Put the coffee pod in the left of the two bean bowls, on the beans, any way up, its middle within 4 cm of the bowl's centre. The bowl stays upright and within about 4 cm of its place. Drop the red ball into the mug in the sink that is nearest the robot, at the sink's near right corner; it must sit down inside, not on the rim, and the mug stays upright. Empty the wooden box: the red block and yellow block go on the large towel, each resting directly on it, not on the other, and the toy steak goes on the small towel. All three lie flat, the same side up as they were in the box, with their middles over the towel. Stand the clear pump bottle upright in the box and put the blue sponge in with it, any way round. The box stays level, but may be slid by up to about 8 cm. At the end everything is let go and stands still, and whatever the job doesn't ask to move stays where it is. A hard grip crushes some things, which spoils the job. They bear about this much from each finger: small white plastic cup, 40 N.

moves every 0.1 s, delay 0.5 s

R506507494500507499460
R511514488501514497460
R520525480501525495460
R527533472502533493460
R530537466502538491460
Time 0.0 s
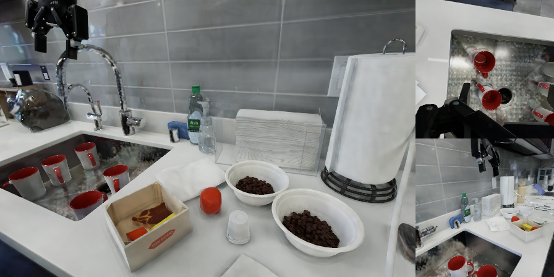C524 R418502371476596484408482534087e411424265

R531539463502540490460
R530539462502541489460
R531539463501541489466
R531539463500542489476
R532539464498542489486
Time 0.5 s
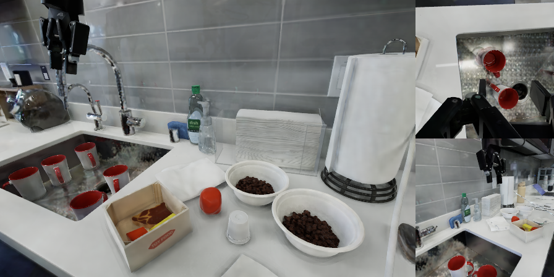C524 R425511365476596488420488558044e407425260

R533539464497541489500
R533539464496541489500
R534539465495541490500
R534539465494541491500
R535539465494541492500
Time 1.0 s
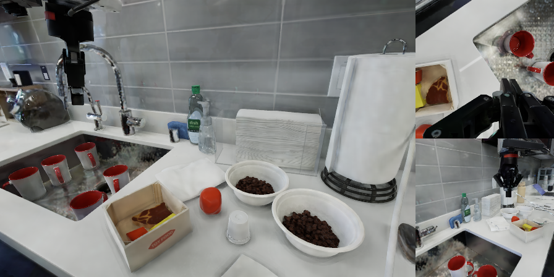C524 R436526352482598496458496591000e398429251

R535539465493541492500
R535539465492541493500
R535539466491541495500
R534540467491540497500
R534541468490540498500
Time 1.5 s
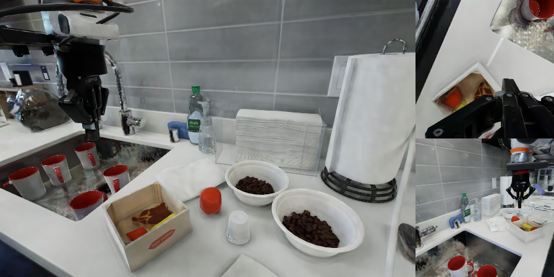C524 R446541340488599496508505600000e389432252

R534543467491534499500
R534545467492529500500
R524545474495519501500
R515543481497511501500
R504536488498505500500
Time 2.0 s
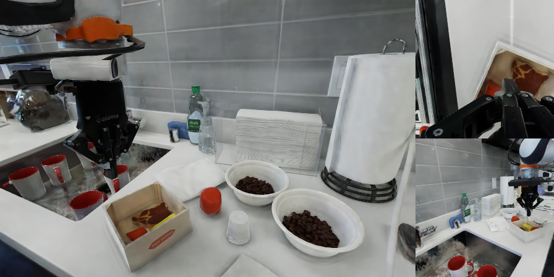C524 R458555327489599492557512581000e389429262

R497528490
R497517494
R500509496
R503503498
R504501499
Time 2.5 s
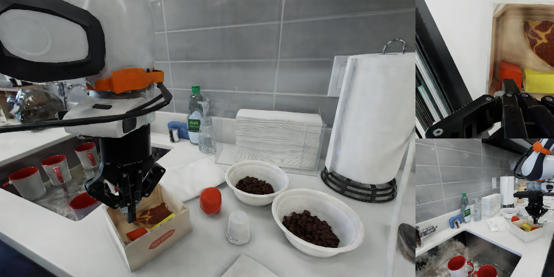C524 R465569317486599490574517565000e400424275

R504501498
R503501498
R503501498
R502501498
hold
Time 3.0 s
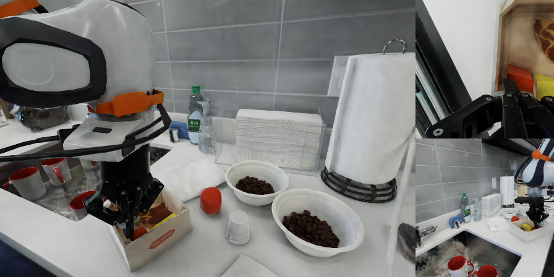C524 R464574316485598489574518564000e406423278

hold
hold
hold
hold
R499503500
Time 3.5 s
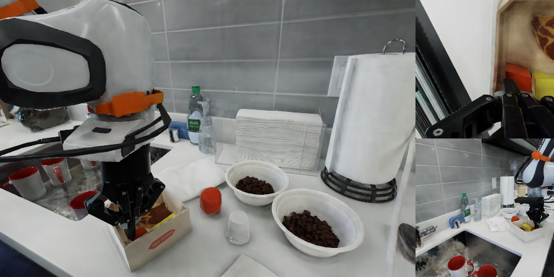C524 R465574315487599489575517564000e406423279

R499505500
R499508500
R499509500
R498508501
R498505501
R502504506e516499505
R507504511e523498507
R509504514
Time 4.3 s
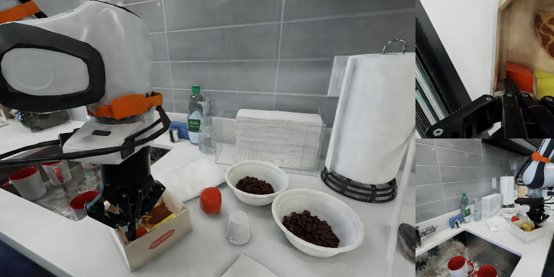C524 R465575315488599488575517564000e406423280

R510505516501501503500
R507505513501501503500
R504505509500501503500
R502505505500501503500
R500505503
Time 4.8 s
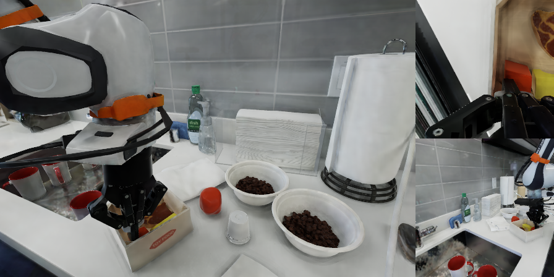C524 R467575316489599488575516564000e408423282

R498499501
R496494499
R499494500504499499500
R502493500507497495500
R506494502509495493540
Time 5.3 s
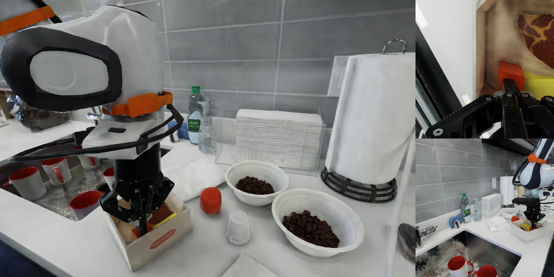C524 R469575319489599488575516564000e411423283

R502494501509496493540
R503495500510495491540e403535559
R503495498507496492534e410534556
R504496494505496493524e423531547
R503497491502496495515e439527536
R502496491500497497505
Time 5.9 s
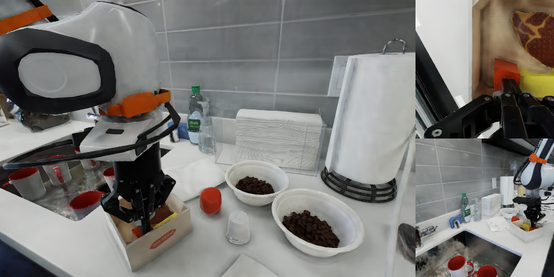C524 R470575320493600494575510566012e406424285

R501495496
R499495502
R497497504503498501500
R497497505503498502500
R498497504e495502499
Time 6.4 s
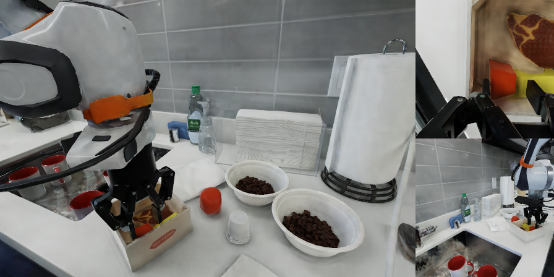C524 R471575319500600498574501568046e391429296

R500497504e498500498
R500498504
R499499504
R499499504
R499500503
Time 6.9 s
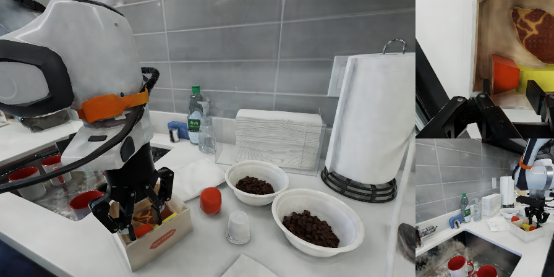C524 R471574318500600499573501569046e386431298

R499500502
R499501501
R498501500
R499502500
R499502499
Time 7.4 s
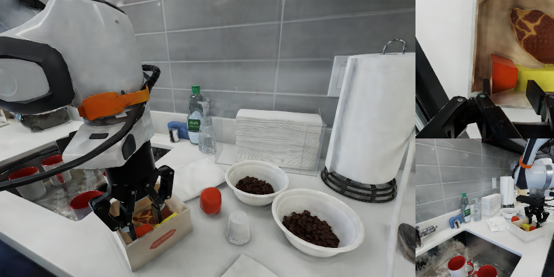C524 R471573319500600500572500569046e385432298

R499501499
hold
hold
hold
R500500499499501500466
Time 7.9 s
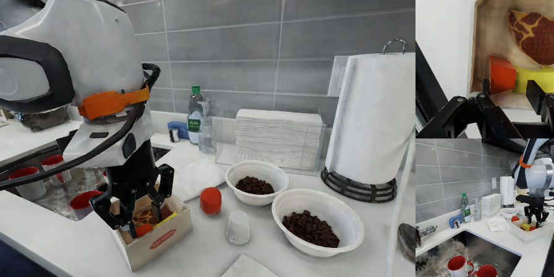C524 R471573319500600500572500569046e385432297

R499500498498501501466
R498499497497502502469
R498499497496502503479
R498498497496503503489
R500498497496503503500e493507512
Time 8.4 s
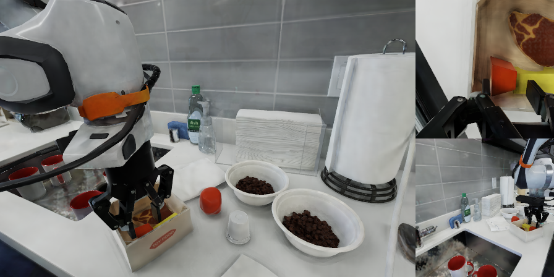C524 R471574319499600500572500569043e385431297

R500497497496503503500e492508513
R500497497495503503500
R501496497495502502500
R500497497495502502500
R500497496495503502500
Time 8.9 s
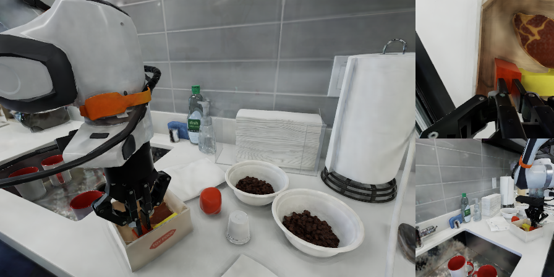C524 R469574319496600498573504569012e385432298

R500497496494503502500
R500497496494503503500e492509515
R500497496494502503500e492509516
R501497496494502502500
R501497495494502502500
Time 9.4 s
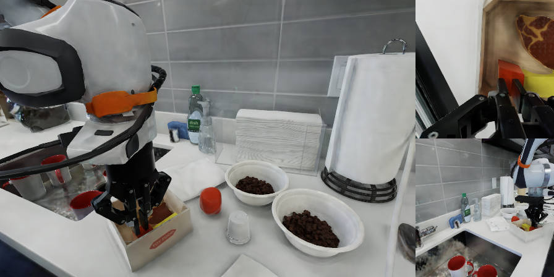C524 R468573318492600496574509567012e385433300

R499500494495502502500
R498502494496502501500
R498503494496502501500
R499503495496502500500
R499502496497502500500e496506509
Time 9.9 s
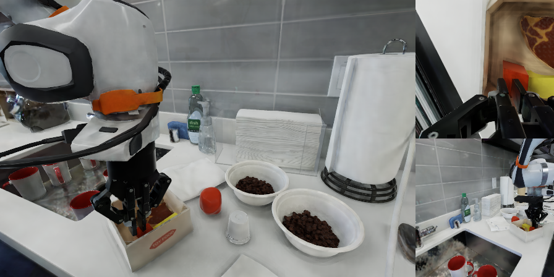C524 R467573318488599492574514566012e385433303

R500502496497502500500e496505509
R500501497497502500500
R500500498
hold
R502498500
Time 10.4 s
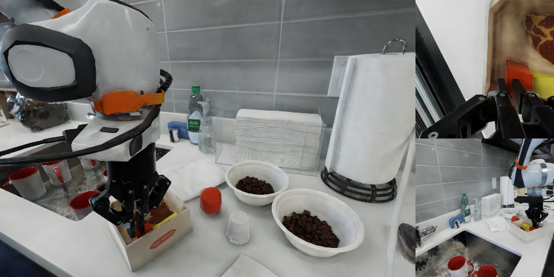C524 R467574317487599491574516565012e385434304

R502499501
hold
hold
hold
hold
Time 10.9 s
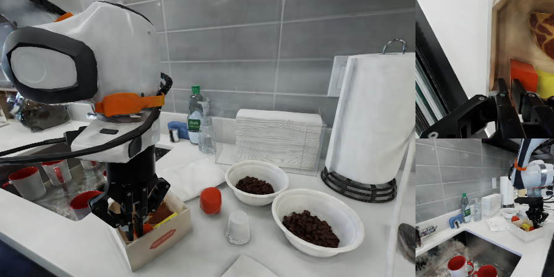C524 R467574316487598488575518563012e384435306

hold
R499502501
R499503501
R499506501
R499508501
R499507501
R501506501
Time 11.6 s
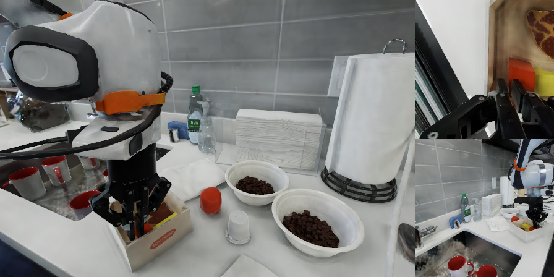C524 R467574316487598488576518563012e384435307

R506505506e511498506
R509505510e515497509
R509504510
R505505507
R501505504
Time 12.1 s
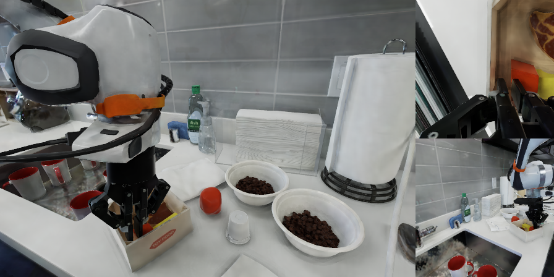C524 R466575316486598487576519563012e384436308

R500505502
R499504502
R498499501
R497494500
R499494502505497497500
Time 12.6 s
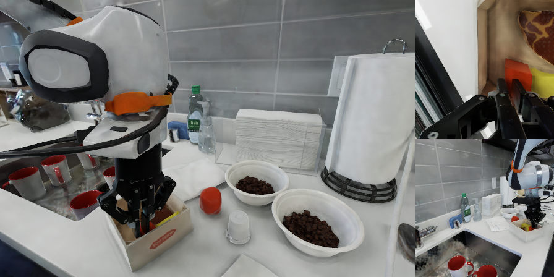C524 R469575318487598487576518562012e385436310

R503495503508495493500
R503497501507494493500
R506499498507493490534e479505486
R509499497508493488534e481504485
R509499496507494489532
R507499493504495492522
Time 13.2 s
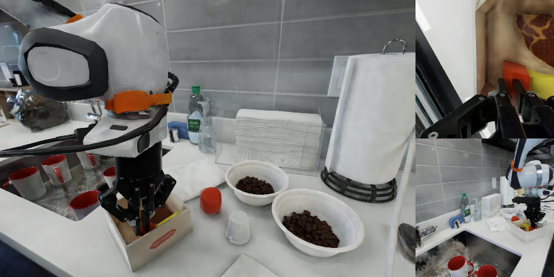C524 R469574320488599491576515563012e384436309

R505499493501496495512
R505499494501497496500
R505499494501498497500
R504499494501498497500
R502499495
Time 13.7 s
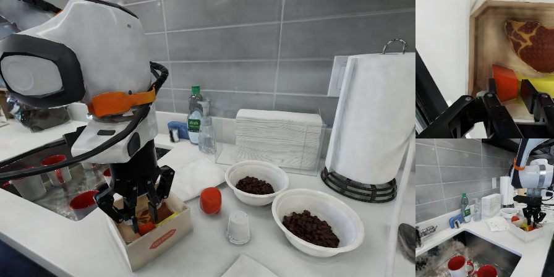C524 R470574321497600499574503567043e380437306

R500500497
hold
hold
hold
hold
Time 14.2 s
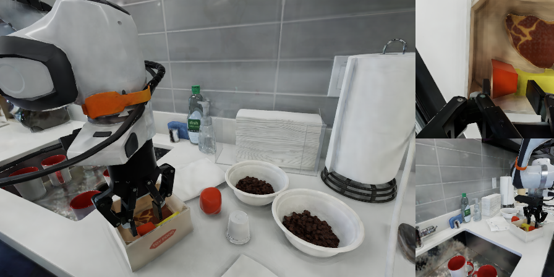C524 R471574320499600500573500569046e379437304

hold
R500502502
R501503502
R500506502
R500509502
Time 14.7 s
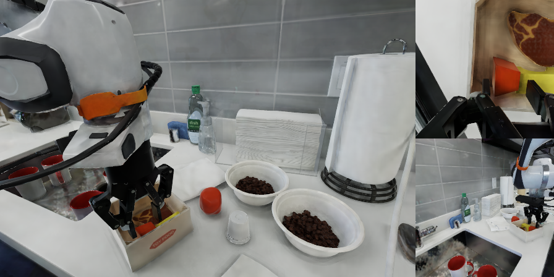C524 R471574320500600500572500569046e379437303

R500512501
R500513500e516497514
R500513500e516498515
R501510501
R502506503
R502503505
R502502505
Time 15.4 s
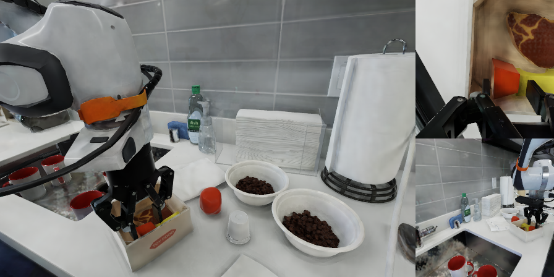C524 R471576320501600501572499569046e381436304

R502502505
R502501504500500500460
R501501502500500500460
R500500501500500500460
R500500500499500500467
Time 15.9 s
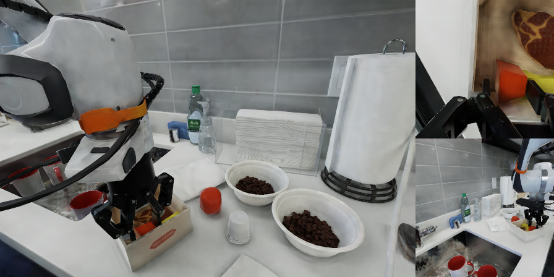C524 R471578319500600500572500569046e384435306

R499500499499500500471
R499500499499500500471
R499500499499500500471
hold
hold
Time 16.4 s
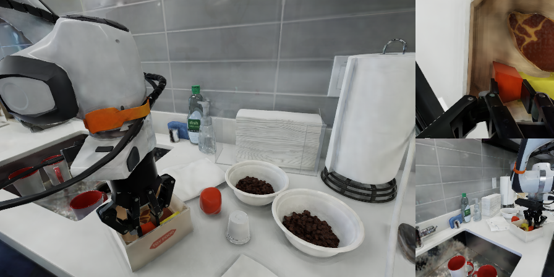C524 R471578320500600500572500569029e384435307

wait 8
R498490499
R496479500
R494464501
R493452500
R496440500
R499432500
R510445520
R519460542
R526479561
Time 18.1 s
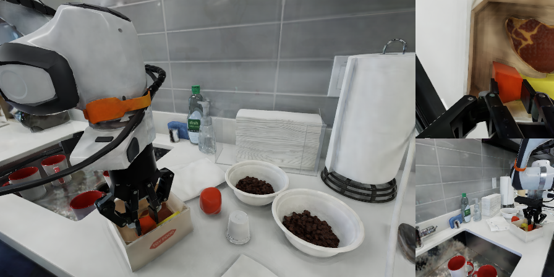C524 R470572322498600501572501570029e377439304

R529492572
R533500577500501504490
R537502581502501504490
R539502584503501504490
R539501585503501504490
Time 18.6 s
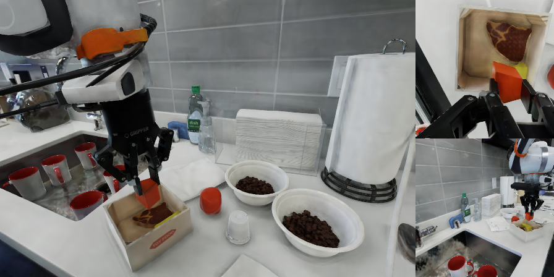C524 R474555331504600499571498570029e366447303

R537506581503501503490
R535510576503501502490
R526522554502501502490
R517532534
R510536516
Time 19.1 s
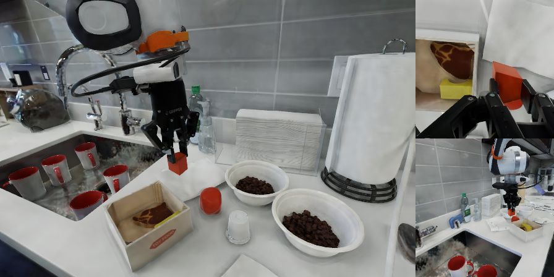C524 R486557358502600497571500570029e383442318

R506537508
R506529504
R508523503
R509513502
R509505503
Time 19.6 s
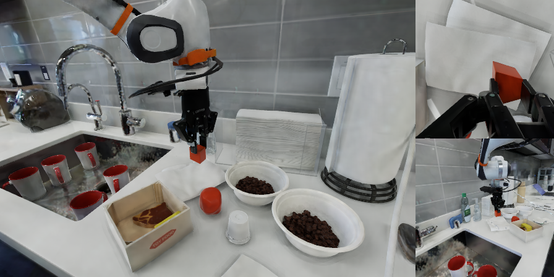C524 R494567377499600499571502570029e401444330

R509500503
R508499502
R508499502501500498514
R508499502501500498514
R507499501501500498514
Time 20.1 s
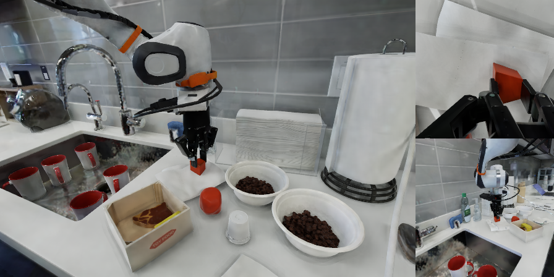C524 R493576377498600499572502569029e404447334

R505500500500499498508
R503500500
hold
hold
hold
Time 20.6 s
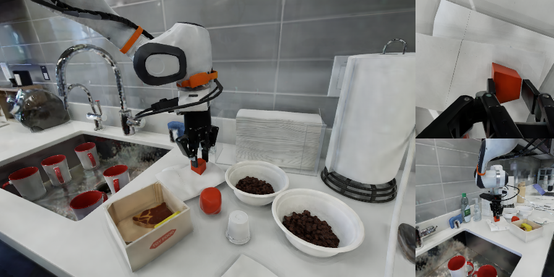C524 R495576378499600500572501569044e404448335

hold
R499499500
R499499500
R499499500
R499499500
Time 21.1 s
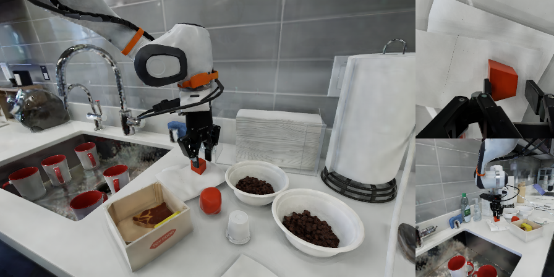C524 R496576378501600500572500570043e403448335

R499499500
R499499500
R499499499
hold
hold
hold
R498500499
R498500499
R498500499
R499500499
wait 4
R499485500
R499470499
R492461483501501500500
R485458466502502499500
R474472443504503499479
R467488427504504498479
R465500417505503497482
R466506414505503495492
R470507416505502494500
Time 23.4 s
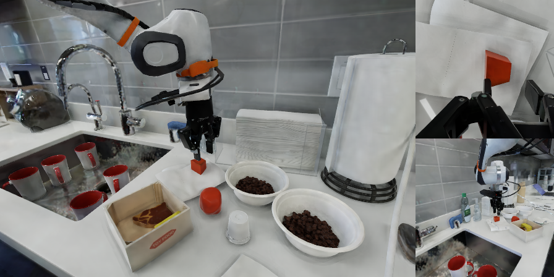C524 R497566375504600501572496570043e398445329

R474505418505502492500
R482512430503502492500
R489518442501501492500
R498523464500500493500
R505526483500500495500
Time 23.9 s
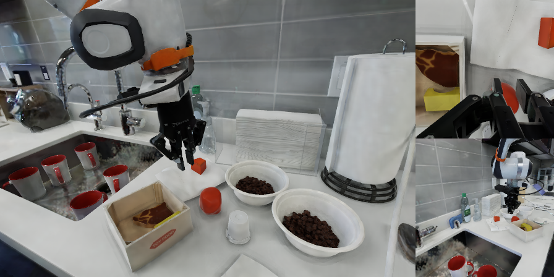C524 R484563347506599508575490565022e387436311

R509524500e552482516
R511522510e562482518
R511514513
R511507514
R510501513
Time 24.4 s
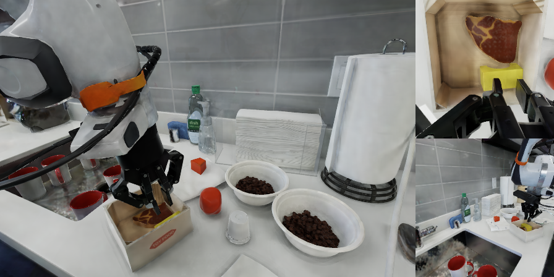C524 R478571325513599511576483563022e382434301

R508499511
R508498509
R508497507
R507497506
R505498503
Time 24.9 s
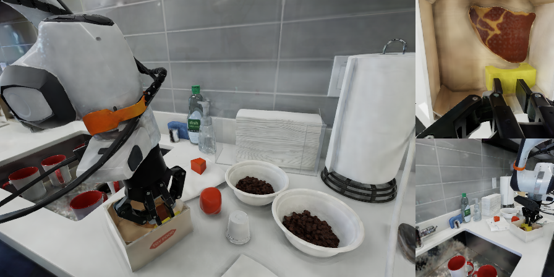C524 R479577326512599510576484563022e394430305

R503499501
hold
hold
hold
hold
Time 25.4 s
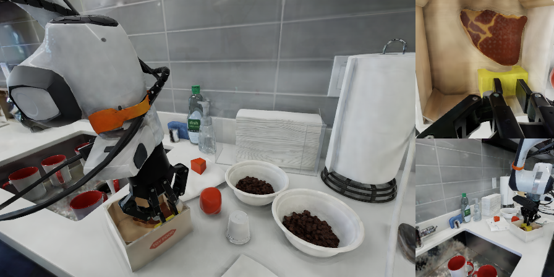C524 R481576328513598511575483563022e397430305

R500502500
R500504501
R500506501
R500508501
R500506501
R499504501e508499502
R491504496e495501500
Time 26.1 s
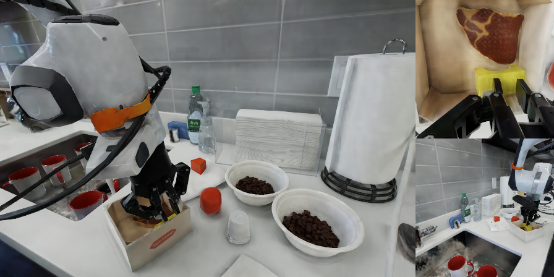C524 R481576328514598511575482563022e398430305

R484504491
R482504489499499502512
R479504488499499502512
R478505486498499503521
R478506484498499503512
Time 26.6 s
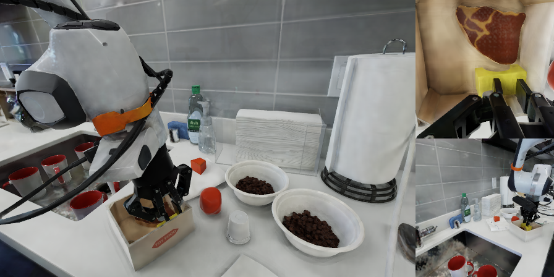C524 R483577328515598512575481563022e401429305

R481506485498499503523
R483506487499500504513
R487505490499500504512
R491503493
R494501497
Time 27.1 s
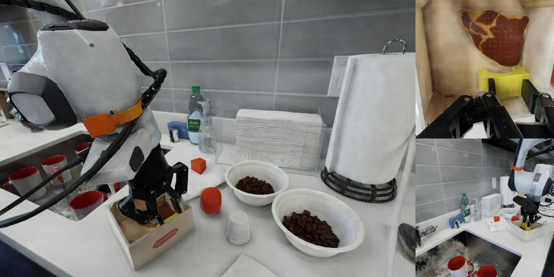C524 R480577327517598512575480563045e399429305

R495500498
R496500498
R498499498
R499499498
hold
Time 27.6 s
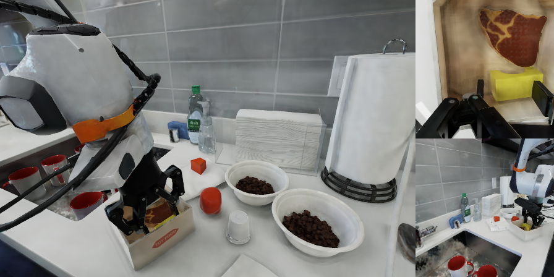C524 R477579325514598511575482563058e397430304

hold
hold
hold
hold
hold
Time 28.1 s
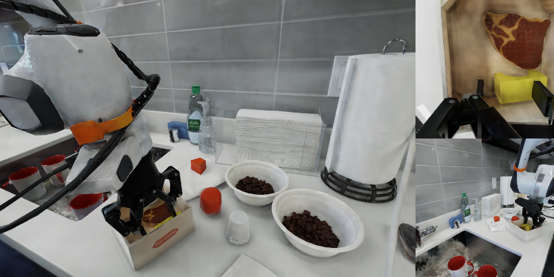C524 R476579324513598511575483564058e395430304

R502496502
R504491504
R503490501498499503500
R501492497495497505500
R500494495494497505500
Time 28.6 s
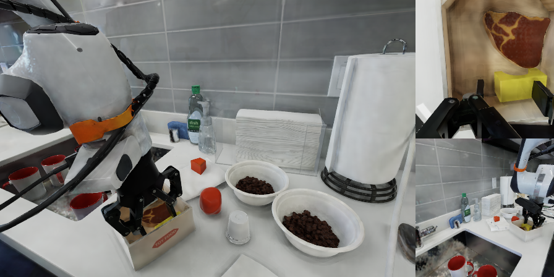C524 R476579324513598511575483563058e394430304

R500496494493497506519e482513514
R500497493492497507519e487513518
R502497495494498507516
R504498498496499504507
R504499502
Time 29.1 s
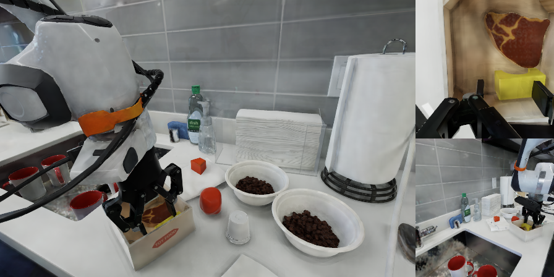C524 R475577323508599507575490566058e390432305

R503500504
R503500505
R503500505
R503500504
R503500503
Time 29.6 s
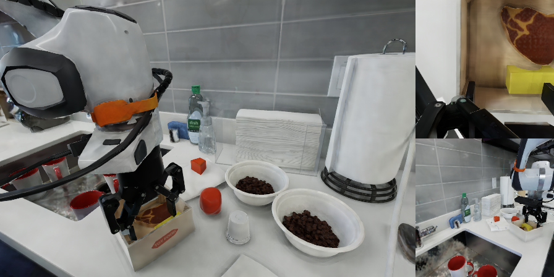C524 R474576320500600500574500568077e386435308

R502500502
hold
hold
hold
hold
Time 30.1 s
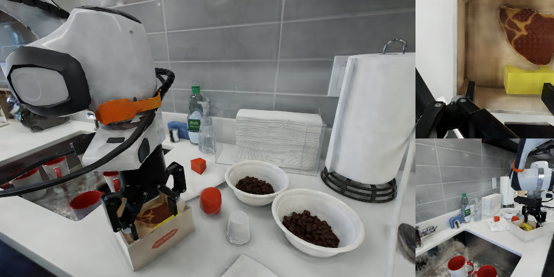C524 R475576321500600500573500568077e386435309

R500500501501500499460
R502500502502500498460
R503500504503501497460
R504499505503501497462
R506499506504501496472
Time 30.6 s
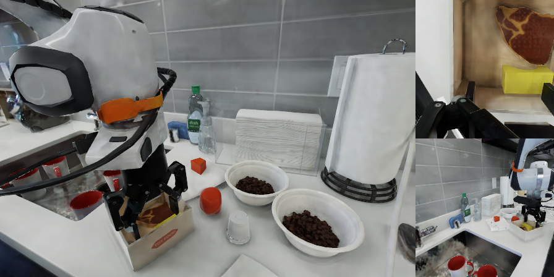C524 R475576322500600500574500568077e387435309

R507499507505501495482
R507499507505501494492e497501499
R506499508505501494500e497501499
R506499507504501494500
R508498505504501494500
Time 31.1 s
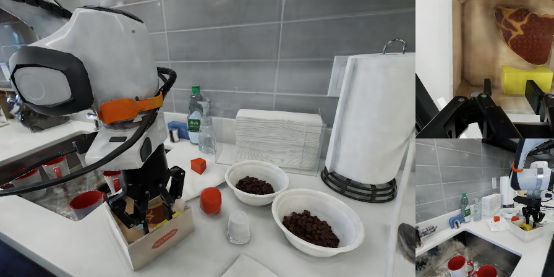C524 R476576322501600500574499567034e387435309

R508498505504501494500
R508498505504501494500
R507498506504500494500
R507499506504500494500e499500499
R506499506504501494500e500500499
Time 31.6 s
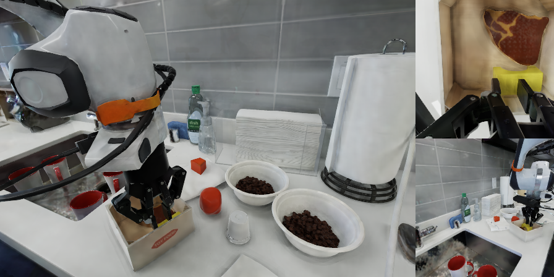C524 R477576324504600504576494565026e386436309

R507499506504501494500
R508501505503501494500
R509503505503500495500
R508505504502500496500
R507504503502500498500e514495503
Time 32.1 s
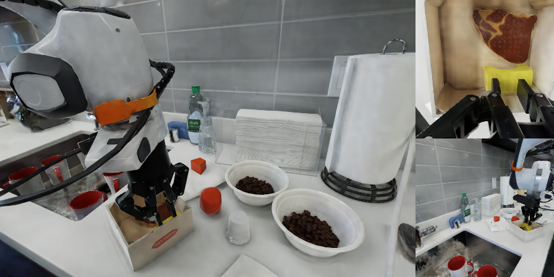C524 R479575326508599508576488564026e386436310

R505502502e512496502
R505501501502501498500
R503500501
R503500501
R502500500
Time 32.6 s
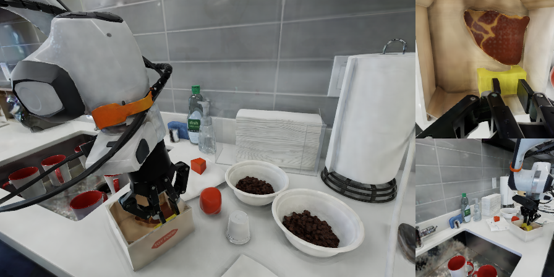C524 R481576327512599509576485564026e387436311

hold
hold
hold
hold
hold
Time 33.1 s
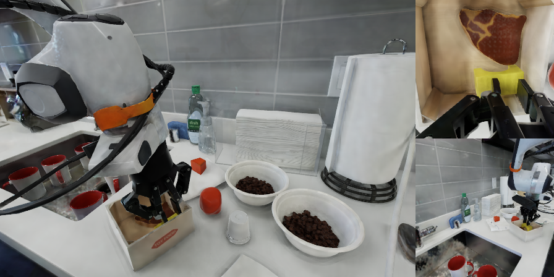C524 R482576328513599510576483563026e388435311

hold
hold
R500502498
R500503498
R500506499
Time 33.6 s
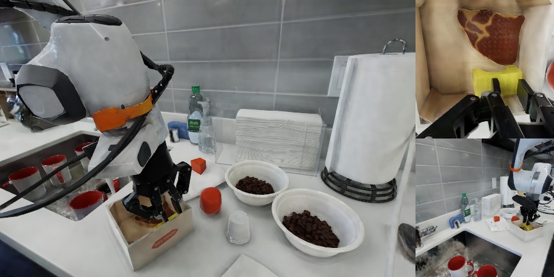C524 R482576328514598511576483563026e390435311

R500508499
R500506500
R499504501
R492504497
R487504493
R485504492500499502510
R482505491500499502510
R481506490500499503518
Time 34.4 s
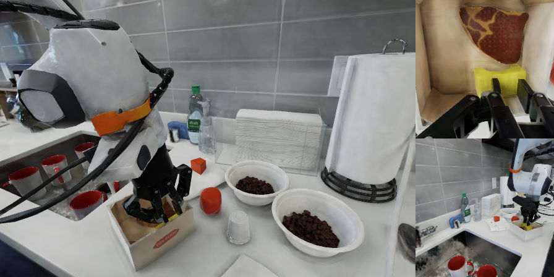C524 R483577327515598510576482563026e391435312

R481506488500499503511e487502494
R483506489499499503520e489503496
R485506490499499503511
R486506492499499503510
R489504496
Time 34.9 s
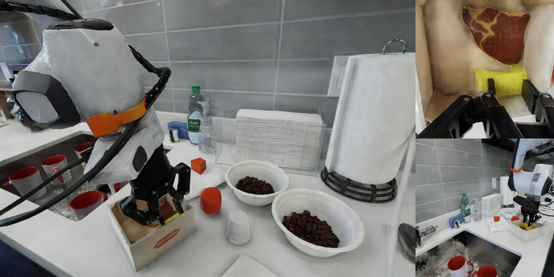C524 R481577327516598511576480562037e390434311

R492502500
R494501503
R496500502
R498500501
hold
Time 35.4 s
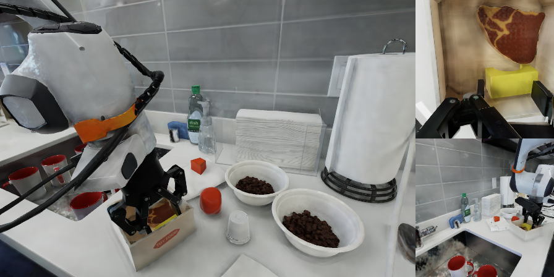C524 R479578324515598510576481563057e389434309

R501499499
R502498499
R502499499
hold
hold
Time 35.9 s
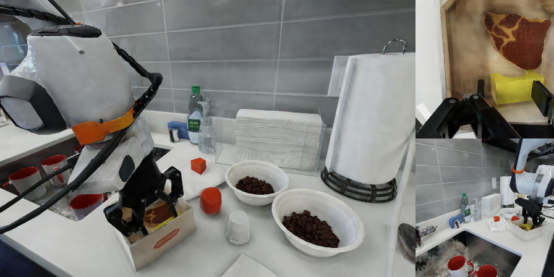C524 R477579324513598511575483563057e388434309

R502495502
R504490504
R502490500497499504500
R499493495493498507500
R498496493492499507500
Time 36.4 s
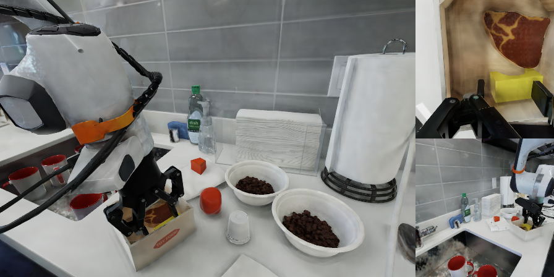C524 R477579324514598511575482563057e387435309

R498498493491499507520
R498498493491498508520
R500499494492499507517
R503498497495500505507e501506514
R504499499497500503500e502505511
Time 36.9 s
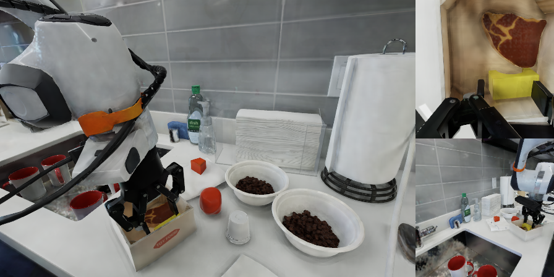C524 R477577324508599509575488565057e384436309

R505499500497500502500
R504500500
R504500500
R503500501
hold
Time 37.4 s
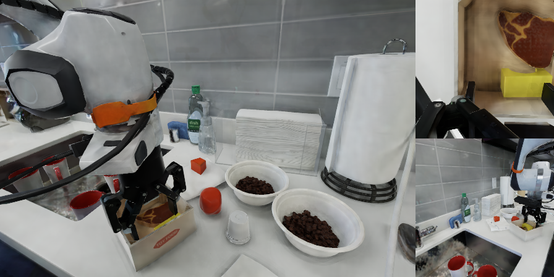C524 R475576322501600502574498567077e383438311

hold
hold
hold
hold
hold
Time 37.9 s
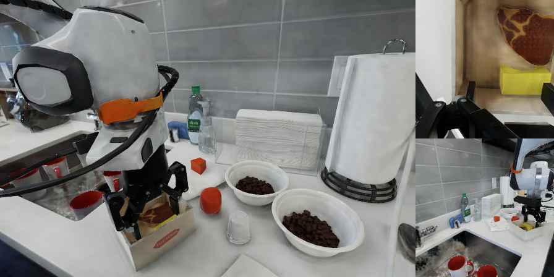C524 R476576322500600500574500568077e383439313

R501500501501501499460
R502500502502501498460
R503500503503501497460
R505499504504501496467
R506499505504501495477
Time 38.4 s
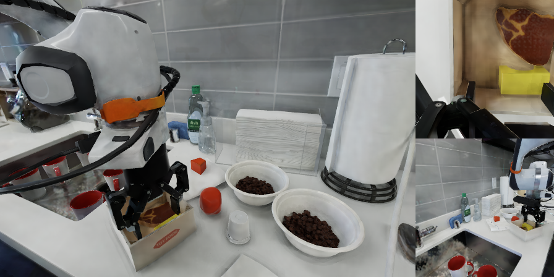C524 R476576322500600499574500567077e383439314

R507499506505501495487e496501499
R507499506505500494500e495502498
R507498506505500494500
R508498504504500493500
R508498504504500493500
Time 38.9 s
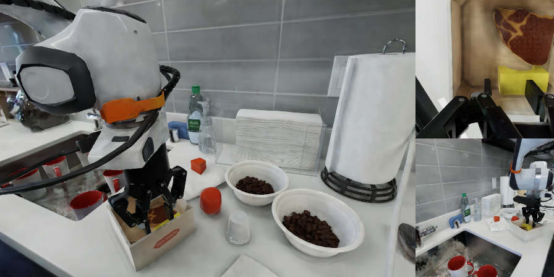C524 R477576322501600501575499566034e383439314

R508498504504499493500
R507498503504499493500
R507498503504499493500
R506499502503499494500
R506500502503500494500e497501498
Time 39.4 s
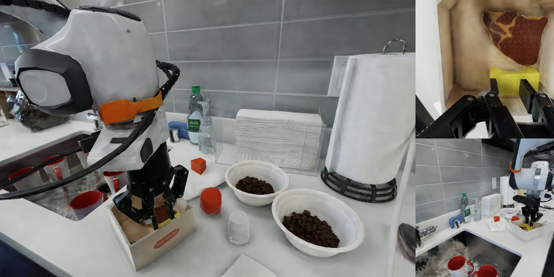C524 R478576325504600505577494564030e382440314

R506500502504500494500e498500498
R507502502503500494500
R508503501502499495500
R508504499501499495500
R508503500502499496500
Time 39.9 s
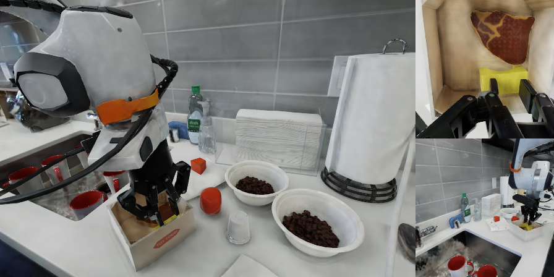C524 R480575326508599508577489563030e382440314

R507501500502499497500
R506500500502499497500
R505500501502499497500
R504500501502499497500
R502500500
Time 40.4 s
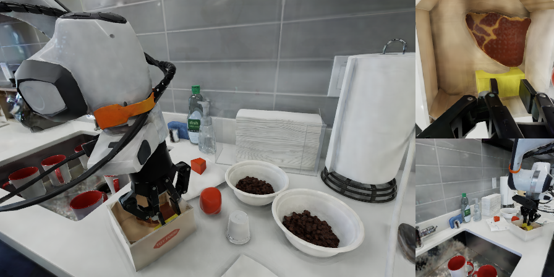C524 R481576327511599509577486563030e382441315

hold
hold
hold
R500500498
R500500498
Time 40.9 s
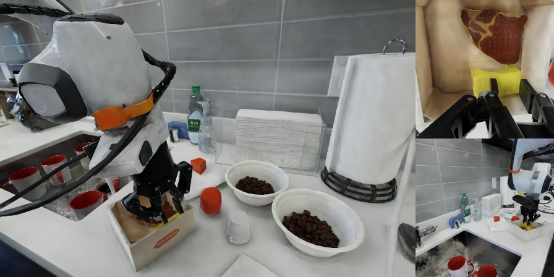C524 R482576328514599511576483563030e383440315

hold
hold
hold
hold
hold
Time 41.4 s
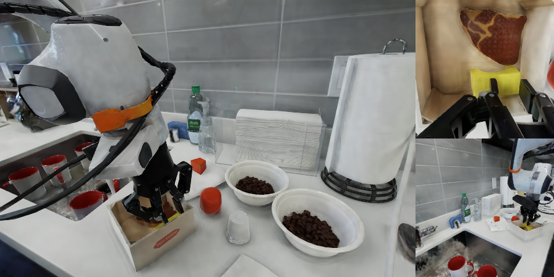C524 R482576327514598511576482563030e384439315

R501501500
R501502499
R501505499
R500508499
R499507500
R498505502
R492504498
R486504494
R483505493499500501513
R481505491499500502513
R483506492499500502523
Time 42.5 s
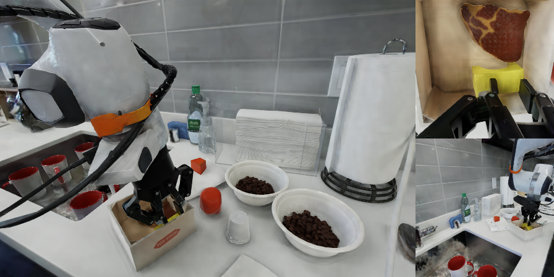C524 R483577326515598511576481563030e385439315

R485506493499500502514
R487506494499500502513
R489505496
R492503499
R494502502
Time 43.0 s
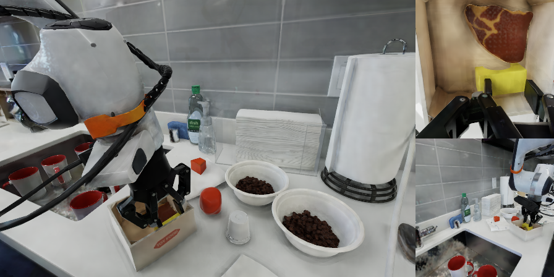C524 R481577326516598512575480563044e384439314

R495502502
R496501502
R498501501
hold
hold
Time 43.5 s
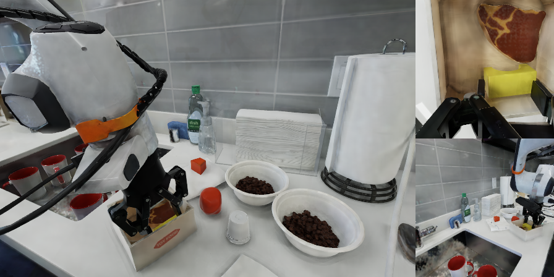C524 R479578324514598511576482563057e384439313

hold
hold
hold
hold
R502495502
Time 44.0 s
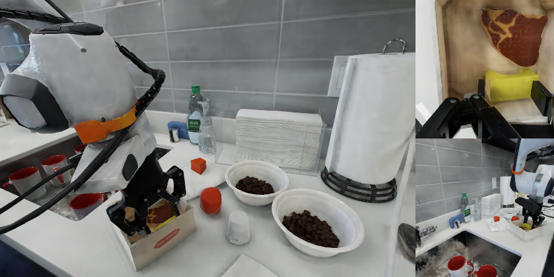C524 R478579324514598511575482563057e383439313

R505490504
R503489501497499504500
R501490497494497506500
R501492496494497506500
R501494494493496507521
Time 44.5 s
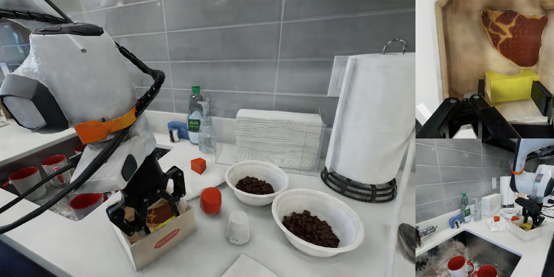C524 R478579324514598511576482563057e383439313

R500495492491496508521e496511514
R502495493492497507517e497511515
R505494495495498504508
R507494497497499502500
R506495498
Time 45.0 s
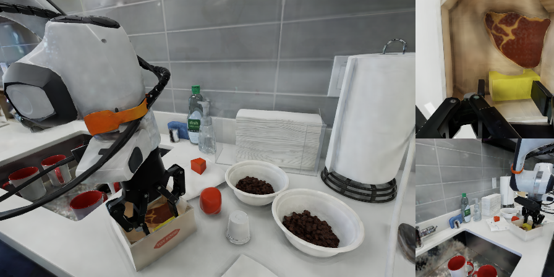C524 R476577324507600506575491565059e382440313

R505496498
R505496499
R505496499
R504497500
R502498500
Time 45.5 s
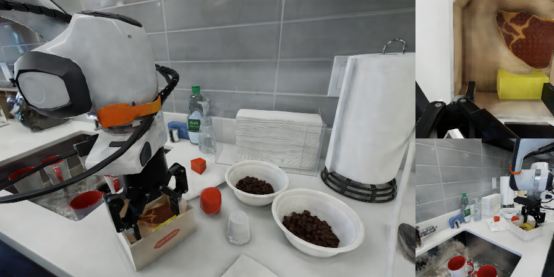C524 R476577322500600501574499567077e381441315

hold
hold
hold
hold
R500500501501500499460
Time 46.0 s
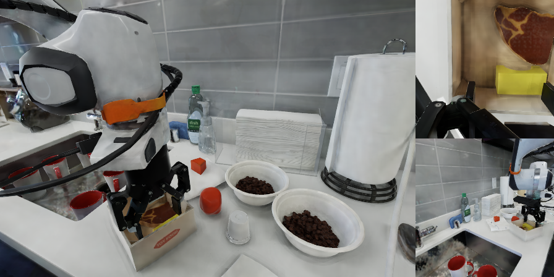C524 R477576322500600500574500567077e381442316

R501500502501500498460
R502499503502501497460
R503499505503501496470
R504499506504501496480
R505499506504501495490
R506499505504501494500e493503498
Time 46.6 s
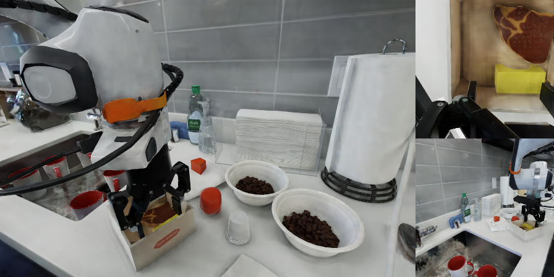C524 R477576322500600500574500567064e381442316

R506499505504501494500e492504498
R506499503504500493500
R507499502503500493500
R506500501503500493500
R506501500502500493500
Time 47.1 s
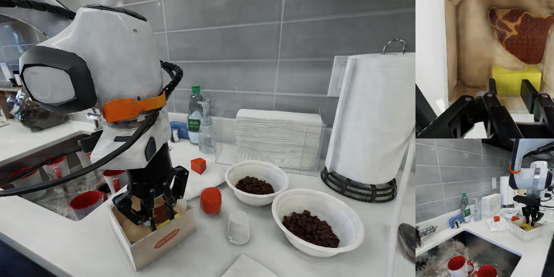C524 R478576323501600503575497566033e381442316

R505501500502500493500
R505501499502499493500
R504502499502499493500
R504502499502499493500
R504505499502500494500e499502502
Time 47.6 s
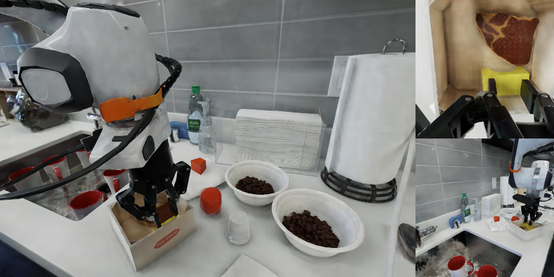C524 R479575326505600507577491564033e379443316

R505507500501499495500e503502506
R505508498500499496500
R506506497500499496500
R506504498500499496500
R506502499500499497500
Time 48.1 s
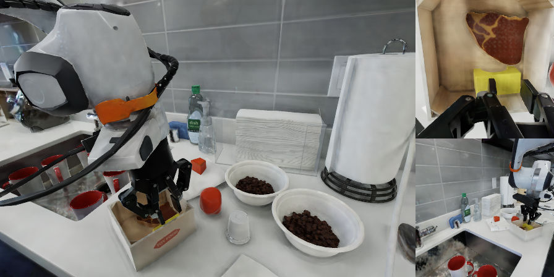C524 R481574327510599511577486562033e379443316

R505502499500499497500
R505502499500499497500
R504502499
R502501500
hold
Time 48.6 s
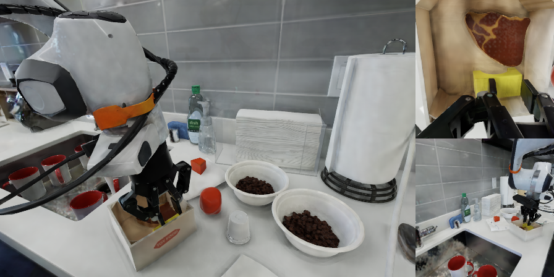C524 R481576327511599511577485563033e379443317

hold
hold
hold
hold
hold
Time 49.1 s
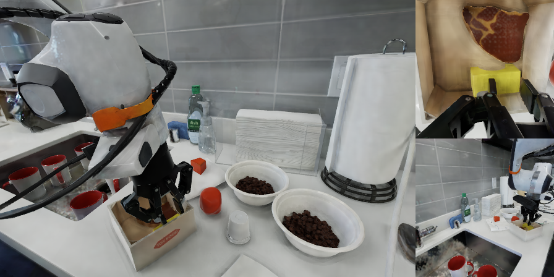C524 R482576327513599510575483563033e379444317

hold
hold
hold
R500501500
R500503500
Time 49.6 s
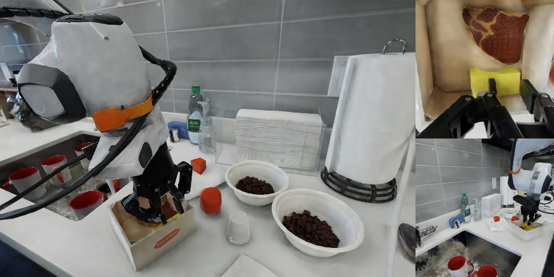C524 R482576327513599511576483563033e380443317

R500504500
R500506500
R500506500
R500505500
R499505500
R498506500
R500500500
R500500500500500500500
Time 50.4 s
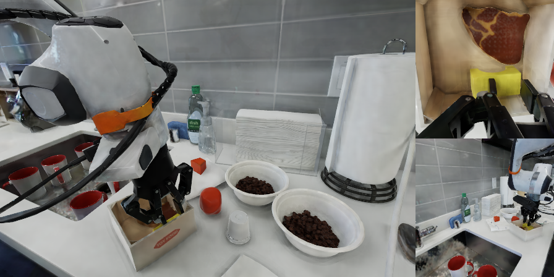C524 R482577327513599511576483563033e381443318

hold
hold
R497504499
R495507498499500501500
R494507498
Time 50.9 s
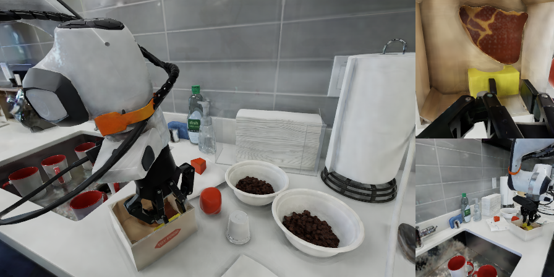C524 R483577327514598511576482563033e382443319

R491507497
R488507496
R487507495
R485507494499500502507
R484507493499500502507
R482508492499499502513
R481508491499500503507
R482508491499500503514
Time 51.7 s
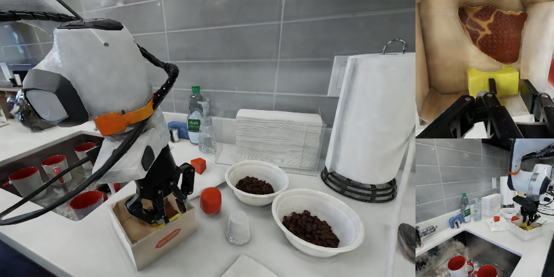C524 R484577327515598511576481563034e382443319

R482508492499500503509
R484508492499500503507
R485507493499500503500
R485507493499500503500
R485507493499500503500
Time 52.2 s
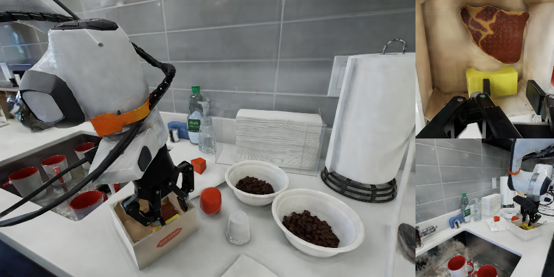C524 R483577327516598511575480563048e381443318

R485507493499500503500
R485507493499500503500
R486507493499500503500
R486507493499500503500
R486507493499500503500
R486507493499500503500
R486507493499500503500
R486507493499500503500
R486507493499500503500
R486507493499500503500
R486507493499500503500
R486507493499500503500
R486507493499500503500
R486507493499500503500
R486507493499500503500
R486507493499500503500
R489499495499500503500
R493491497499500503500
R492492495496498507500
R492496494493497510500
R491502493491498512511
R493506494490498512511
R495506495491499511509
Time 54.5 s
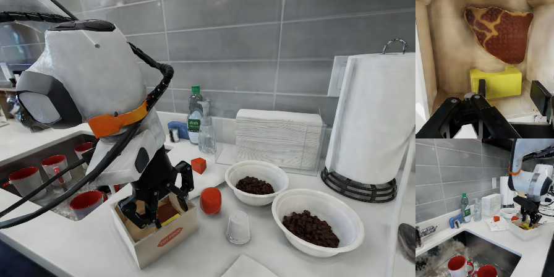C524 R482577327516598512575481563055e381443317

R496506496493500508506
R495505497495501505506e500509513
R494504498496501504500e496508508
R493503498497501503500
R494502497497501502500
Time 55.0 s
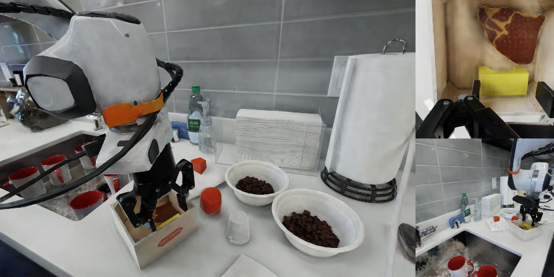C524 R481577325504600504573494568066e383442318

R495501497497501502500
R495501497497502502500
R497501496497501502500
R499500496497501501500
R501499497
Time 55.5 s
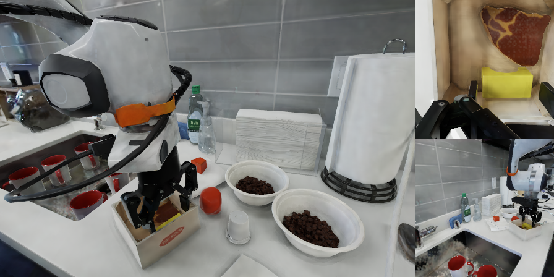C524 R481578325502600502573497569072e385443321

hold
hold
hold
hold
hold
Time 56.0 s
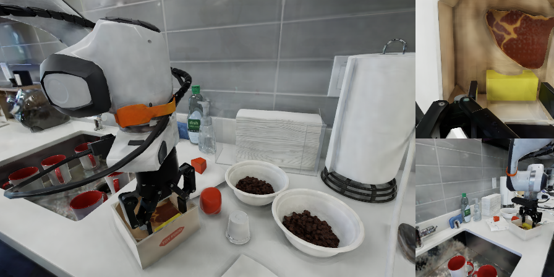C524 R479578325500600500574500568072e384444322

hold
R500501502
R501502503501499500500
R501505503
R501507503
R501509503
R501510503
R502508504503500499500
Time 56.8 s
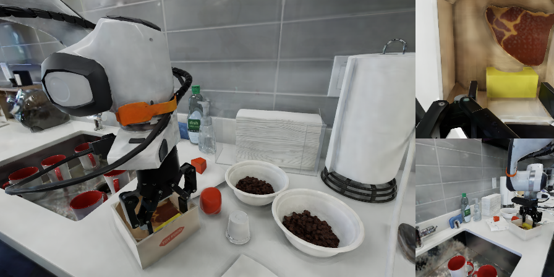C524 R480578324500600499574501567072e384445323

R500507502503499499500
R498507500503499499500e505498500
R500500500500500500500
hold
hold
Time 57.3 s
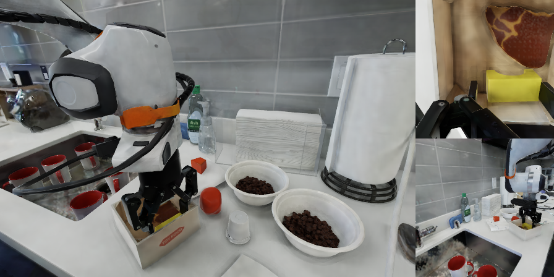C524 R481580325499600498574502567072e385445324

hold
hold
R499497500501500500500
R499494501502500499500
R499494501
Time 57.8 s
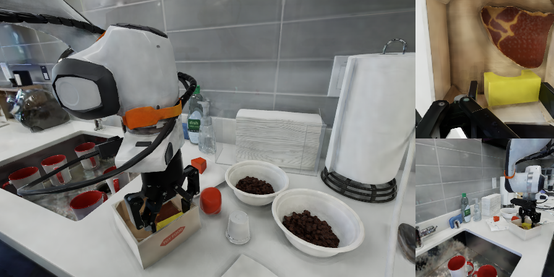C524 R481580325499600498574502567072e386445325

R499494501
R499495499
R499496498
R499497498
R498497498
R498498498
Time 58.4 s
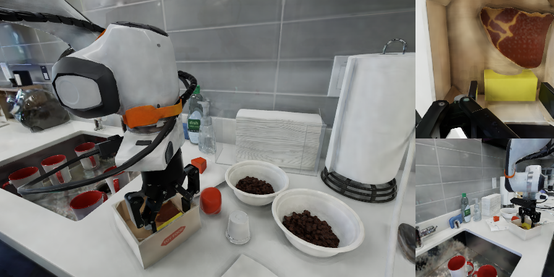C524 R481579326499600499574501567072e386445325

R498499498
hold
hold
hold
hold
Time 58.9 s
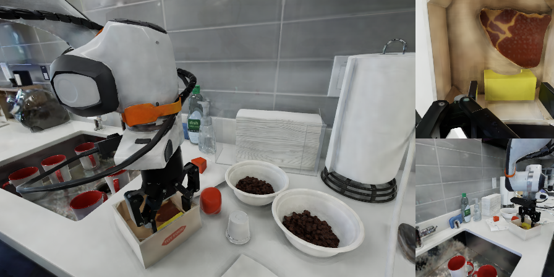C524 R481579326500600500574500567072e385445324

hold
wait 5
R502500503
R503500506500498500500
R503500506
R503500506
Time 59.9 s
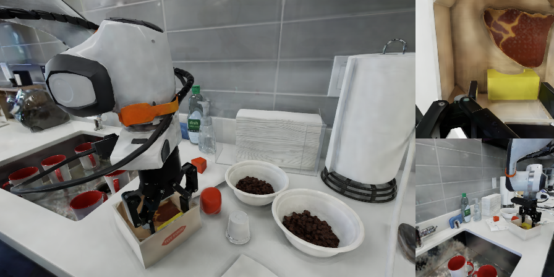C524 R481579325500600500574500567072e384445323

R502501504
R502501503
R502501501
hold
hold
hold
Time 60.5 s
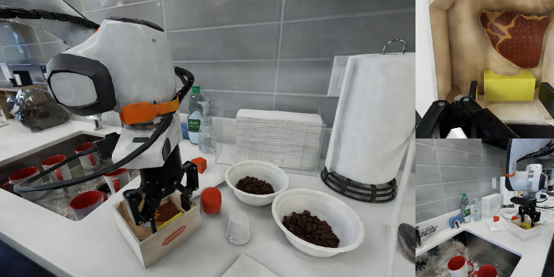C524 R481578327500600500574499567072e384445323

hold
hold
hold
R499500500
hold
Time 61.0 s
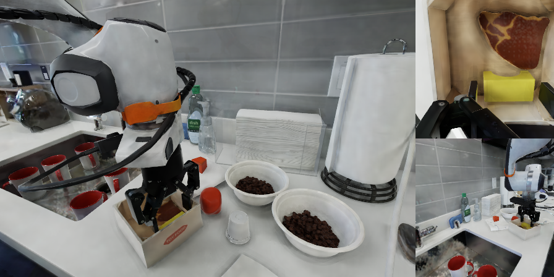C524 R482579327500600500573500568072e385445324

R499503501
R499506501
R500509501
R501510501
R502508502
R502505503e504501503
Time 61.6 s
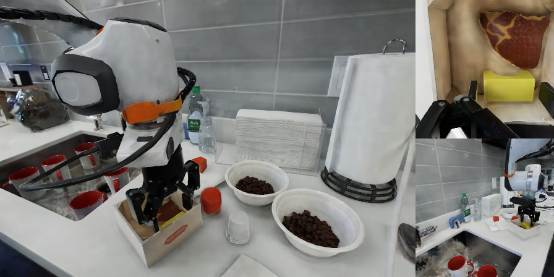C524 R482579327500600500573500569072e385446324

R502503504503501498500e501500501
R502502504503501498500
R502501503
R502501502502501498460
R502500501501500498460
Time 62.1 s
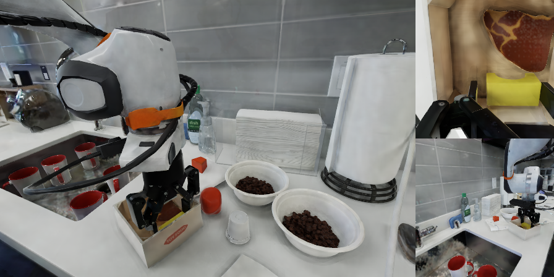C524 R481581326499600498573503569072e386446326

R501500500501500499460
R500500499500500500460
R499501499500500500460
R499501498500500500460
R499501498
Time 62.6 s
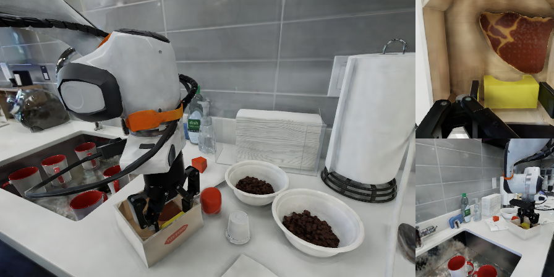C524 R482582327500600500573500568060e387446327

R499501498
R498501499
R498501499
R498501499
R498500499
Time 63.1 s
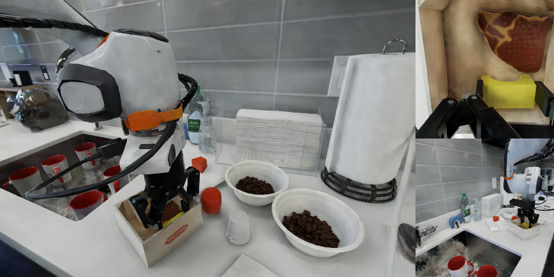C524 R482582327500600500573500568060e386446326

R495489500
R492478502
R488462505
R485450508
R487438513
R491431515
R493446538497502499490
R494464561497502499490
R492482579496502499490
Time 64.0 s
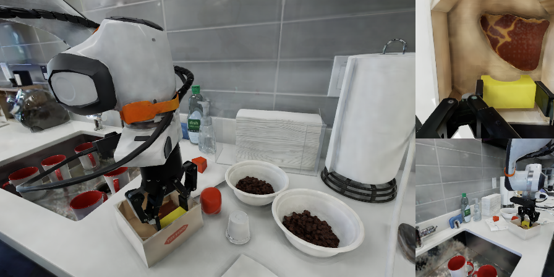C524 R480575328500600502572499569060e381446321

R491492587496502500490
R492500589497502501490
R494504589498502502490
R497518570499503503490
R499531552500503503490
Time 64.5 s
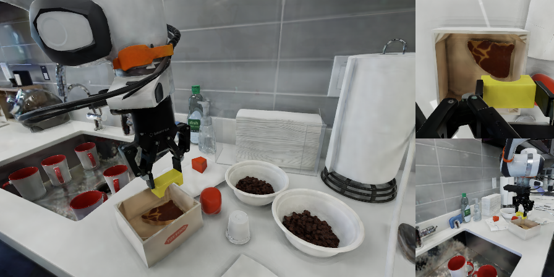C524 R478560344501600503572497570060e371449315

R501538530500503502490
R503539516500503501490
R503531509e514509519
R503523508
R503511508
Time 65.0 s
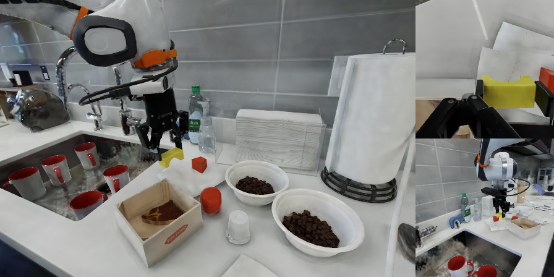C524 R474566372501600500571499570060e374453324

R503502509
R503498509
R502498508
R502498508500500500514
R502498508500500500514
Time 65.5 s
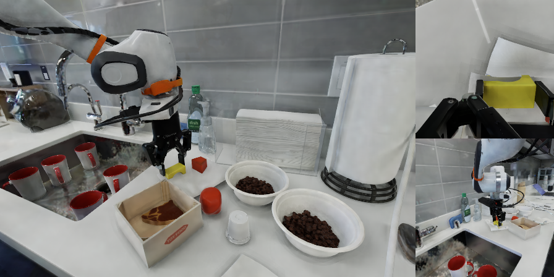C524 R474580373500600499573500568060e379456331

R502498507500500500514
R502499504500500500508
hold
hold
R500500498
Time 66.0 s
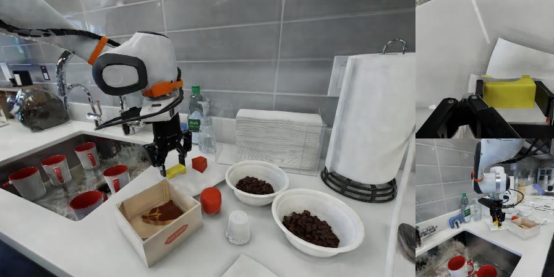C524 R475579375500600500573500568066e379456332

R499500498
R499500498
R499500498
R499500498
R499500498
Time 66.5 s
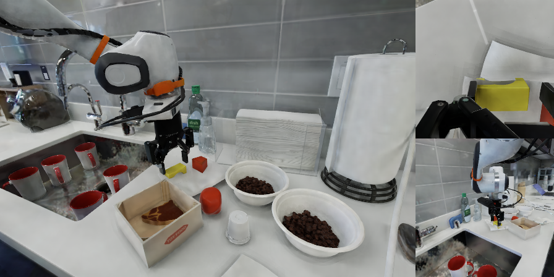C524 R475579376500600500573499569074e380456332

R499500498
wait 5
R499484500
R499469500
R499454496500495500500
R498445491501491499500
R496460480502480499500
R493478472503471500500
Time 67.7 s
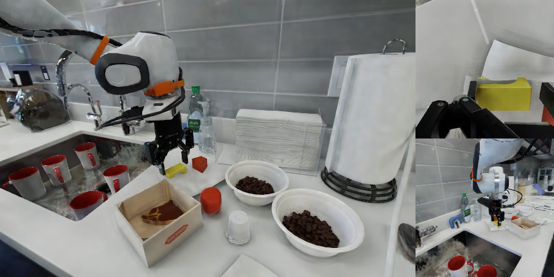C524 R475579376500600500573500568074e379456331

R492495464503464501460
R495503461504460500460
R497505461505459499460
R497505463505458500460
R496505464506458501467
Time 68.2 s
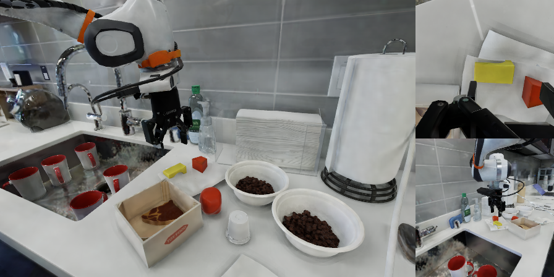C524 R476562374504600502562497578074e375452323

R496505466506458501477
R496506466506458501487
R496507465506458501500
R496508464506458502500
R497509463505458502500
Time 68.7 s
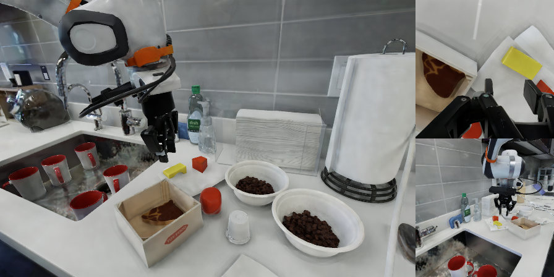C524 R475561361503600507517493598031e375444313

R497520462504467501500
R496531461503475501500
R496539471501484500500
R496542482501491500500
R497541494501495500500
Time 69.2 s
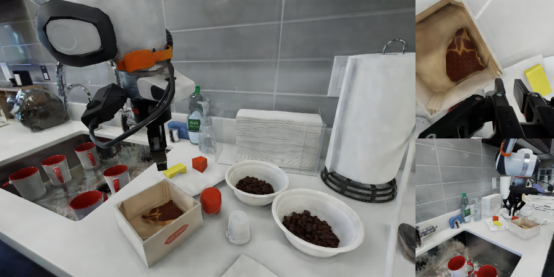C524 R474561349495599514467485593017e381437305

R498540501501497501500
R496534506502498501500
R495528511503498501500
R497518512504498501500
R499510511503498501500e543492489
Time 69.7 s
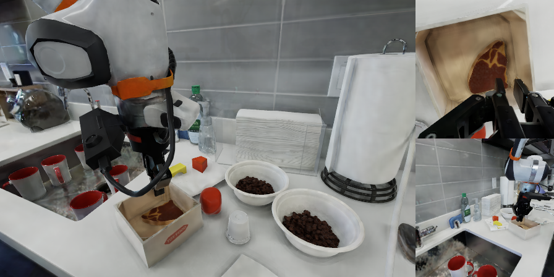C524 R472571339492599513450484585017e393431303

R501505507503498500500
R503503504
R503502502
R503502501
R502502500
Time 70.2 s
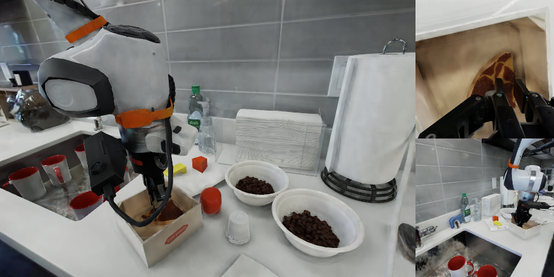C524 R470580340491599514450483585017e409427303

R501502500
hold
hold
hold
hold
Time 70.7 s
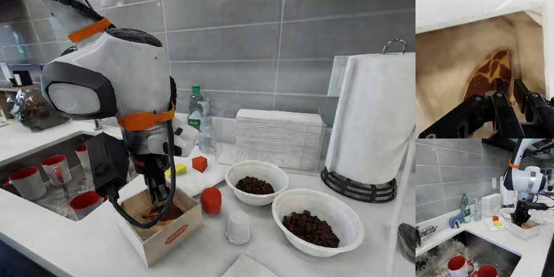C524 R471581341491598515449483584017e414426301

hold
hold
R501501499
R501503500499499500500
R500506500
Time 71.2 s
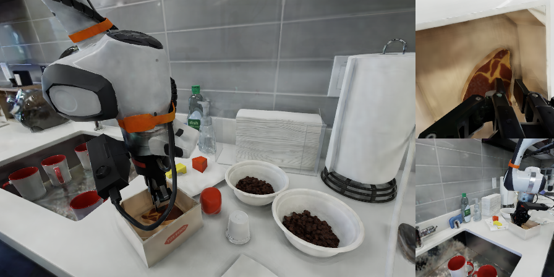C524 R471581342491598516448482584017e417425300

R499508501
R498506502
R496504502502502502500
R500500500500500500500
hold
R499499499
hold
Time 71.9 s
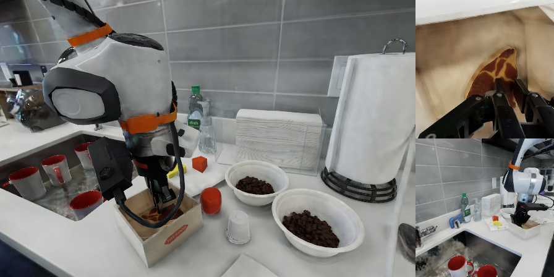C524 R473582341492599514445484582017e420425300

R499496499
R499493499
R499490499
R498489500
R499490501
R499492502
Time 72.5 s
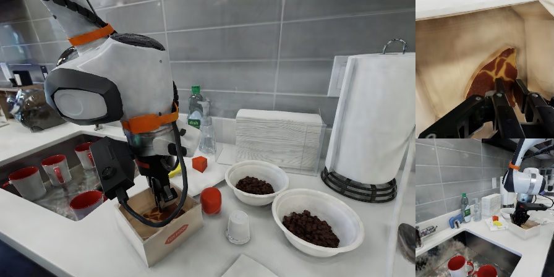C524 R473582342493599514445484582017e420425300

R499494502
R498495502
R497496503
R498496503
R499497502
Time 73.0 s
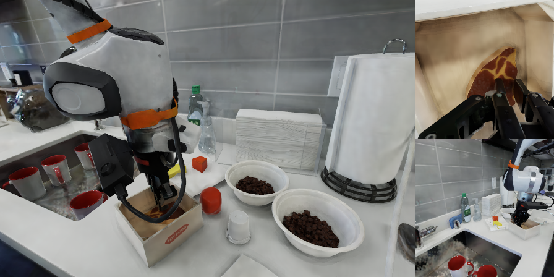C524 R473580341493599513444486582017e415426301

hold
hold
hold
hold
hold
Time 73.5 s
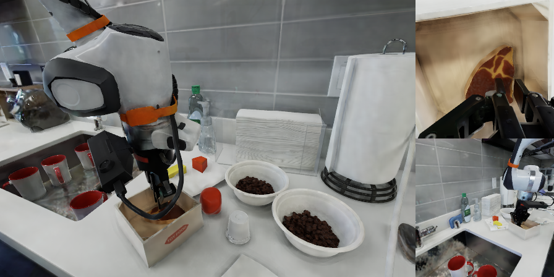C524 R473579342492599514445484582017e411426302

hold
hold
hold
hold
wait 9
R499504501501501501500
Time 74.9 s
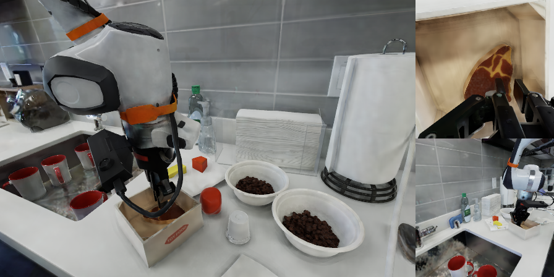C524 R473579342492599514445484582017e411426302

R498508502501503502500
R498509502501502502500
R499509503
R500507504
R500505504
R500504504e515499496
R501504503
R501504502
R500504500
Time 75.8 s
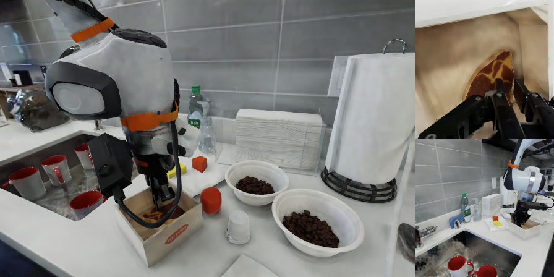C524 R472581341490598515447482583017e417426301

R499504495499503499500
R500500500500500500500
hold
R500499500
R500498500
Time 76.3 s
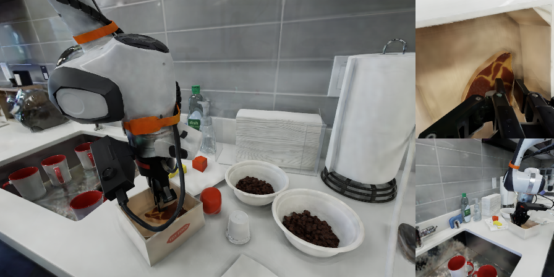C524 R472582342490598516447481583017e421425300

R499498500
R498499500
R498499500
hold
hold
hold
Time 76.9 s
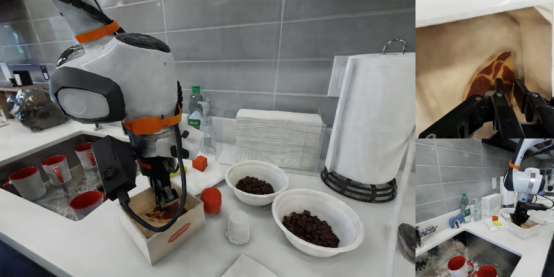C524 R473582342490598517447480583017e422425299

hold
hold
R501497499
R501494500
R501491500
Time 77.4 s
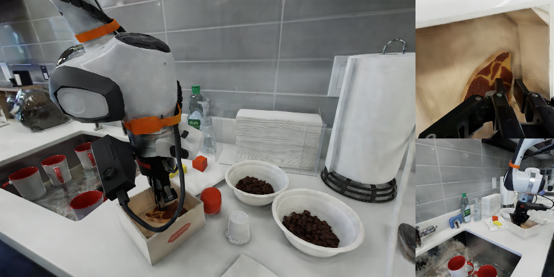C524 R472582343489598517447480582017e421425299

R501490501
R502492501
R502495501
R502497501
hold
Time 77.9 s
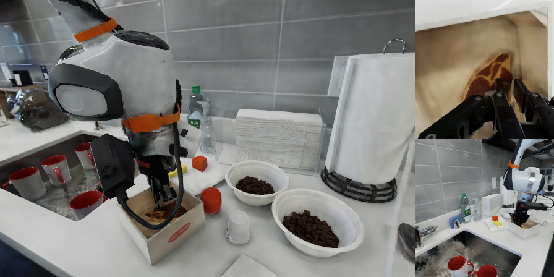C524 R472581342489598516447480583017e417426301

hold
hold
hold
hold
hold
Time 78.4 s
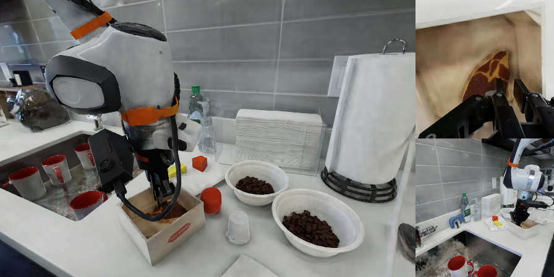C524 R472579342491598515446482583017e411426302

hold
R500503501
R499507501
R500508500
R501509500
R502508501
R502506501
R502504501
R503502501
R503502500
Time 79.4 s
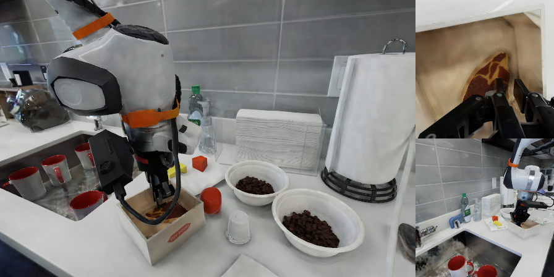C524 R472580342489598516448480583017e413426302

R504501499
R502501499
hold
hold
R500501498
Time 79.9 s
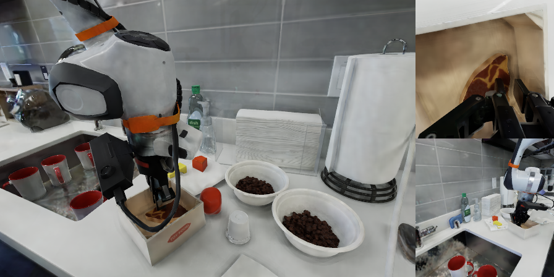C524 R472581342489598517448480583017e417426301

R499501498
R499501498
R499501498
hold
hold
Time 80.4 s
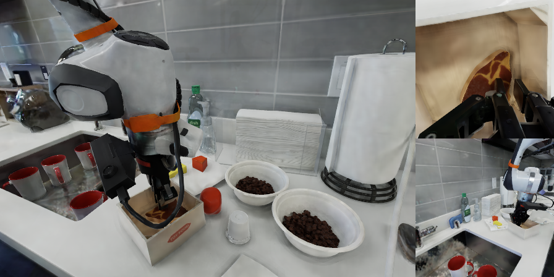C524 R472581343490598516446481582017e419426300

hold
hold
hold
R499501499
R498501499
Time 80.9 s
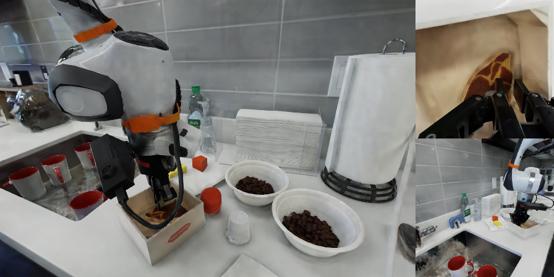C524 R472581342490598516447481583017e419426300

R498502498
R497502499
R497502499
R499502496501502500500
R502501493501503500500
R504501491501505501500e496501503
R505501488501506501500
R505500486500506501500
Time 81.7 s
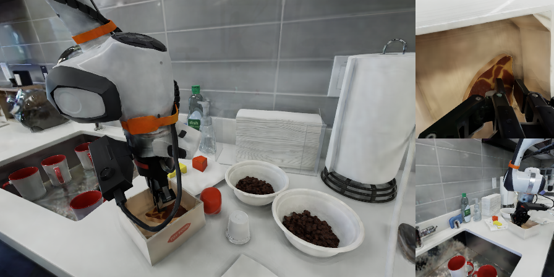C524 R472582341490598515447482583017e419425300

R504499484500505501500
R502498486
R501499486
R500499488500502501500
R500499491
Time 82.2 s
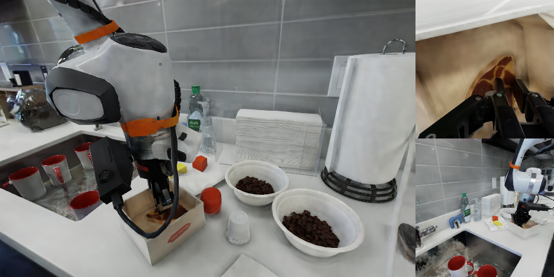C524 R473582340491598517451481585017e420425300

R500498491501502501500
R500499490501502501500
R500499491
R498500494
R497500496
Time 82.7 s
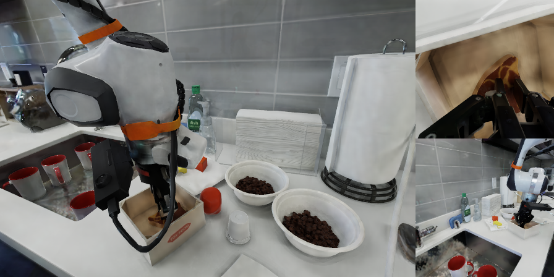C524 R475582336492598516455482588017e419426301

R497500497e490502506
R497500497e490502506
R497500497
R497500497
R500500500500500500500
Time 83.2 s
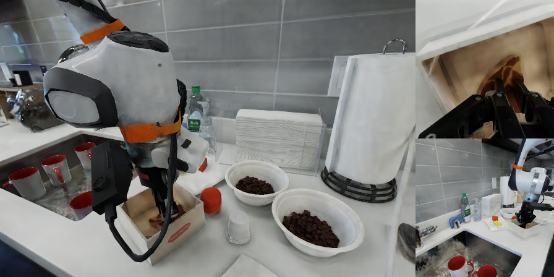C524 R476582334493598516458482589017e418426301

R500500500
hold
hold
hold
hold
hold
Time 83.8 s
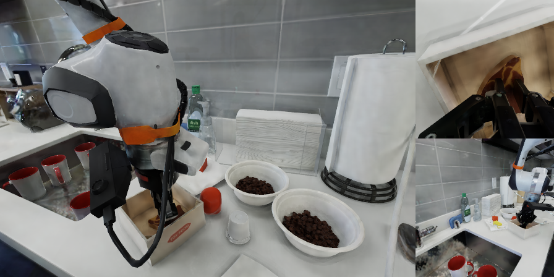C524 R476582333492598517457482589017e416426302

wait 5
R501500500
R502500499
R503500498
R504500497
R503500497
R502500498
R501494499
R501488499
R501489500498506499500
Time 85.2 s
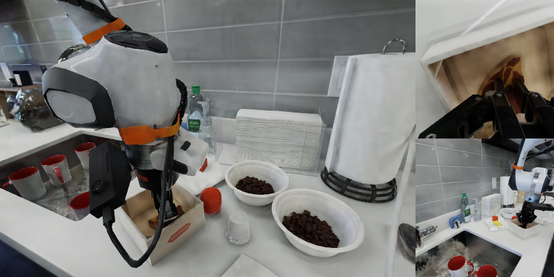C524 R476582332493598517458482589017e416426303

R502491501495512497500
R500494502492517496500
R498496503491520496500e455515519
R497497503490521496500e454518521
R498497502489522496500
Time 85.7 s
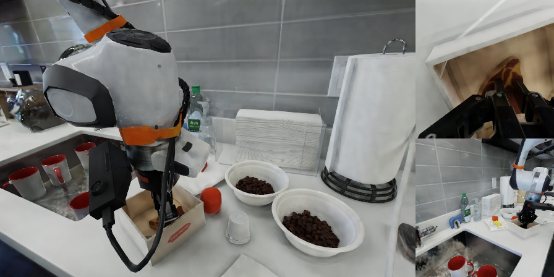C524 R476581332491598517459480589017e413427304

R500496502489523496540
R501496503489523497540
R503495504492516497540
R504495504495509497532
R505495504497504498522
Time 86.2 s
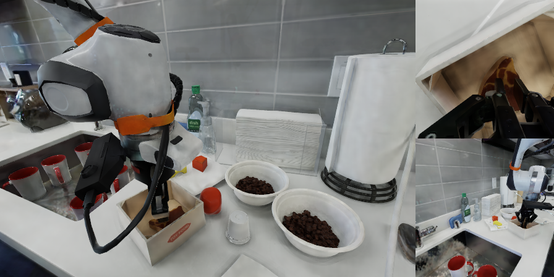C524 R475580332496599509480490597017e402431309

R503495505498502499513
R502495506
R502496506
R502496506
R501497504
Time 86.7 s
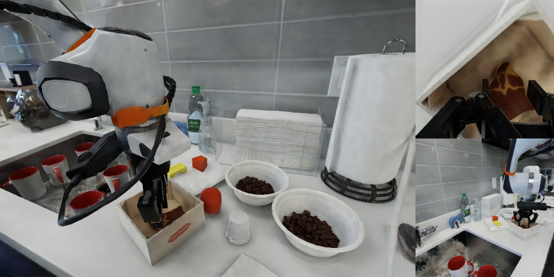C524 R475580332499600501498499600058e392436314

R500498502
hold
hold
hold
hold
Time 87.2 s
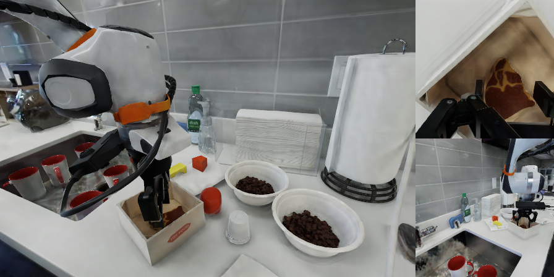C524 R475580333500600500499500600061e391436314

hold
hold
R501502498
R502503497500499500500
R502506497
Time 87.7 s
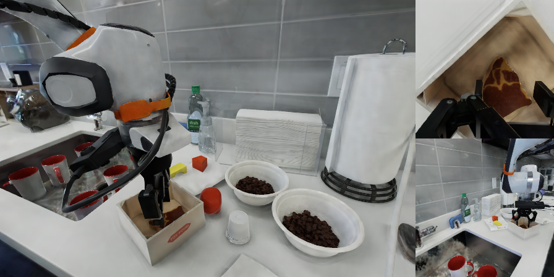C524 R475579333500600500499500600061e391436315

R502509497
R502512498
R502513500
R503510503e514500508
R504510506503499499500e514500508
R505510507504499498500
R505510506503499498500
R505508506503499498500
R505505506503499498500
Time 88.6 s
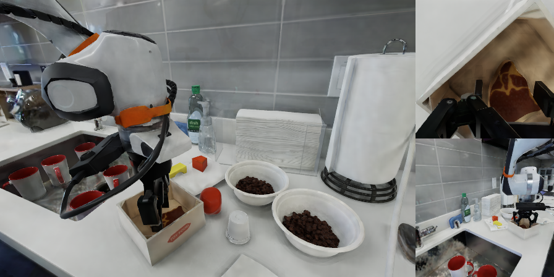C524 R474582331499600497499503600061e392437317

R505503506503499498500
R505502506504499498500
R505502506504499498460
R504502506503499498460
R503501505503499499460
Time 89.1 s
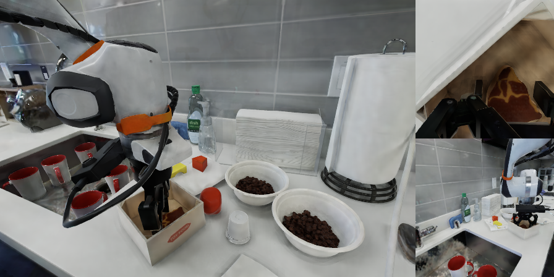C524 R474585331498600497499503600061e394438319

R501501504502500500460
R499501503501500501460
R498501502501500501460
R498501501
R497501501
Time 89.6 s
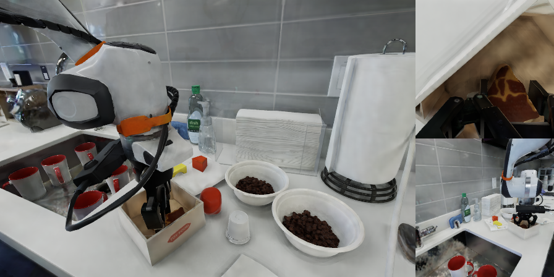C524 R476585332501600499498501600050e395437319

R497501501
R497501500
R497501500
R497501500
R497501500
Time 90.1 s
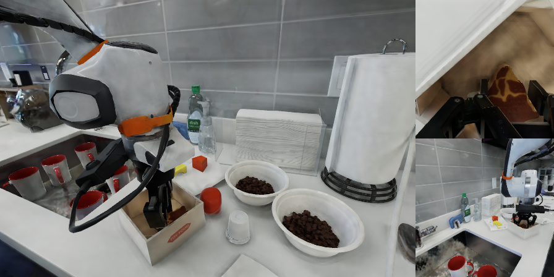C524 R476585333500600500498500600050e396436318

R497501500
R497501500
R497501500
R497501500
R497501500
R497501500
R497501500
R494491501
R491481501
R486467501
R482458499
R486447496497501500490
R492437493496501498490
R510440480496501497490
R524446467496502496490
R539466451496502497490
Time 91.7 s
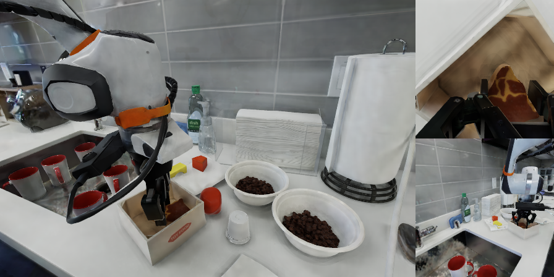C524 R474579335498600504497496600050e390436313

R548484441497502499490
R553498436
R557504436
R559506441
R561507447
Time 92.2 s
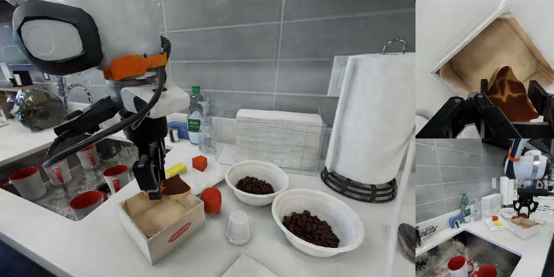C524 R478561331501600503497497600050e378439307

R558515455
R554523462
R538534478502499502490
R524542493503498501490e588482426
R512542504503499501490e573490430
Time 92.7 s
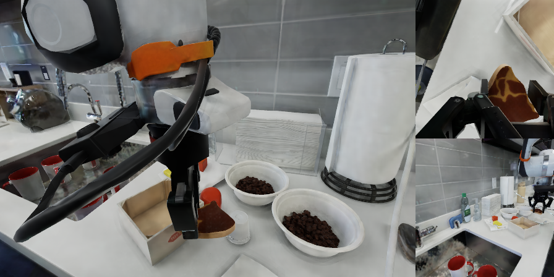C524 R498562304502600499499501600050e398434312

R506539511504500500490
R504530511504501499490e536508499
R503526504e524514529
R499522498e515514537
R497518491495500502490
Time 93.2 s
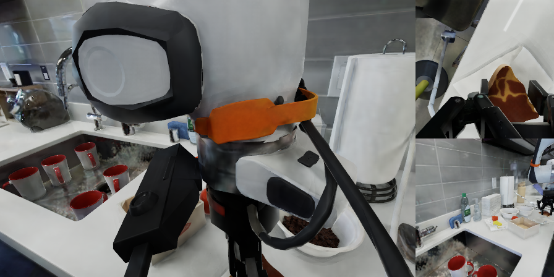C524 R511575292500600497497503600050e428427302

R497513488493500502490
R498509489494500502490
R498506490495500502515
R498505491496500502515
R498505492496500502515
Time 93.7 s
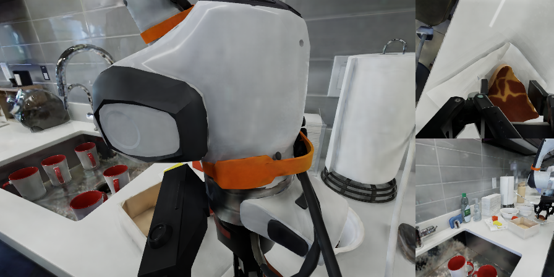C524 R513581297502600506498494600050e439427296

R498504495497500502508
R498502498
R498501501
R498500502
R498499503
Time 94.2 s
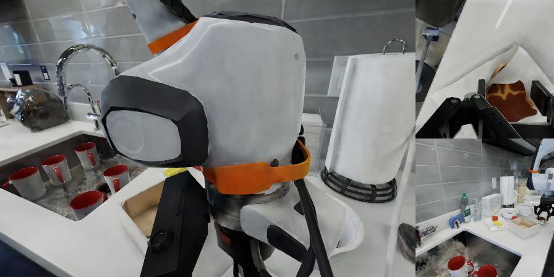C524 R513583295501600502498498600065e440429300

R499499502
hold
hold
hold
hold
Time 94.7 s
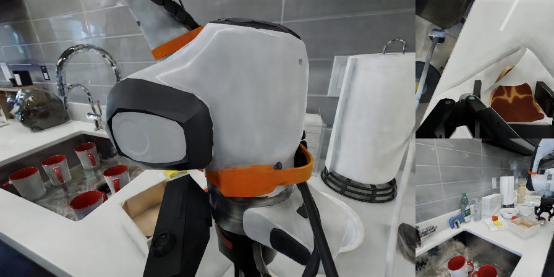C524 R513584294500600500498500600064e441430303

hold
hold
hold
R499487501
R499474501
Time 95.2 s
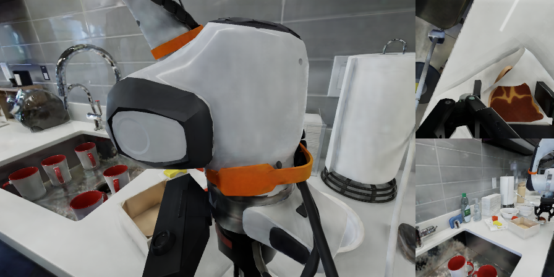C524 R513584294500600500498500600064e440430303

R498459503
R494452506503500500500e444491503
R492457524503508501500e444498521
R496459540501516500500e444505536
R503470558498523498500e456510542
R506483566495527498500
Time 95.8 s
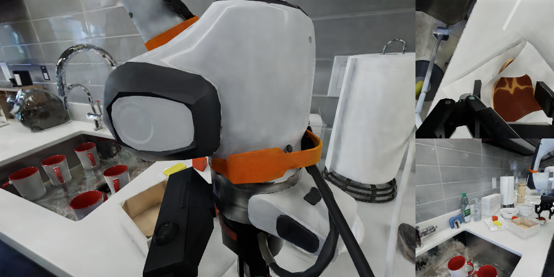C524 R515578293501600498499502600064e436428302

R504498558495524499500
R503508548496521499500
R503513531497515500500
R505515520498510500500
R506511507499505500500
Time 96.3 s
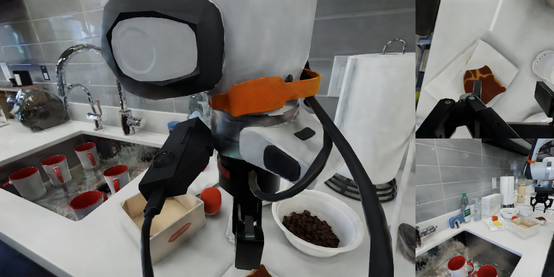C524 R514566310499600504519496598064e425427304

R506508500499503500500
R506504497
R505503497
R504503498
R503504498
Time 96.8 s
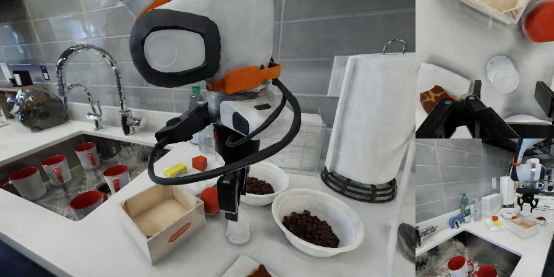C524 R514569326499600501536499593064e422430312

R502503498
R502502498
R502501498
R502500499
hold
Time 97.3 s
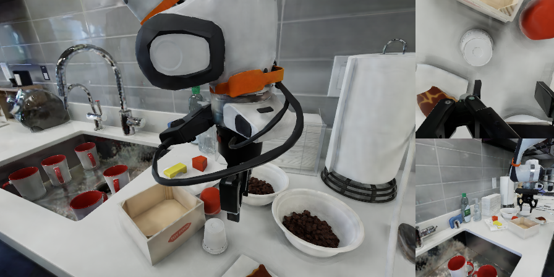C524 R515570325499600501537499593064e424431314

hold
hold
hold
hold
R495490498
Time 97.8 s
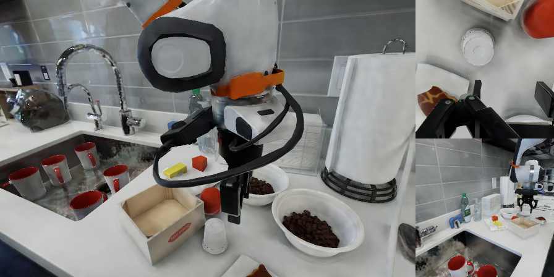C524 R515570325499600500538500593064e424431314

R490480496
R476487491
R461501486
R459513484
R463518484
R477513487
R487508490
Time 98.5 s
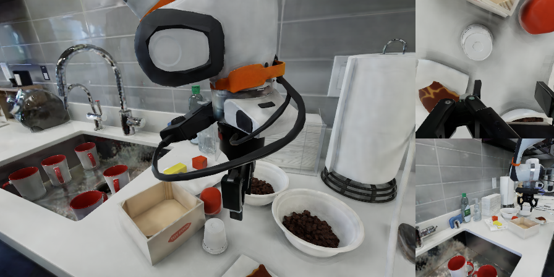C524 R515566325502600501538498592064e421431314

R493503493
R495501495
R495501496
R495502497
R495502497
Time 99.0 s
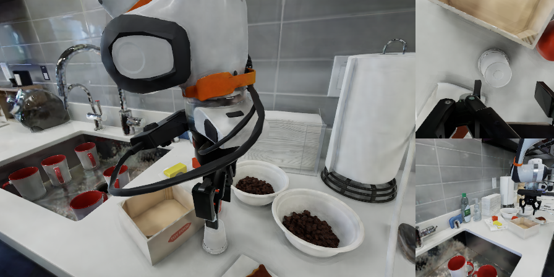C524 R505570321500600500539500592064e415430312

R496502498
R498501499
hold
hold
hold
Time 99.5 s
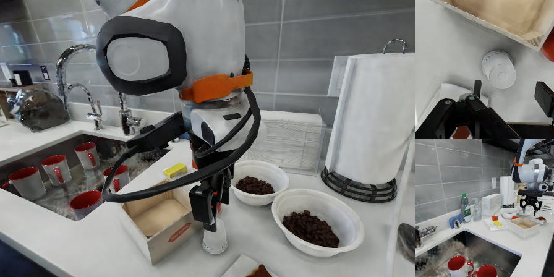C524 R504570320500600500538500592064e415430311

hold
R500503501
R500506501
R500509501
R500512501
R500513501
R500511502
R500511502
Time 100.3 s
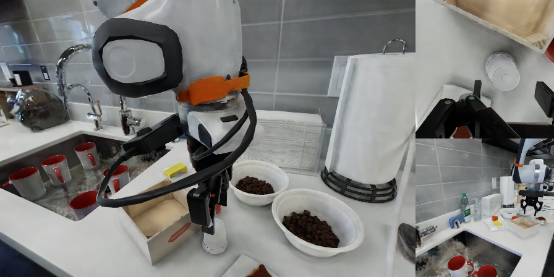C524 R504571320500600500538500593064e415430311

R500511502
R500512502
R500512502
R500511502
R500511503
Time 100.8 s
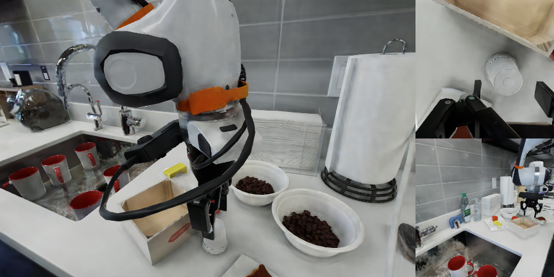C524 R503574320500600500537500593064e418429311

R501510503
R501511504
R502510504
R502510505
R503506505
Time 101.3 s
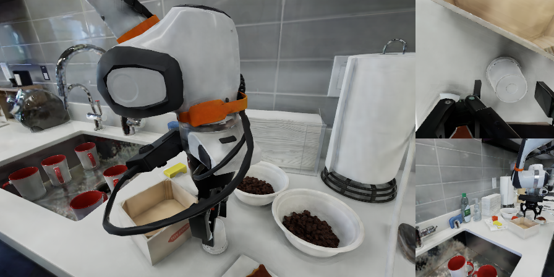C524 R503578319500600499537501593064e423430311

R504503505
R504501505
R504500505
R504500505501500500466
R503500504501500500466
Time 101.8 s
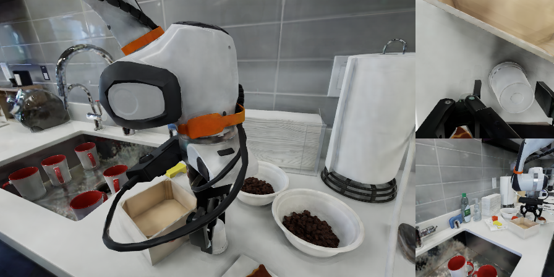C524 R502582319500600499538501593064e426430312

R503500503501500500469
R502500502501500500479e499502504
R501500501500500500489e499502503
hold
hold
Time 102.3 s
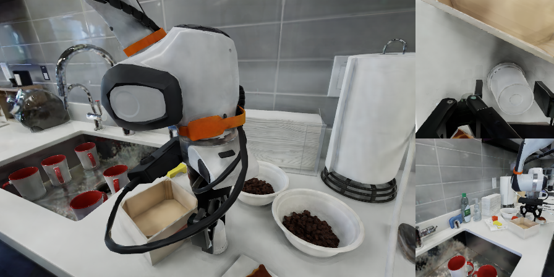C524 R503582320500600500538500593051e427431312

hold
hold
hold
hold
hold
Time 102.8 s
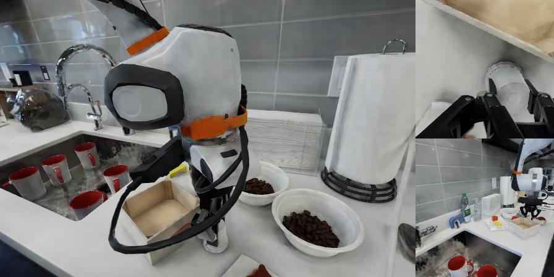C524 R504582321500600501538499593034e427431313

hold
hold
hold
hold
hold
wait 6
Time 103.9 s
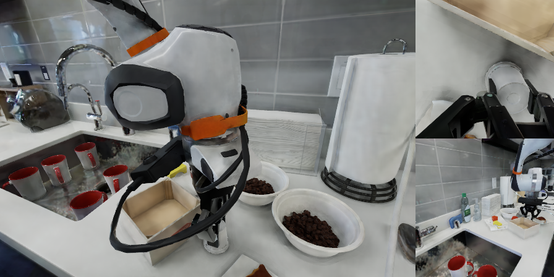C524 R504582320500600500537500593034e427431313

R499489500
R499479500
R500465500
R499457501
R500450503
R503445504
R520460522
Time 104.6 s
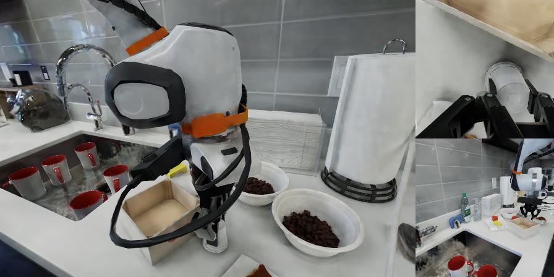C524 R504580320500600499537501593034e423431312

R535475540498499497490
R545492555
R549502561e562502506
R540503547504501502490e554501501
R544501551506501502490
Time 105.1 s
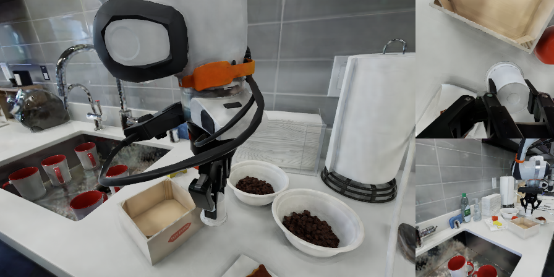C524 R505563323499600501538499593034e414429310

R547499556507501501490
R543512554505501501490
R538525547503501500490
R527536529
R519543516e511540547
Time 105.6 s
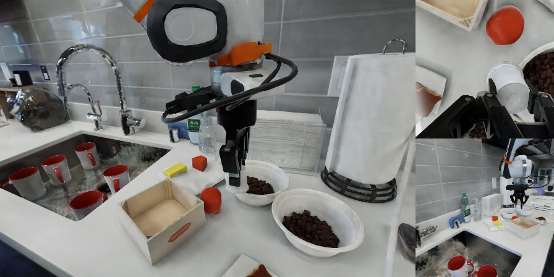C524 R518562340501600496537504593034e421433318

R514537508e505535539
R513528505
R513516506502498498490
R513506507504498499490
R512499508505498499490
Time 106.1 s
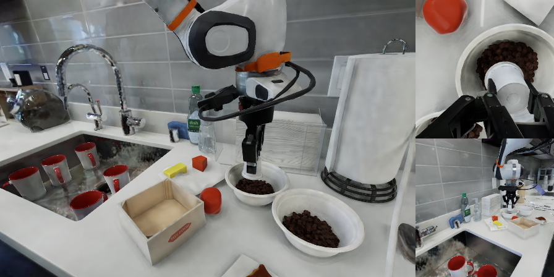C524 R527570355499600499539502592034e430441327

R511498506505499499490e505502501
R509499505505499499523
R509498506505499499523
R509498504503499499522
R507498503502499499513e500504504
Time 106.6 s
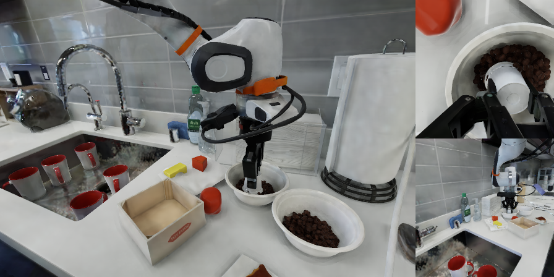C524 R528577355499600496539504592034e431448336

R504499502
hold
hold
hold
R499499499
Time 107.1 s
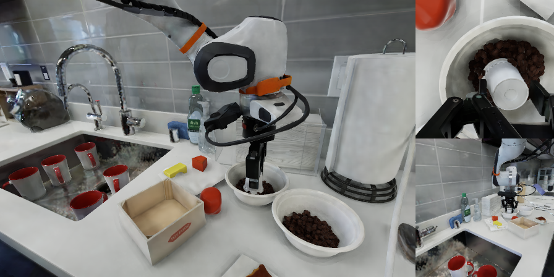C524 R531577356500600500538500593056e431449336

R498498500
R498499500
hold
hold
R499501498
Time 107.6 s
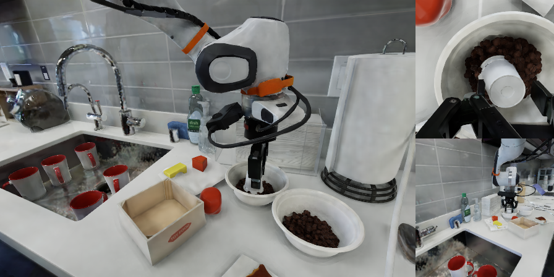C524 R531577356500600500537500593056e431450337

R499501498
hold
hold
hold
hold
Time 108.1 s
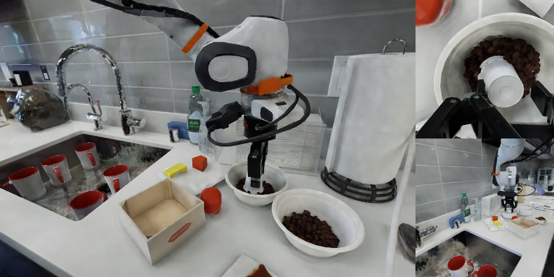C524 R531577356500600500537500593056e431450337

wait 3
R500485501
R500472501
R489462496500493501500
R477458492500486501500
R460472485501476502522e476462461
R446487480501469503522e477460454
R439501476501465503519
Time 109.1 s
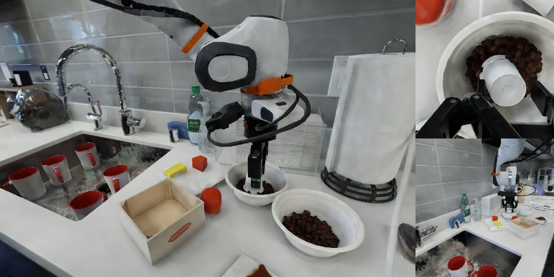C524 R532575356501600500537500593056e429448336

R440507474501463501510
R446508477502466501500
R452507481502469501500
R463506487503475501500
R472505491503480500500
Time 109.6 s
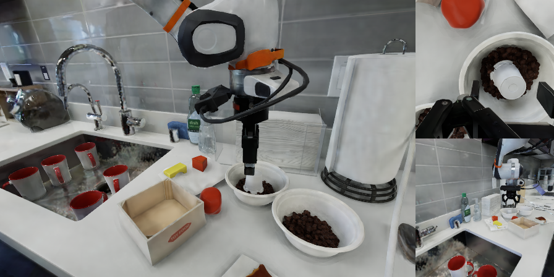C524 R521565351501600499511501599078e421440327

R484504495502487500500
R493502498501492499500
R499501500501495499500
R503500501501496498500
R503500500500497498500
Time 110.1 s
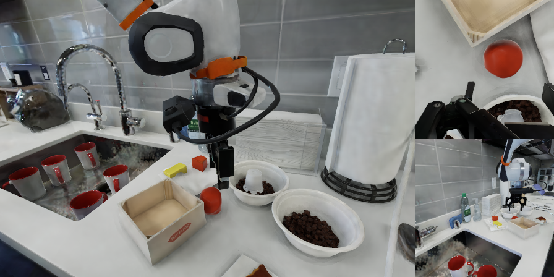C524 R504567344499600499476501597078e416431315

R503500500500497498500e502499497
R502500500
hold
hold
hold
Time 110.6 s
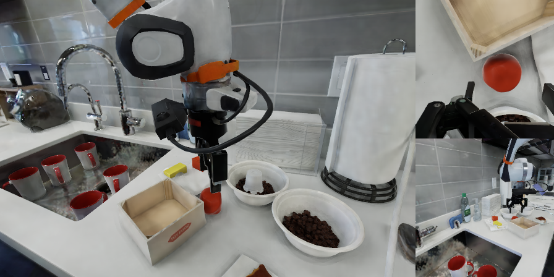C524 R501568343499600501471499596078e416429311

hold
hold
hold
R501511502
R502520504
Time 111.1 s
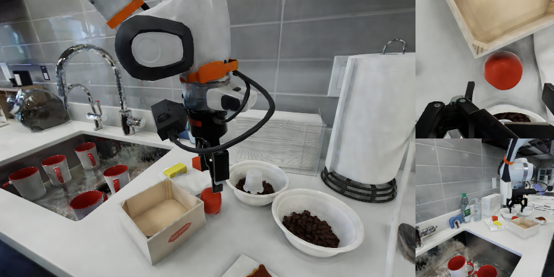C524 R502568343500600501469499595078e417429310

R502520503
R502521502
R502520504
R502520504
R503518504
R504516503
R505514502
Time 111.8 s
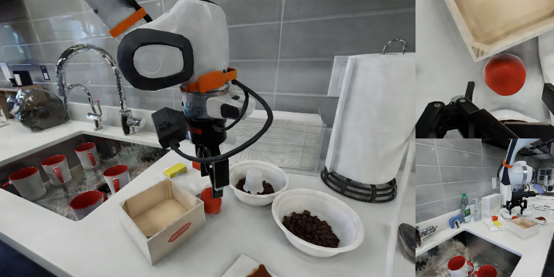C524 R502573343500600499468501595078e420430312

R505514502
R505514502
R505515502
R505513502
R505510502
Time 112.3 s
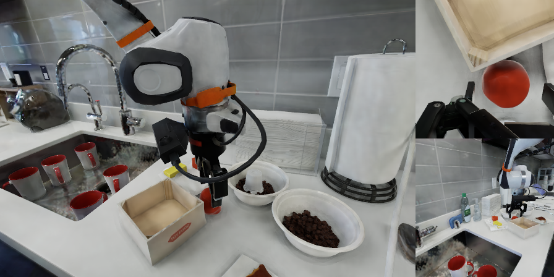C524 R501578344499600501468499595078e423432315

R505508502
R505506503
R505506503
R504505503500502500460
R504505501499501500460
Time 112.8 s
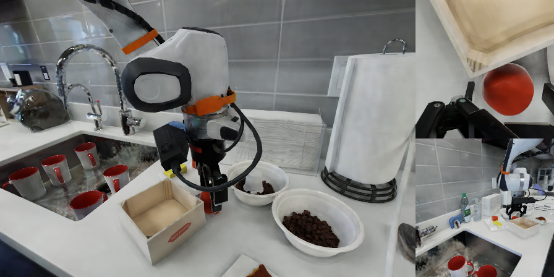C524 R501581344500600501468499595078e424433318

R503504500499501500460
R501502500499500500460
R499501501500500500460
R499501500500500501460
R499501500500500501460
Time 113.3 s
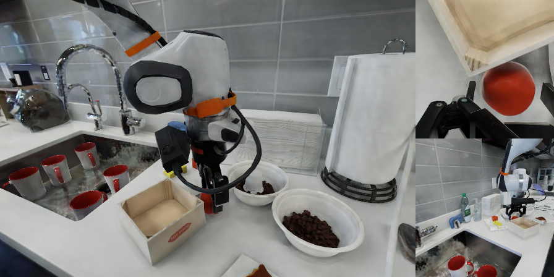C524 R502582344500600501469499595065e424434320

R499501500500500501460
hold
hold
hold
hold
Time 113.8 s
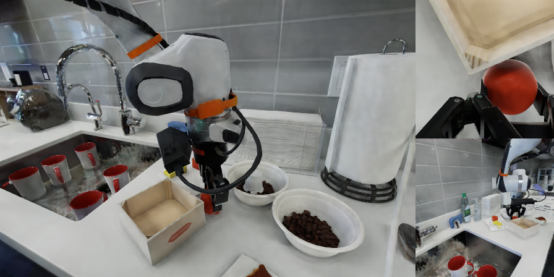C524 R503583344501600501469500595051e423435320

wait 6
R495493505
R491486511
R491466511
R490451509
R489457506501501502490
R483458503503502504490
R480473497502503506490
R479465494501503506490
R458472500500508506490
R438478505498512505490
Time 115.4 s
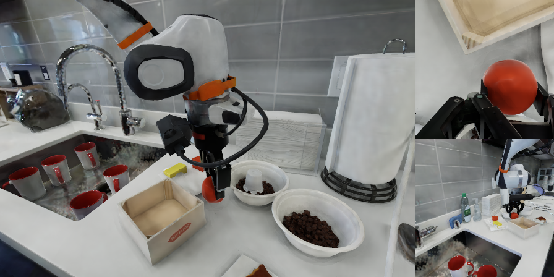C524 R505571348505600499467503594051e418432316

R420491510497517503490
R411499509495519500490
R410504505494521499490
R412505502495522499490
R415504500495523499490
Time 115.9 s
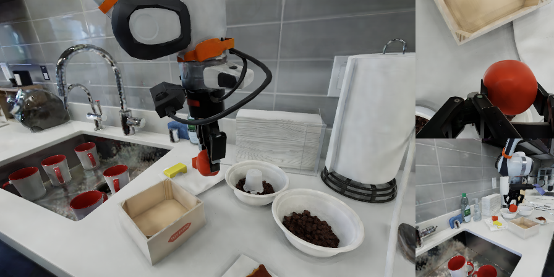C524 R498558351500600505472495596051e406429307

R417504501496523499490
R418505502497523500490e445527453
R419506503497523500490e454525452
R419507504497523501490
R419508505497524501490
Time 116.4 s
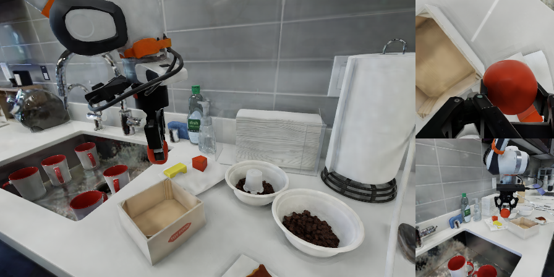C524 R465558362499600503493497600051e379436301

R421514506497523501490
R423520508497522501490
R435538506497518501490
R447553504497514502490
R467560501497510502490
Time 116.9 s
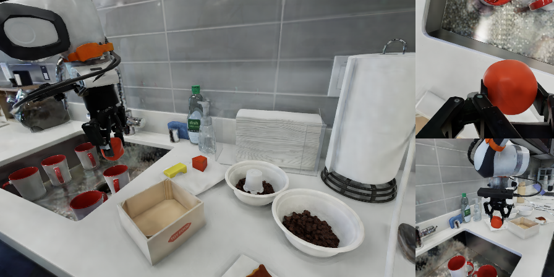C524 R434559370501600503518497598051e361446287

R482560500498508501490
R492547501498506502490
R494535503499505502490
R496519504500503502490
R496507503
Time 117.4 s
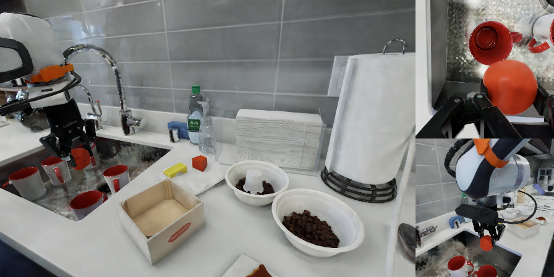C524 R408574374502600502534498594051e353454282

R497500501
R497497500
R498497499
R498497499
R498498499
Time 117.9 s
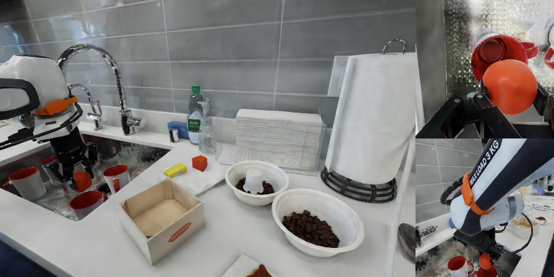C524 R406588374501600500538500592051e351458291

R497498498
R497498498
R497498498
R498498497
R500498497
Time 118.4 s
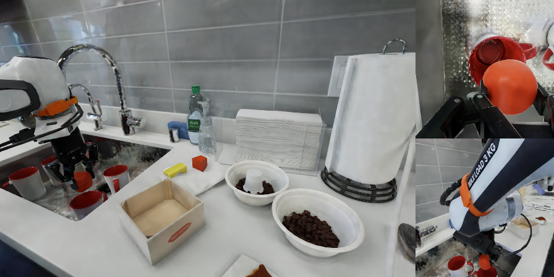C524 R406588375502600500538499592051e351459291

R501499497
R501499498
hold
hold
hold
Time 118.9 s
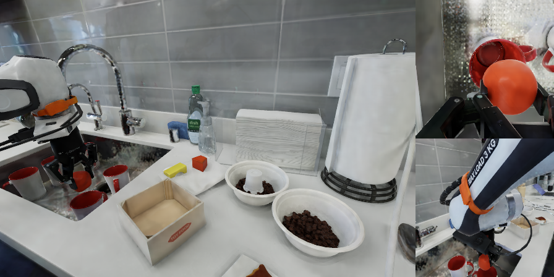C524 R405588375500600501539499592051e352457291

R500509500
R500519500
R500529500
R501537501
R502535504
R504532506
R505523508
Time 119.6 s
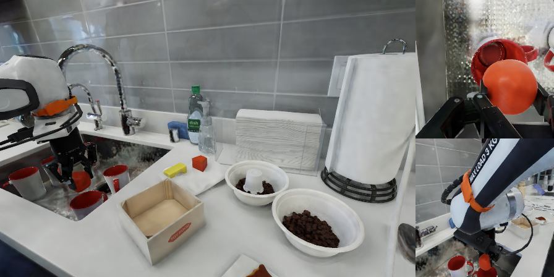C524 R405588374500600501539500592051e352457292

R504516508
R504511508500499499515
R503509507500499499515
R503508506500499499515
R503508505500499499509
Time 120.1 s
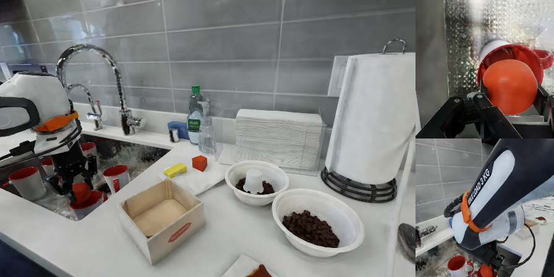C524 R404598372499600500540500592051e351460296

R503508504
R503506503
R502504502
hold
hold
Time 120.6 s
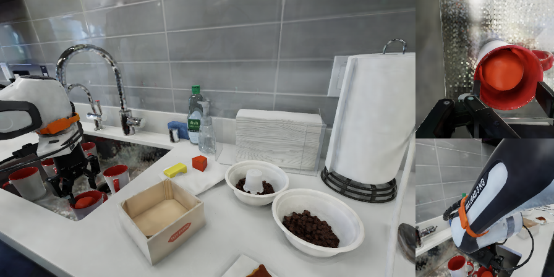C524 R404599373500600500540500592066e350463297

R497499499
R497499498
R497499498
R498499498
R498499498
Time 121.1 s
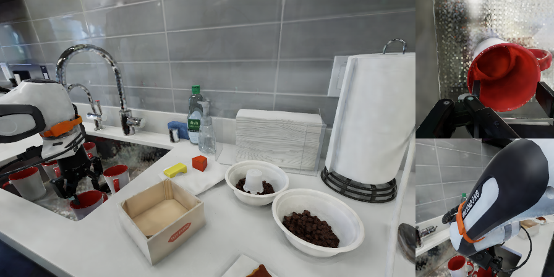C524 R406601375502600500539499592066e349465298

R498498498
R498498498
R499498499
R499498499
R499498499
R499498499
R499498499
R499498499
R500499498
R501499498
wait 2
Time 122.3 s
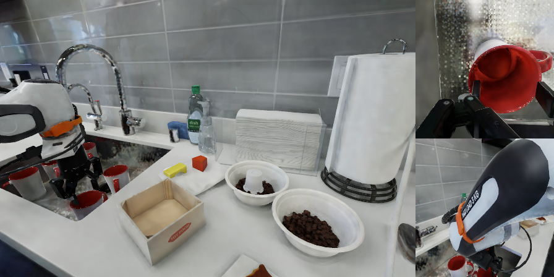C524 R405601375501600500539500592066e349465298

hold
hold
hold
R500484500
R500467500
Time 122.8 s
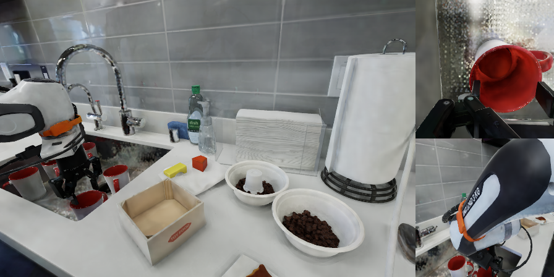C524 R405600374500600500539500592066e349464297

R502445503
R503431504500501501500
R513432519502502500500
R523440533504502500500
R536457550505502498500
R545470563506502497500
R550478573506501496467
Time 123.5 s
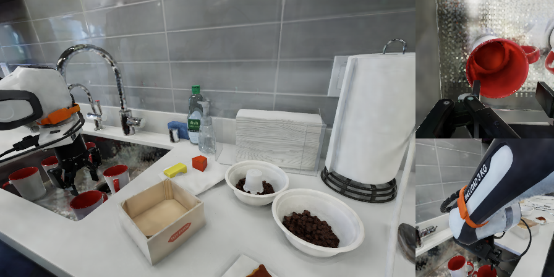C524 R406587376502600501538498593066e351460294

R554481579507499495467
R555482582507499494470
R555484582507499493480
R554485583507499492490
R554487583507498491500
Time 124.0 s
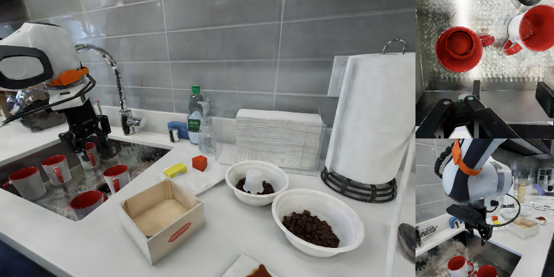C524 R418569392502599510540490591063e357453297

R553490583507498491500
R552493582507499491500
R546506575505499492500
R539517569504499493500
R528527556502499495500
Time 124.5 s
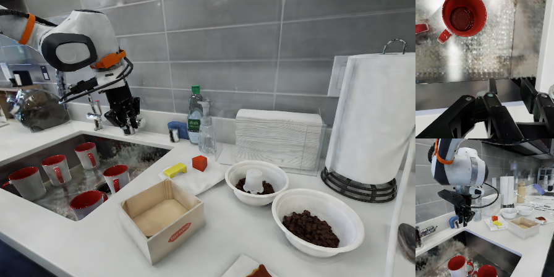C524 R438560419504598521541479589033e365456318

R521532546501499495500
R512527532500499496500e507536526
R507520522500499496500
R503514515500499497500
R500511511
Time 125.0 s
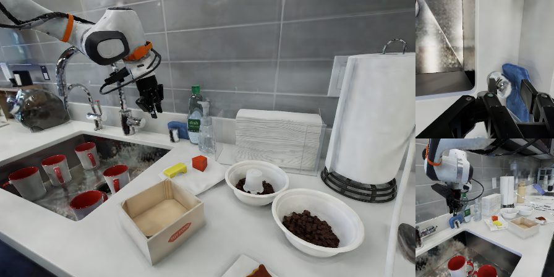C524 R454558442509596528539471587033e375463334

R500509509
R501508508
R501508507
R502508505
R501506503
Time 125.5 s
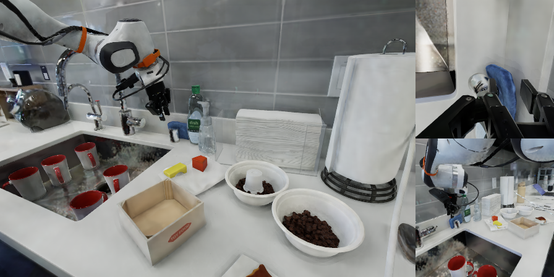C524 R457563448511595528538470588033e377470340

R500502501
hold
R498498500
R498498500
R498498499
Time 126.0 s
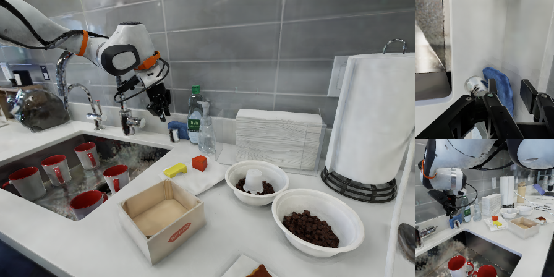C524 R457565450512595528537470588033e377473341

R499498499
R499498499
R499498499
R499498499
R499498499
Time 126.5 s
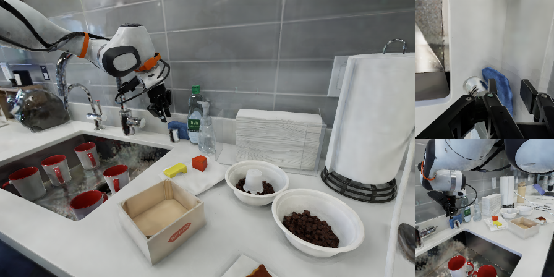C524 R457565450512595528536470588033e378473342

R499498499
R499498498
R500499498
R500500498
R501500498
R501501498
R501501498
R501501500
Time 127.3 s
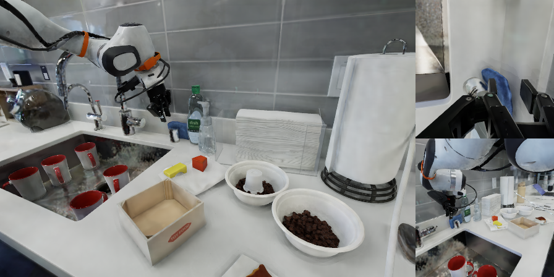C524 R457565450512595528537470588033e378473342

R502502502
R502502504
R503503506
R503503508
R503503510
R503503512
R503504512
R503504513
R504505512
R504505512
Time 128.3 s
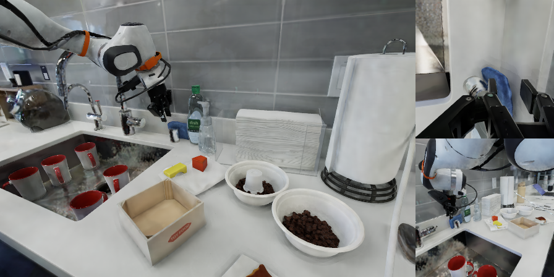C524 R458564450511595528538470588033e379473342

R505506512
R505506513
R500500500500500500500
hold
hold
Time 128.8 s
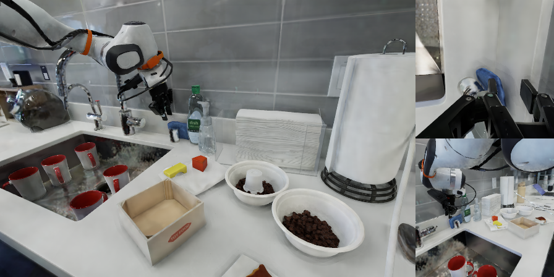C524 R458564453510595529538470588033e380473343

hold
R500503501
R500505502
R500509502
R500513502
R501516502
R502517502
R504514503
R506513504
R508513504
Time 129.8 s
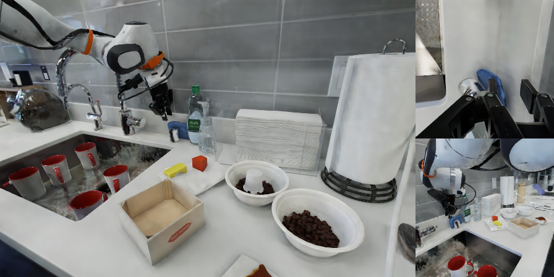C524 R458565452509596528538471588033e381473343

R509513504502499497500
R510513504502499497500
R510513504502499497500
R509511504502499497500
R508509505502499496500
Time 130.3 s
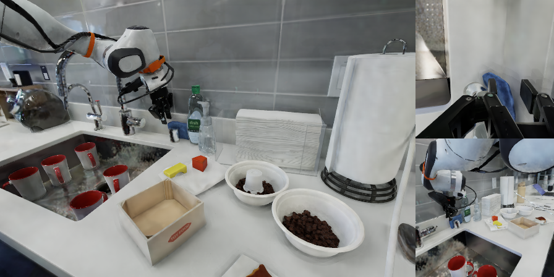C524 R457568451507596527540473588033e381474344

R507508505502499496500
R506507505501499496500
R505507505501499497500
R505506505501499497500
R505506505501499497500
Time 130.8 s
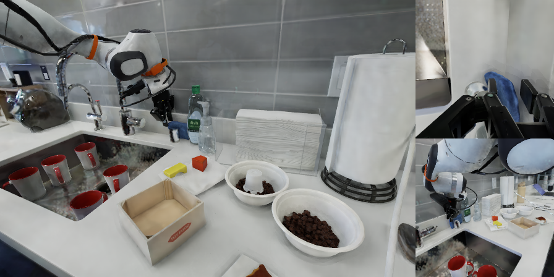C524 R459570451507596527540473588033e382474345

R504504505
R502502504
R501500504
R500498504
R500497504
R500497504
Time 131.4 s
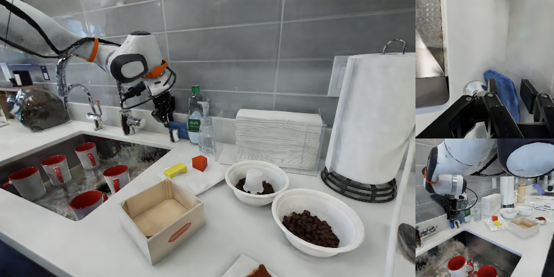C524 R460572451509596527539471588033e382476345

R500497504501499500467
R500497504501499500467
R500498503501500500470
R500501498500500500480
R500502497500500500490
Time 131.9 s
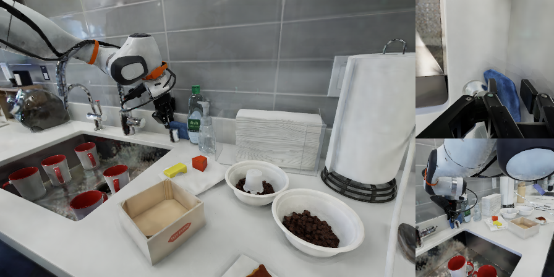C524 R460573451510596527538471588033e381477345

R500502497500500500490
R500501497500500500490
R500501497
R500501497
R500501497
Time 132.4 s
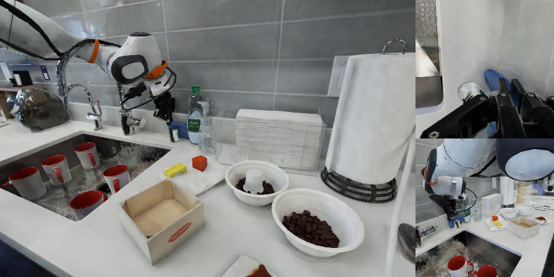C524 R460572453510595529538470588010e382477346

R500501497
R500501497
R500500497
R500500497
R500500497
R499500498
R499499498
R499499498
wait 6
R495490501
R490482502
R485472503
R482464504
R478453503
R476445503
R472446486496503503492
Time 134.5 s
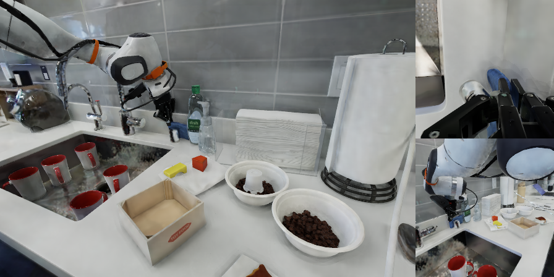C524 R460571452510595529538469587009e381476345

R468451467493504504492
R465467442489507505492
R464481425486508506492
R471491413486512506492
R480496407486516506492e471480453
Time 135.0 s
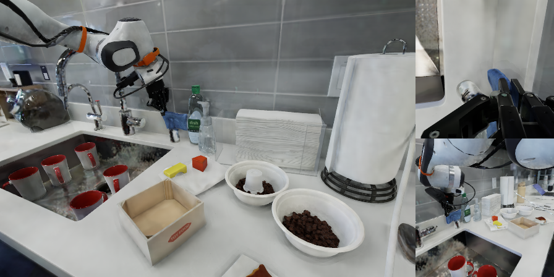C524 R454557453511595530536468588008e376470339

R497498406488521506492e475485457
R510499408490525505492
R524499413493529504492
R532500416494531504492
R537499419495532503492
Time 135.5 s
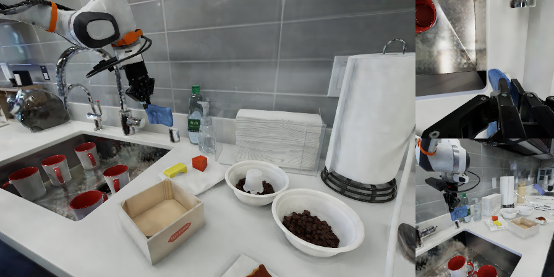C524 R443549429507598516546483587008e368461326

R538499421496533503492
R538498423496533503492
R537497424496534503492
R537496426497533502492
R538496427497533502492
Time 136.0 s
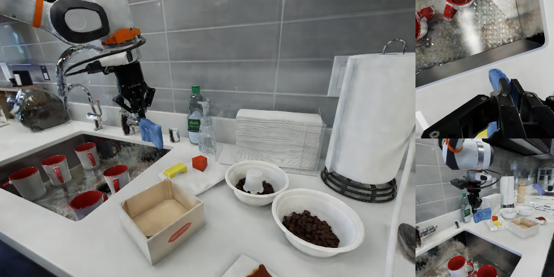C524 R452551396503600506573494568008e362457315

R536495434497530502492e504502510
R534494441497528502492e508502514
R527492456497522501492
R521491469498518501492
R513490485498512500492
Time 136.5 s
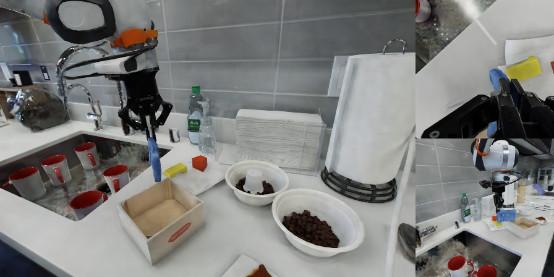C524 R466554365499600503594500533008e363455314

R507489496498507500492
R504488503498504499492
R503488505498503499492
R503488505498503499492
R503488505498502499492
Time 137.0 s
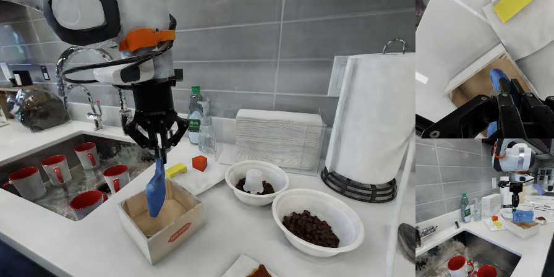C524 R476555346497600502600503508008e366454317

R503489505
R503491505
R502495502
R502498500
hold
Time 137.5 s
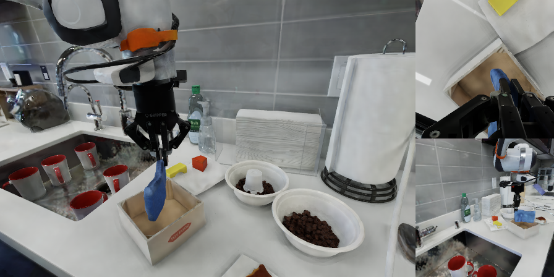C524 R476555345496600501600504505008e367454317

hold
hold
hold
hold
hold
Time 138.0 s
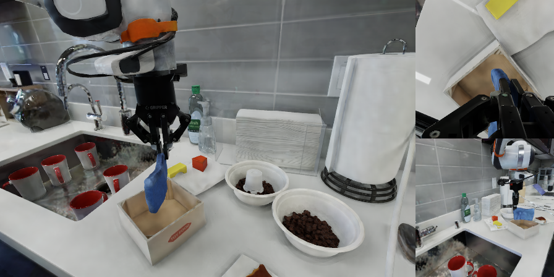C524 R477552347498600500600502504008e366455318

hold
hold
hold
hold
hold
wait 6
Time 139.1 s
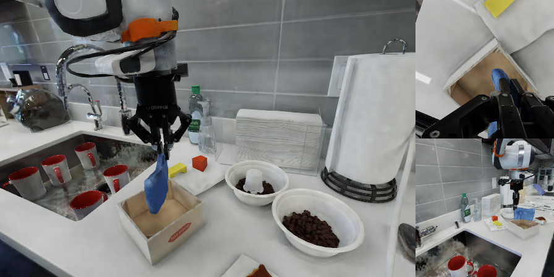C524 R477552346498600500600502504007e366455318

hold
hold
R499505499500501500493
R497510497500502500493
R498517497
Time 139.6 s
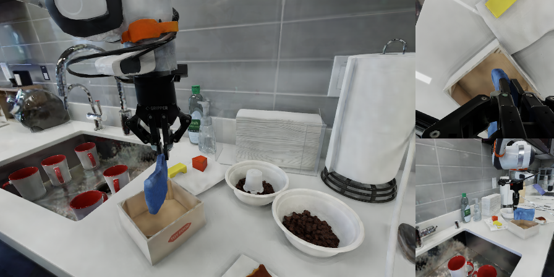C524 R477553347497600500600503504007e366455318

R500523497
R506527498501503499493
R510528499501502498493
R510522499502502498493
R510519500502501498493
R510516501503501498493
R510514502503501498493
R510513502502501498493
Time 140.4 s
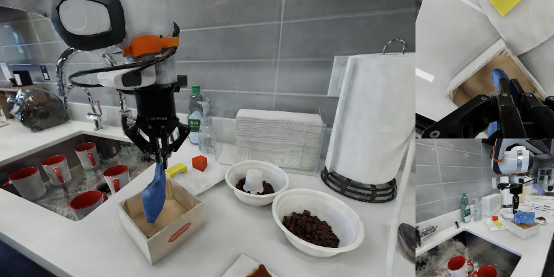C524 R476560346496600498600504504007e368455320

R509509502
R508509503
R507509503502501498493
R506510503503501498493
R506510502502501498493
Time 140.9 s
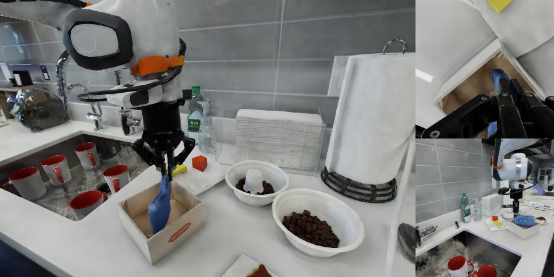C524 R478566345496600498600504503007e372455324

R505507501502501498493
R505504501502501498493
R505502502502501498493
R506501502502501498493
R506501502502501498525
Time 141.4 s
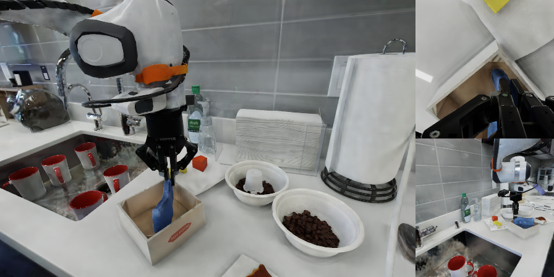C524 R479569345495600498600505503007e374455326

R504501501502501498525
R503501500501500499524
R501501499501500499514
R500501498
R499501498
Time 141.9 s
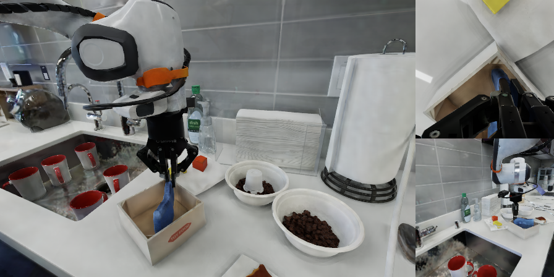C524 R479570346496600499600504503008e375455326

R499501497
R498501498
hold
hold
hold
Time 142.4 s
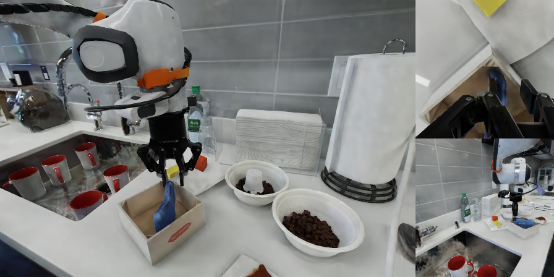C524 R480570346497600500600503503032e375454327

hold
hold
hold
hold
hold
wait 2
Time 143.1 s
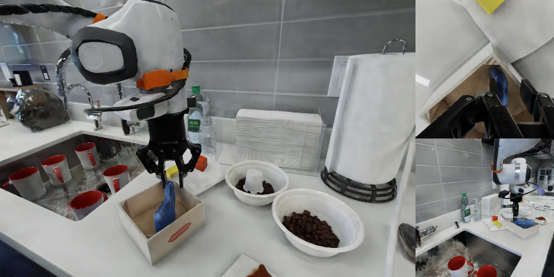C524 R480570346497600500600503503032e375454326

R501486500
R501474500
R503455506500499500500
R502441510498497501500
R503443526497486501500
R504449540497476500500
R504460548496468500524
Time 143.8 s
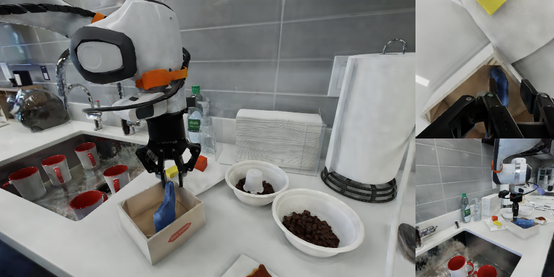C524 R481568346498600501600501503032e374454325

R504468550496464501524
R505472550496462502521
R506475550497462502511
R508475551497461503500
R509475552497461503500e541478506
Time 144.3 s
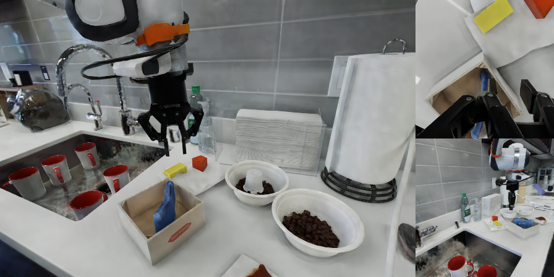C524 R483551357501600502597499523035e373451321

R513476559497463503500
R518476566498464503500
R525481571498472503500
R531484573498479502500
R533489565497487502500
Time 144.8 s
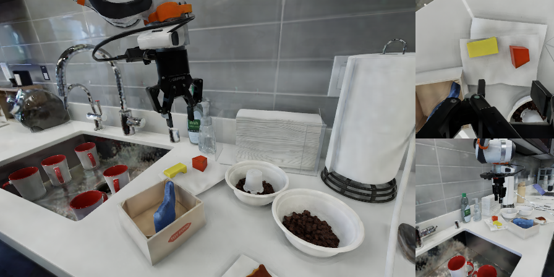C524 R484542377503600501576497565056e380447322

R531493556496493502500
R525496541495496502500
R521499529494498501500
R513502516493499500500
R507504506493500500500
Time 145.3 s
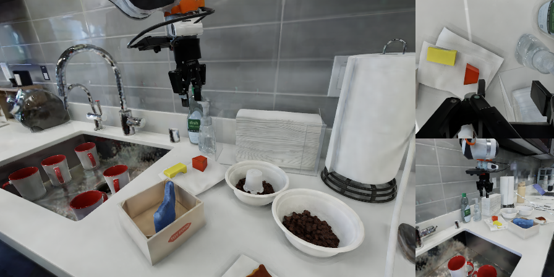C524 R492536403502600504550495586056e395445329

R503505500493501500500
R502505498494501500500
R502504497494502501500
R502504496494502501500
R503504496495501500500
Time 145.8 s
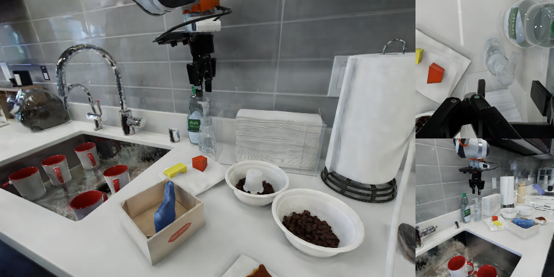C524 R499534416500600505546495589056e406449337

R503503497496501500500
R502501497
hold
hold
R499498500
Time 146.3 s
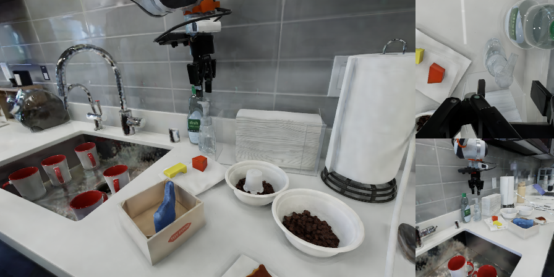C524 R499535416499600502547498588056e407451339

hold
hold
hold
hold
hold
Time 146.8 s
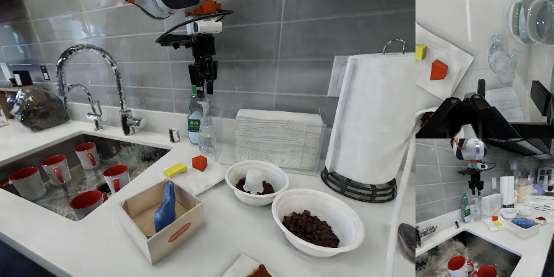C524 R500536415500600499547501588056e408452340

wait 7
R499501498
R499502498
R499502499
hold
hold
hold
hold
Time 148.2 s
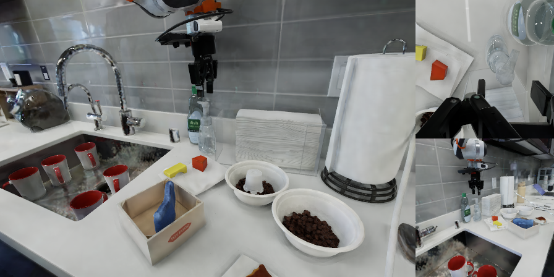C524 R500535415500600500547501588056e408452340

hold
R502506500502500503500
R503512500504500506500
R504517500506500509500
R506520501508500512500
R506523502509500513500
R505525503509500513500
R501526505508500511500
R498525506506500509500
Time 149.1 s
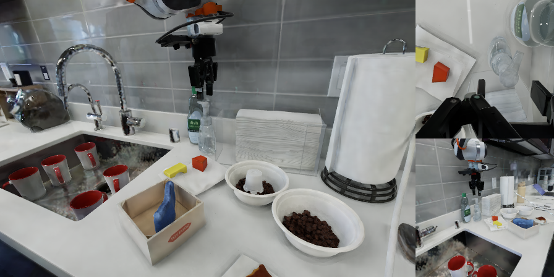C524 R499538414496600500548502588056e410452340

R496522507505500506500
R496519507504500504500
R498517506504500503500
R501516506503500502500
R504516505503500501500
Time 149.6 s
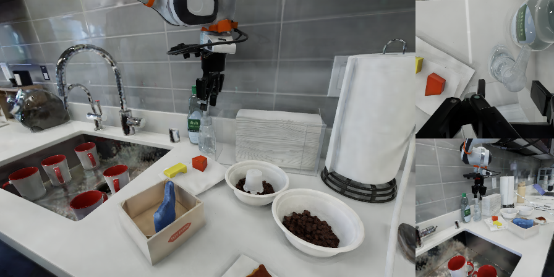C524 R501547414483598508548501587056e416452341

R506516505
R507517504
R508517505503500500500
R509515505
R510512504
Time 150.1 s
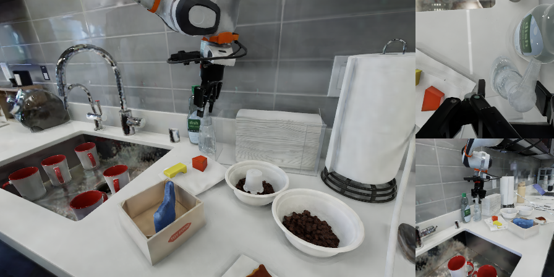C524 R497551415477597510548502588056e418453341

R511510504
R510509504
R509509503501501498460
R507507502500500498460
R504503502500500499460
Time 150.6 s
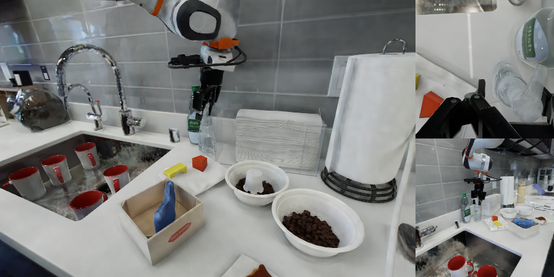C524 R496554415475596511547502588056e419454342

R502500502500500499460
R501498502500500499461
R501498501500500499461
R501499501500500500461
hold
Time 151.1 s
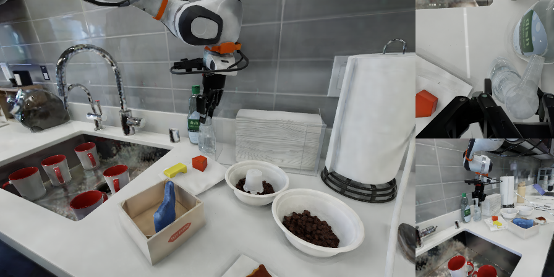C524 R498556416477596513548500588039e419455343

hold
hold
hold
hold
hold
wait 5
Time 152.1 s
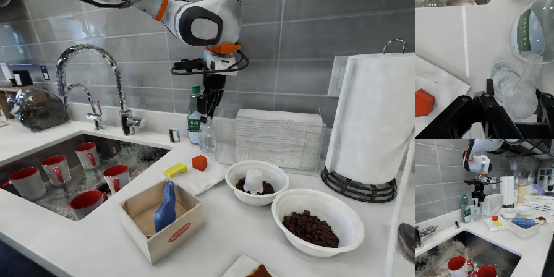C524 R499556416477597513548500588038e419456343

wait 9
R499488498
R498477496
R491460489
R483448482
R473441472499501500490
R466440463499503501490
R461454446500508502490
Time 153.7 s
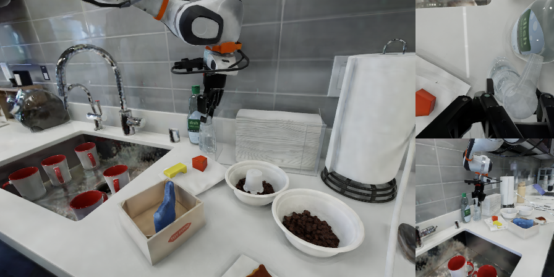C524 R499555416477596513548500588038e418454342

R459468432500512503490
R458489419501517504490e456457431
R460506412501520504490e449470436
R463518409500522503490
R466523409499523501490
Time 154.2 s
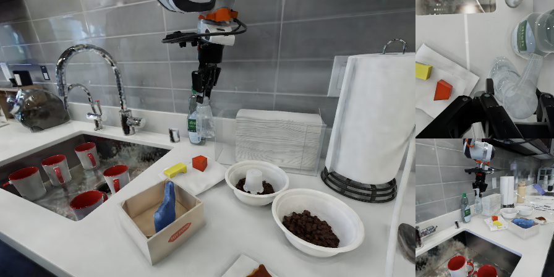C524 R495533409481597512549499587038e410446333

R470523411499523499490
R473520410499524496490
R474517409498524495490
R472515408497525496490e420542473
R473513415497523496490e427545475
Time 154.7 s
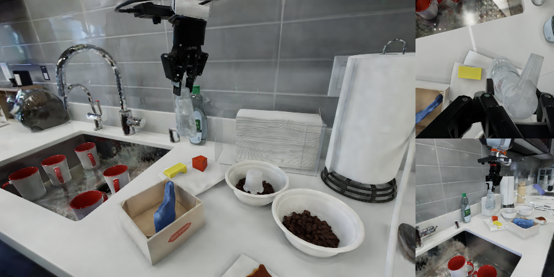C524 R482527379477596518567502574038e393436315

R474513422498521497490
R478513436498516497490
R482513446497513498490
R487512462496509499490
R491511474496506500490
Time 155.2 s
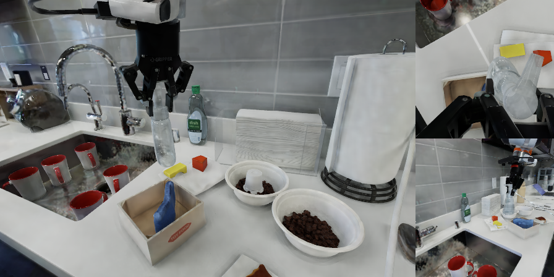C524 R474529350484596524585501553038e372443305

R494511482496504500490
R495511486496503501490
R495511487496502501490
R495511488496502502490
R496509490497502501490
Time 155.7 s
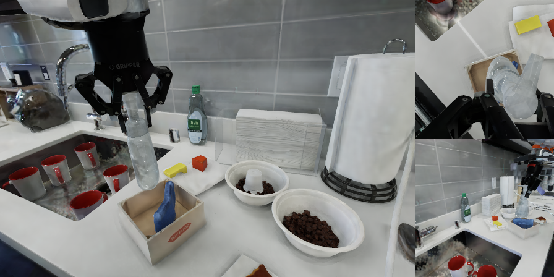C524 R469530335490596527591498541038e358453301

R498506493
R500503496
R502501499
R503500500
R504499500
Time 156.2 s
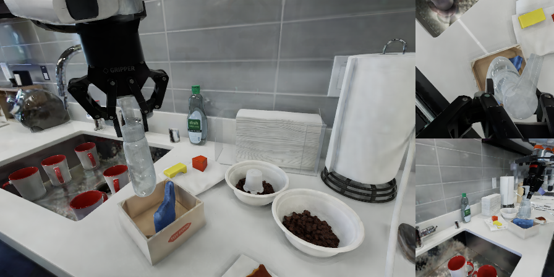C524 R468532332489596525592500540038e356455300

R503500500
hold
hold
hold
hold
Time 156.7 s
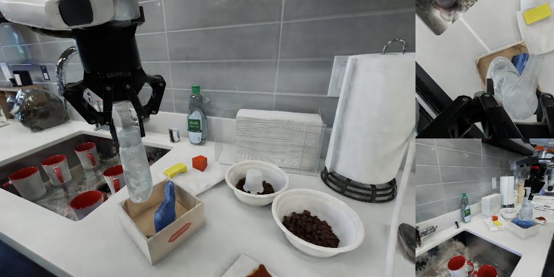C524 R467533332490597524592500539038e356455300

hold
R498506501
R496511501
R496520502
R497527503
R498533504
R499535505
R499527505
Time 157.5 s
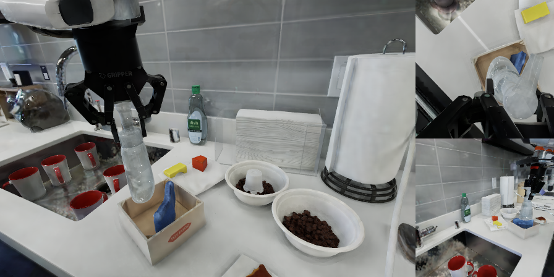C524 R468533331490597524592500539038e356455299

R499525505
R500522506502498501490e510493511
R500522507502498501490e510493512
R501517506
R502515504
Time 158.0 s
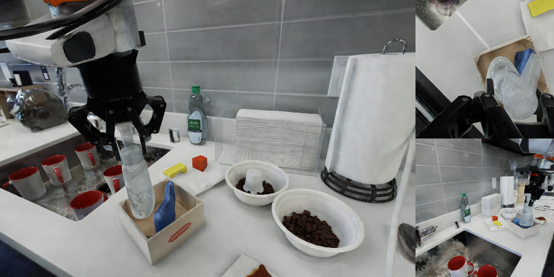C524 R467543330491597522593500537038e356455299

R503513504
R503514504
R503512504
R503512504e508497514
R503512504e508498515
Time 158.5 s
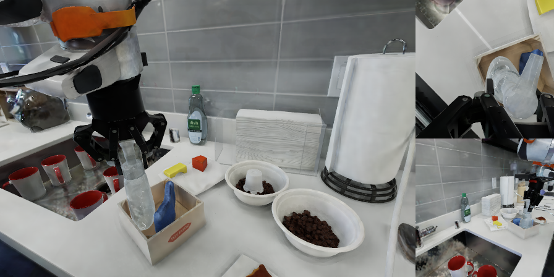C524 R466549331491597522592500538038e357453300

R503511504
R503509503
R503506504
R502505504
R502504504
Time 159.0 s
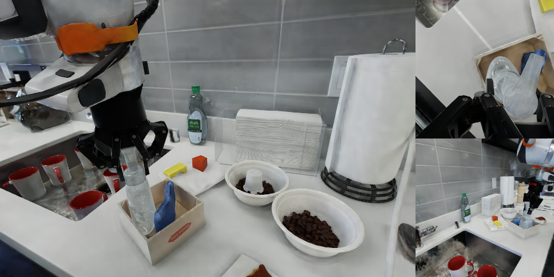C524 R466553331490597522592501538038e359452301

R502504504503499500520
R502503503502499500520
R502502501501500501520
R501501501500500501513
hold
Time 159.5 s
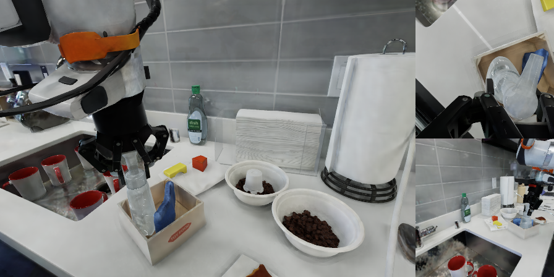C524 R466554331490597522592500538038e359452302

R500499503
R500499503
R500499502
hold
hold
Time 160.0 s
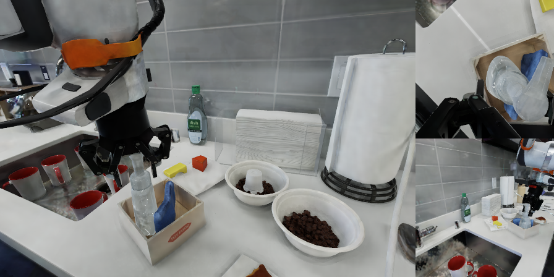C524 R467555331490597524592500539058e360452304

hold
hold
hold
hold
hold
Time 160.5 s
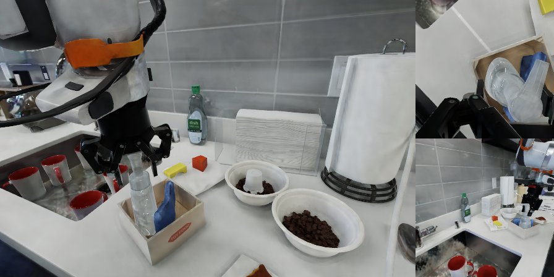C524 R467555332490597524592500539058e360452304

hold
R500486499
R500473499
R499458499
R497448498
R492442501
R487439503
R476442510
R466447516
R464458516499499499522
R466467513498499499522
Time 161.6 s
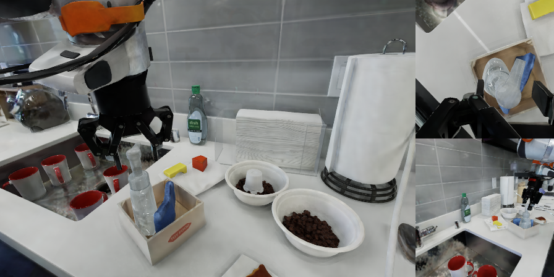C524 R468543333489596525592500539058e358454302

R475479504498499499519
R483488498499500500510
R489494494
R491496493
R491497494
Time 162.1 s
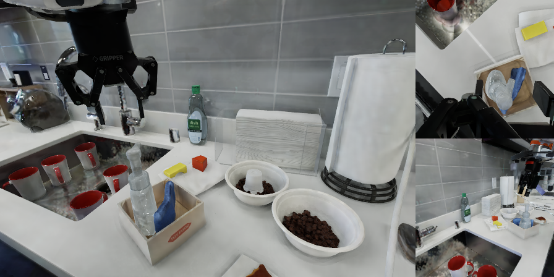C524 R461525340490596525592500539070e351461299

R491497493
R493498495
R495499496
R496500498
R497501499
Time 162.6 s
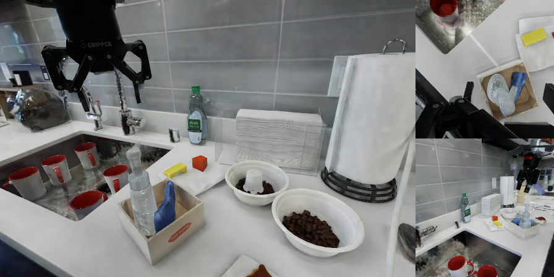C524 R459523341491597524592499539080e348465296

hold
hold
hold
hold
hold
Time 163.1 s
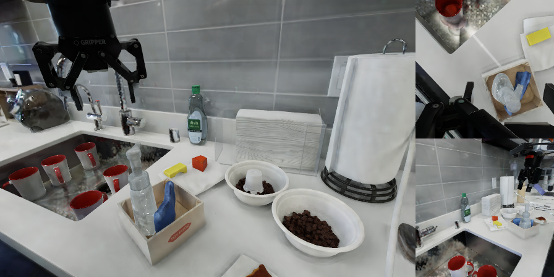C524 R457522340490596524592500539080e348465296

hold
hold
hold
hold
hold
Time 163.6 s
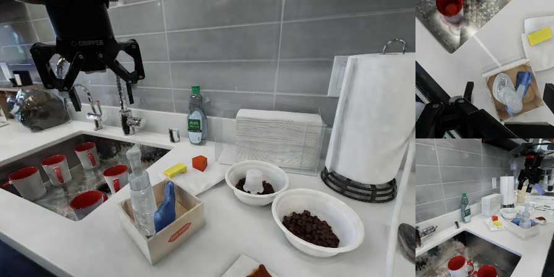C524 R456522339490597524592500539080e347466295

hold
hold
hold
hold
hold
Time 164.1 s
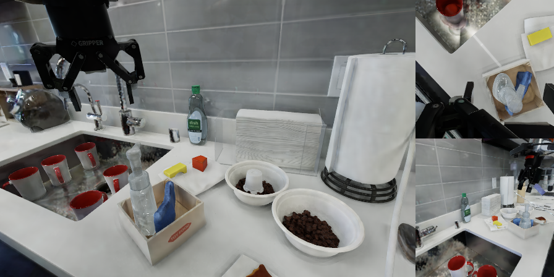C524 R456522339490597524592500539080e347466295

hold
hold
hold
hold
hold
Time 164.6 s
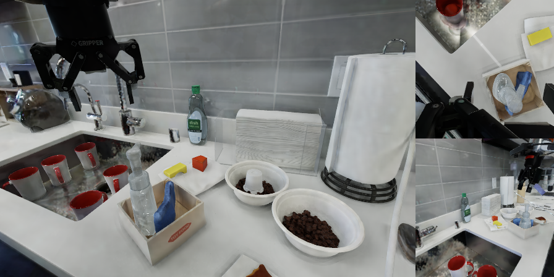C524 R456522339490597524592500539080e347466295

done
